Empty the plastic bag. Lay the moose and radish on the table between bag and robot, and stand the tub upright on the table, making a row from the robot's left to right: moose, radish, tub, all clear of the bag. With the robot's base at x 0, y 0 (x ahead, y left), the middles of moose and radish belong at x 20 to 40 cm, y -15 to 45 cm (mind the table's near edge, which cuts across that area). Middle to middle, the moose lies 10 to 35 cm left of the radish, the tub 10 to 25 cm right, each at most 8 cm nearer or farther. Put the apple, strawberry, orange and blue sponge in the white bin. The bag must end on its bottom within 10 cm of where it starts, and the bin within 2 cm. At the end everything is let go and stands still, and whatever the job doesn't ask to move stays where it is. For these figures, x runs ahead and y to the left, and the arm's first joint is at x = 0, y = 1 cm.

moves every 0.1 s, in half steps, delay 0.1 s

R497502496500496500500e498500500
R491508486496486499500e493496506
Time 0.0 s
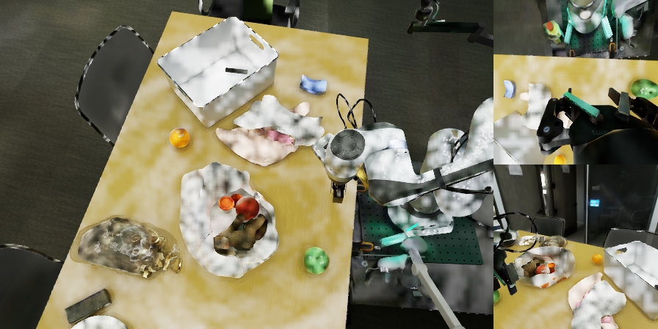C564 R565748359517597519486521403088e669647349

R479514468492470500500e484492511
R466524446488452500500e471488516
R458534423482434500500e459484521
R454542403479422498500e450482523
R453548391477412499500e439480523
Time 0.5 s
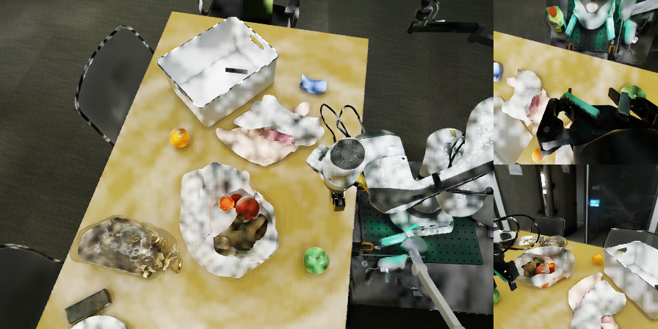C564 R561751352513598517511516402088e665646351

R455552381475406499500e433480520
R458554376475402499500e429482515
R466554374478400501500e429484511
R473552377480402502500e429486504
R478548382482408502500e433490502
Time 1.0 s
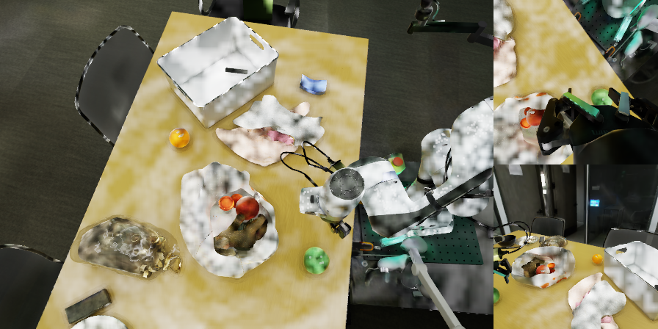C564 R554760330505599509566504425088e655643355

R484542393484418503500e438492496
R489536406484430503500e448494494
R491526424488444502500e458496494
R491516447490460502500e470498494
R491508467492478502500e481498496
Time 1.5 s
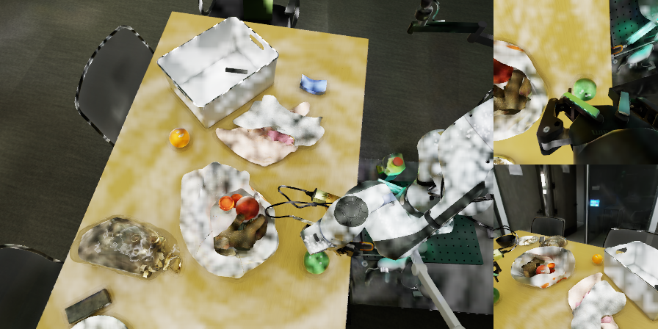C564 R553768313501600503593500463088e646641355

R490500480494488501500
R491498486496494501500
R491496488
R491496488
R491496488
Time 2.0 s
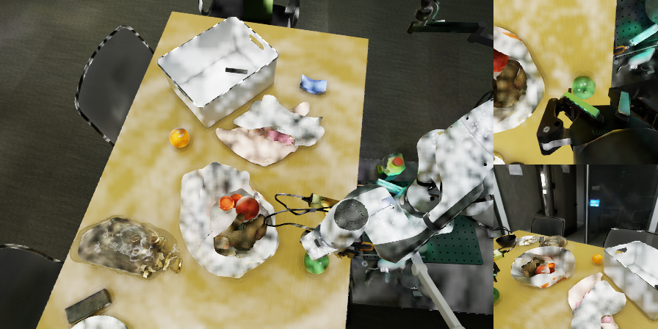C564 R553768311501600502595500470088e644641354

R492496489
R494498493
R497500496
hold
hold
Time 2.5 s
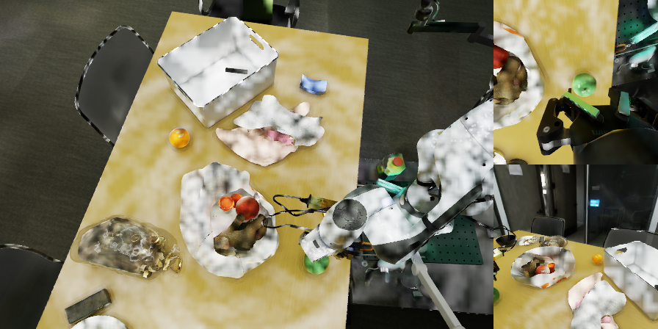C564 R552768310500600501596500471088e643641354

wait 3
R495530497
R489558494
R491566496
R496572499
R498568502
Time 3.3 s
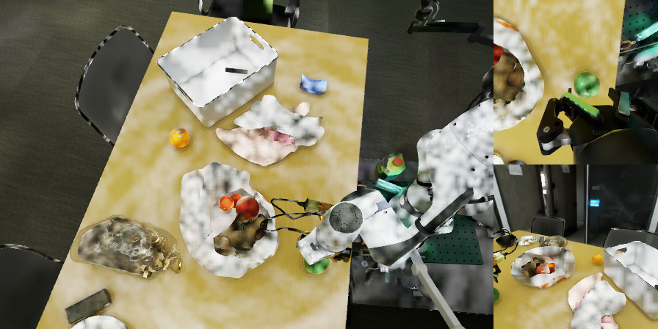C564 R550774308500600499596500471088e638641352

R499562506
R502558508
R502552510
R502548512
R502536512
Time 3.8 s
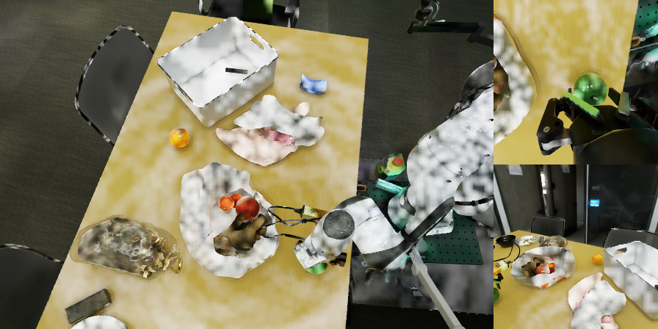C564 R550784307501600499596499472088e628642349

R502526512
R502516512
R502508510
R502504510503504504460
R502502510503504504460
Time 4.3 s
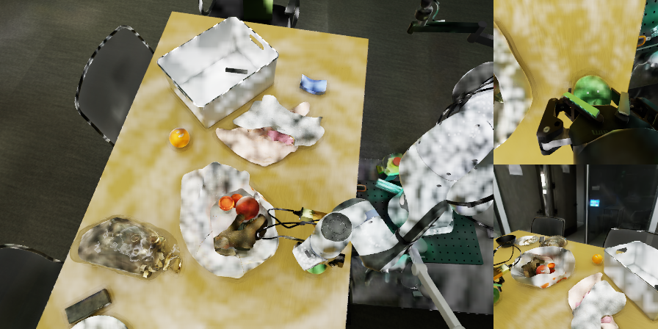C564 R550788308501600499596498472086e624643348

R502502512503504504460
R504502511504504501460
R504502511504502501460
R506500509502502502460
R506500507
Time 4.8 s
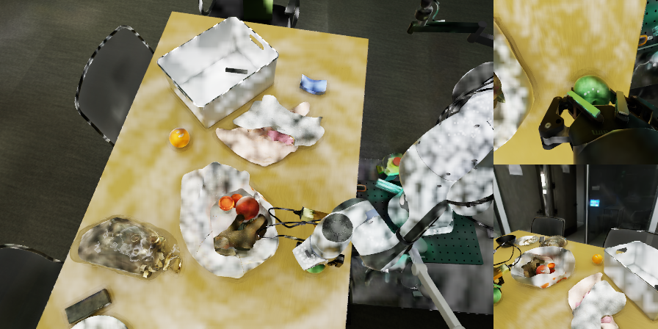C564 R549789308500600500596500470076e624643348

R506500507
R505498505
R505498503
R505460503
R502424502
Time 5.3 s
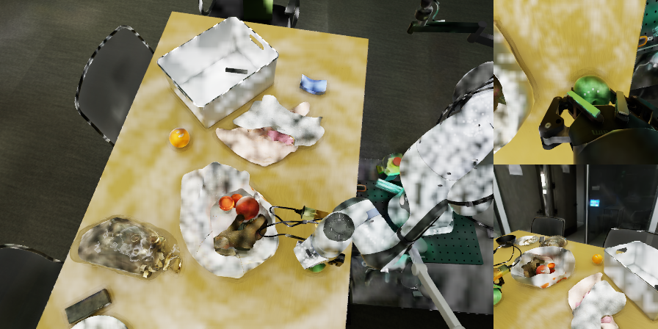C564 R550789309500600500595500470076e626642348

R499388504
R497362505
R492352510
R489352515
R486358523495496497490
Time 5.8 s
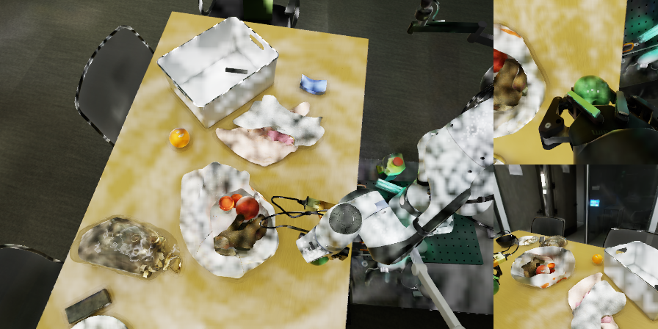C564 R549772312498600503595502468076e639641352

R483362528495494495490
R487402517493494495490
R491438504493494495490
R499468494493494493490
R501484487494494493490
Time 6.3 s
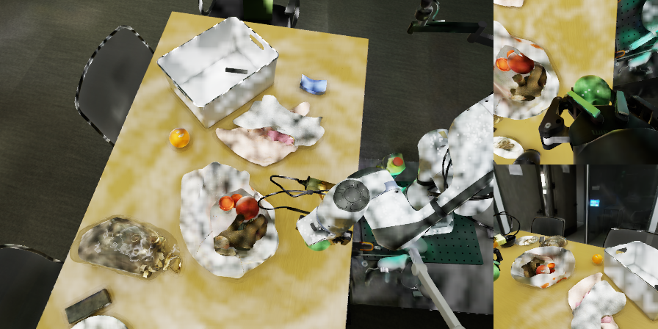C564 R547754317497600503595504468076e652642357

R499486486494494493490
R497486486493494493490
R495488487493496495490
R496490489495498497490
R498496490
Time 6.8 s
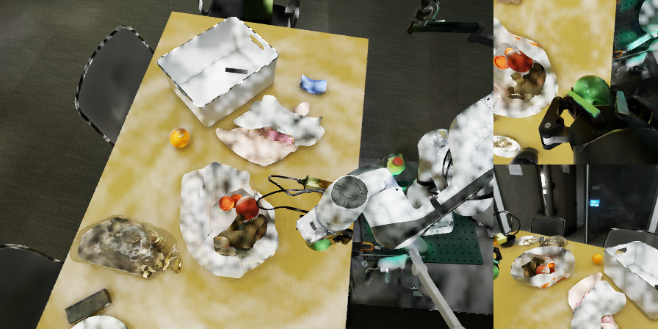C564 R547752317499600501595501470076e652642357

R498502492
R499504494
R500504498
hold
hold
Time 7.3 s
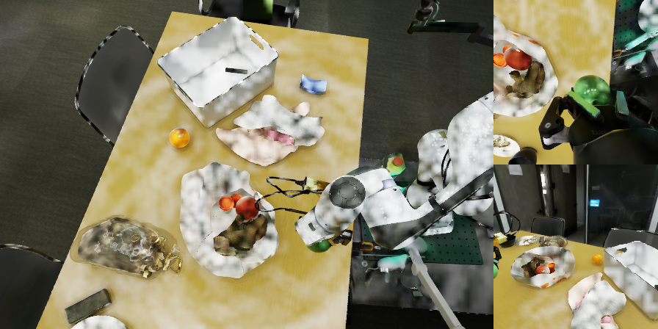C564 R547752316500600500596500471076e651642357

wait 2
R490496502e496500499
R462488512496502503490e480498494
R418476527495506505490e456496487
R366466552492508510490e428494480
R313458585491512514490e395494477
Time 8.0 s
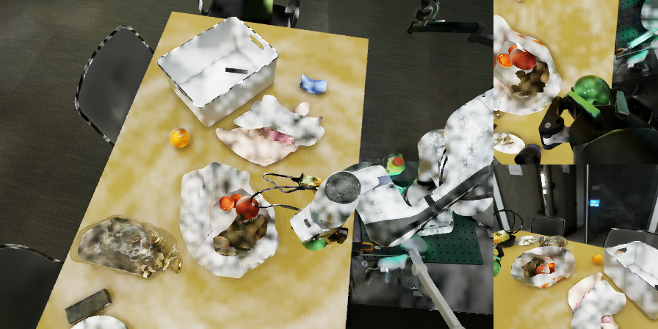C564 R542749317498600498595501469076e648642357

R271456625491514518490e365498481
R322476598493510514490e387500487
R307478632495512515490e369508498
R287478677498514521490e355520511
R331482643500512518490e386518511
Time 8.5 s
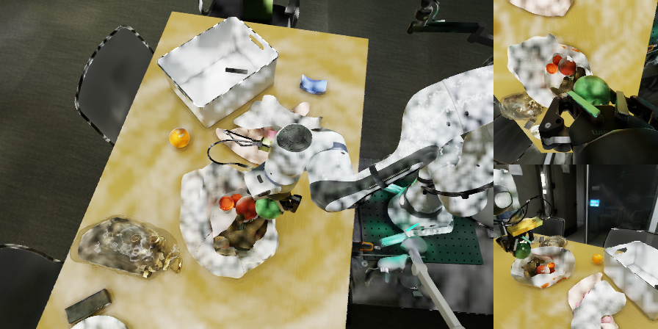C564 R509741339488599494591509460076e631641355

R320482705504514520490e373530526
R315486761507516523490e362542545
R355490708506512519490e390538539
R360494764510516520490e382552561
R375498804515516521490e382564580
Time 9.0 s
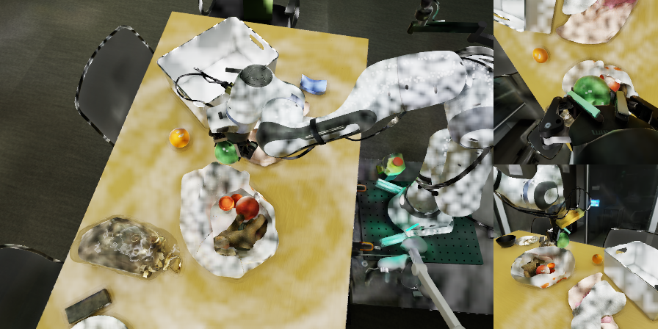C564 R480736382476597499584521451076e611646361

R402498728512512518490e409554566
R421504772516512517490e411566582
R444506795520512518490e417576593
R457504725517508515490e437562572
R477508746519510512490e443570581
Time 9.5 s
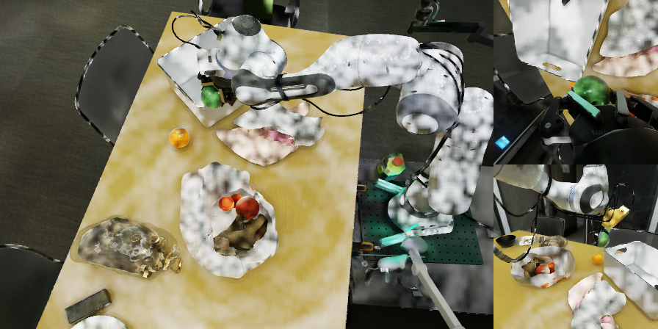C564 R469736434467594512576534445076e596656374

R493510742521510512490e450574584
R505508742523510512490e459576586
R514508716520508508490e467570578
R507508654516504507490e475556558
R491504586509502506490e481538535
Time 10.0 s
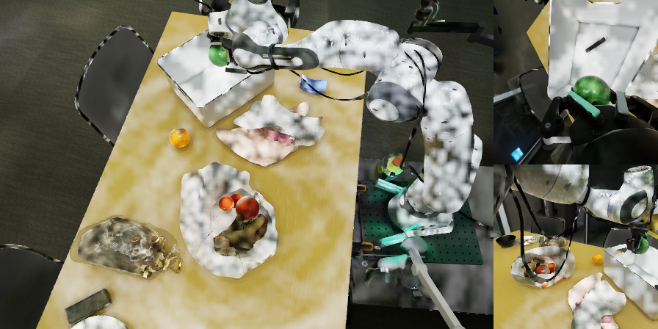C564 R474737478465590526571543444076e590666387

R479500535506498507490
R476498511503498505490
R481498506503498505490
R487500507
R491502508
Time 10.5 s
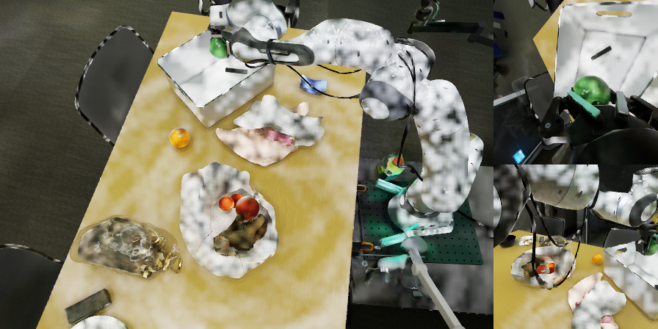C564 R473737484465589528570545445076e588670391

R493502507
R495502505
R497502505
hold
hold
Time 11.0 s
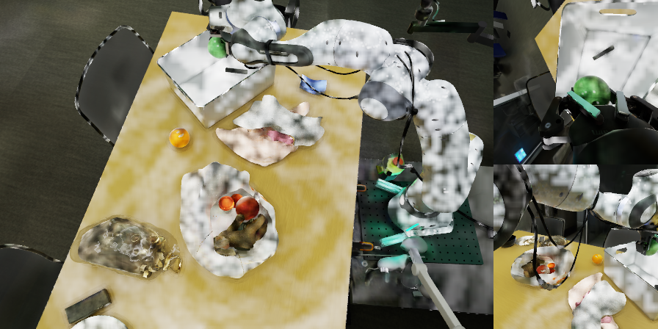C564 R472738485463588529570547446076e587670391

hold
hold
hold
hold
hold
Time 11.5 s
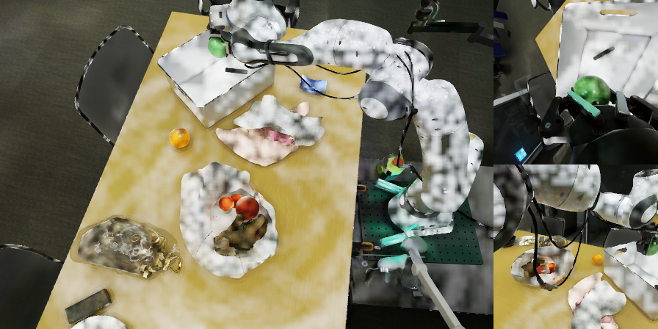C564 R472737485463588529570547446076e587670391

hold
hold
R501528506
R499558513
R497578517
R493594518
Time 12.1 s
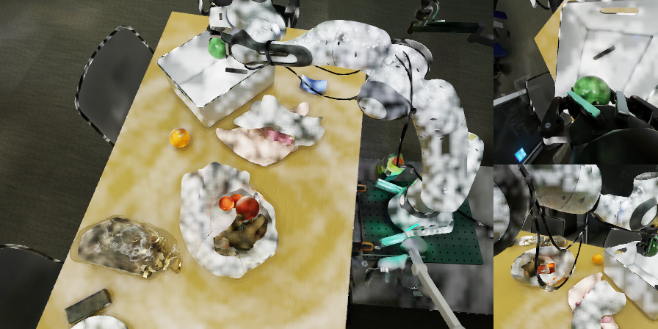C564 R471741486463588529570547446076e587672392

R489600515
R484592513
R482590512
R479586515
R477582515
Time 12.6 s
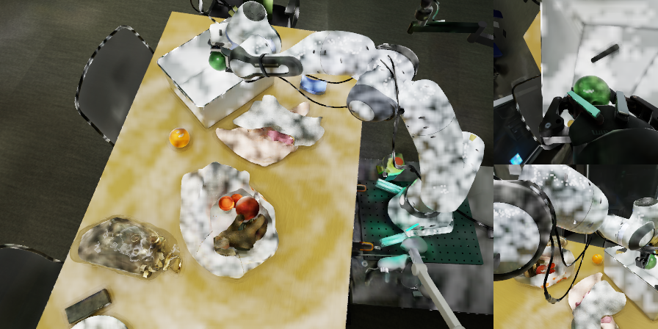C564 R470760489463589528570546445076e583680396

R475584517
R473586518
R477568515
R479556515
R478546513
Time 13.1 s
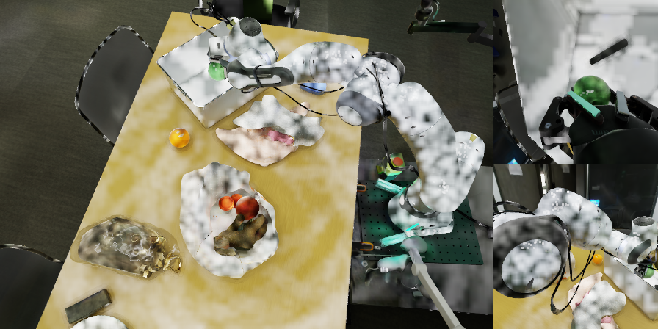C564 R467776491464589528570546445076e579689399

R480536512
R482532510
R485522507502500502514
R489512504502498502512
R490504502500498500512
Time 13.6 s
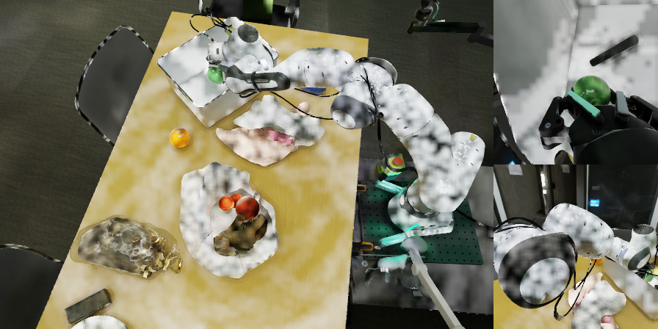C564 R466783492463589529570546445079e577696401

R492498500500500500506
R494498499
R495500497
R497502496
R499502494
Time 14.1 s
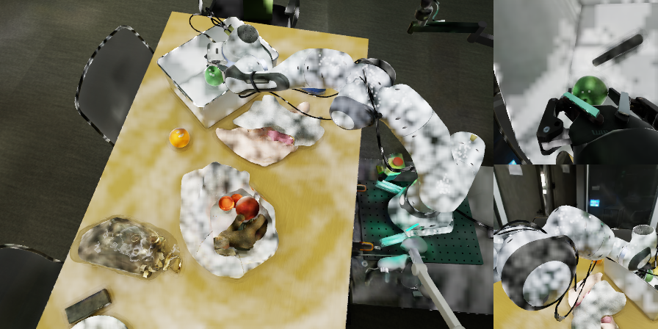C564 R465782493463588529569547446088e576697401

R501502494
R501502496
R501500496
R511456492
R520414486
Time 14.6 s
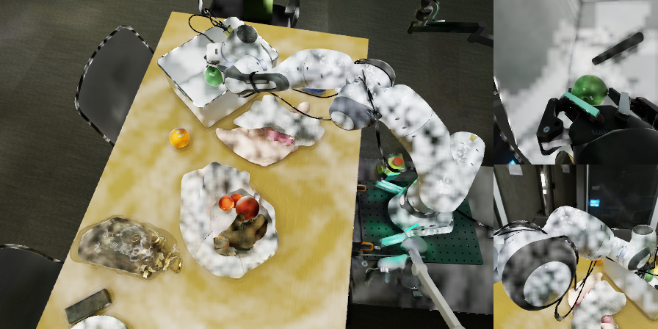C564 R464783493463588529570547446088e576697401

R529376480
R541352473
R554348462
R561352457
R564362444499502494500
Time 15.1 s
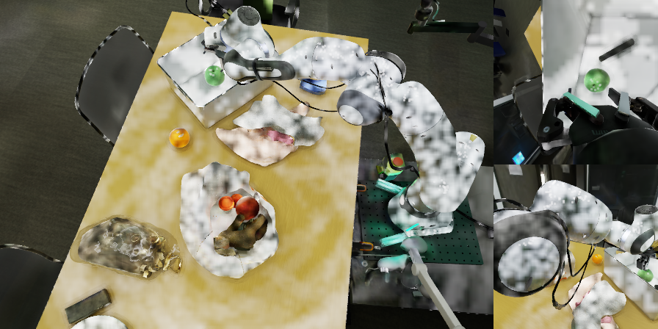C564 R464760491461587529569549446088e580686398

R566372435499502494500
R566380423499502494500
R566384415499502494500
R560424435500504492500
R554460456500504492500
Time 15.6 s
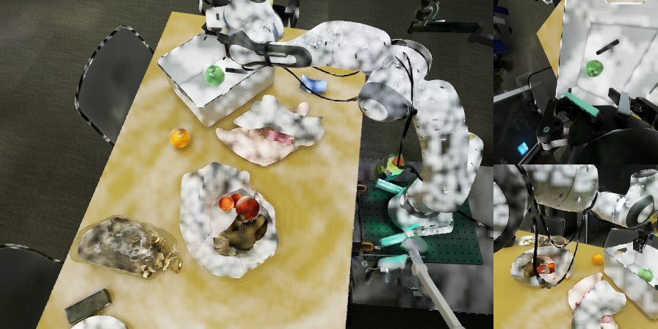C564 R468735481460587528570549447088e587670390

R547494478501506494500
R540510494501506494500
R535514499503506495500
R529506500503506495500
R522500498
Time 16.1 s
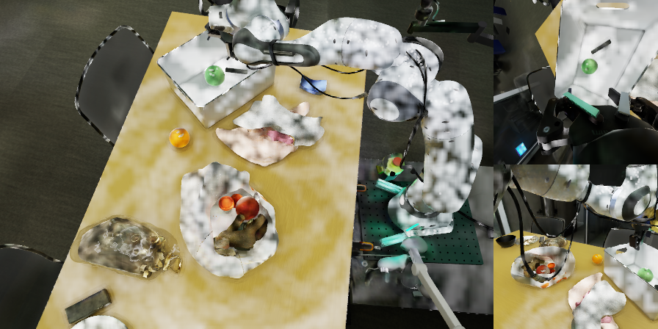C564 R472732477462589527570547446088e591665387

R515498495
R507500494
R504502497
R500504500
R496504503
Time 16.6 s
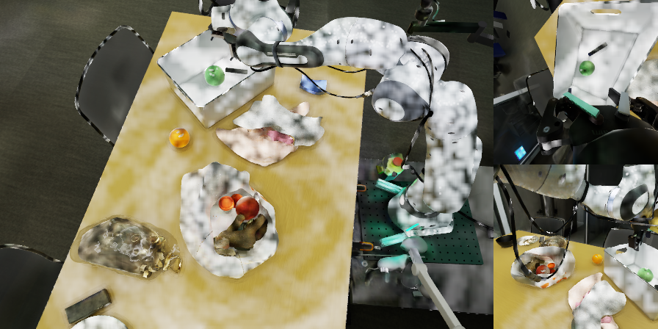C564 R475731476464589529570546445088e592663386

R497502505
R495500503
R495500503
R495500503
R495500503
R495500503
R495500503
R495500503
R495500503
R495500503
R496502503
R496502503
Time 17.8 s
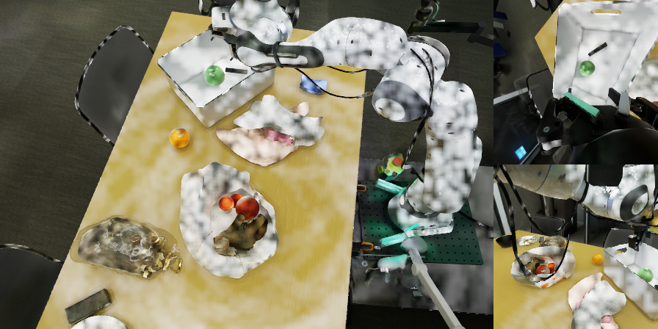C564 R475731477463588529570547446088e592663385

R498502502
hold
hold
hold
hold
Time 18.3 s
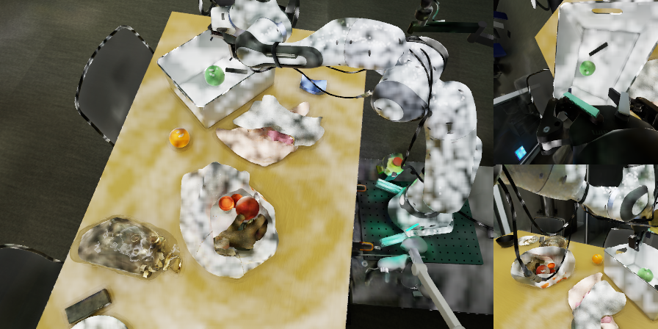C564 R474732477463588529570547446088e591663385

hold
R490506484503492495500e497500496
R465518438509470484500e485504485
R429534372520438469500e469510470
R396550301531408453500e453518450
R381560249543384440500e441524432
R415544313532412455500e455520448
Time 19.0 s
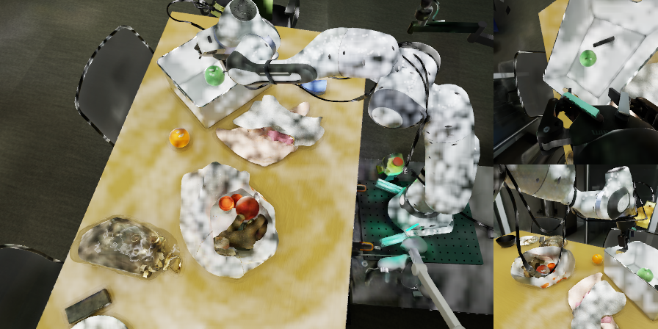C564 R464737458469590530589539476088e588664381

R426540311535408452500e456522444
R440534318542400446500e459524441
R444530307548394443500e460524435
R449526312543404450500e464522436
R465518362531428463500e476518452
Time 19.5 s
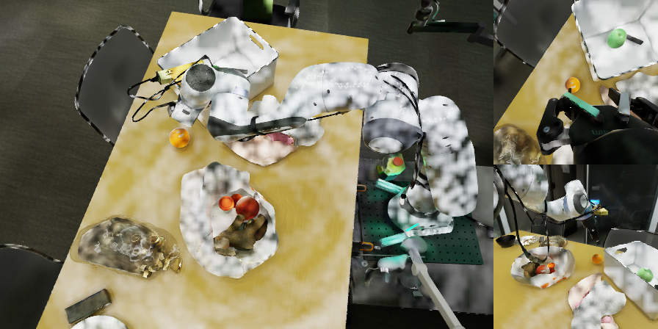C564 R448745417477590538590505542088e579668369

R486508431518458476500e487512476
R500500488509480486500
R505496513504490491500
R507496515501494494500
R507498507501496494500
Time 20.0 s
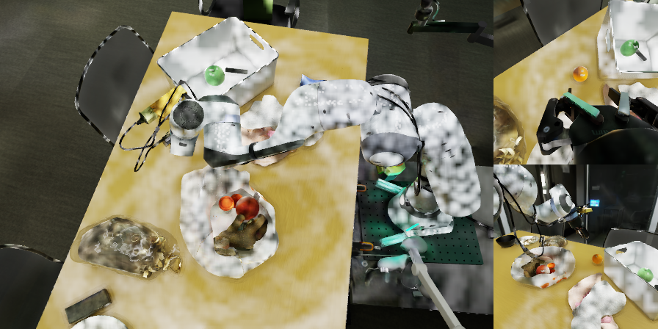C564 R444746404478588542578490562088e576670363

R506500501499496494500
R505502497
R503502495
R501502496
R501502496
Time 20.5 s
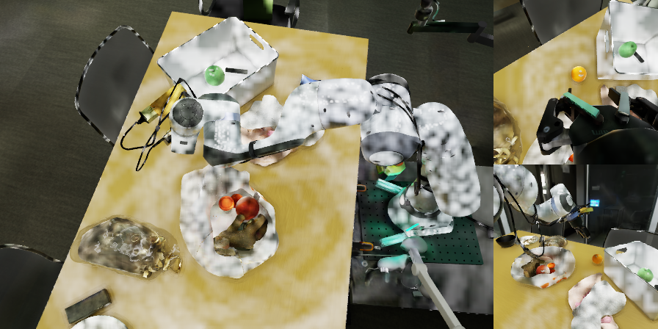C564 R445746405479588543577488563088e577670363

hold
hold
hold
R492528510
R482554520500500502500
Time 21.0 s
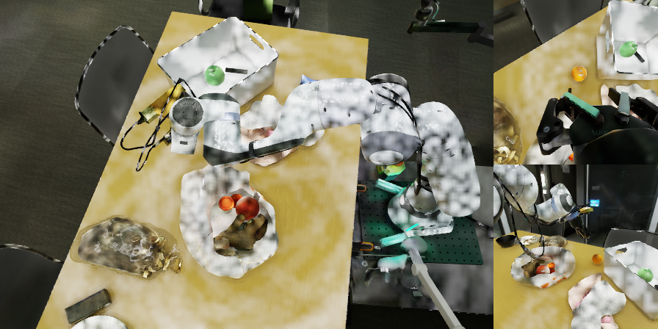C564 R445746405479588542577488563088e576671364

R473574528
R464586534503500505500
R457588538504500507500
R455582538506500507500
R453578540506500509500
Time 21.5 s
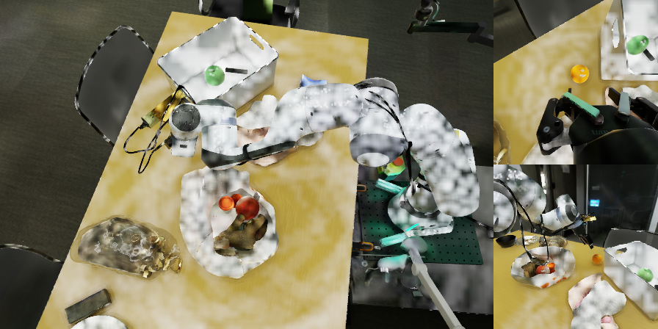C564 R443760409481589542577487563088e572677366

R452576543508500509500
R453572540508500509500
R454574544508498509500
R454574546508498509500
R459560541506498509500
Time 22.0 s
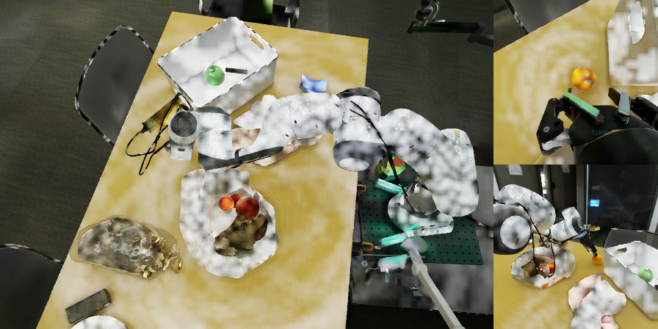C564 R438776416481589542577487562088e565689369

R463550536506498507500
R464542532506498507500
R465534528506496507500
R468532523506496507500
R471524518505496505500
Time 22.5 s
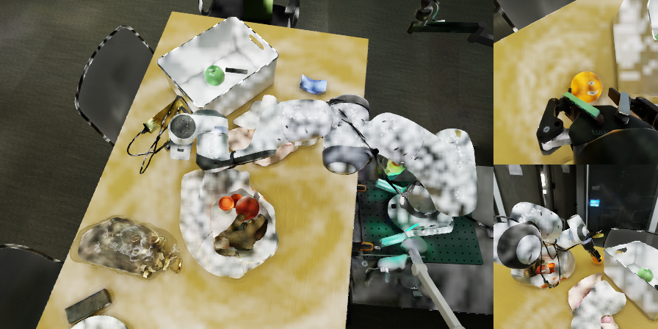C564 R435787422480588543578487562088e562700372

R474516512505496505500
R477506507505496505500
R482500504503496505500
R486498501503496504460
R488498500503498504460
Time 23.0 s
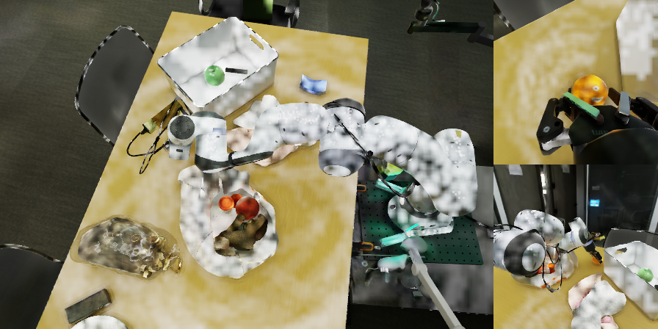C564 R433790424479588543578488562086e561705372

R490498500503498504460
R492498500503498504460
R494502499503498504460
R496500499502498502460
R498502498502500502460
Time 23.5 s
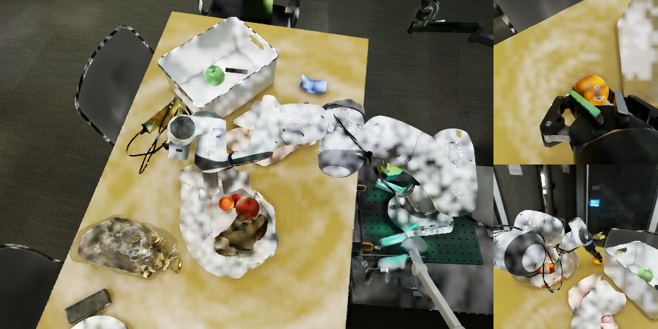C564 R432789424478587544577488563070e561706372

hold
hold
hold
hold
R512464481
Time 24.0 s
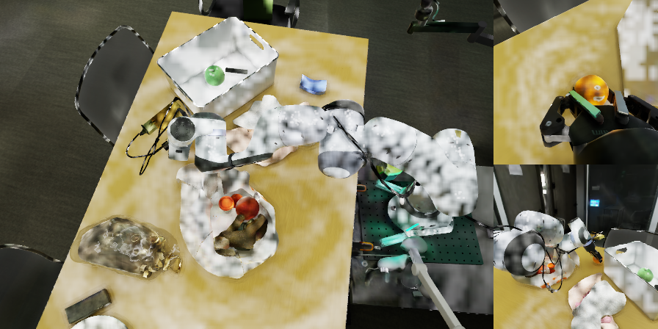C564 R432789424477586545577488563070e561705372

R521426463
R533388452
R547360450
R557346460
R570348471498504492490
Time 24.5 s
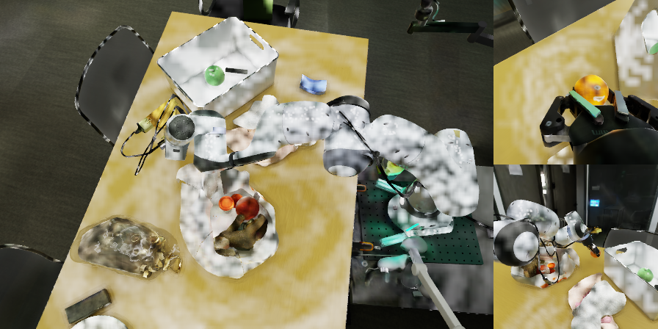C564 R430776418473586544576491564070e563697369

R573352487498504490490
R573358495498502490490
R569362498498500490490
R565364499498500490490
R555406497498500490490
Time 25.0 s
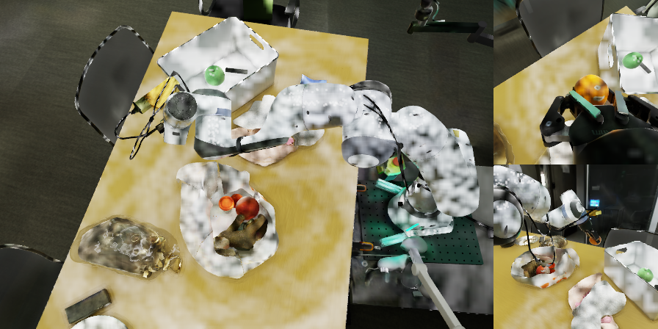C564 R436748418474585546578490562070e570680367

R543446493496498491490
R535482491496498491490
R529502490496498491490
R527504490498498490490
R525498491498498492490
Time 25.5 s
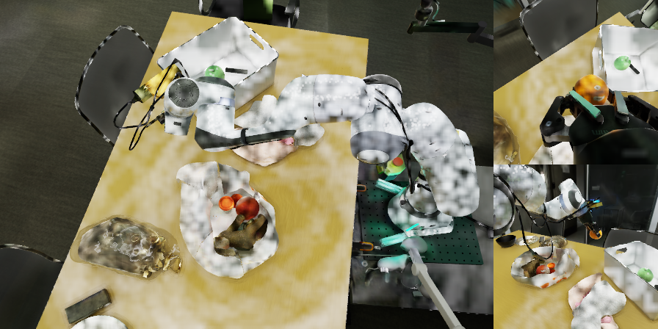C564 R439739418475585546578490562070e573675367

R521494492497498495490
R518490496
R512490500
R506494501
hold
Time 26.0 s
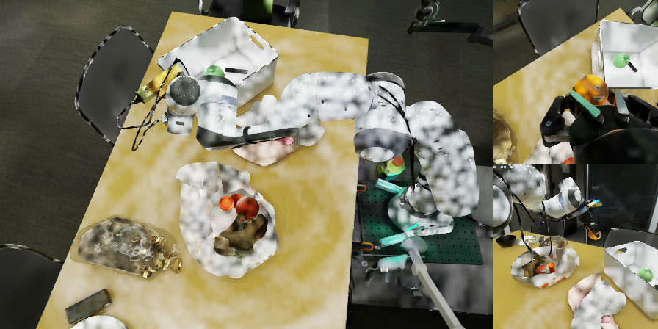C564 R442739417477587544577489563070e575673367

R498504500
R496504501
R496502503
R495500503
R495500503
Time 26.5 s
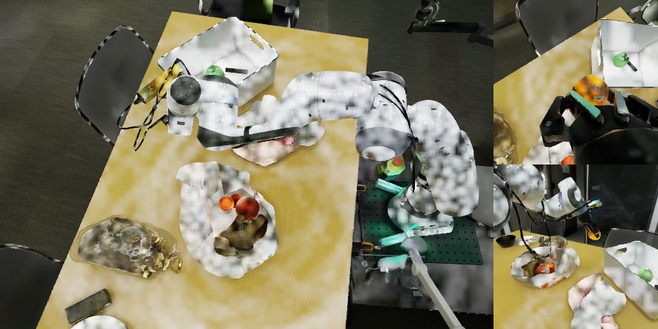C564 R443739417478587544577488563070e575672367

R495500503
R495500503
R495500503
R495500503
R495500503
R495500503
R495500503
R495500503
R495500503
R510500527496504501490
R527502552488508500490
R542502573482512500490
R537502560482508500490
R542498555480508500490
R545498548477506499490
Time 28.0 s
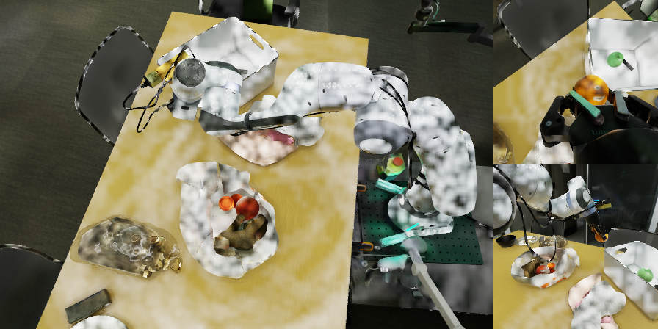C564 R447740429480589541581491558070e576673372

R549496549475508499490
R544494536477506499490
R549494539477506497490
R551494540475506497490
R555494548473508495490
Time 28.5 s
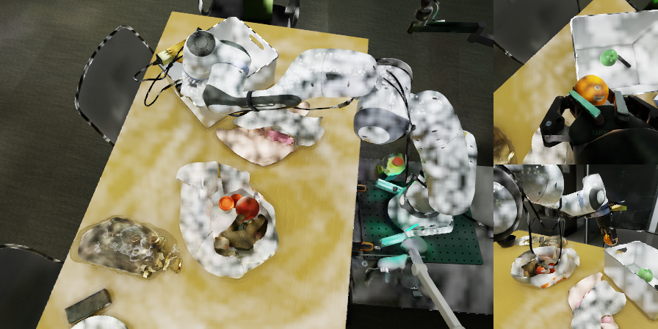C564 R454740442482593533584498554070e579672378

R546494535477506497490
R545494538477506499490
R541498541475506499490
R545500548473508497490
R534502538477506499490
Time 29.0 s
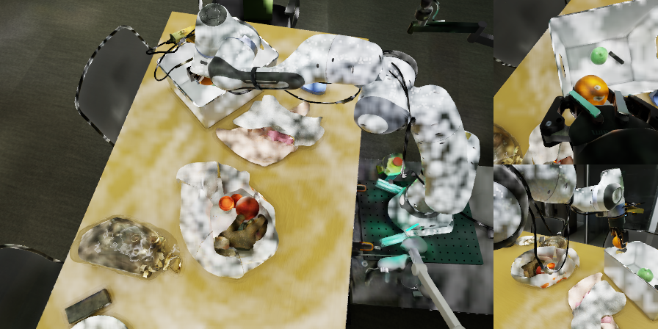C564 R464740454484596523588503548070e581673385

R531512543475506499490
R529524543471508500490
R531532551469510500490
R520526539474508501490
R511542532480504502490
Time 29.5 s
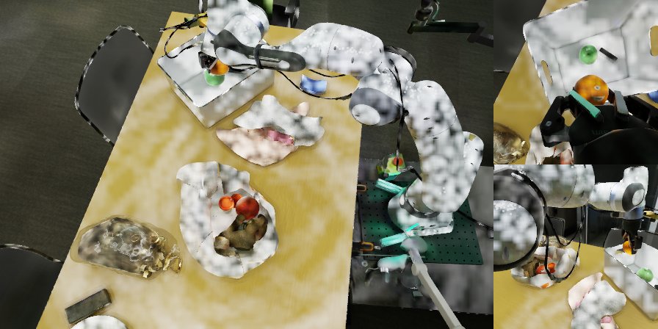C564 R473742466487599511592508539070e582677392

R504558522486500501490
R504574518488498500490
R499560506490496502490
R490564502493496504490
R483570497493496506490
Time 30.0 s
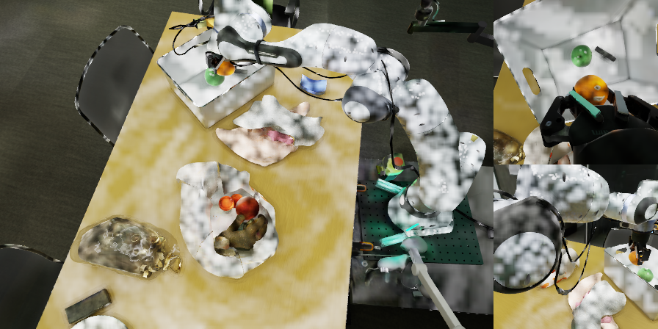C564 R476754473489599506593508537070e581684398

R482582493495496505490
R484568491495498505490
R486574491495498505490e502518518
R487578488495498505490e504520518
R490584490
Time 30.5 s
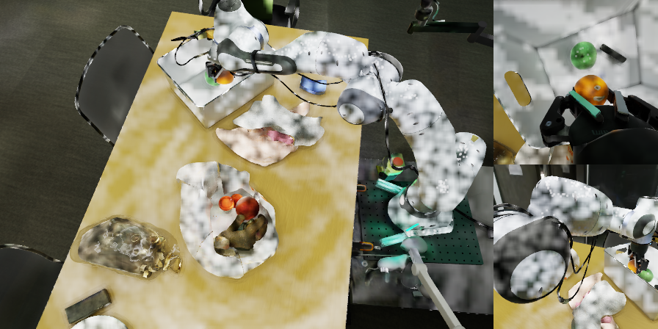C564 R474768474488599504592509537070e579690400

R492584491
R492582491
R492566489
R492552489
R494528491500500502517
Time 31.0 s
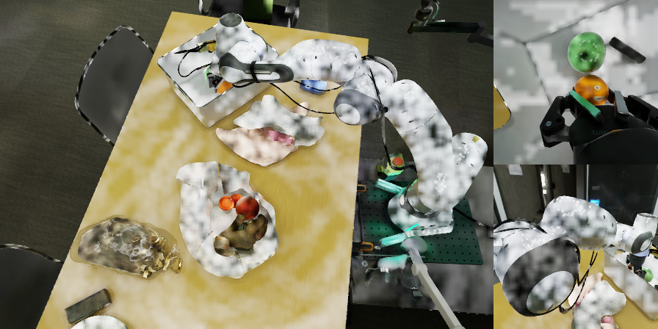C564 R474783474487599503592511538070e578696403

R494510491500500502517
R496500491500500502517
R496498489498500502511
R498498488
R498498488
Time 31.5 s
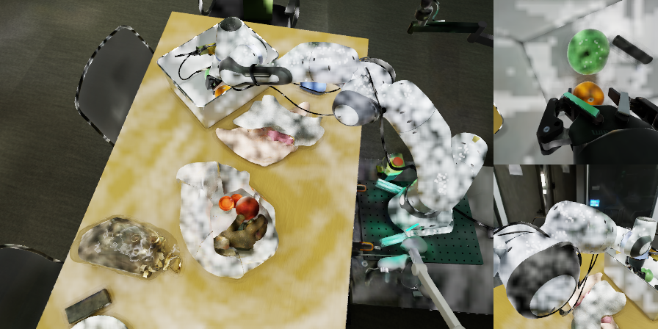C564 R473786474487599503592511538087e578697403

R500498490
R503498493
R505498495
R505498497
R505496497
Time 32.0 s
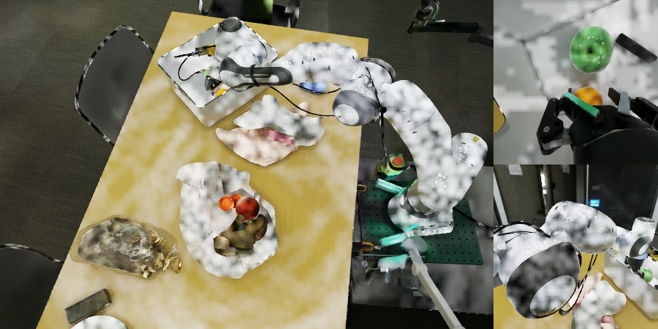C564 R472786473486599503592512538087e578697403

R504496497
R505450497
R507408496
R509370496
R517350492
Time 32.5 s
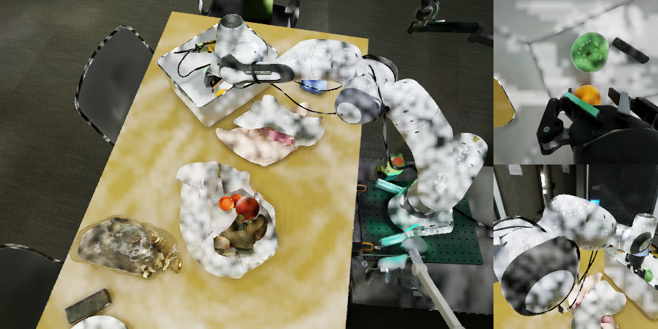C564 R472779473485599504592513538087e579693402

R523346485
R525350481497500495500
R530362467497500495481
R535370454497500496481
R544380438497500496462e551414469
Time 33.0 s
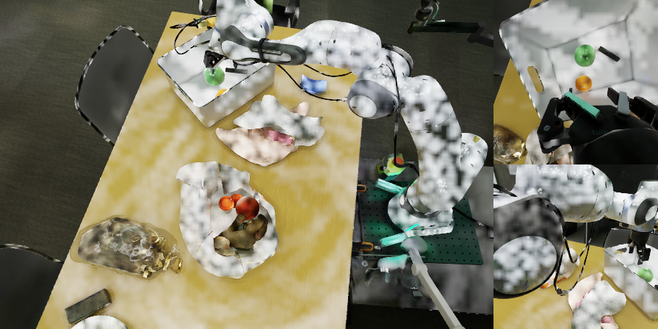C564 R475750471485599505592512538079e584680399

R556388423495500495472e561404459
R549426439495500495481
R541460461497500495491
R527492482497502495500
R517510494497502495500
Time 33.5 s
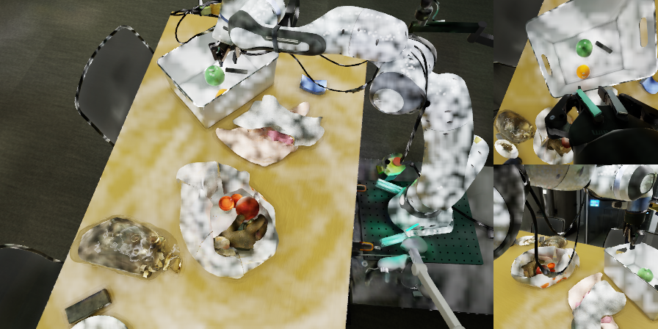C564 R481731461484599504591513538046e592667393

R511514502
R505510505
R501502506
R499498504
R496498503
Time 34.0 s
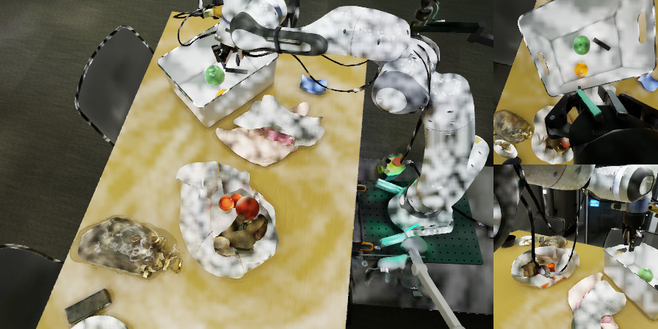C564 R483733461486599503592511538046e593666392

R496498501
R495498503
R495498503
R493500504
R494502501
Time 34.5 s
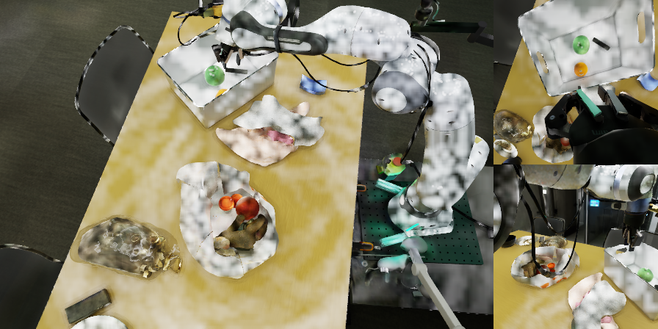C564 R483733461487599503592511537046e593666393

R494502501
R496502499
hold
hold
hold
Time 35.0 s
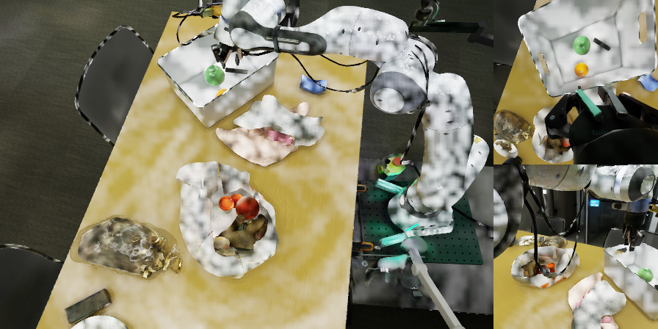C564 R482733461486599503592511537046e592667393

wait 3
R502500498e502498498
R498502488500504500500e499496496
R492504473498508498500e498494490
R484508454498512498500e497492484
R479512437496518499500e497488476
R475516419495522497500e498484470
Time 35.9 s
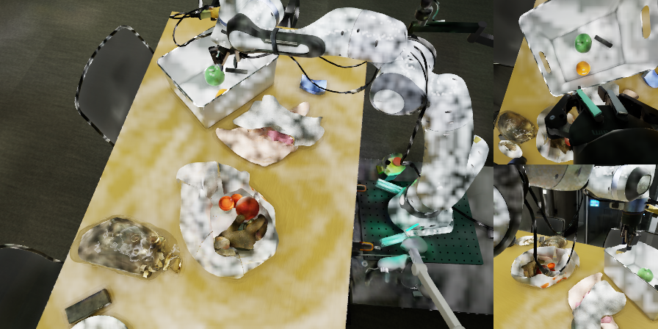C564 R480733457487599502594512533046e591667392

R476520405495526497500e501478465
R478520392495530497500e504474458
R482520381495534497500e509468453
R486520372497538496500e512462449
R489520366498540498500e517458445
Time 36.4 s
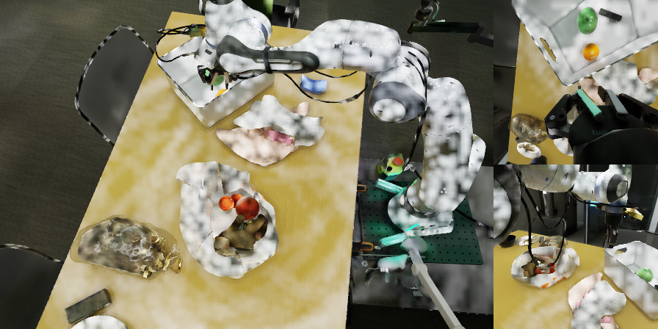C564 R473737437490600499598510515046e588667386

R493520358498544498500e521456443
R500522353500546498500e524456440
R506524350500548498500e526454439
R514526348500548498500e531456441
R522526348500548498500e533456440
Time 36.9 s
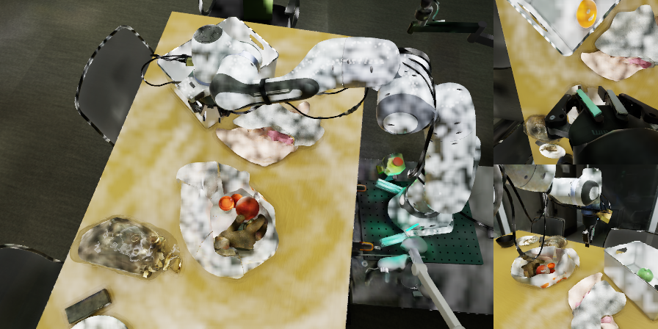C564 R468742408494600497599506486046e587663377

R529526351502550498500e537456441
R535526354502550498500e539456443
R541526361504550499500e542458446
R548526368504548499500e545458450
R552524375504548499500e547460451
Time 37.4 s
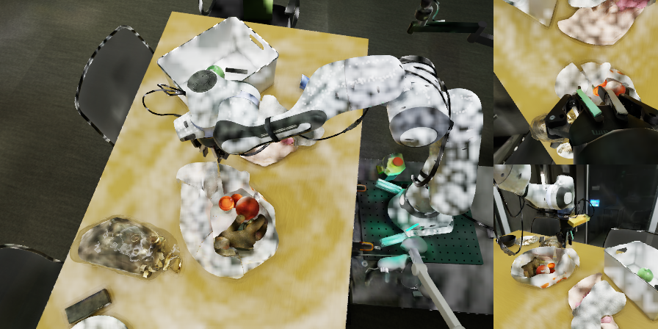C564 R470747377498600497590500456046e589659367

R555524382504546501500e548462455
R557522390504544501500e549464459
R559520402505540503500e550466463
R560518414505538503500e548468468
R556516425505534503500e547470472
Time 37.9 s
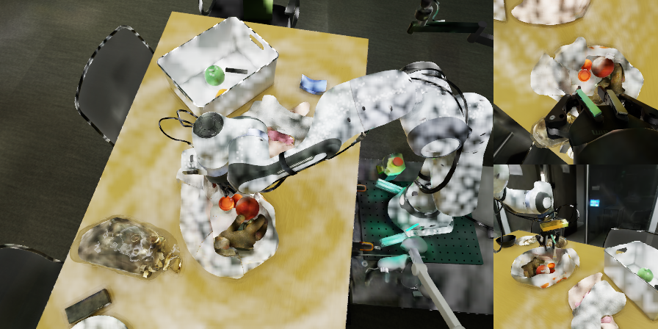C564 R478752352501600498574498433046e593655359

R555514438505530503500e544472477
R549512449505526503500e541476479
R543510461505522505500e538478484
R536508474503518505500e534480487
R526504488503512505500e531482492
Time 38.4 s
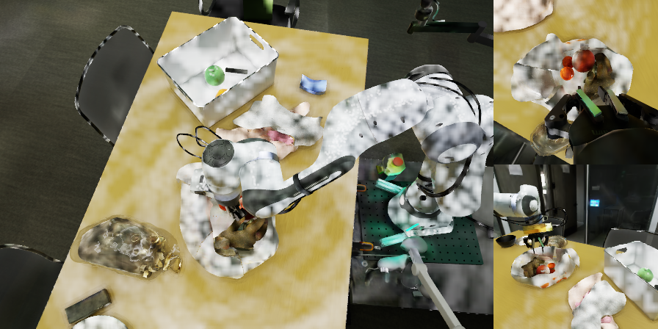C564 R485755338503600499561497420046e596653355

R520502500503506505500e528484496
R514500507502504508500
R512498508502502508500
R512498508501500506500
R512498508503500505500
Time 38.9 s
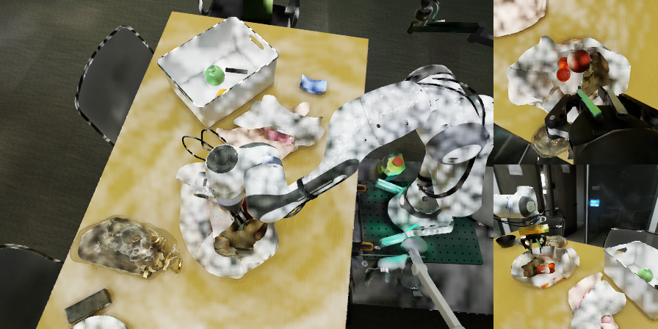C564 R486756336502600499557498418046e598652354

R512498508
R509500506
R507500503
hold
hold
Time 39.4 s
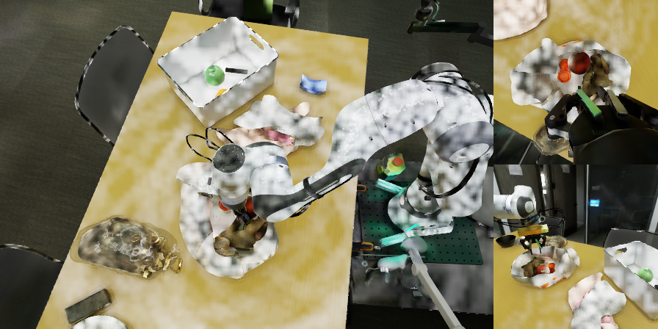C564 R488755337500600500557500418046e600650354

R496502501
R496502499
R496502499
R496502499
R496502499
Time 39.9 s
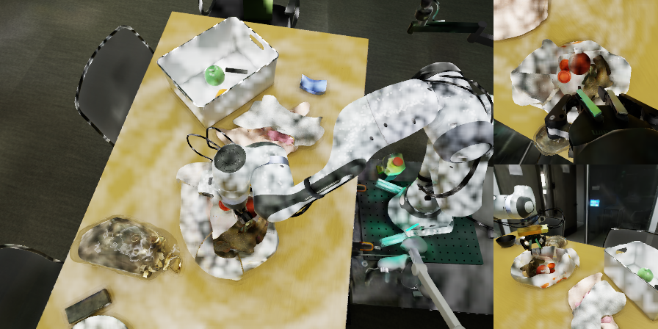C564 R488755338500600501557500418046e600650354

R496502499
R496502499
R496502499
R496502499
R496502499
R496502499
R496502499
R496500499
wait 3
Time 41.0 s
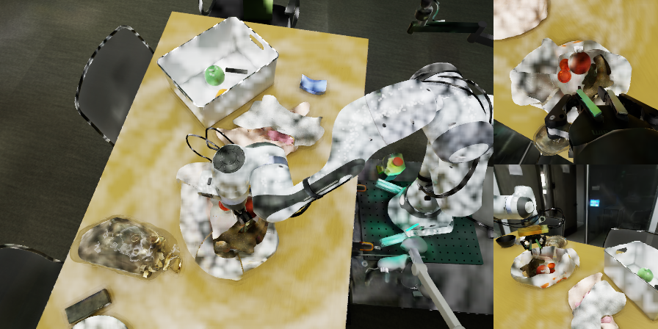C564 R488756337500600500557500418046e600651354

hold
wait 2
R508528490500496500500
R516554478500492500500
R517564474500490500500
R518580480498492500500
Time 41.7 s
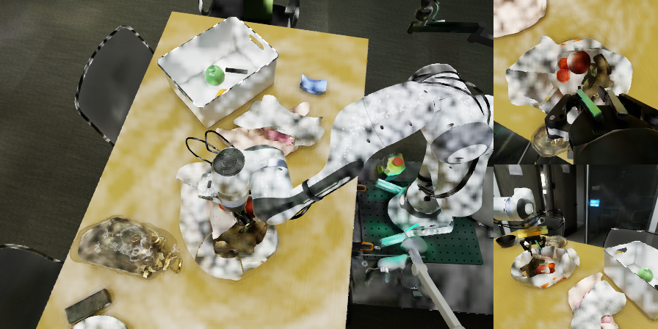C564 R488759336500600501559500419046e599651354

R514584487498494500500
R511576496
R508566500
R506550501
R507536503
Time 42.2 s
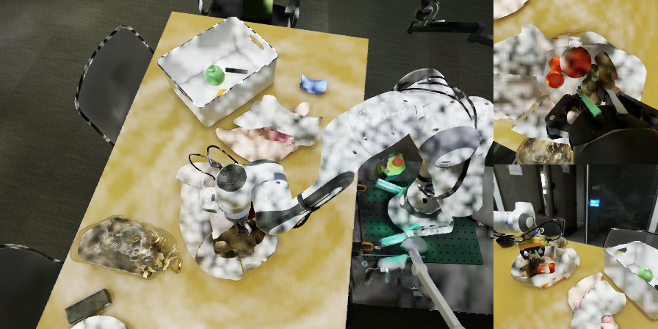C564 R489773333501600500561499421046e594654354

R507524503
R507516503
R507510503
R507506503
R507504503500500502460
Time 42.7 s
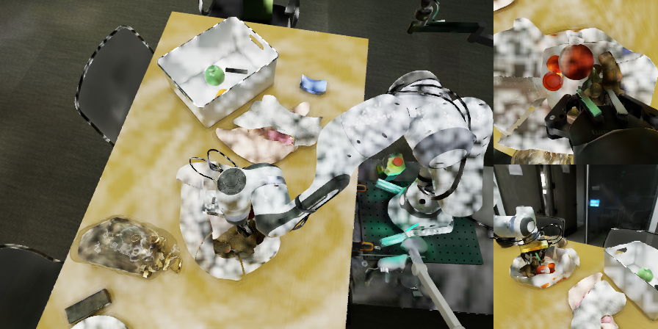C564 R489777333501600500561499421046e592656354

R509502502500500502460
R509502502500500502460
R509502502500500502467
R509500502500500502477
R509498502500500500481
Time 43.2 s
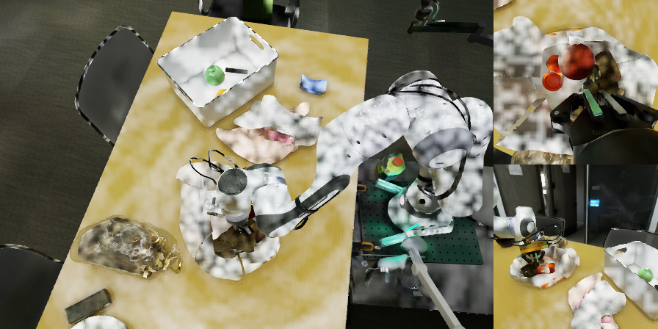C564 R489778333500600500561500421019e592656354

R509498502500500500481
R509498502500500500481
R507498503
R505500503
hold
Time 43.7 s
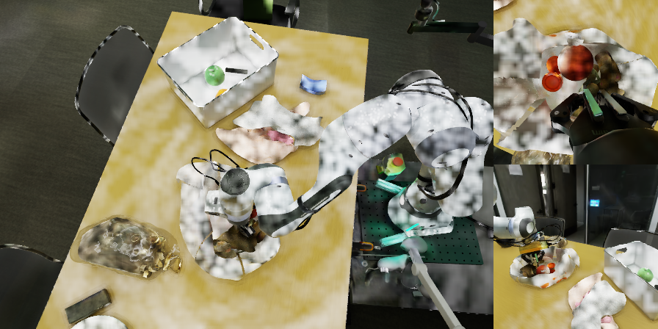C564 R490778333500600500561500421019e593655354

hold
R508460500
R518420498
R530382496
R541356492
R551346488
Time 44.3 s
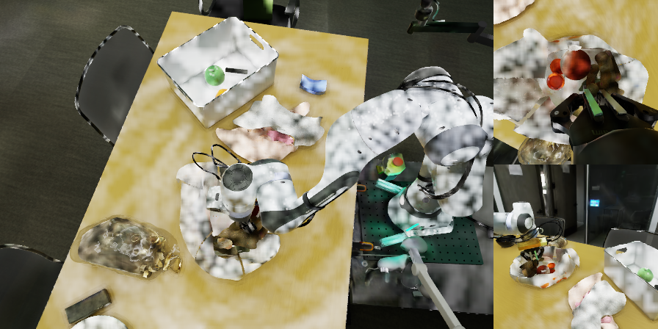C564 R491770335499600501561502421019e598652354

R556348484
R544394485
R530438486495496497490
R518476488495496495490
R508496488495496495490
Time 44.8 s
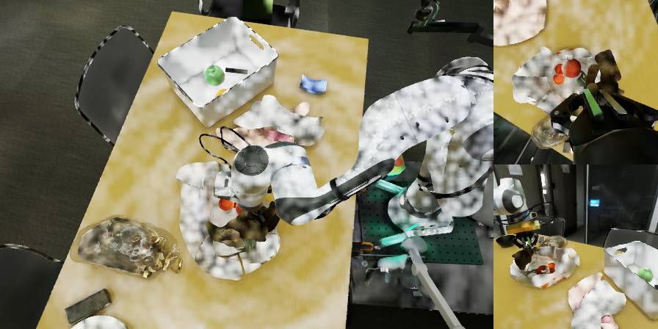C564 R498748334498600503560503420019e612645353

R503500487495496495490
R499496486495496495490
R498494488495496497490
R494492491
R493494493
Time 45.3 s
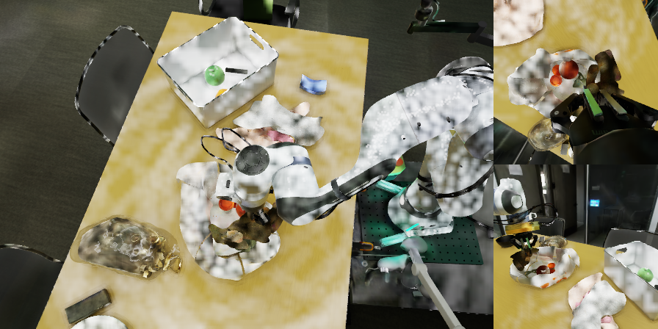C564 R500749333500600501561501420019e612645353

R491496498
R493498497
R496502499
R498504498
R498502500
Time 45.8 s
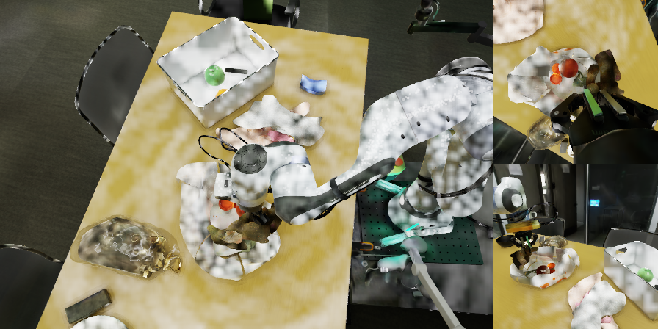C564 R499748333500600500561500421019e612645353

hold
hold
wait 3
R522500479502490502490
R543502459503478505490
R561502440506470507490
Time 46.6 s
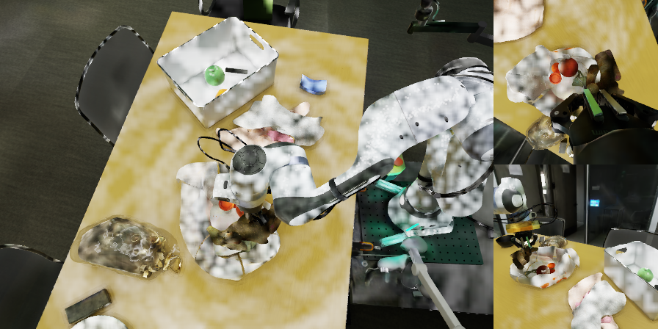C564 R499748331500600500563500422019e612645353

R576502433508466511490
R580498434509464512490
R582498440509464514490
R561498467507474515490
R559502469507474515490
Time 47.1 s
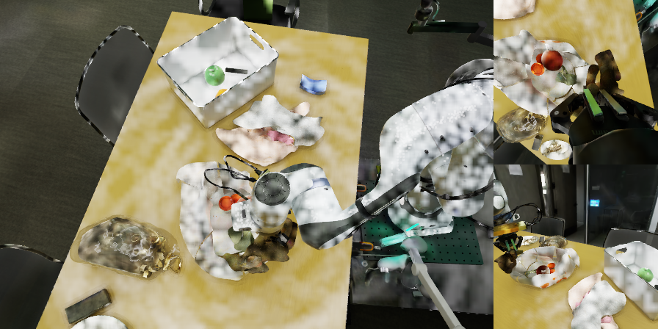C564 R510749317499600502578502437019e619643350

R559504467507472515490
R566508456508468517490
R555506462507474515490
R559508461508472517490
R559510459508468517490
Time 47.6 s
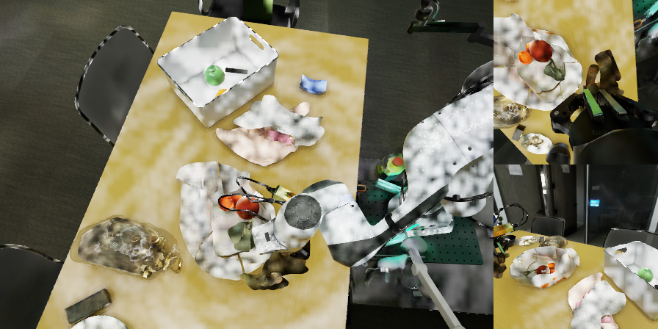C564 R521750307495600504587506451019e627642348

R561514457508466517490
R564520454508462517490
R566526452508458519490
R555524462508464517490
R552536467506464517490
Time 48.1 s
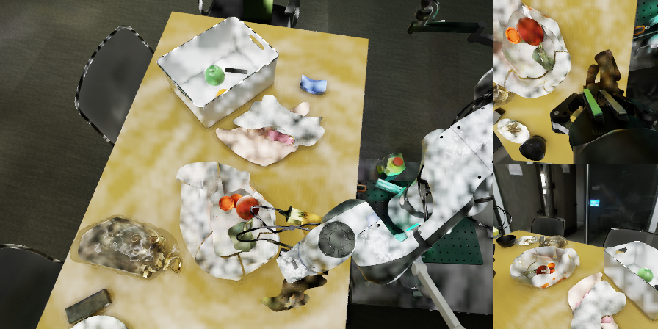C564 R532754296489599505595512471019e634641347

R546546468506462517490
R538546476506464517490
R533560481503476514490
R525574485502486510490
R520578486500492508490
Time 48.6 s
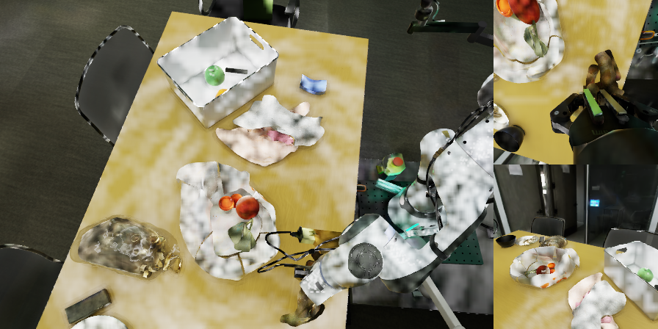C564 R540763289482598506598518491019e635641346

R512578487497498507490
R504572491497500505490
R499558494497502505490
R497548495497502505490
R499530494495502507531
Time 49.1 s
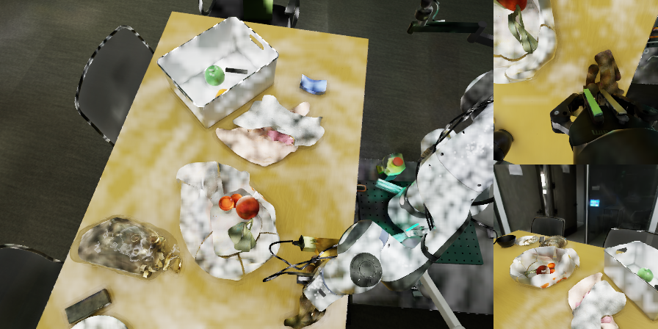C564 R542775289482598507598519493019e628642345

R500516492495500507531
R500506492495500507530
R503502493497500507521
R503502495497502507512
R501502496497502505500
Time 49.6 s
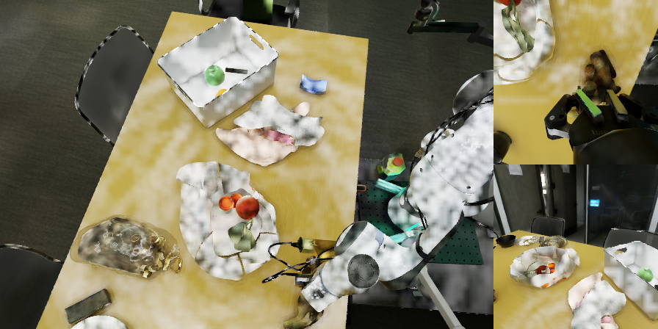C564 R541778288481598506598519493049e624643344

R504502499
R504502501
R503502504
R503500504
R503500504
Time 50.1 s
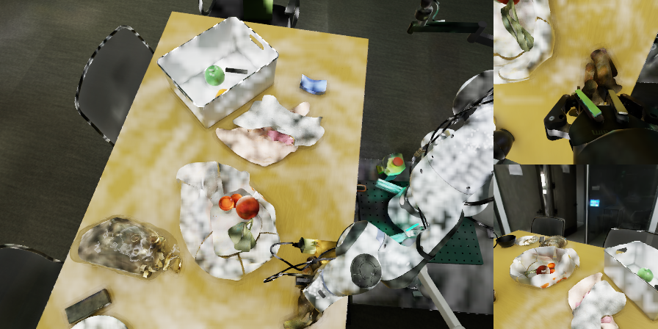C564 R541778287480598505597521492050e625643344

R503500504
R503498504
R505456505
R508414509
R498380521502498500519
R488358533502496502519
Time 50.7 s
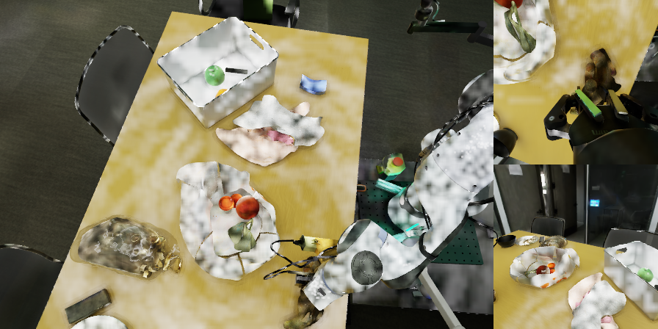C564 R541774288479598504597521491051e628642345

R491388526502496502516
R497428515502496498507
R505466503501496494500
R507490496500496492500
R507496494498496492500
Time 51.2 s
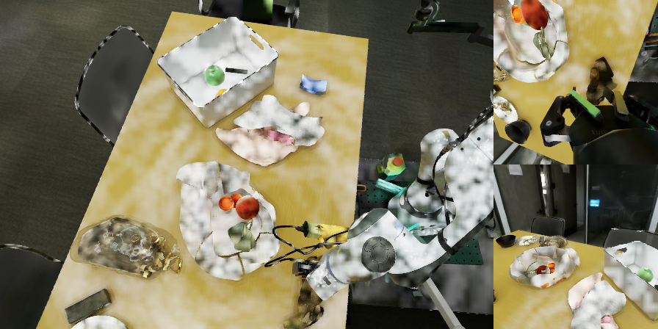C564 R539758292475597506596525491069e642641347

R505496495498496492500
R503496493498496492500
R501496494
R498496492
R497500495
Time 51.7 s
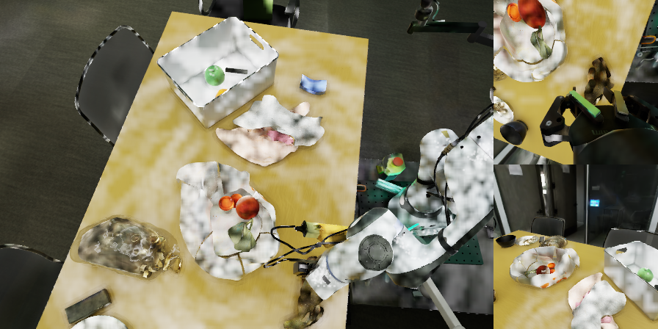C564 R540758292479598505597522492069e642641348

R497502496
R498504498
hold
hold
hold
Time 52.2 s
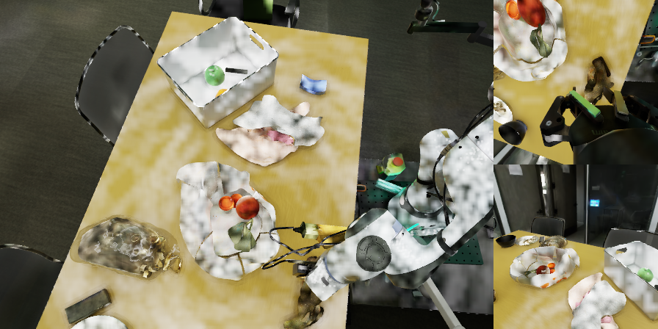C564 R540758292479598505598521493069e641641348

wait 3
R490496502498506500500e494500499
R459490510493520495500e469500500
R416486528486544491500e433502502
R366486554478568484500e392506502
R321498592476590481500e354516504
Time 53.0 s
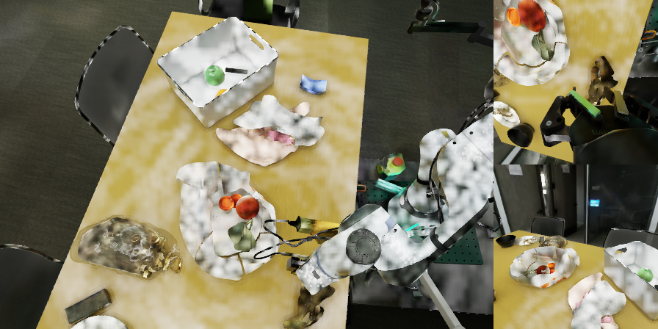C564 R534755294482598503596519481069e637641348

R292514631477604476500e325528503
R282534670481614475500e311544502
R343536620490582482500e354540497
R352544635494582483500e361550500
R367544648499584484500e370556502
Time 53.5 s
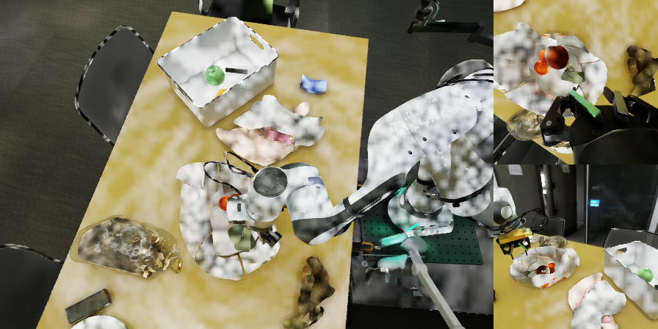C564 R500756323493600497569503428069e613645351

R372540671501586485500e376560505
R388536670504576489500e391560506
R420530625505556493500e417548505
R452520563503534495500e447534501
R475512515502520498500
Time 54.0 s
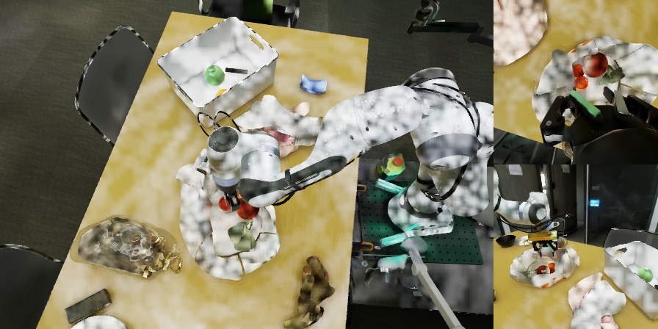C564 R482763353499600499532500405069e595653352

R488504492502512498500
R496500491502508498500
R499500494502506498500
R499502496502506498500
R498504500
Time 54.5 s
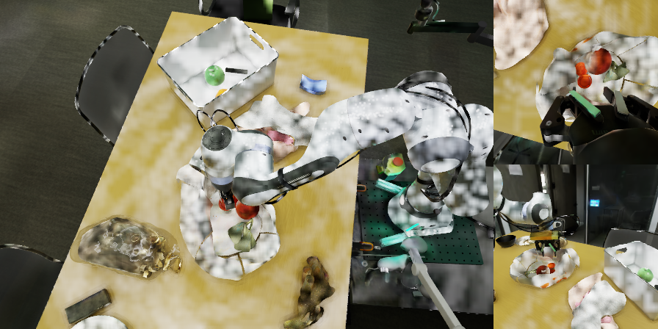C564 R479763354500600499528500404069e592655352

R498504500
R498504500
hold
hold
hold
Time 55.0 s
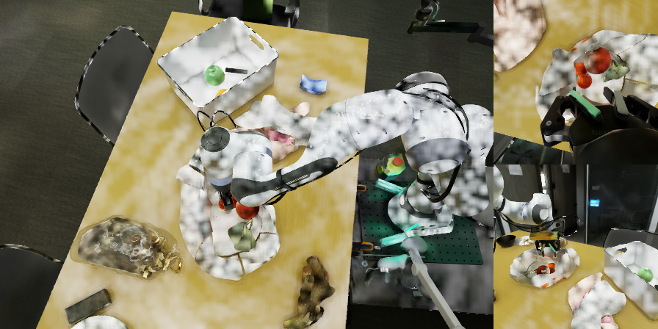C564 R479764354501600500526500403069e591656352

hold
hold
hold
hold
hold
hold
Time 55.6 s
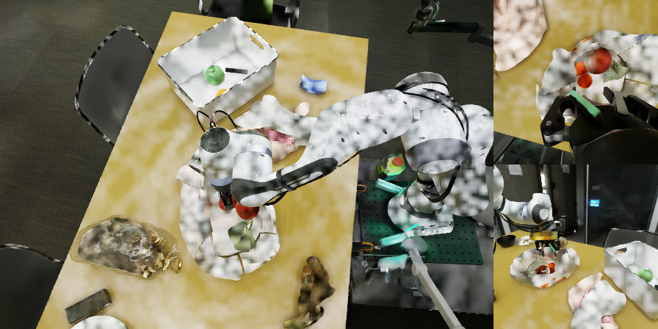C564 R479764354501600500526500403069e591656352

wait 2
R500510500500486500500
R498520500500470500500
R498530498498456500500
R494538501498450500500
R493544504498448502500
R489548504499448504500
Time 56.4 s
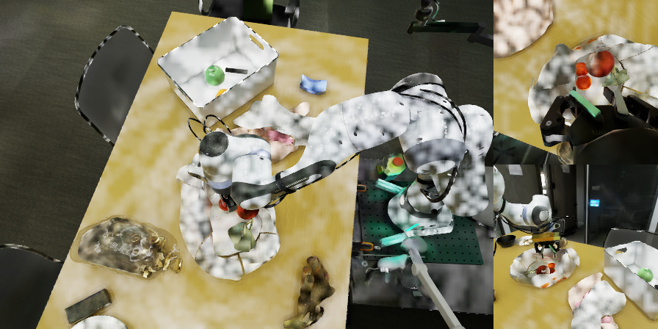C564 R480767353502600501544500410069e590657352

R487566505499462506500
R489586504499476506500
R491576504499486504500
R493572504497492505500
R491562504497494505500
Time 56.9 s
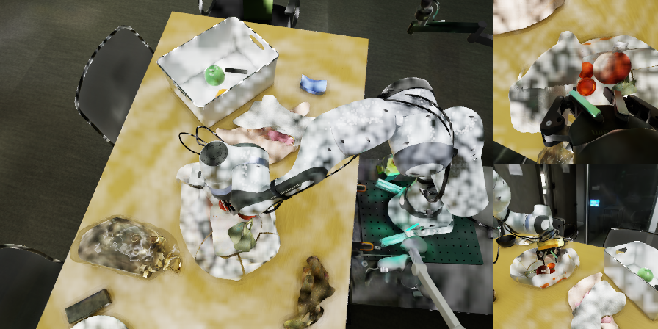C564 R479778353503600501558499418069e586660352

R491552504497494507500
R493544504497494507500
R494534501497496507500
R494526501497496507500
R494516501495496507500
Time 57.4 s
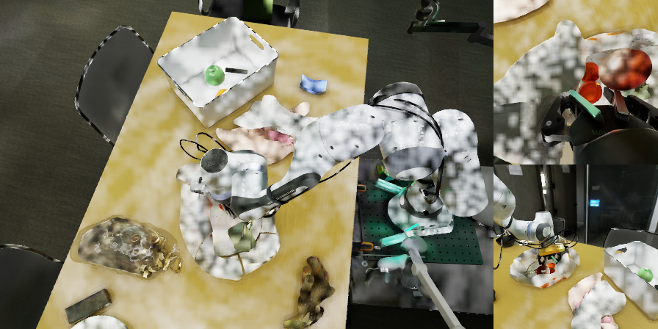C564 R479786353503600502559500419069e582664351

R496510503495496505500
R496508503495496505460
R496506503497496505460
R496506501497496505460
R496506501497496505460
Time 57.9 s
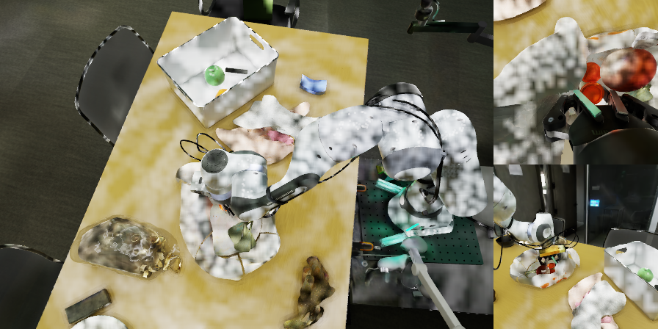C564 R479787353502600502559500419054e582664351

R498506500497496505460
R500506500497498505460
R502508500496500503460
R504508499
R504508499
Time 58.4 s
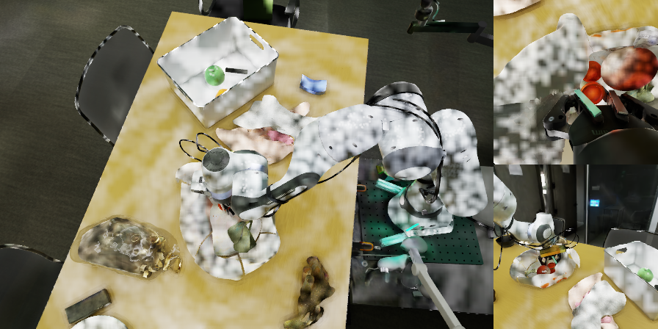C564 R478787353500600500560500420052e582664352

R504506499
R504506499
R504466499
R504426499
R506386499
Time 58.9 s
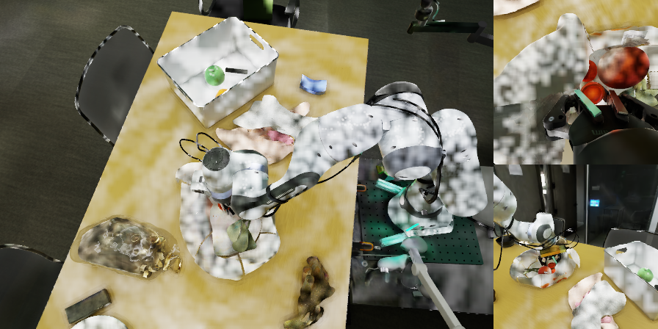C564 R477787353500600500560500420052e583663352

R508354500
R512336500
R513334503
R515380505
R514428507503500495490
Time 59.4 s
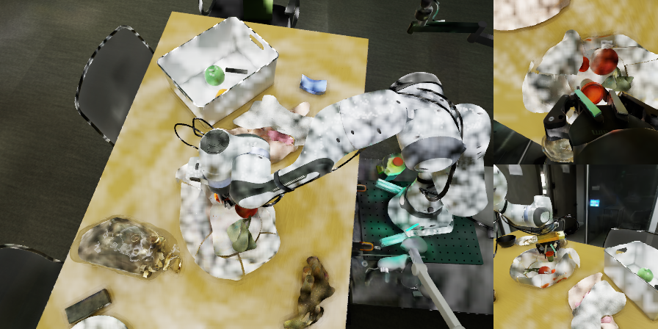C564 R476764352498600498560500420052e590657353

R512468508505500495490
R510490508505500493490
R510494508505500493490
R510492508505500493490
R504490507505500495490
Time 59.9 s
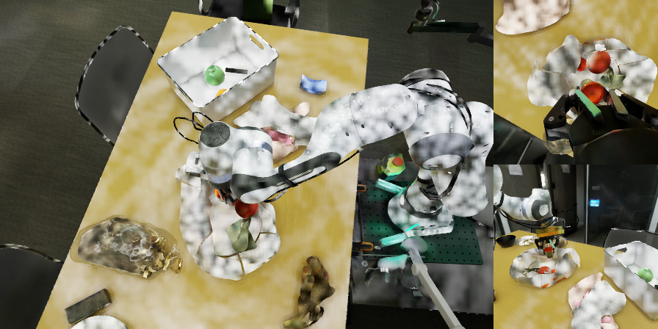C564 R478759352499600498560499420052e593655353

R499490506
R496492503
R496496501
hold
R498502498
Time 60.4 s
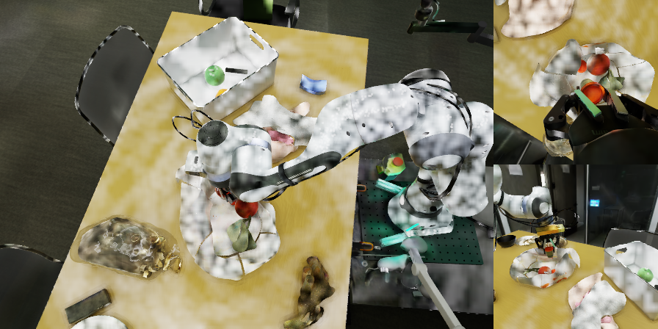C564 R478757354500600500561500421052e593655353

R498504498
hold
hold
hold
hold
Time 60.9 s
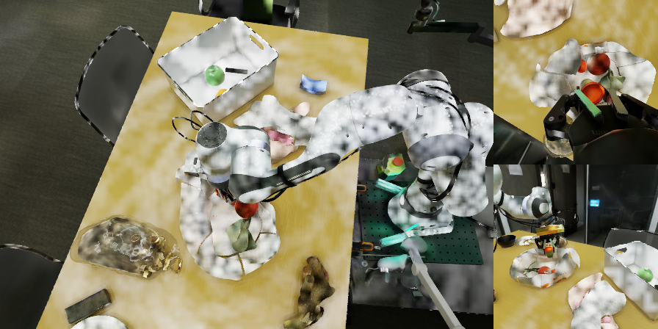C564 R478758353501600500560500420052e593655353

hold
R529500510
R557500521
R586500529
R583496526
R591494526497498505490
R595494527497498507490
R606498529497496507490
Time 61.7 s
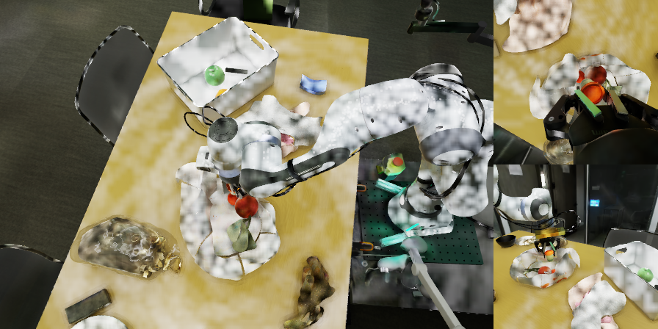C564 R488758358503600501558499419052e599651354

R591498524498496509490
R593498524498494509490
R597500525498494509490
R604504530497494507490
R587502525497494507490
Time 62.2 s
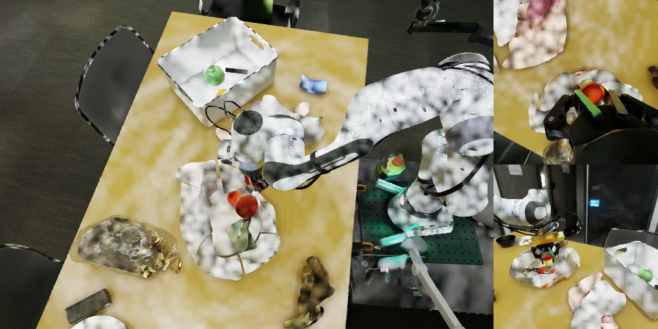C564 R502759364503600501558499418052e610646356

R589504525498494509490
R591504526498494509490
R602508528498494509490
R586506523498494509490
R588508523498492509490
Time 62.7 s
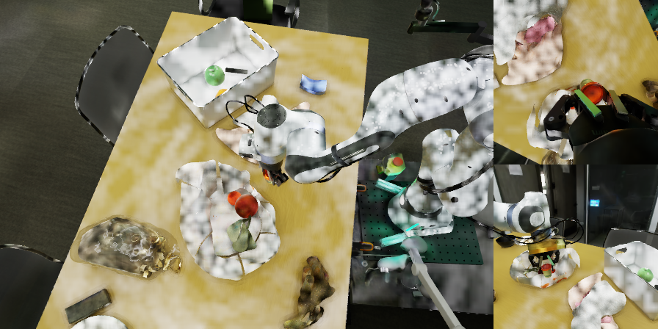C564 R517761369504600501557499418052e621643359

R591508524498492509490
R597512527498494509490
R580510522498494509490
R584510521498494511490
R586512523498494511490
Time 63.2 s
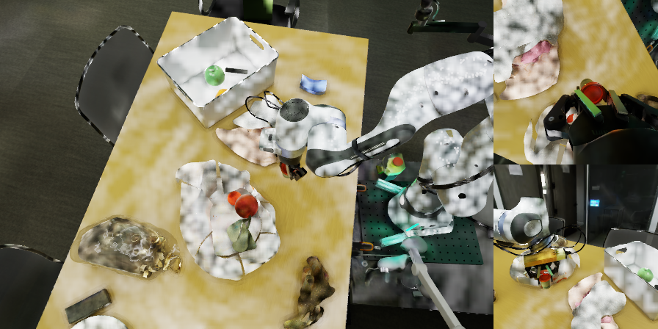C564 R531764375505600501558498418052e632641360

R595516525498494511490
R579512518498494511490
R577520519498494511490
R577530517498494511490
R584542521498494509490
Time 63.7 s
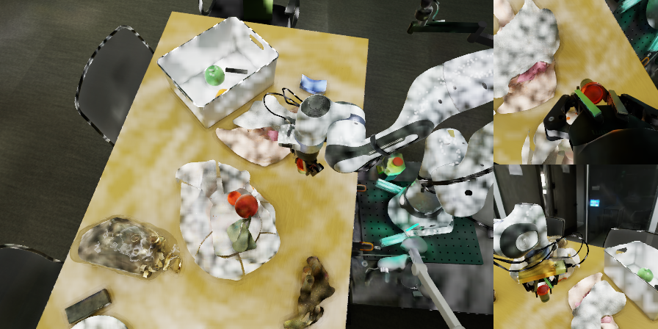C564 R544767380504600501558498418052e642641361

R568534514498494509490
R557548511498494511490
R546560507498494511490
R540564506500494510490
R529564504500494508490
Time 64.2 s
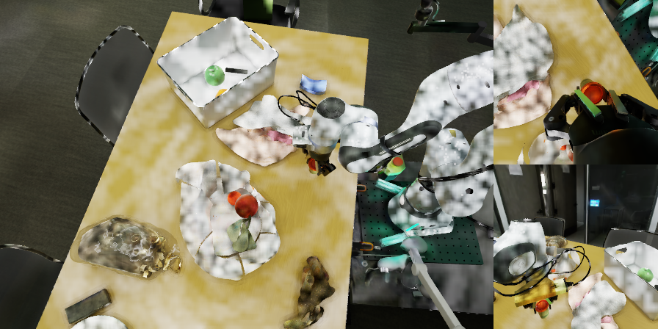C564 R555776383503600500558498418052e646641362

R519562502499494506490
R509554502499494506490
R505548503499494506490
R502532502499494506520
R502520500499494504520
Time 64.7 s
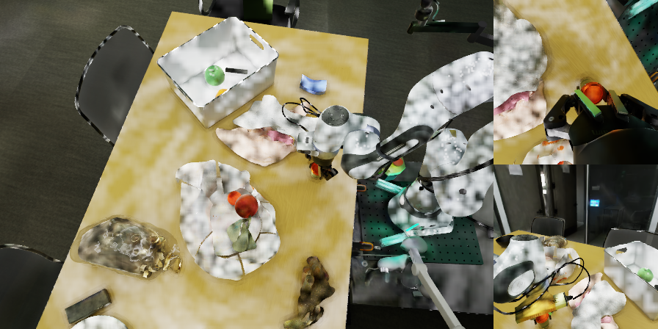C564 R558786384502600500558499419052e640641363

R502510498499496506520
R499504496499496506513
R499502496499496506500
R501502496499496506500
R503504495499496504500
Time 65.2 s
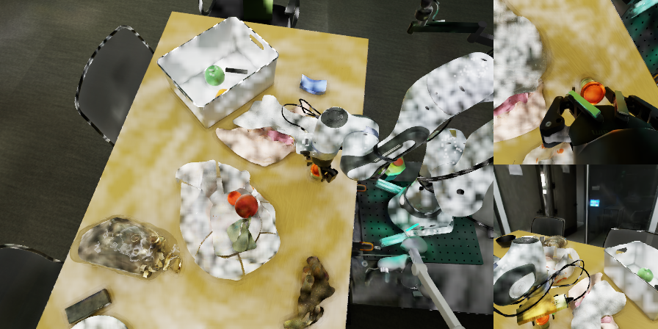C564 R557787385502600501559500419072e638641363

R505502495
R505500497
hold
hold
R500496498
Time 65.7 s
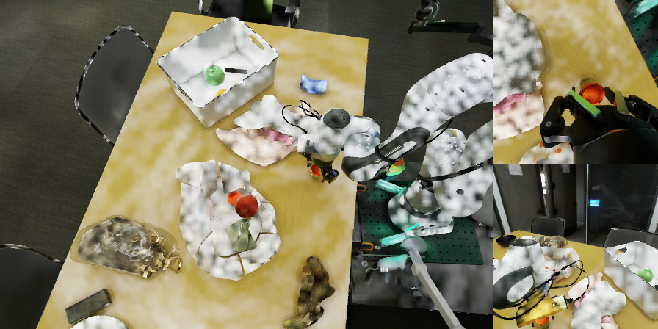C564 R558788384501600501560500420072e639641363

R497456496
R494418493
R490382490500500500508
R483360487500502500508
R476354484500502500513
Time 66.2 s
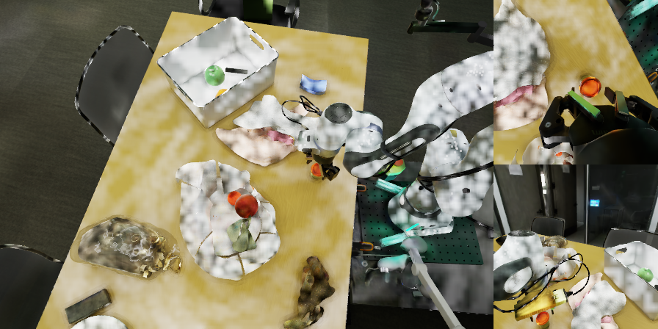C564 R556779384499600500561500421077e647642362

R474356481500504498508
R482400483501504496506
R491442486501504494500
R500478490500506492500
R502496491500506492500
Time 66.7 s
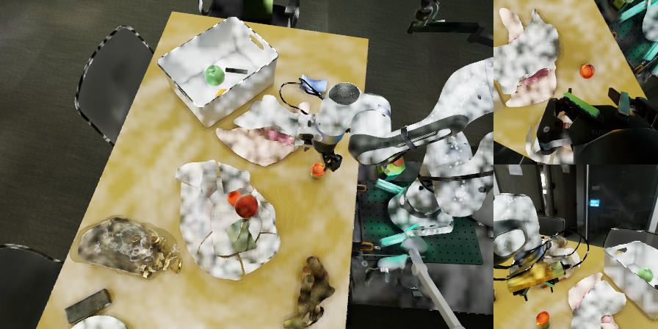C564 R552759382496600500562502422087e661644360

R501498494500506492500
R501498494500506492500
R497498495501504494500
R496498499
R496500501
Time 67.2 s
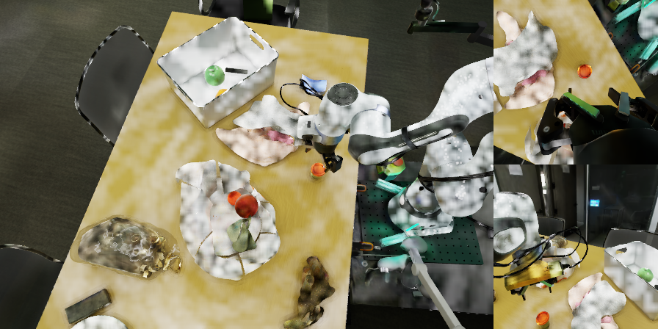C564 R553758381499600499560500420087e661644360

R496502503
hold
hold
hold
hold
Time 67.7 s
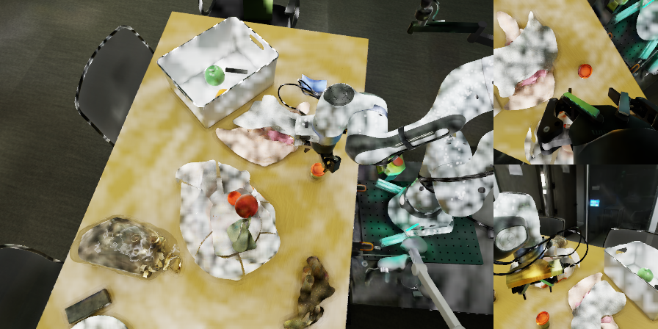C564 R552759381500600500560499420087e659644360

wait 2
R492496502502496500500e496498499
R469490500504486501500e471494498
R432484498506468499500e434486497
R389482488506450499500e391482496
R349490472505434497500e346480495
R318504450503422493500e310488490
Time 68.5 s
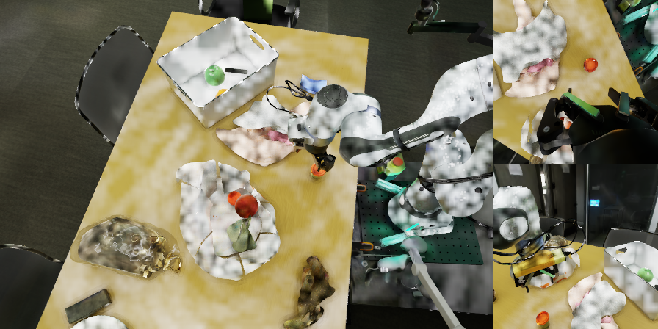C564 R543755379499600503571503430087e652643360

R301524425501414494500e287500487
R297544405498412492500e280518484
R306560393494414493500e290532482
R327566393491422496500e313544483
R357562411489436498500e346546487
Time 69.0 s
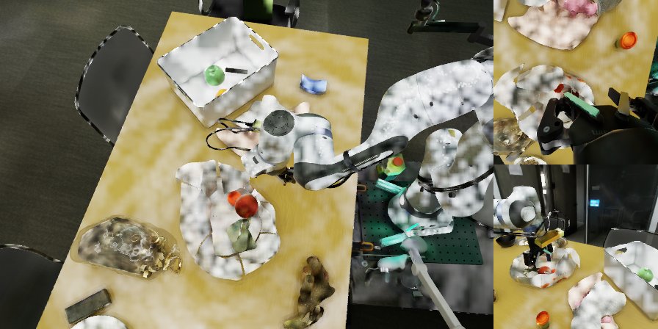C564 R512757362500600504597501475087e623643357

R396548440492454500500e390538490
R433528473494472501500e434526495
R460512496495486503500
R477502507495492503500
R488500509495496503500
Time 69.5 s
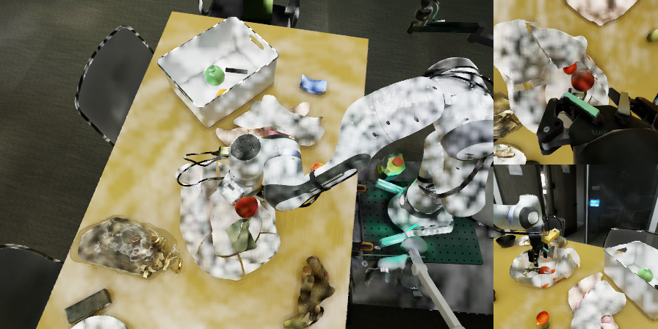C564 R497764351501600502600499498087e605648355

R492500510
R494502509
R494504511
R494504509
R495504505
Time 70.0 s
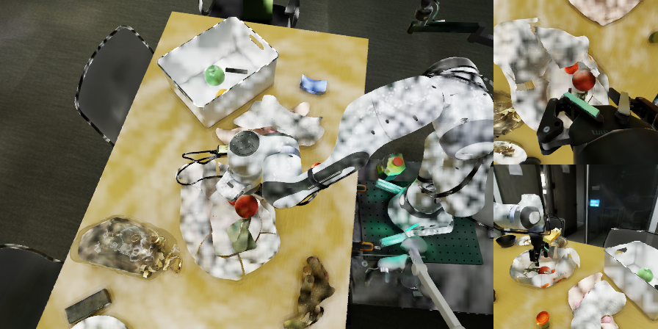C564 R497764351501600500600499499087e605648355

R496504501
R498502498
hold
hold
hold
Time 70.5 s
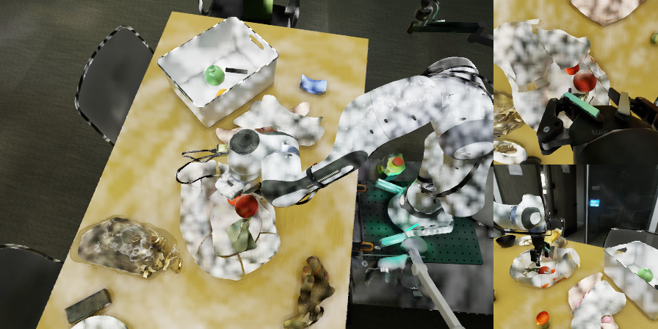C564 R496764352500600500600500500087e604648355

hold
R499508496502514500500
R499514496502530500500
R499532494502536500500
R499548494502538500500
R499566496502528500500
R502580498502518500500
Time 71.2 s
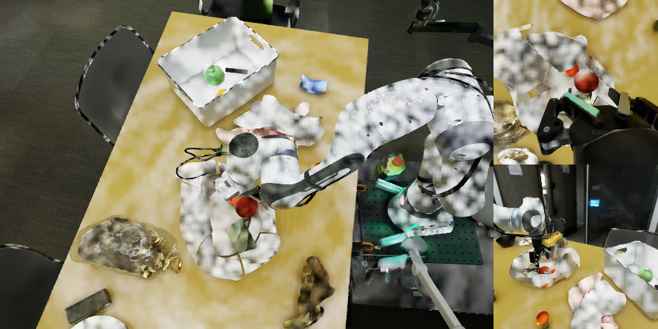C564 R495768351500600500599500485087e602649355

R504576499502510500500
R506566499502508500500
R506554499500506500500
R506546499
R506538499
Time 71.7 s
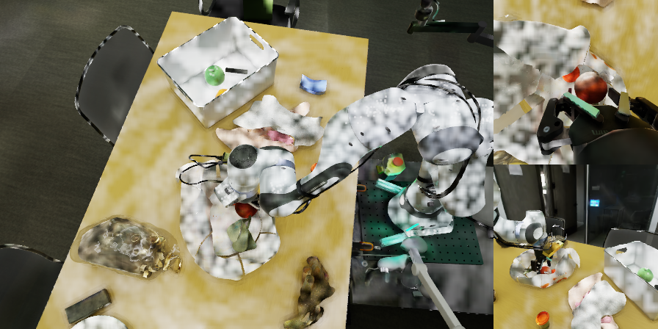C564 R495781351500600500598500481087e596653355

R506534501
R506526501
R506520501
R506512501
R506506499
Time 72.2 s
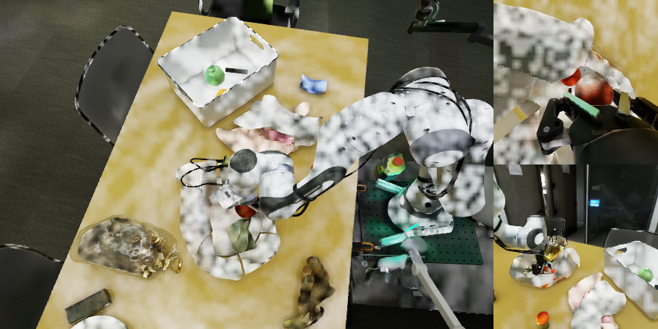C564 R495787351500600499598500481087e593655355

R506502499502504500460
R506500499502504500460
R506500499502504500460
R508500498502504500460
R508502498502504500460
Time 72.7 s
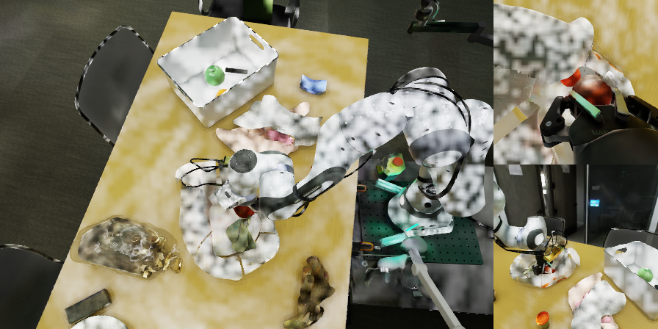C564 R495787351500600499598500480071e593655354

R508502498502502500460
R508502500502500500460
R506502501
R506502501
R506500501
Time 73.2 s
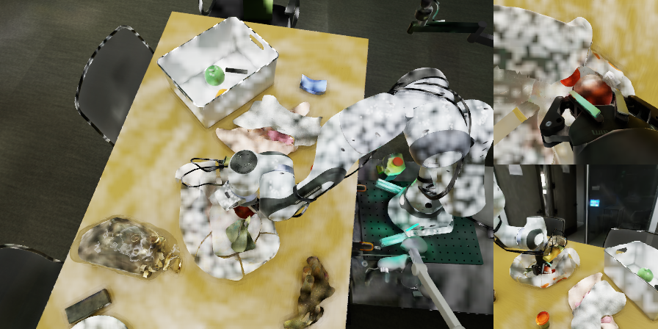C564 R495787351500600500598500479071e593655354

R507500503
R507460503
R507420503
R505382503
R502352502
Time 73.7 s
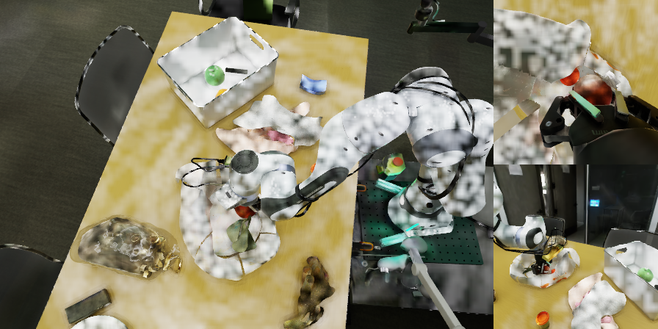C564 R495784351500600500598500479071e595654354

R500338502
R498336502
R496380503
R496426503
R495464503
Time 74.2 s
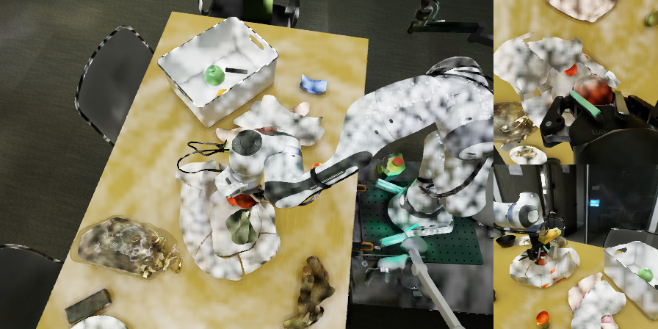C564 R496761351499600500598501479071e606647355

R495484503
R493488504
R492488502
R490486502
R488488502
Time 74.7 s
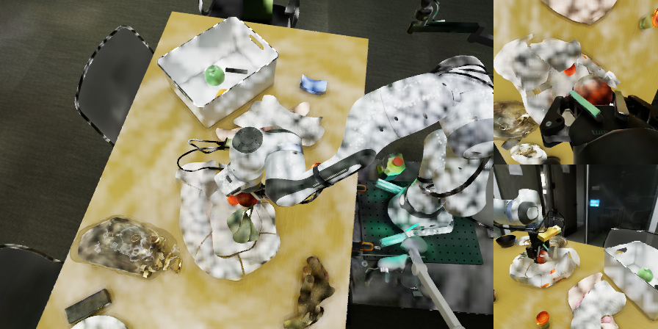C564 R497758351500600500598500479071e608647355

R490494502
R492500502
R496504501
R498504502
hold
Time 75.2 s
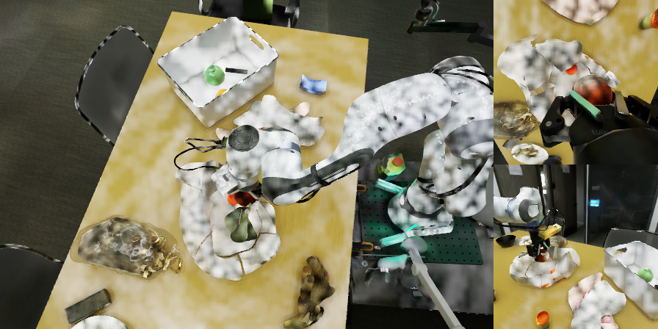C564 R495757351500600500598500479071e607647355

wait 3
R531504502
R562508502
R590514502
R582508501
R588506502
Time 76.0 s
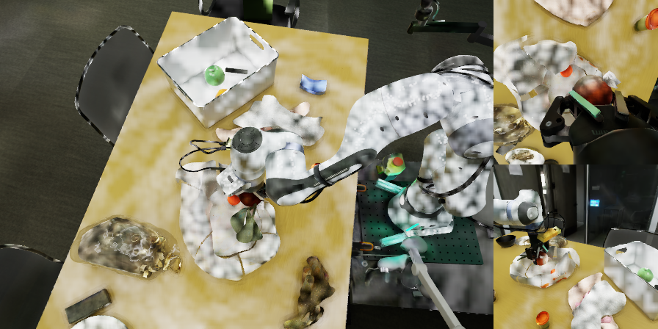C564 R501760351503600501598497479071e609646355

R594506501499500506490
R605510503500500508490
R584506503500500508490
R588506502500500508490
R592508501500500508490
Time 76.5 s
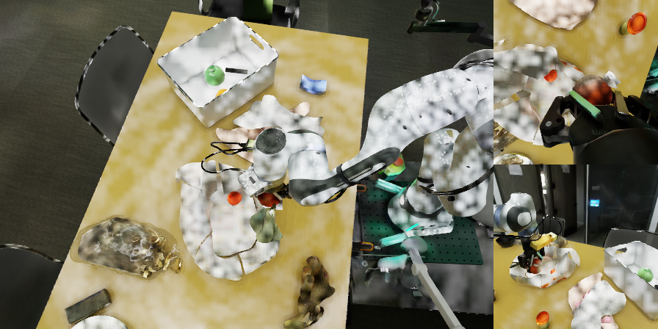C564 R516762352504600501598496479071e620643356

R603512503500500508490
R582508503500502508490
R586510503500502510490
R589512504500502510490
R601516504500502510490
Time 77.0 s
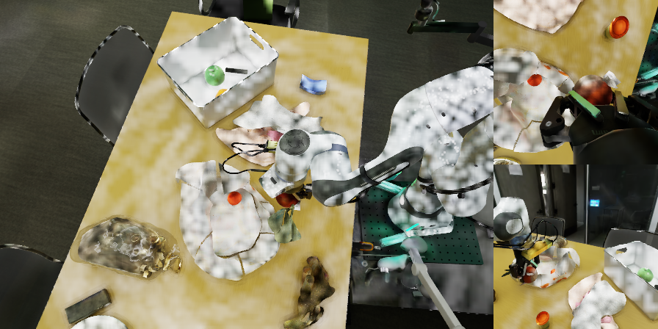C564 R530764352504600500598496479071e632641356

R580512504500502510490
R578520502500502510490
R578532502500502510490
R584544503500502510490
R568536504500502508490
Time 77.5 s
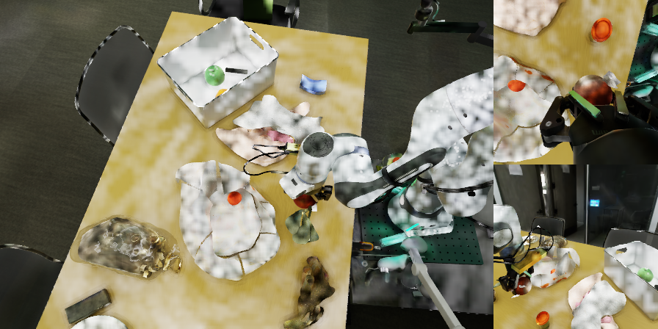C564 R544769352504600500598496479071e642641357

R556548505500502508490
R544562503500502510490
R535562503500500510490
R527562503500500508490
R515558503501500506490
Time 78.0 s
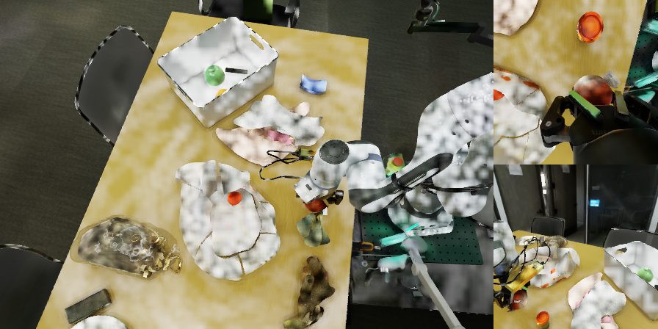C564 R553779353502600500598498479071e645641357

R505550503
R501546504
R499532504499502504517
R500520502499502504517
R500510502499502506517
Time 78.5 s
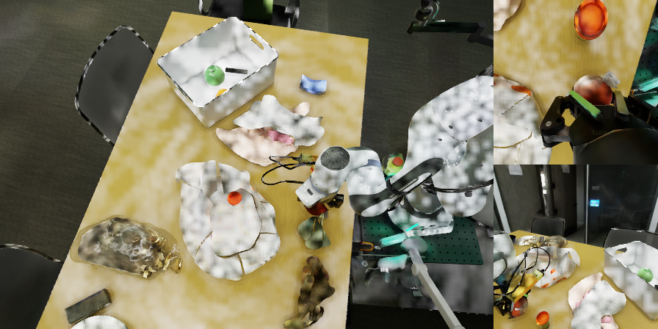C564 R555786353503600500598498480074e639641357

R498504502499502506511
R498504502499502506500
R500504502
R502504502
R504504501
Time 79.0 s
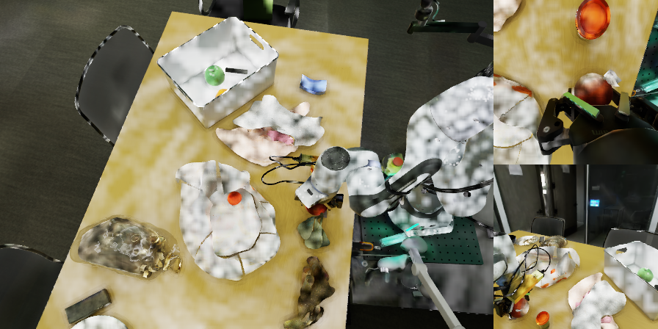C564 R554787353501600500598499480088e638641357

R504502501
hold
hold
hold
R500456498
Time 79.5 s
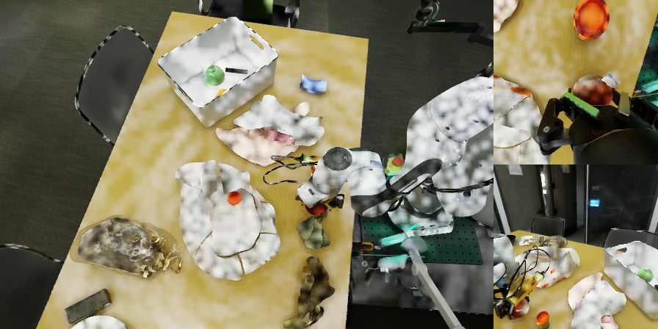C564 R554788353500600500598500479088e639641357

R500416498
R494380499
R488358500
R474354501500500500487
R464358503500500498487
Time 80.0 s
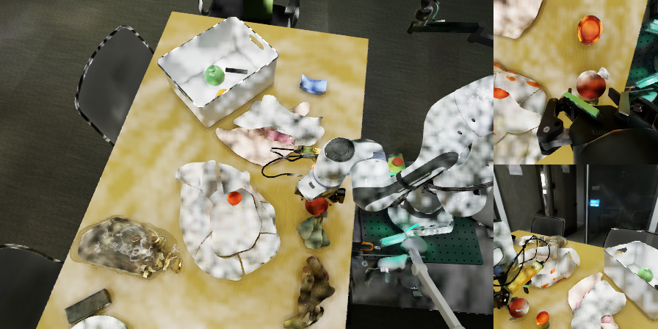C564 R552773353499600500598501479086e650642357

R474402501499500496490
R486444501
R498480498498500492500
R506496499498498492500
R506498499498498492500
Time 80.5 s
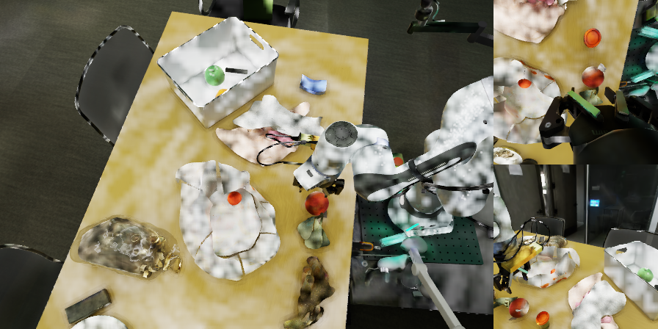C564 R548759354497600500598503478075e658643357

R502496498
R497496496
R495498497
R496500499
R498502498
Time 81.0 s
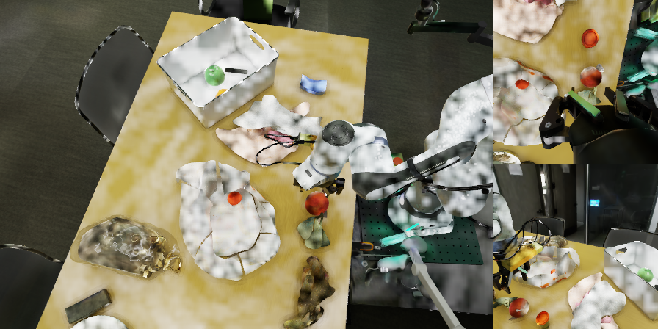C564 R548758354500600500598500478075e657643357

hold
hold
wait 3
R494498499e496500501
R473494495504496499500e471494508
R439492492506490499500e433490514
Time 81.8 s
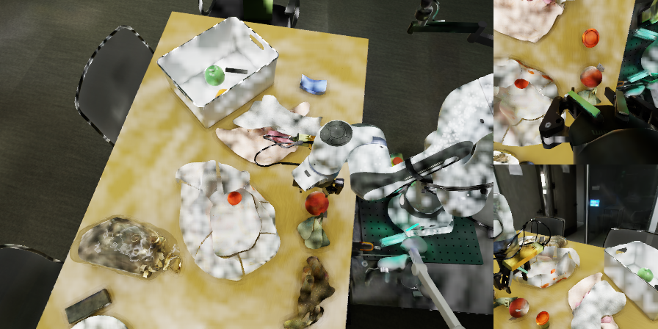C564 R548758354500600500598500479075e655643358

R402494492511482496500e387486515
R366504493519476494500e340488506
R336518497529474492500e304496489
R314534500537472490500e281512466
R302544500545472493500e275530438
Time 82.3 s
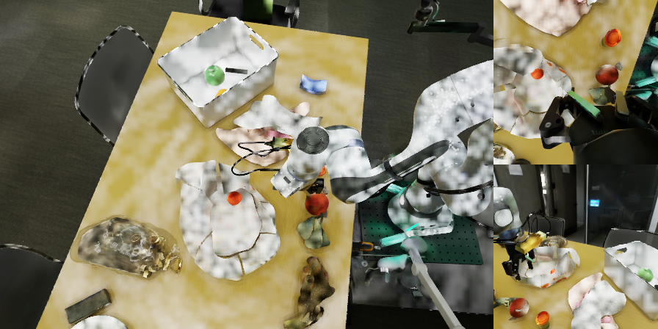C564 R530756352499600507600501493075e639642359

R299550496552474495500e285548418
R308546491553476499500e309562405
R327536485552478504500e342568398
R354522483548482506500e382564402
R393510487538488506500e421550424
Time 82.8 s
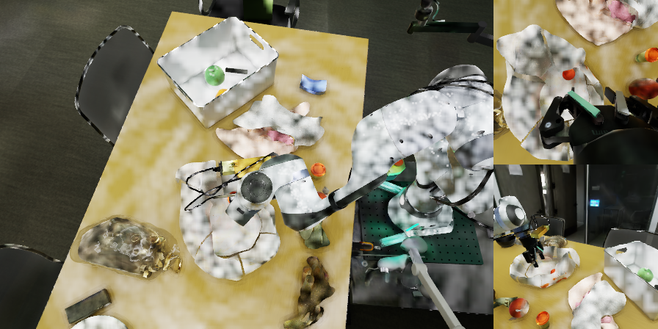C564 R498763351497594533599499511075e607648348

R434502495526494505500e453532452
R464498503515498505500
R483494506509502504500
R491494506507502505500
R496494501505502503500
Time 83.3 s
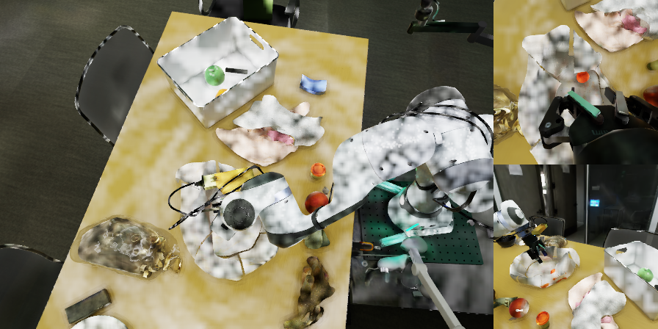C564 R488764350494590543599499516075e598653340

R498496498505502503500
hold
hold
hold
hold
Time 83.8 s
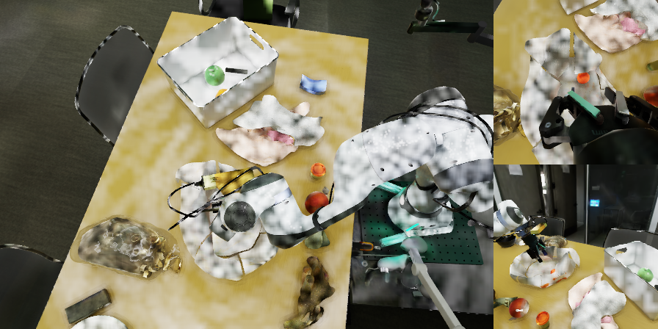C564 R487764349493589545599500515075e598653339

hold
hold
hold
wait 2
R497528513500498500496
R495554526
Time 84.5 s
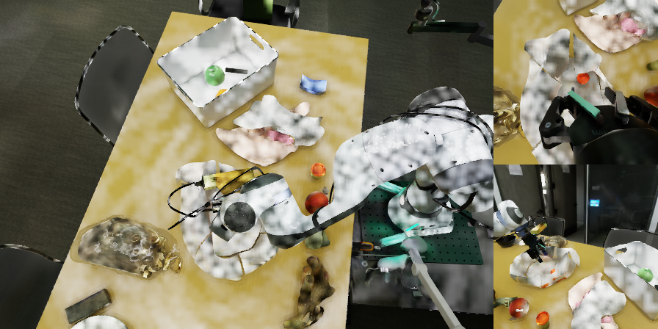C564 R487764350494589545599500515074e598654339

R492576538
R489592545
R489598547
R490590543
R491582537
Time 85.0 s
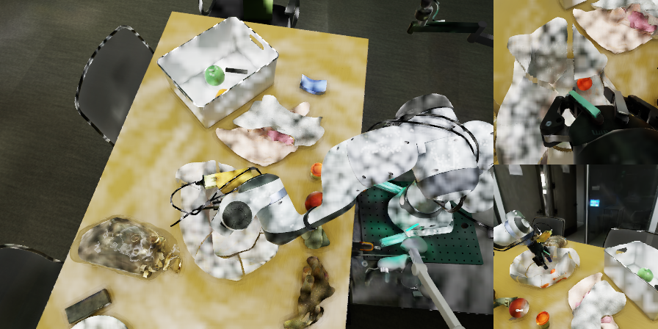C564 R487777357495588546599498514070e592658338

R490574533
R491562526496498503500
R492554522495498503500
R493538516495498503500
R494526509495498503500
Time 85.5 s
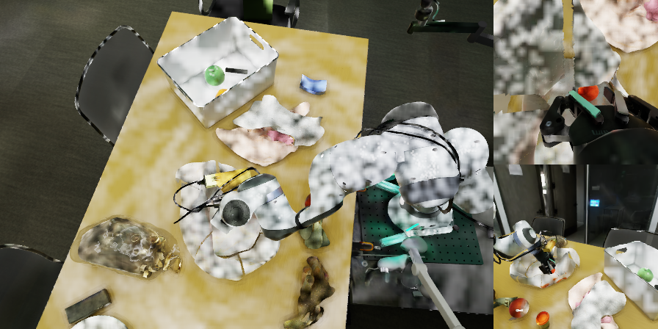C564 R486789363495588547599498514070e586663336

R495516503495498503500
R494508499495498503500
R495506497495498503460
R495506497495498503460
R495506497495498503460
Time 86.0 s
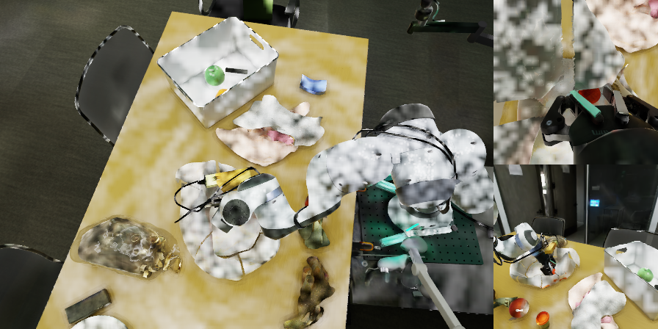C564 R486791364495588547599498514062e585664336

R495506497495498503460
R498506498495498503460
R502506500496498501460
R504504499496498501460
R505504497498498498460
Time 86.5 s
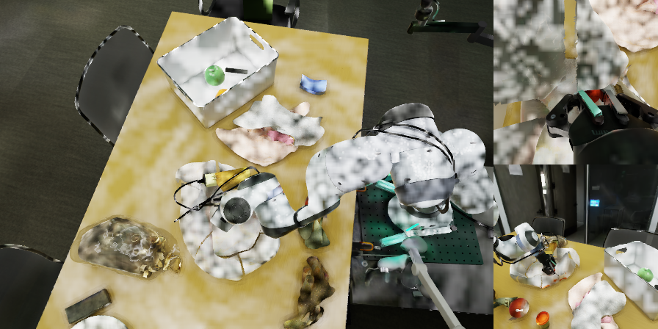C564 R484791364493589546599500515040e585664337

R505502495
R505500495
R505500495
R505500497
R510464469
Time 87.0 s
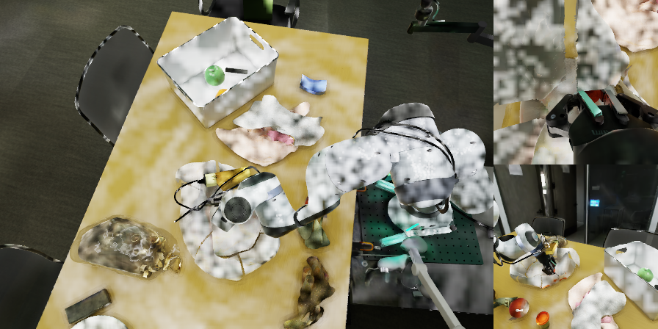C564 R484792364493589545599500516040e585663337

R515430442
R515388436
R517354441
R514334470
R509330496
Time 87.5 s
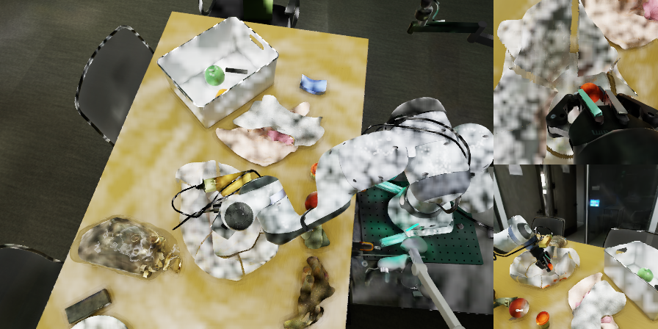C564 R485779355492589544598500518040e591659338

R507332513
R504336522
R504384518
R503430514
R504468509506504499490
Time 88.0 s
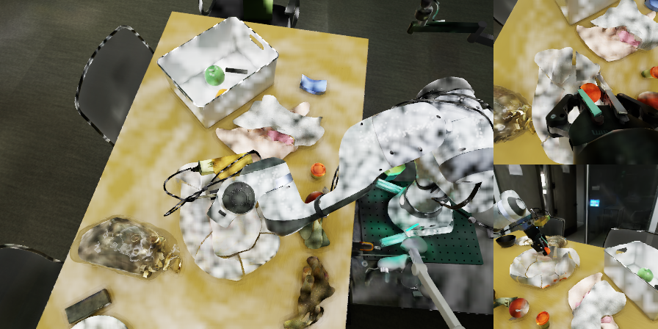C564 R486752355492590543599501517040e602651343

R502488508505504497490
R499492506506504499490
R493492506
R491494506
R491498506
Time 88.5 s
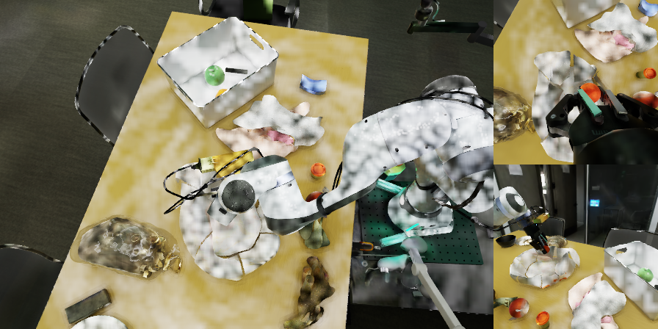C564 R487750355493590544599499516040e603650344

R495500503
hold
hold
hold
hold
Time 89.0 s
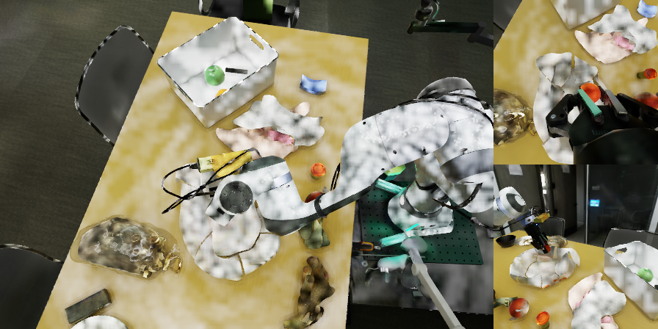C564 R486750356493589545599500515040e602650343

hold
hold
R502498530498500500490
R502496561494500501490
R503496585492502500490
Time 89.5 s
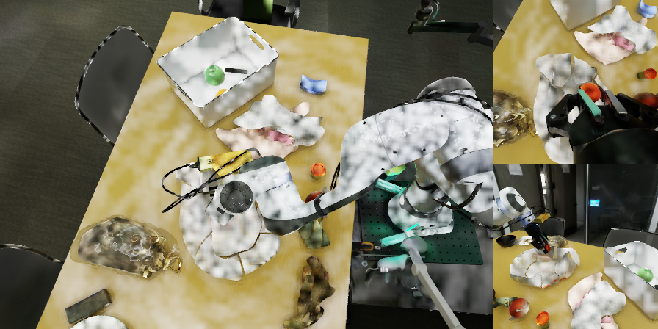C564 R486750357494589545599500514040e602650343

R504496571492498500490
R504496569488496502490
R504498567486496503490
R507500574484496503490
R507502556484494503490
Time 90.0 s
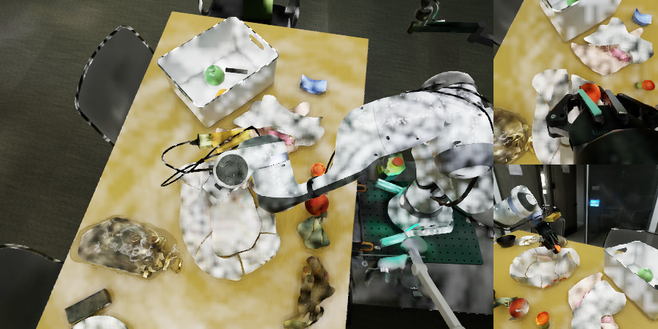C564 R485748374496589546599499510040e602650347

R508502558482494504490
R508502560482496504490
R508502570482496504490
R507502554484496503490
R506500558485494505490
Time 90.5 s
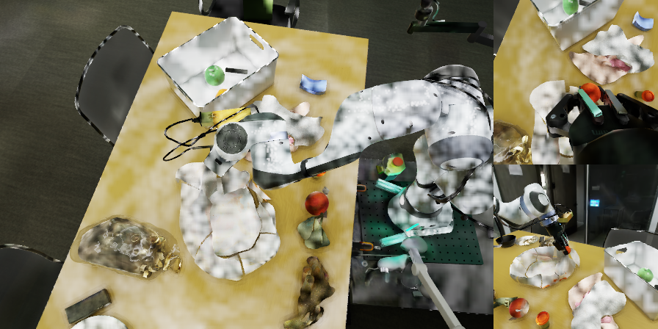C564 R486748388497591542600500509040e602650351

R504500560485494505490
R503498573483496506490
R501500555485496505490
R498498562485496505490
R495496566487496505490
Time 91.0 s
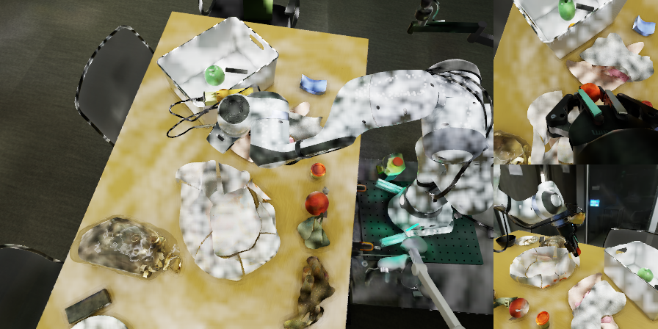C564 R488747402497593537600500507040e601650354

R491496577487496507490
R488498562489496506490
R487500568489496506490
R484502573489496506490
R483502585489496506490
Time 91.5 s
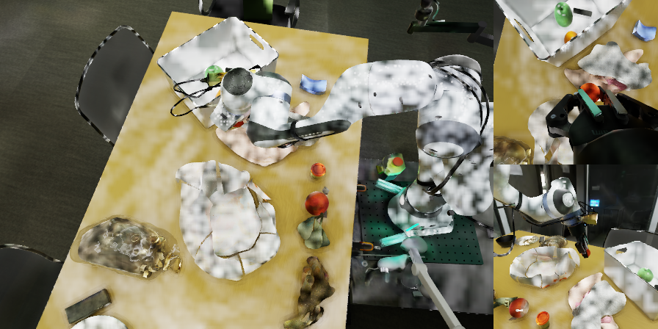C564 R489746415497595532600501506040e601650358

R482502569493496506490
R483502575493496506490
R481502577493496506490
R482502590491498506490
R484502573493498504490
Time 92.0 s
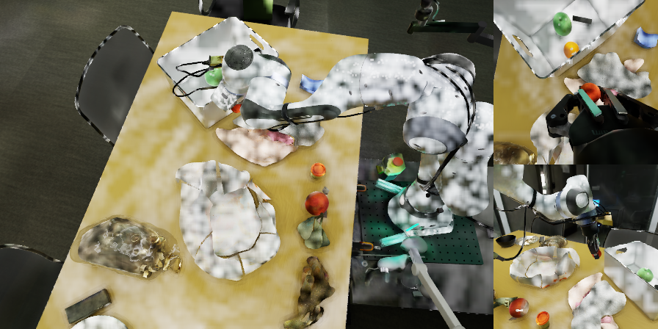C564 R489745428496596528600503505040e597652361

R485502577493498504490
R488502578490498502490
R489500586488498502490
R490502569490498502490
R489502574490498502490
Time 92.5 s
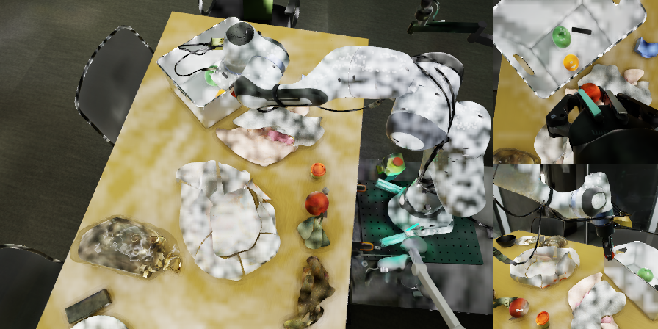C564 R489744444495597525600504503040e592656365

R487502574490498502490
R485502585488498502490
R486502568490496502490
R485504575491496504490
R483506577489498504490
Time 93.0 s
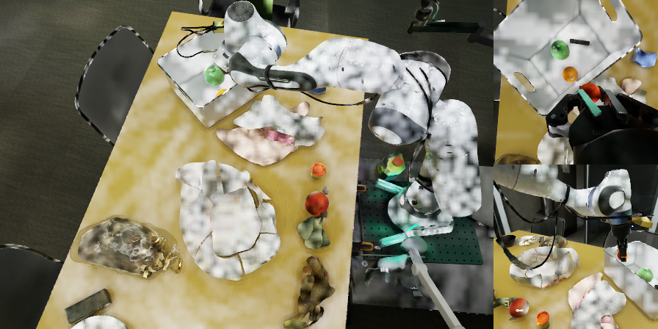C564 R490744458496598522600504501040e587661371

R483506587489498504490
R484506571491498504490
R485518575489498504490
R483532575487498505490
R481540586487498505490
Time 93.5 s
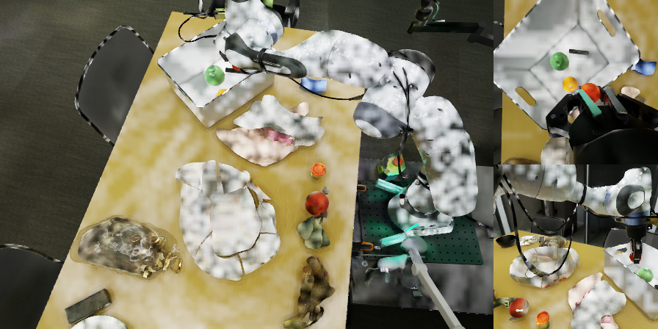C564 R490744471496598518600504498040e582669380

R482534569489496504490
R482552561493496506490
R480566549495494505490
R479582545495494505490
R481564535495494507490
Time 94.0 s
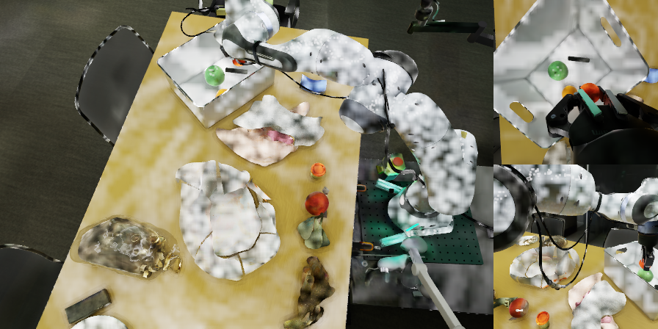C564 R490753481498599514600503497040e578679388

R482570532498496509490
R481574526498496511490
R481586524498496511490
R482570520498496511490
R486576519498496511490
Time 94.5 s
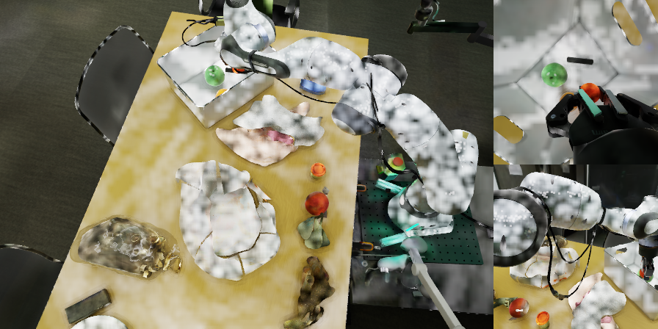C564 R489766484499599513600502498040e575686392

R486580519498496511490
R487582517496496511490
R489582517496496511490
R490578518496496511490
R490564518498496511490
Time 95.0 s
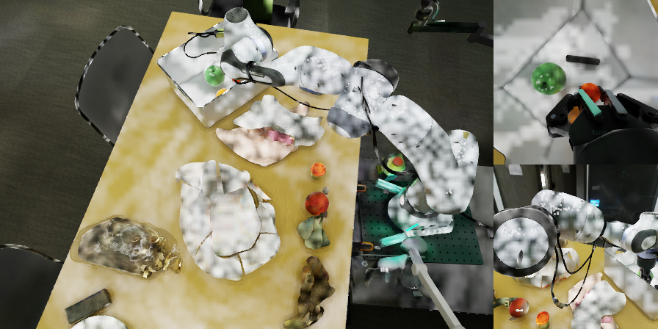C564 R488781485499599513600502498040e573692393

R489552517498498511490
R489532515498498511520
R489518515498498511520
R489508515498498511520
R489504515497498513513
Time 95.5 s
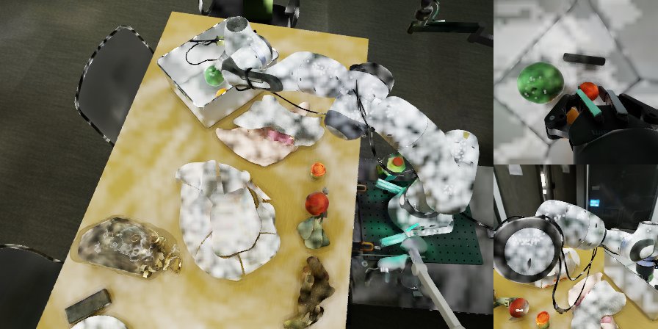C564 R489788486499599513600501498051e572696394

R489504515497498513500
R489504515496498511500
R494504511498498509500
R495502507
R495502503
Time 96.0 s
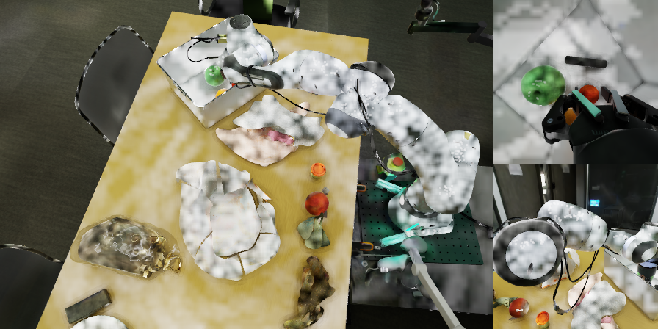C564 R488788487495599512600505499060e573696396

R495502497
R497502496
hold
R502456498
R505410495
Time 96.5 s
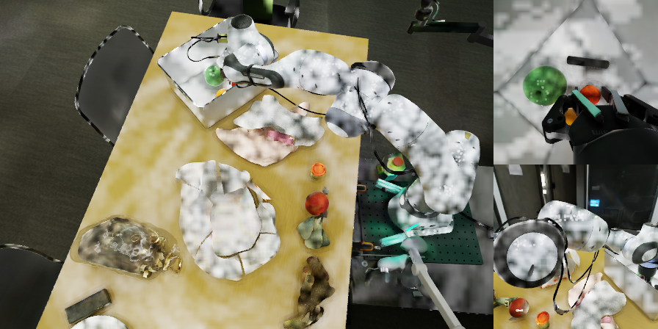C564 R487788487493599512600507499060e573696396

R509368492
R520340486
R530330479498502492500
R536332476498502492500
R545342468498502490511
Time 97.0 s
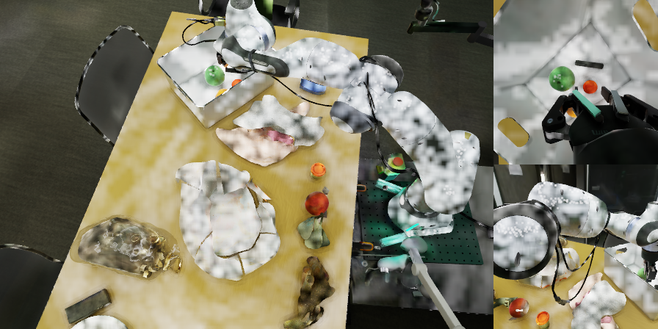C564 R484766487490599513599510501060e576688395

R552350465498504490511
R564358456498504490525
R573362450498506490517
R564406456498506490515
R556450464498506490506
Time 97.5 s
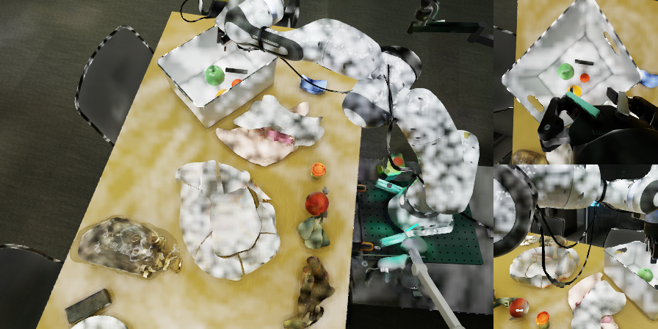C564 R488738483489599513599510503085e581677391

R546486474496508491500
R541506481498508490500
R538510486498508490500
R534504487498508490500
R526496488499506494500
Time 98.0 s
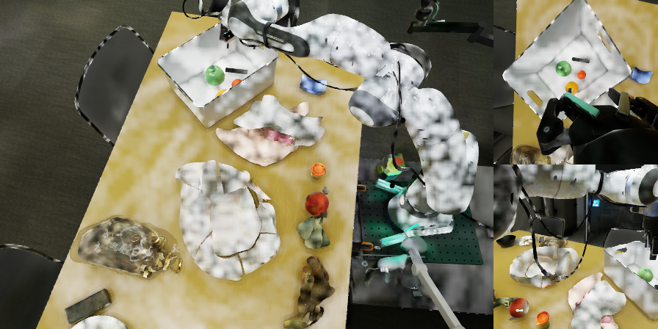C564 R492735481491599513600509502087e584672388

R520492490499504496500
R512492491
R507496494
hold
R498504502
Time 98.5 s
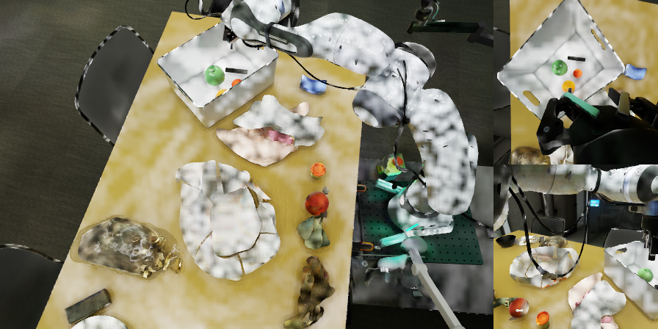C564 R495733479494599512600506499087e585670387

R497504505
R495502505
R495502505
R495502505
R495502505
R495502505
R495502505
R495502505
R495502505
R495500505
R495500505
R497498505
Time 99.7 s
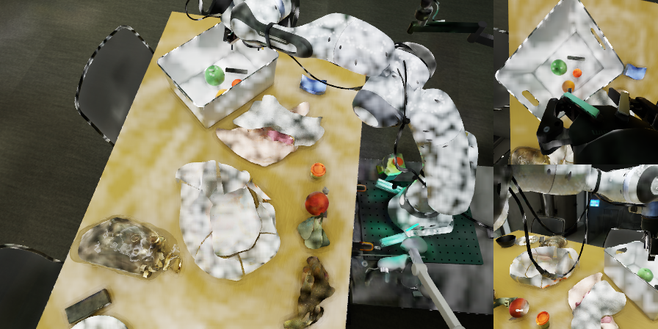C564 R495734479494599512600506499087e585670387

R499498504
R498498502
R500500502
hold
hold
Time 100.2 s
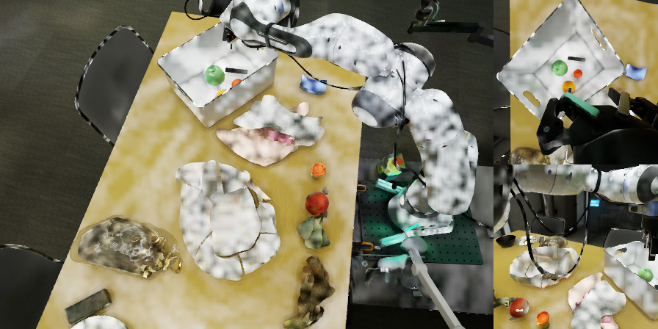C564 R495734479494599513600506500087e585670387

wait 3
R527508501498516500500
R552516504496534501500
R578524504494548501500
R592526499495554503500
R598524490495556505500
R598520480493558506500
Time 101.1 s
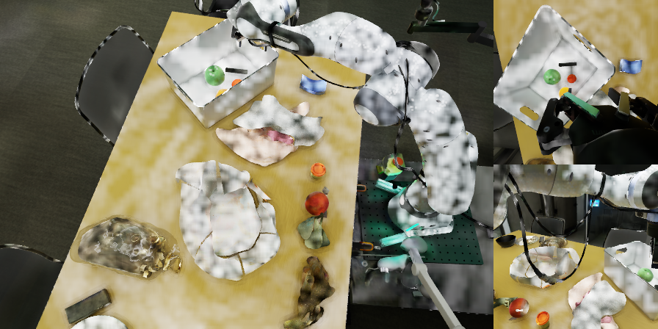C564 R504738484497599512597505477087e587668387

R601522475493558506500
R601522475493558506500
R601526475495558505500
R601530475495558507500
R599532475495558507500
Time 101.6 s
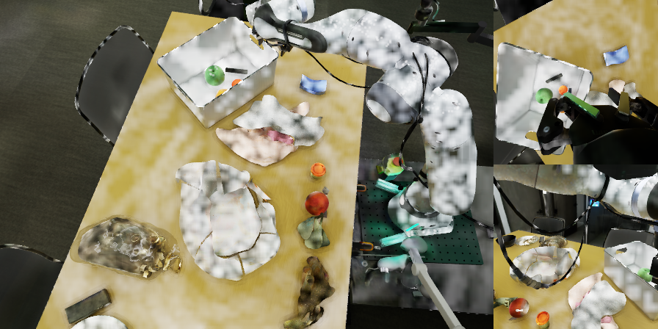C564 R521743485500599510582505444087e592662383

R597534474493556507500
R595534474493556507500
R591534475495556507500
R587536474495558507500
R583538475495558507500
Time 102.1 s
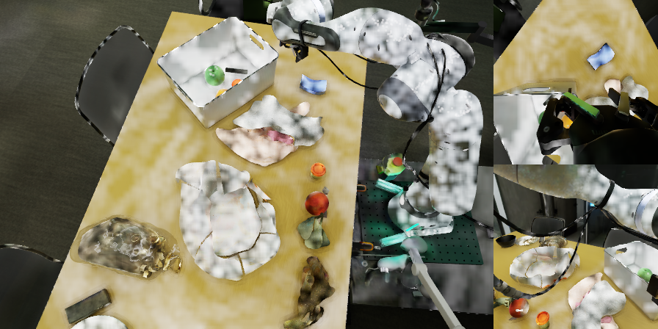C564 R538749486502600508557505418087e598657382

R583542475493558507500
R583546477493558507500
R581552477494558509500
R571552477496554509500
R552540475496542509500
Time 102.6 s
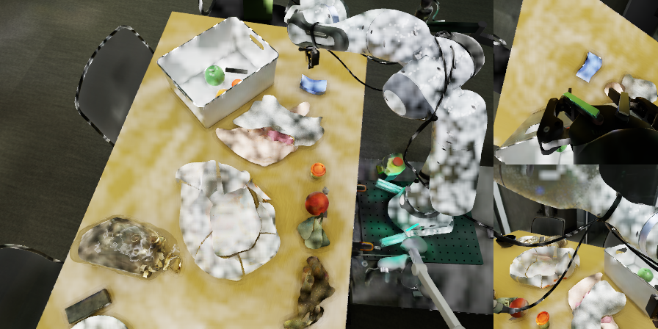C564 R554758487505600504524503403087e600655381

R537536474496538509500
R528532476496536511500
R522530479498534511500
R519526482498530509500
R515524483497526507500
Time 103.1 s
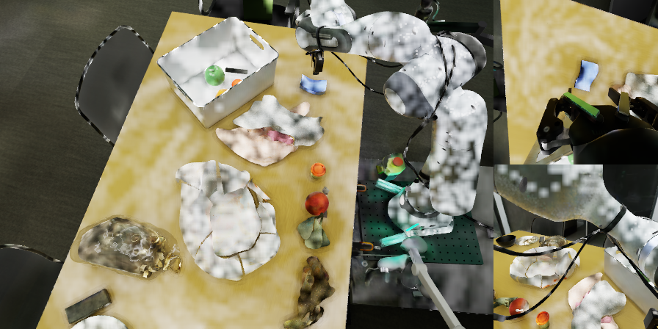C564 R561765486504600502502502400087e601655382

R509524484497524507500
R505524487499524506500
R506526491499524506500
R509526492499522504500
R509526492499522504500
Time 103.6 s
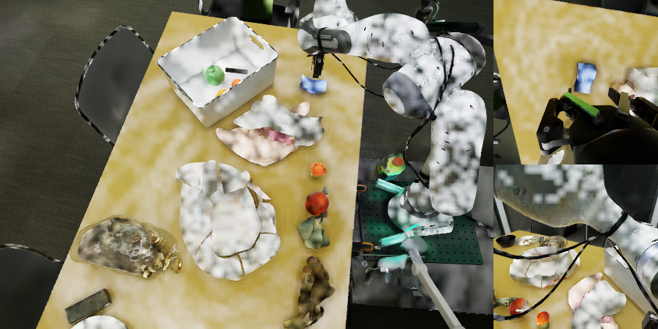C564 R562768485502600500489501401087e601655382

R507520493499518504500
R505514493501512504500
R505508493501508504500
R503506493501506504500
R502506491501506504500
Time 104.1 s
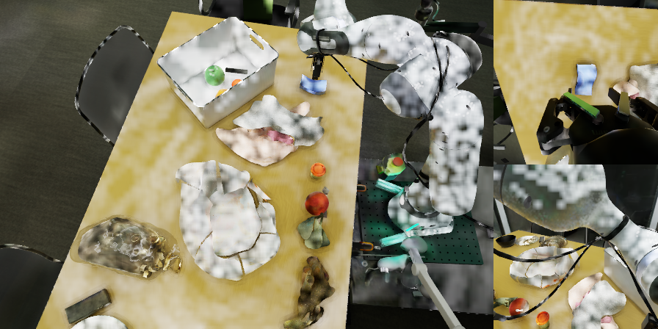C564 R563771485502600500483500401087e599656382

R502506491501506504500
R502504491
R502500491
R498498492
R496496493
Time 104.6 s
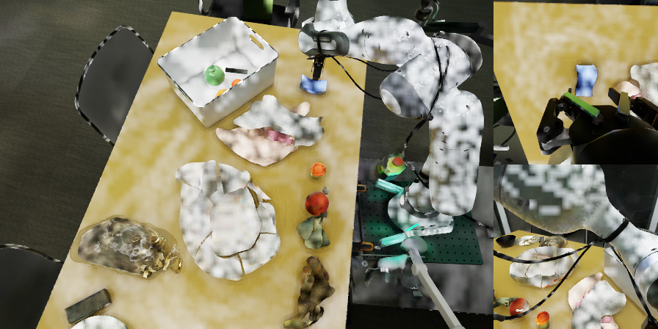C564 R564772485501600500480501402087e599656382

R497494495
R499494494
R500494498
hold
hold
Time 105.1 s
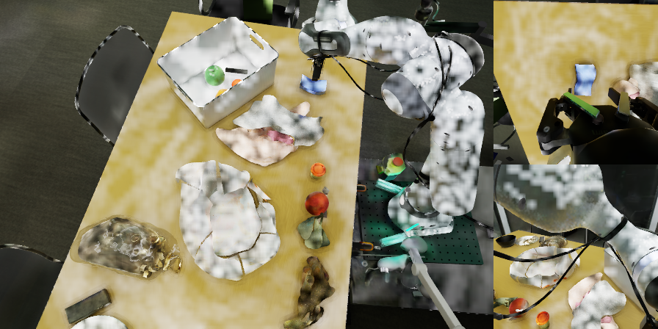C564 R563771484500600500480500402087e600656382

hold
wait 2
R502532502500502500500
R504562501500506500500
R503570504500506500500
R501588506
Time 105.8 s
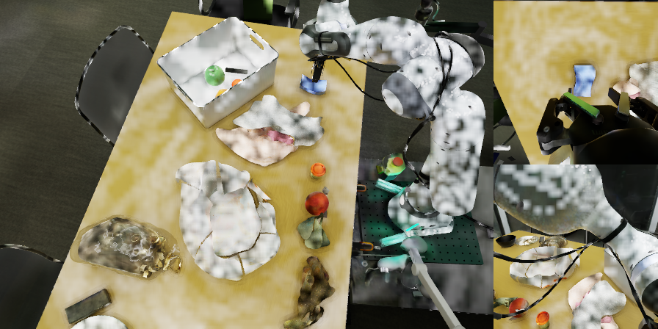C564 R564774483499600500478500402087e600656382

R498596511
R499590513
R499580515
R499564516
R499550515
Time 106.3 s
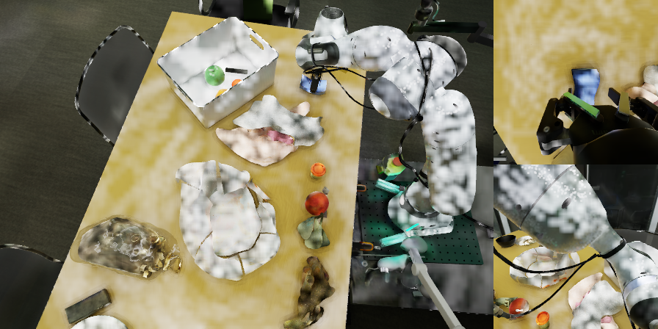C564 R564788483500600500475500403087e594661385

R497538515
R495528515
R495522515
R495518513
R495516513500496500460
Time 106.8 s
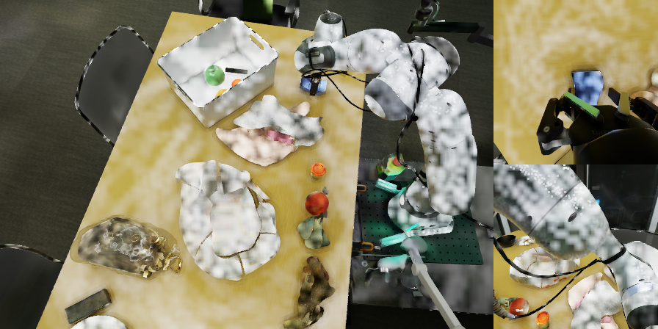C564 R564792483500600500475500403087e592663386

R495516513500496500460
R495516513500496500460
R497514513500496500460
R497510513500498500460
R498508509500500500460
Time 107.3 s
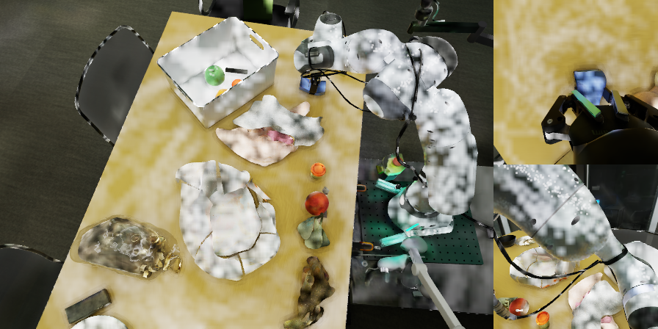C564 R564793484500600500477500403062e592664387

R499506504500500498460
R502506498498500498460
R501506496
R503506495
R503506493
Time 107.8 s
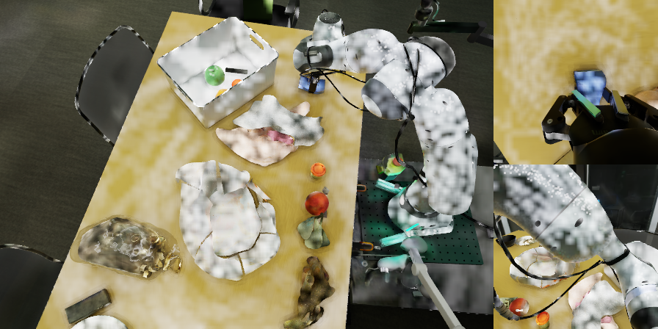C564 R563793485500600501477501403062e592664387

R505506493
R505466493
R505426493
R504388491
R505356485
R505340476
R508336472494504501490
R512340469494506501490
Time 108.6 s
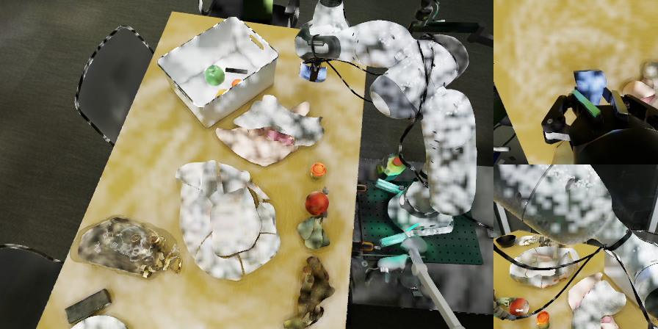C564 R562776488500600502479502402061e596659384

R514346469494506499490
R514392469494506499490
R514434469495506497490
R516470470495506497490
R517488472495506495490
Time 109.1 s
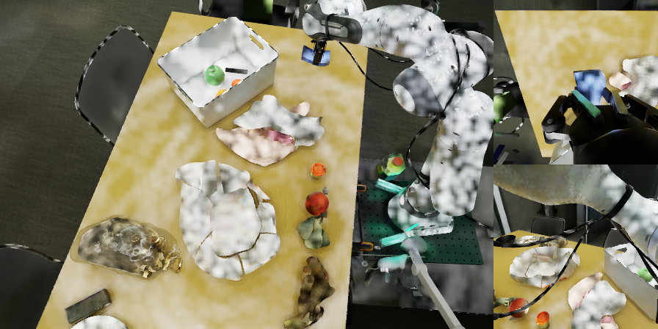C564 R562755488498600502479502402061e605652380

R517494472495506495490
R519494474495506495490
R516492476495504497490
R510492482
R506492489
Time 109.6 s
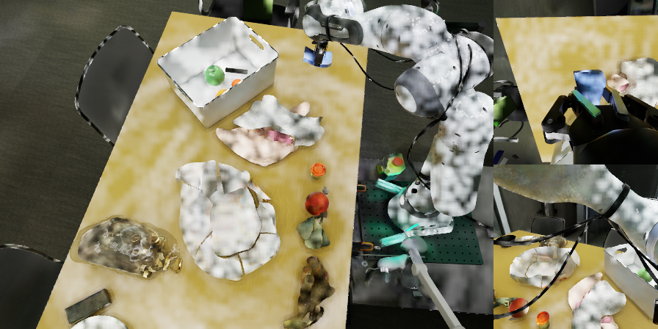C564 R563755486501600501477501403061e606652379

R503494493
R500496498
hold
hold
R498502502
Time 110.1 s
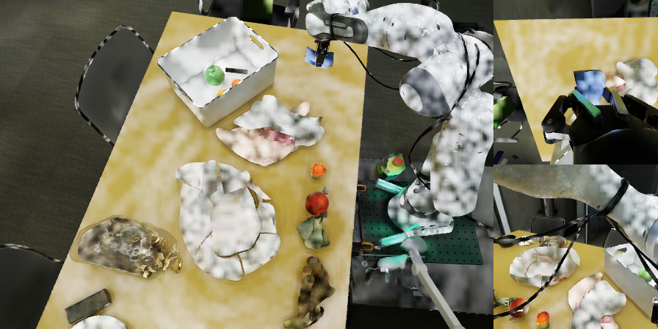C564 R564753484500600500477499403061e608651379

R498502502
R498502502
R499502504
R501502504
R501502504
R501502504
R501502504
R501502504
R501502504
R501502504
R499502504
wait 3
R499498504
R499498504
R471484500503494504490
R446472495506486507490
R422460489508480509490
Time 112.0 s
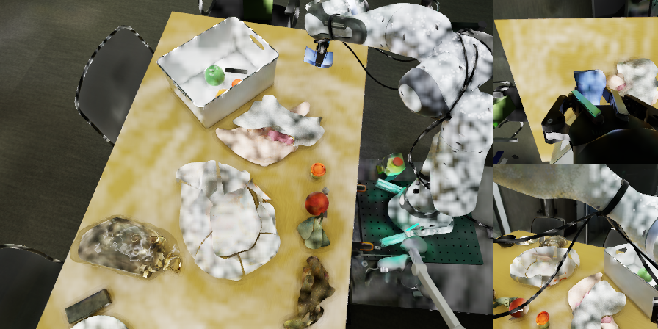C564 R563753485500600500478500403061e607651379

R432466487506482509490
R427466484506480509490
R425466483506478511490
R417462482507474513490
R431468484507480513490
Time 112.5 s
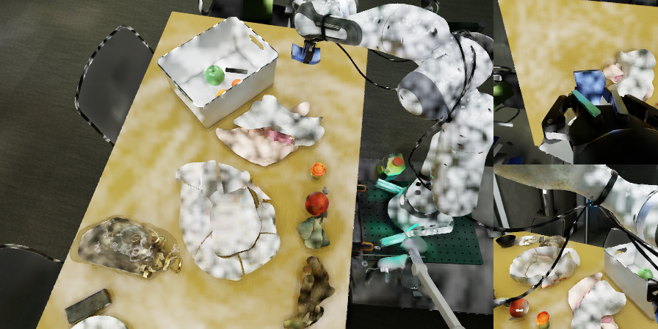C564 R549747483496600504488504401061e606651377

R425472485507478513490
R417476484507478515490
R407476483508474517490
R423482485505480515490
R420488486507480513490
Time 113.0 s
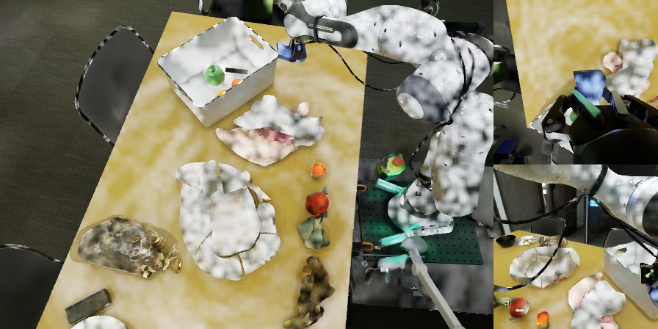C564 R535742481490599508500508400061e605651376

R414492489507478513490
R402496490509476514490
R419500494506480511490
R417502495508480511490
R411504496508480511490
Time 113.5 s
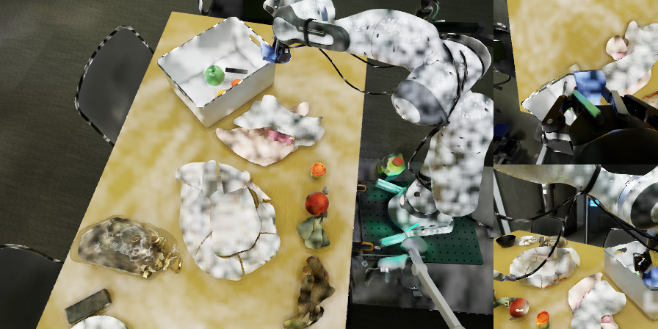C564 R521740478483598509512511401061e602653376

R401502494509478512490
R420502496506482511490
R418504499509480512490
R413504502509478512490
R404502499509476514490
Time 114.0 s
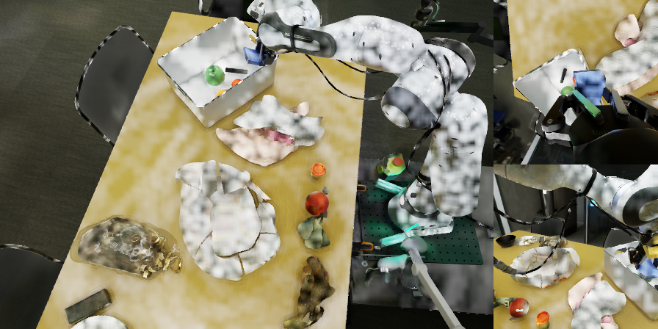C564 R507740475477597511522516404061e596656376

R420502500506482511490
R416502501508482511490
R410502500509480512490
R399502496509476514490
R418502499509480512490
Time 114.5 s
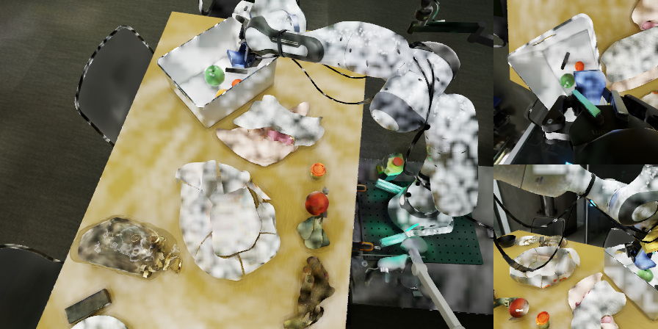C564 R492740473470595511532521408061e591660377

R414504501509480512490
R410504500509480512490
R398504499509476514490
R416504501509480512490
R415516503509480512490
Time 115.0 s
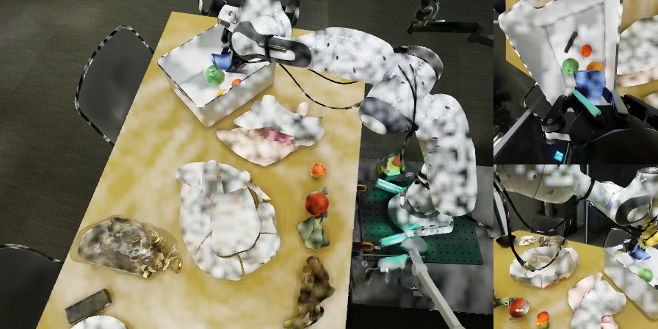C564 R477741471464593511542527413061e585666380

R411526504509478514490
R402534502511474516490
R421530504509480514490
R430544506506486511490
R434556507504492507490
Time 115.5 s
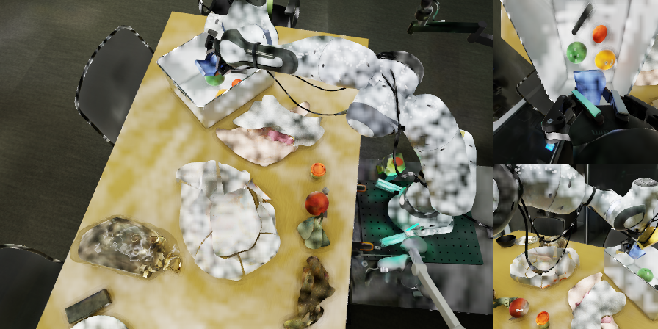C564 R464746469457590510550533420061e579674383

R430568508503494505490
R440556508503496505490
R447564511504498507490
R453570512504500507490
R455580511502500508490
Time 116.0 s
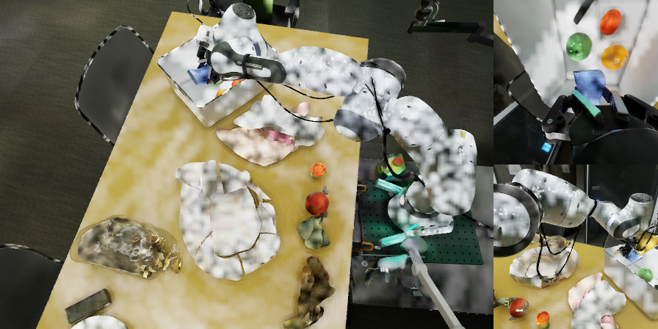C564 R456758470457590510552534422061e574684386

R463564510501500506490
R463568510501500506490
R461570510502500508490
R461574510502500508490
R461576510502500508490
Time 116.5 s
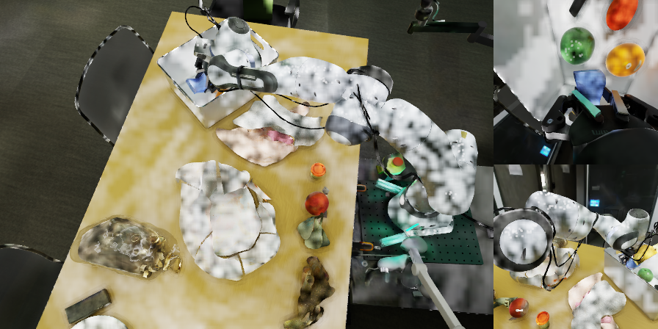C564 R453772471457590510552534422061e570693389

R463574510502500508490
R465558507502500508490
R467546507502500508490
R471524506502500508520
R474508503502500508520
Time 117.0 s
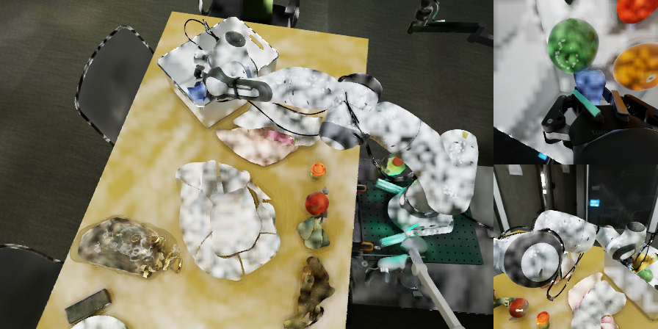C564 R450785472457590510553534422061e568703391

R478498502501500506520
R482494500499502506513
R485496499499502506500
R487500497
R489502498
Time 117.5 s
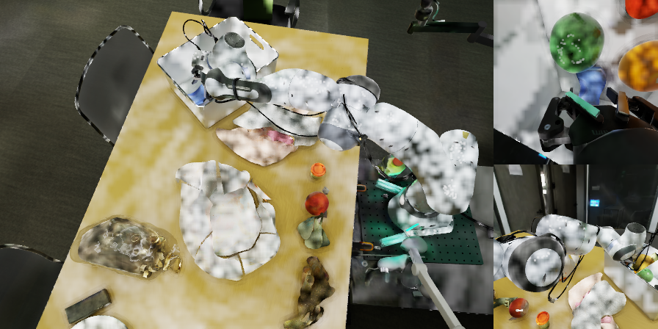C564 R448785472456589510552535422081e568706392

R492502500
R496502501
hold
hold
hold
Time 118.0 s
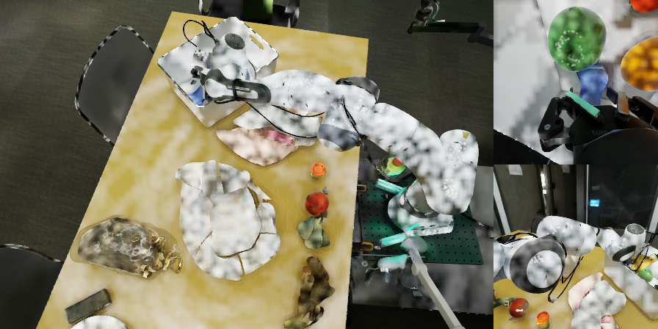C564 R447786472454588511551536422081e568707392

R512456498
R521414494
R532374489
R548352484
R563348477496498493500
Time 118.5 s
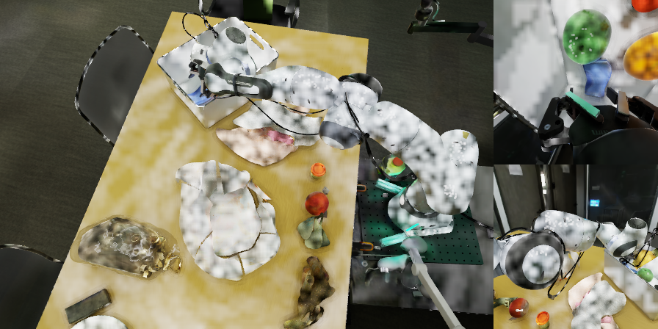C564 R446775474451586512549539422081e569702392

R575356468496496489500
R584364460495496487500
R591372457497498486500
R596378450495498487507
R600382443495500487507
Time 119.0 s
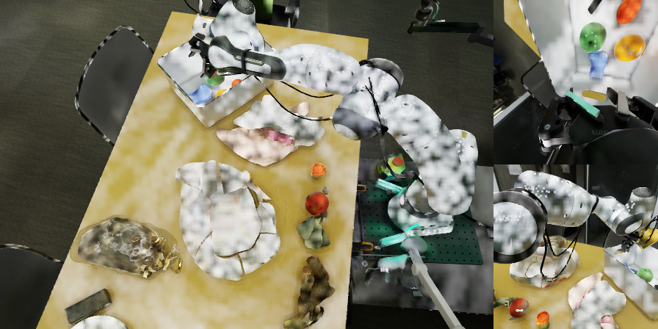C564 R451746472450586512549540423082e575684387

R588424449493500487505
R574464460494500489500
R559498471494500489500
R549516480496502489500
R540518486498500488500
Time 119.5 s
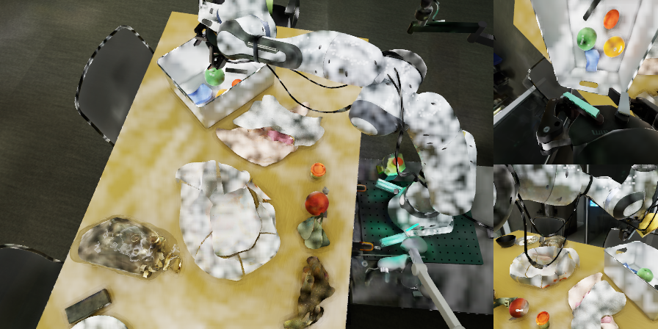C564 R458732467450586511550539422088e581671382

R536512486498500490500
R530504488498500492500
R526502488497500495500
R517502492
R509502496
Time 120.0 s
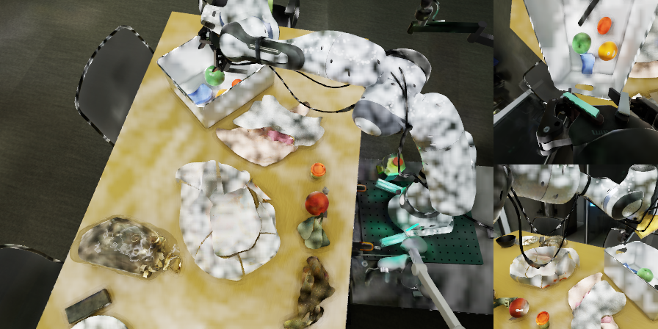C564 R462733466454588511552537423088e582669381

R502504500
R496504503
R495502503
R495502503
R495500503
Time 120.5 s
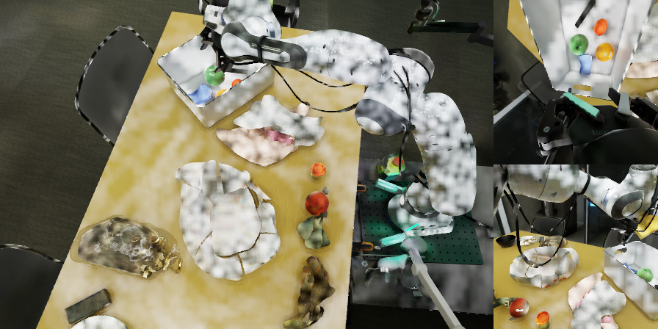C564 R464733465454588510552535422088e583668380

R495500503
R495500503
R495500503
R495500503
R495500503
R495500503
R495500503
R495500503
R495502503
R496502503
R496502503
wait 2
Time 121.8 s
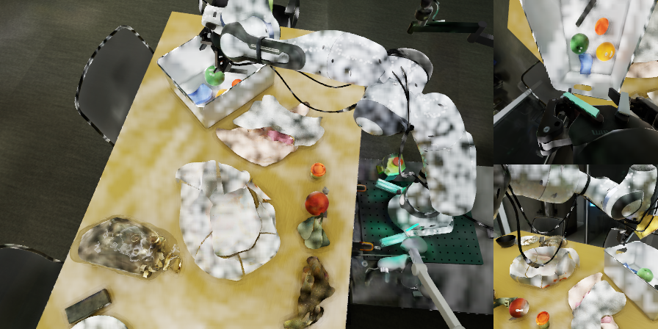C564 R463734465454588510552536422088e583669381

hold
hold
hold
hold
hold
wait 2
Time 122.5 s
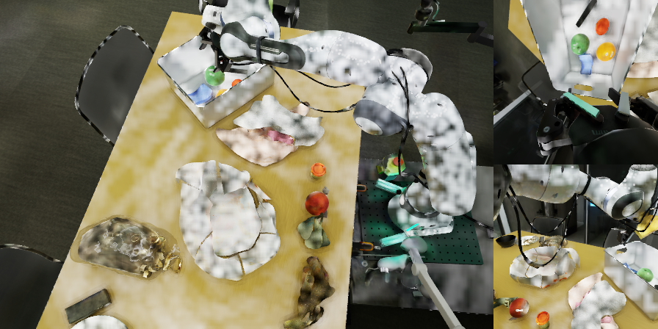C564 R463734465454588510552536422088e583669381

hold
hold
hold
hold
hold
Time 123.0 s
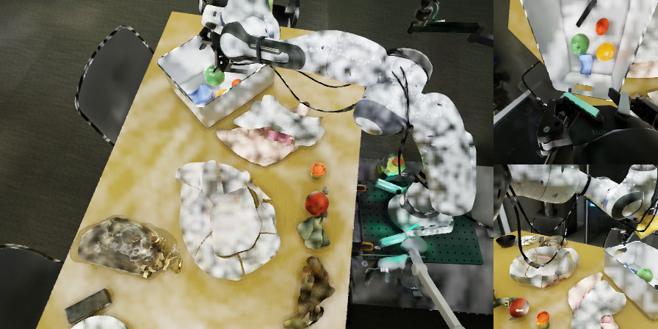C564 R463734465454588510552536422088e583669381

hold
hold
hold
hold
hold
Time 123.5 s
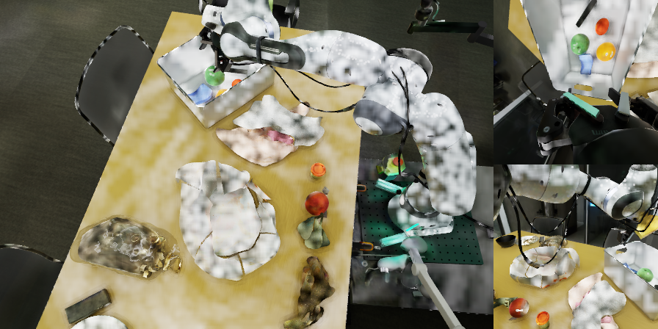C564 R463734465454588510552536422088e583669381

done
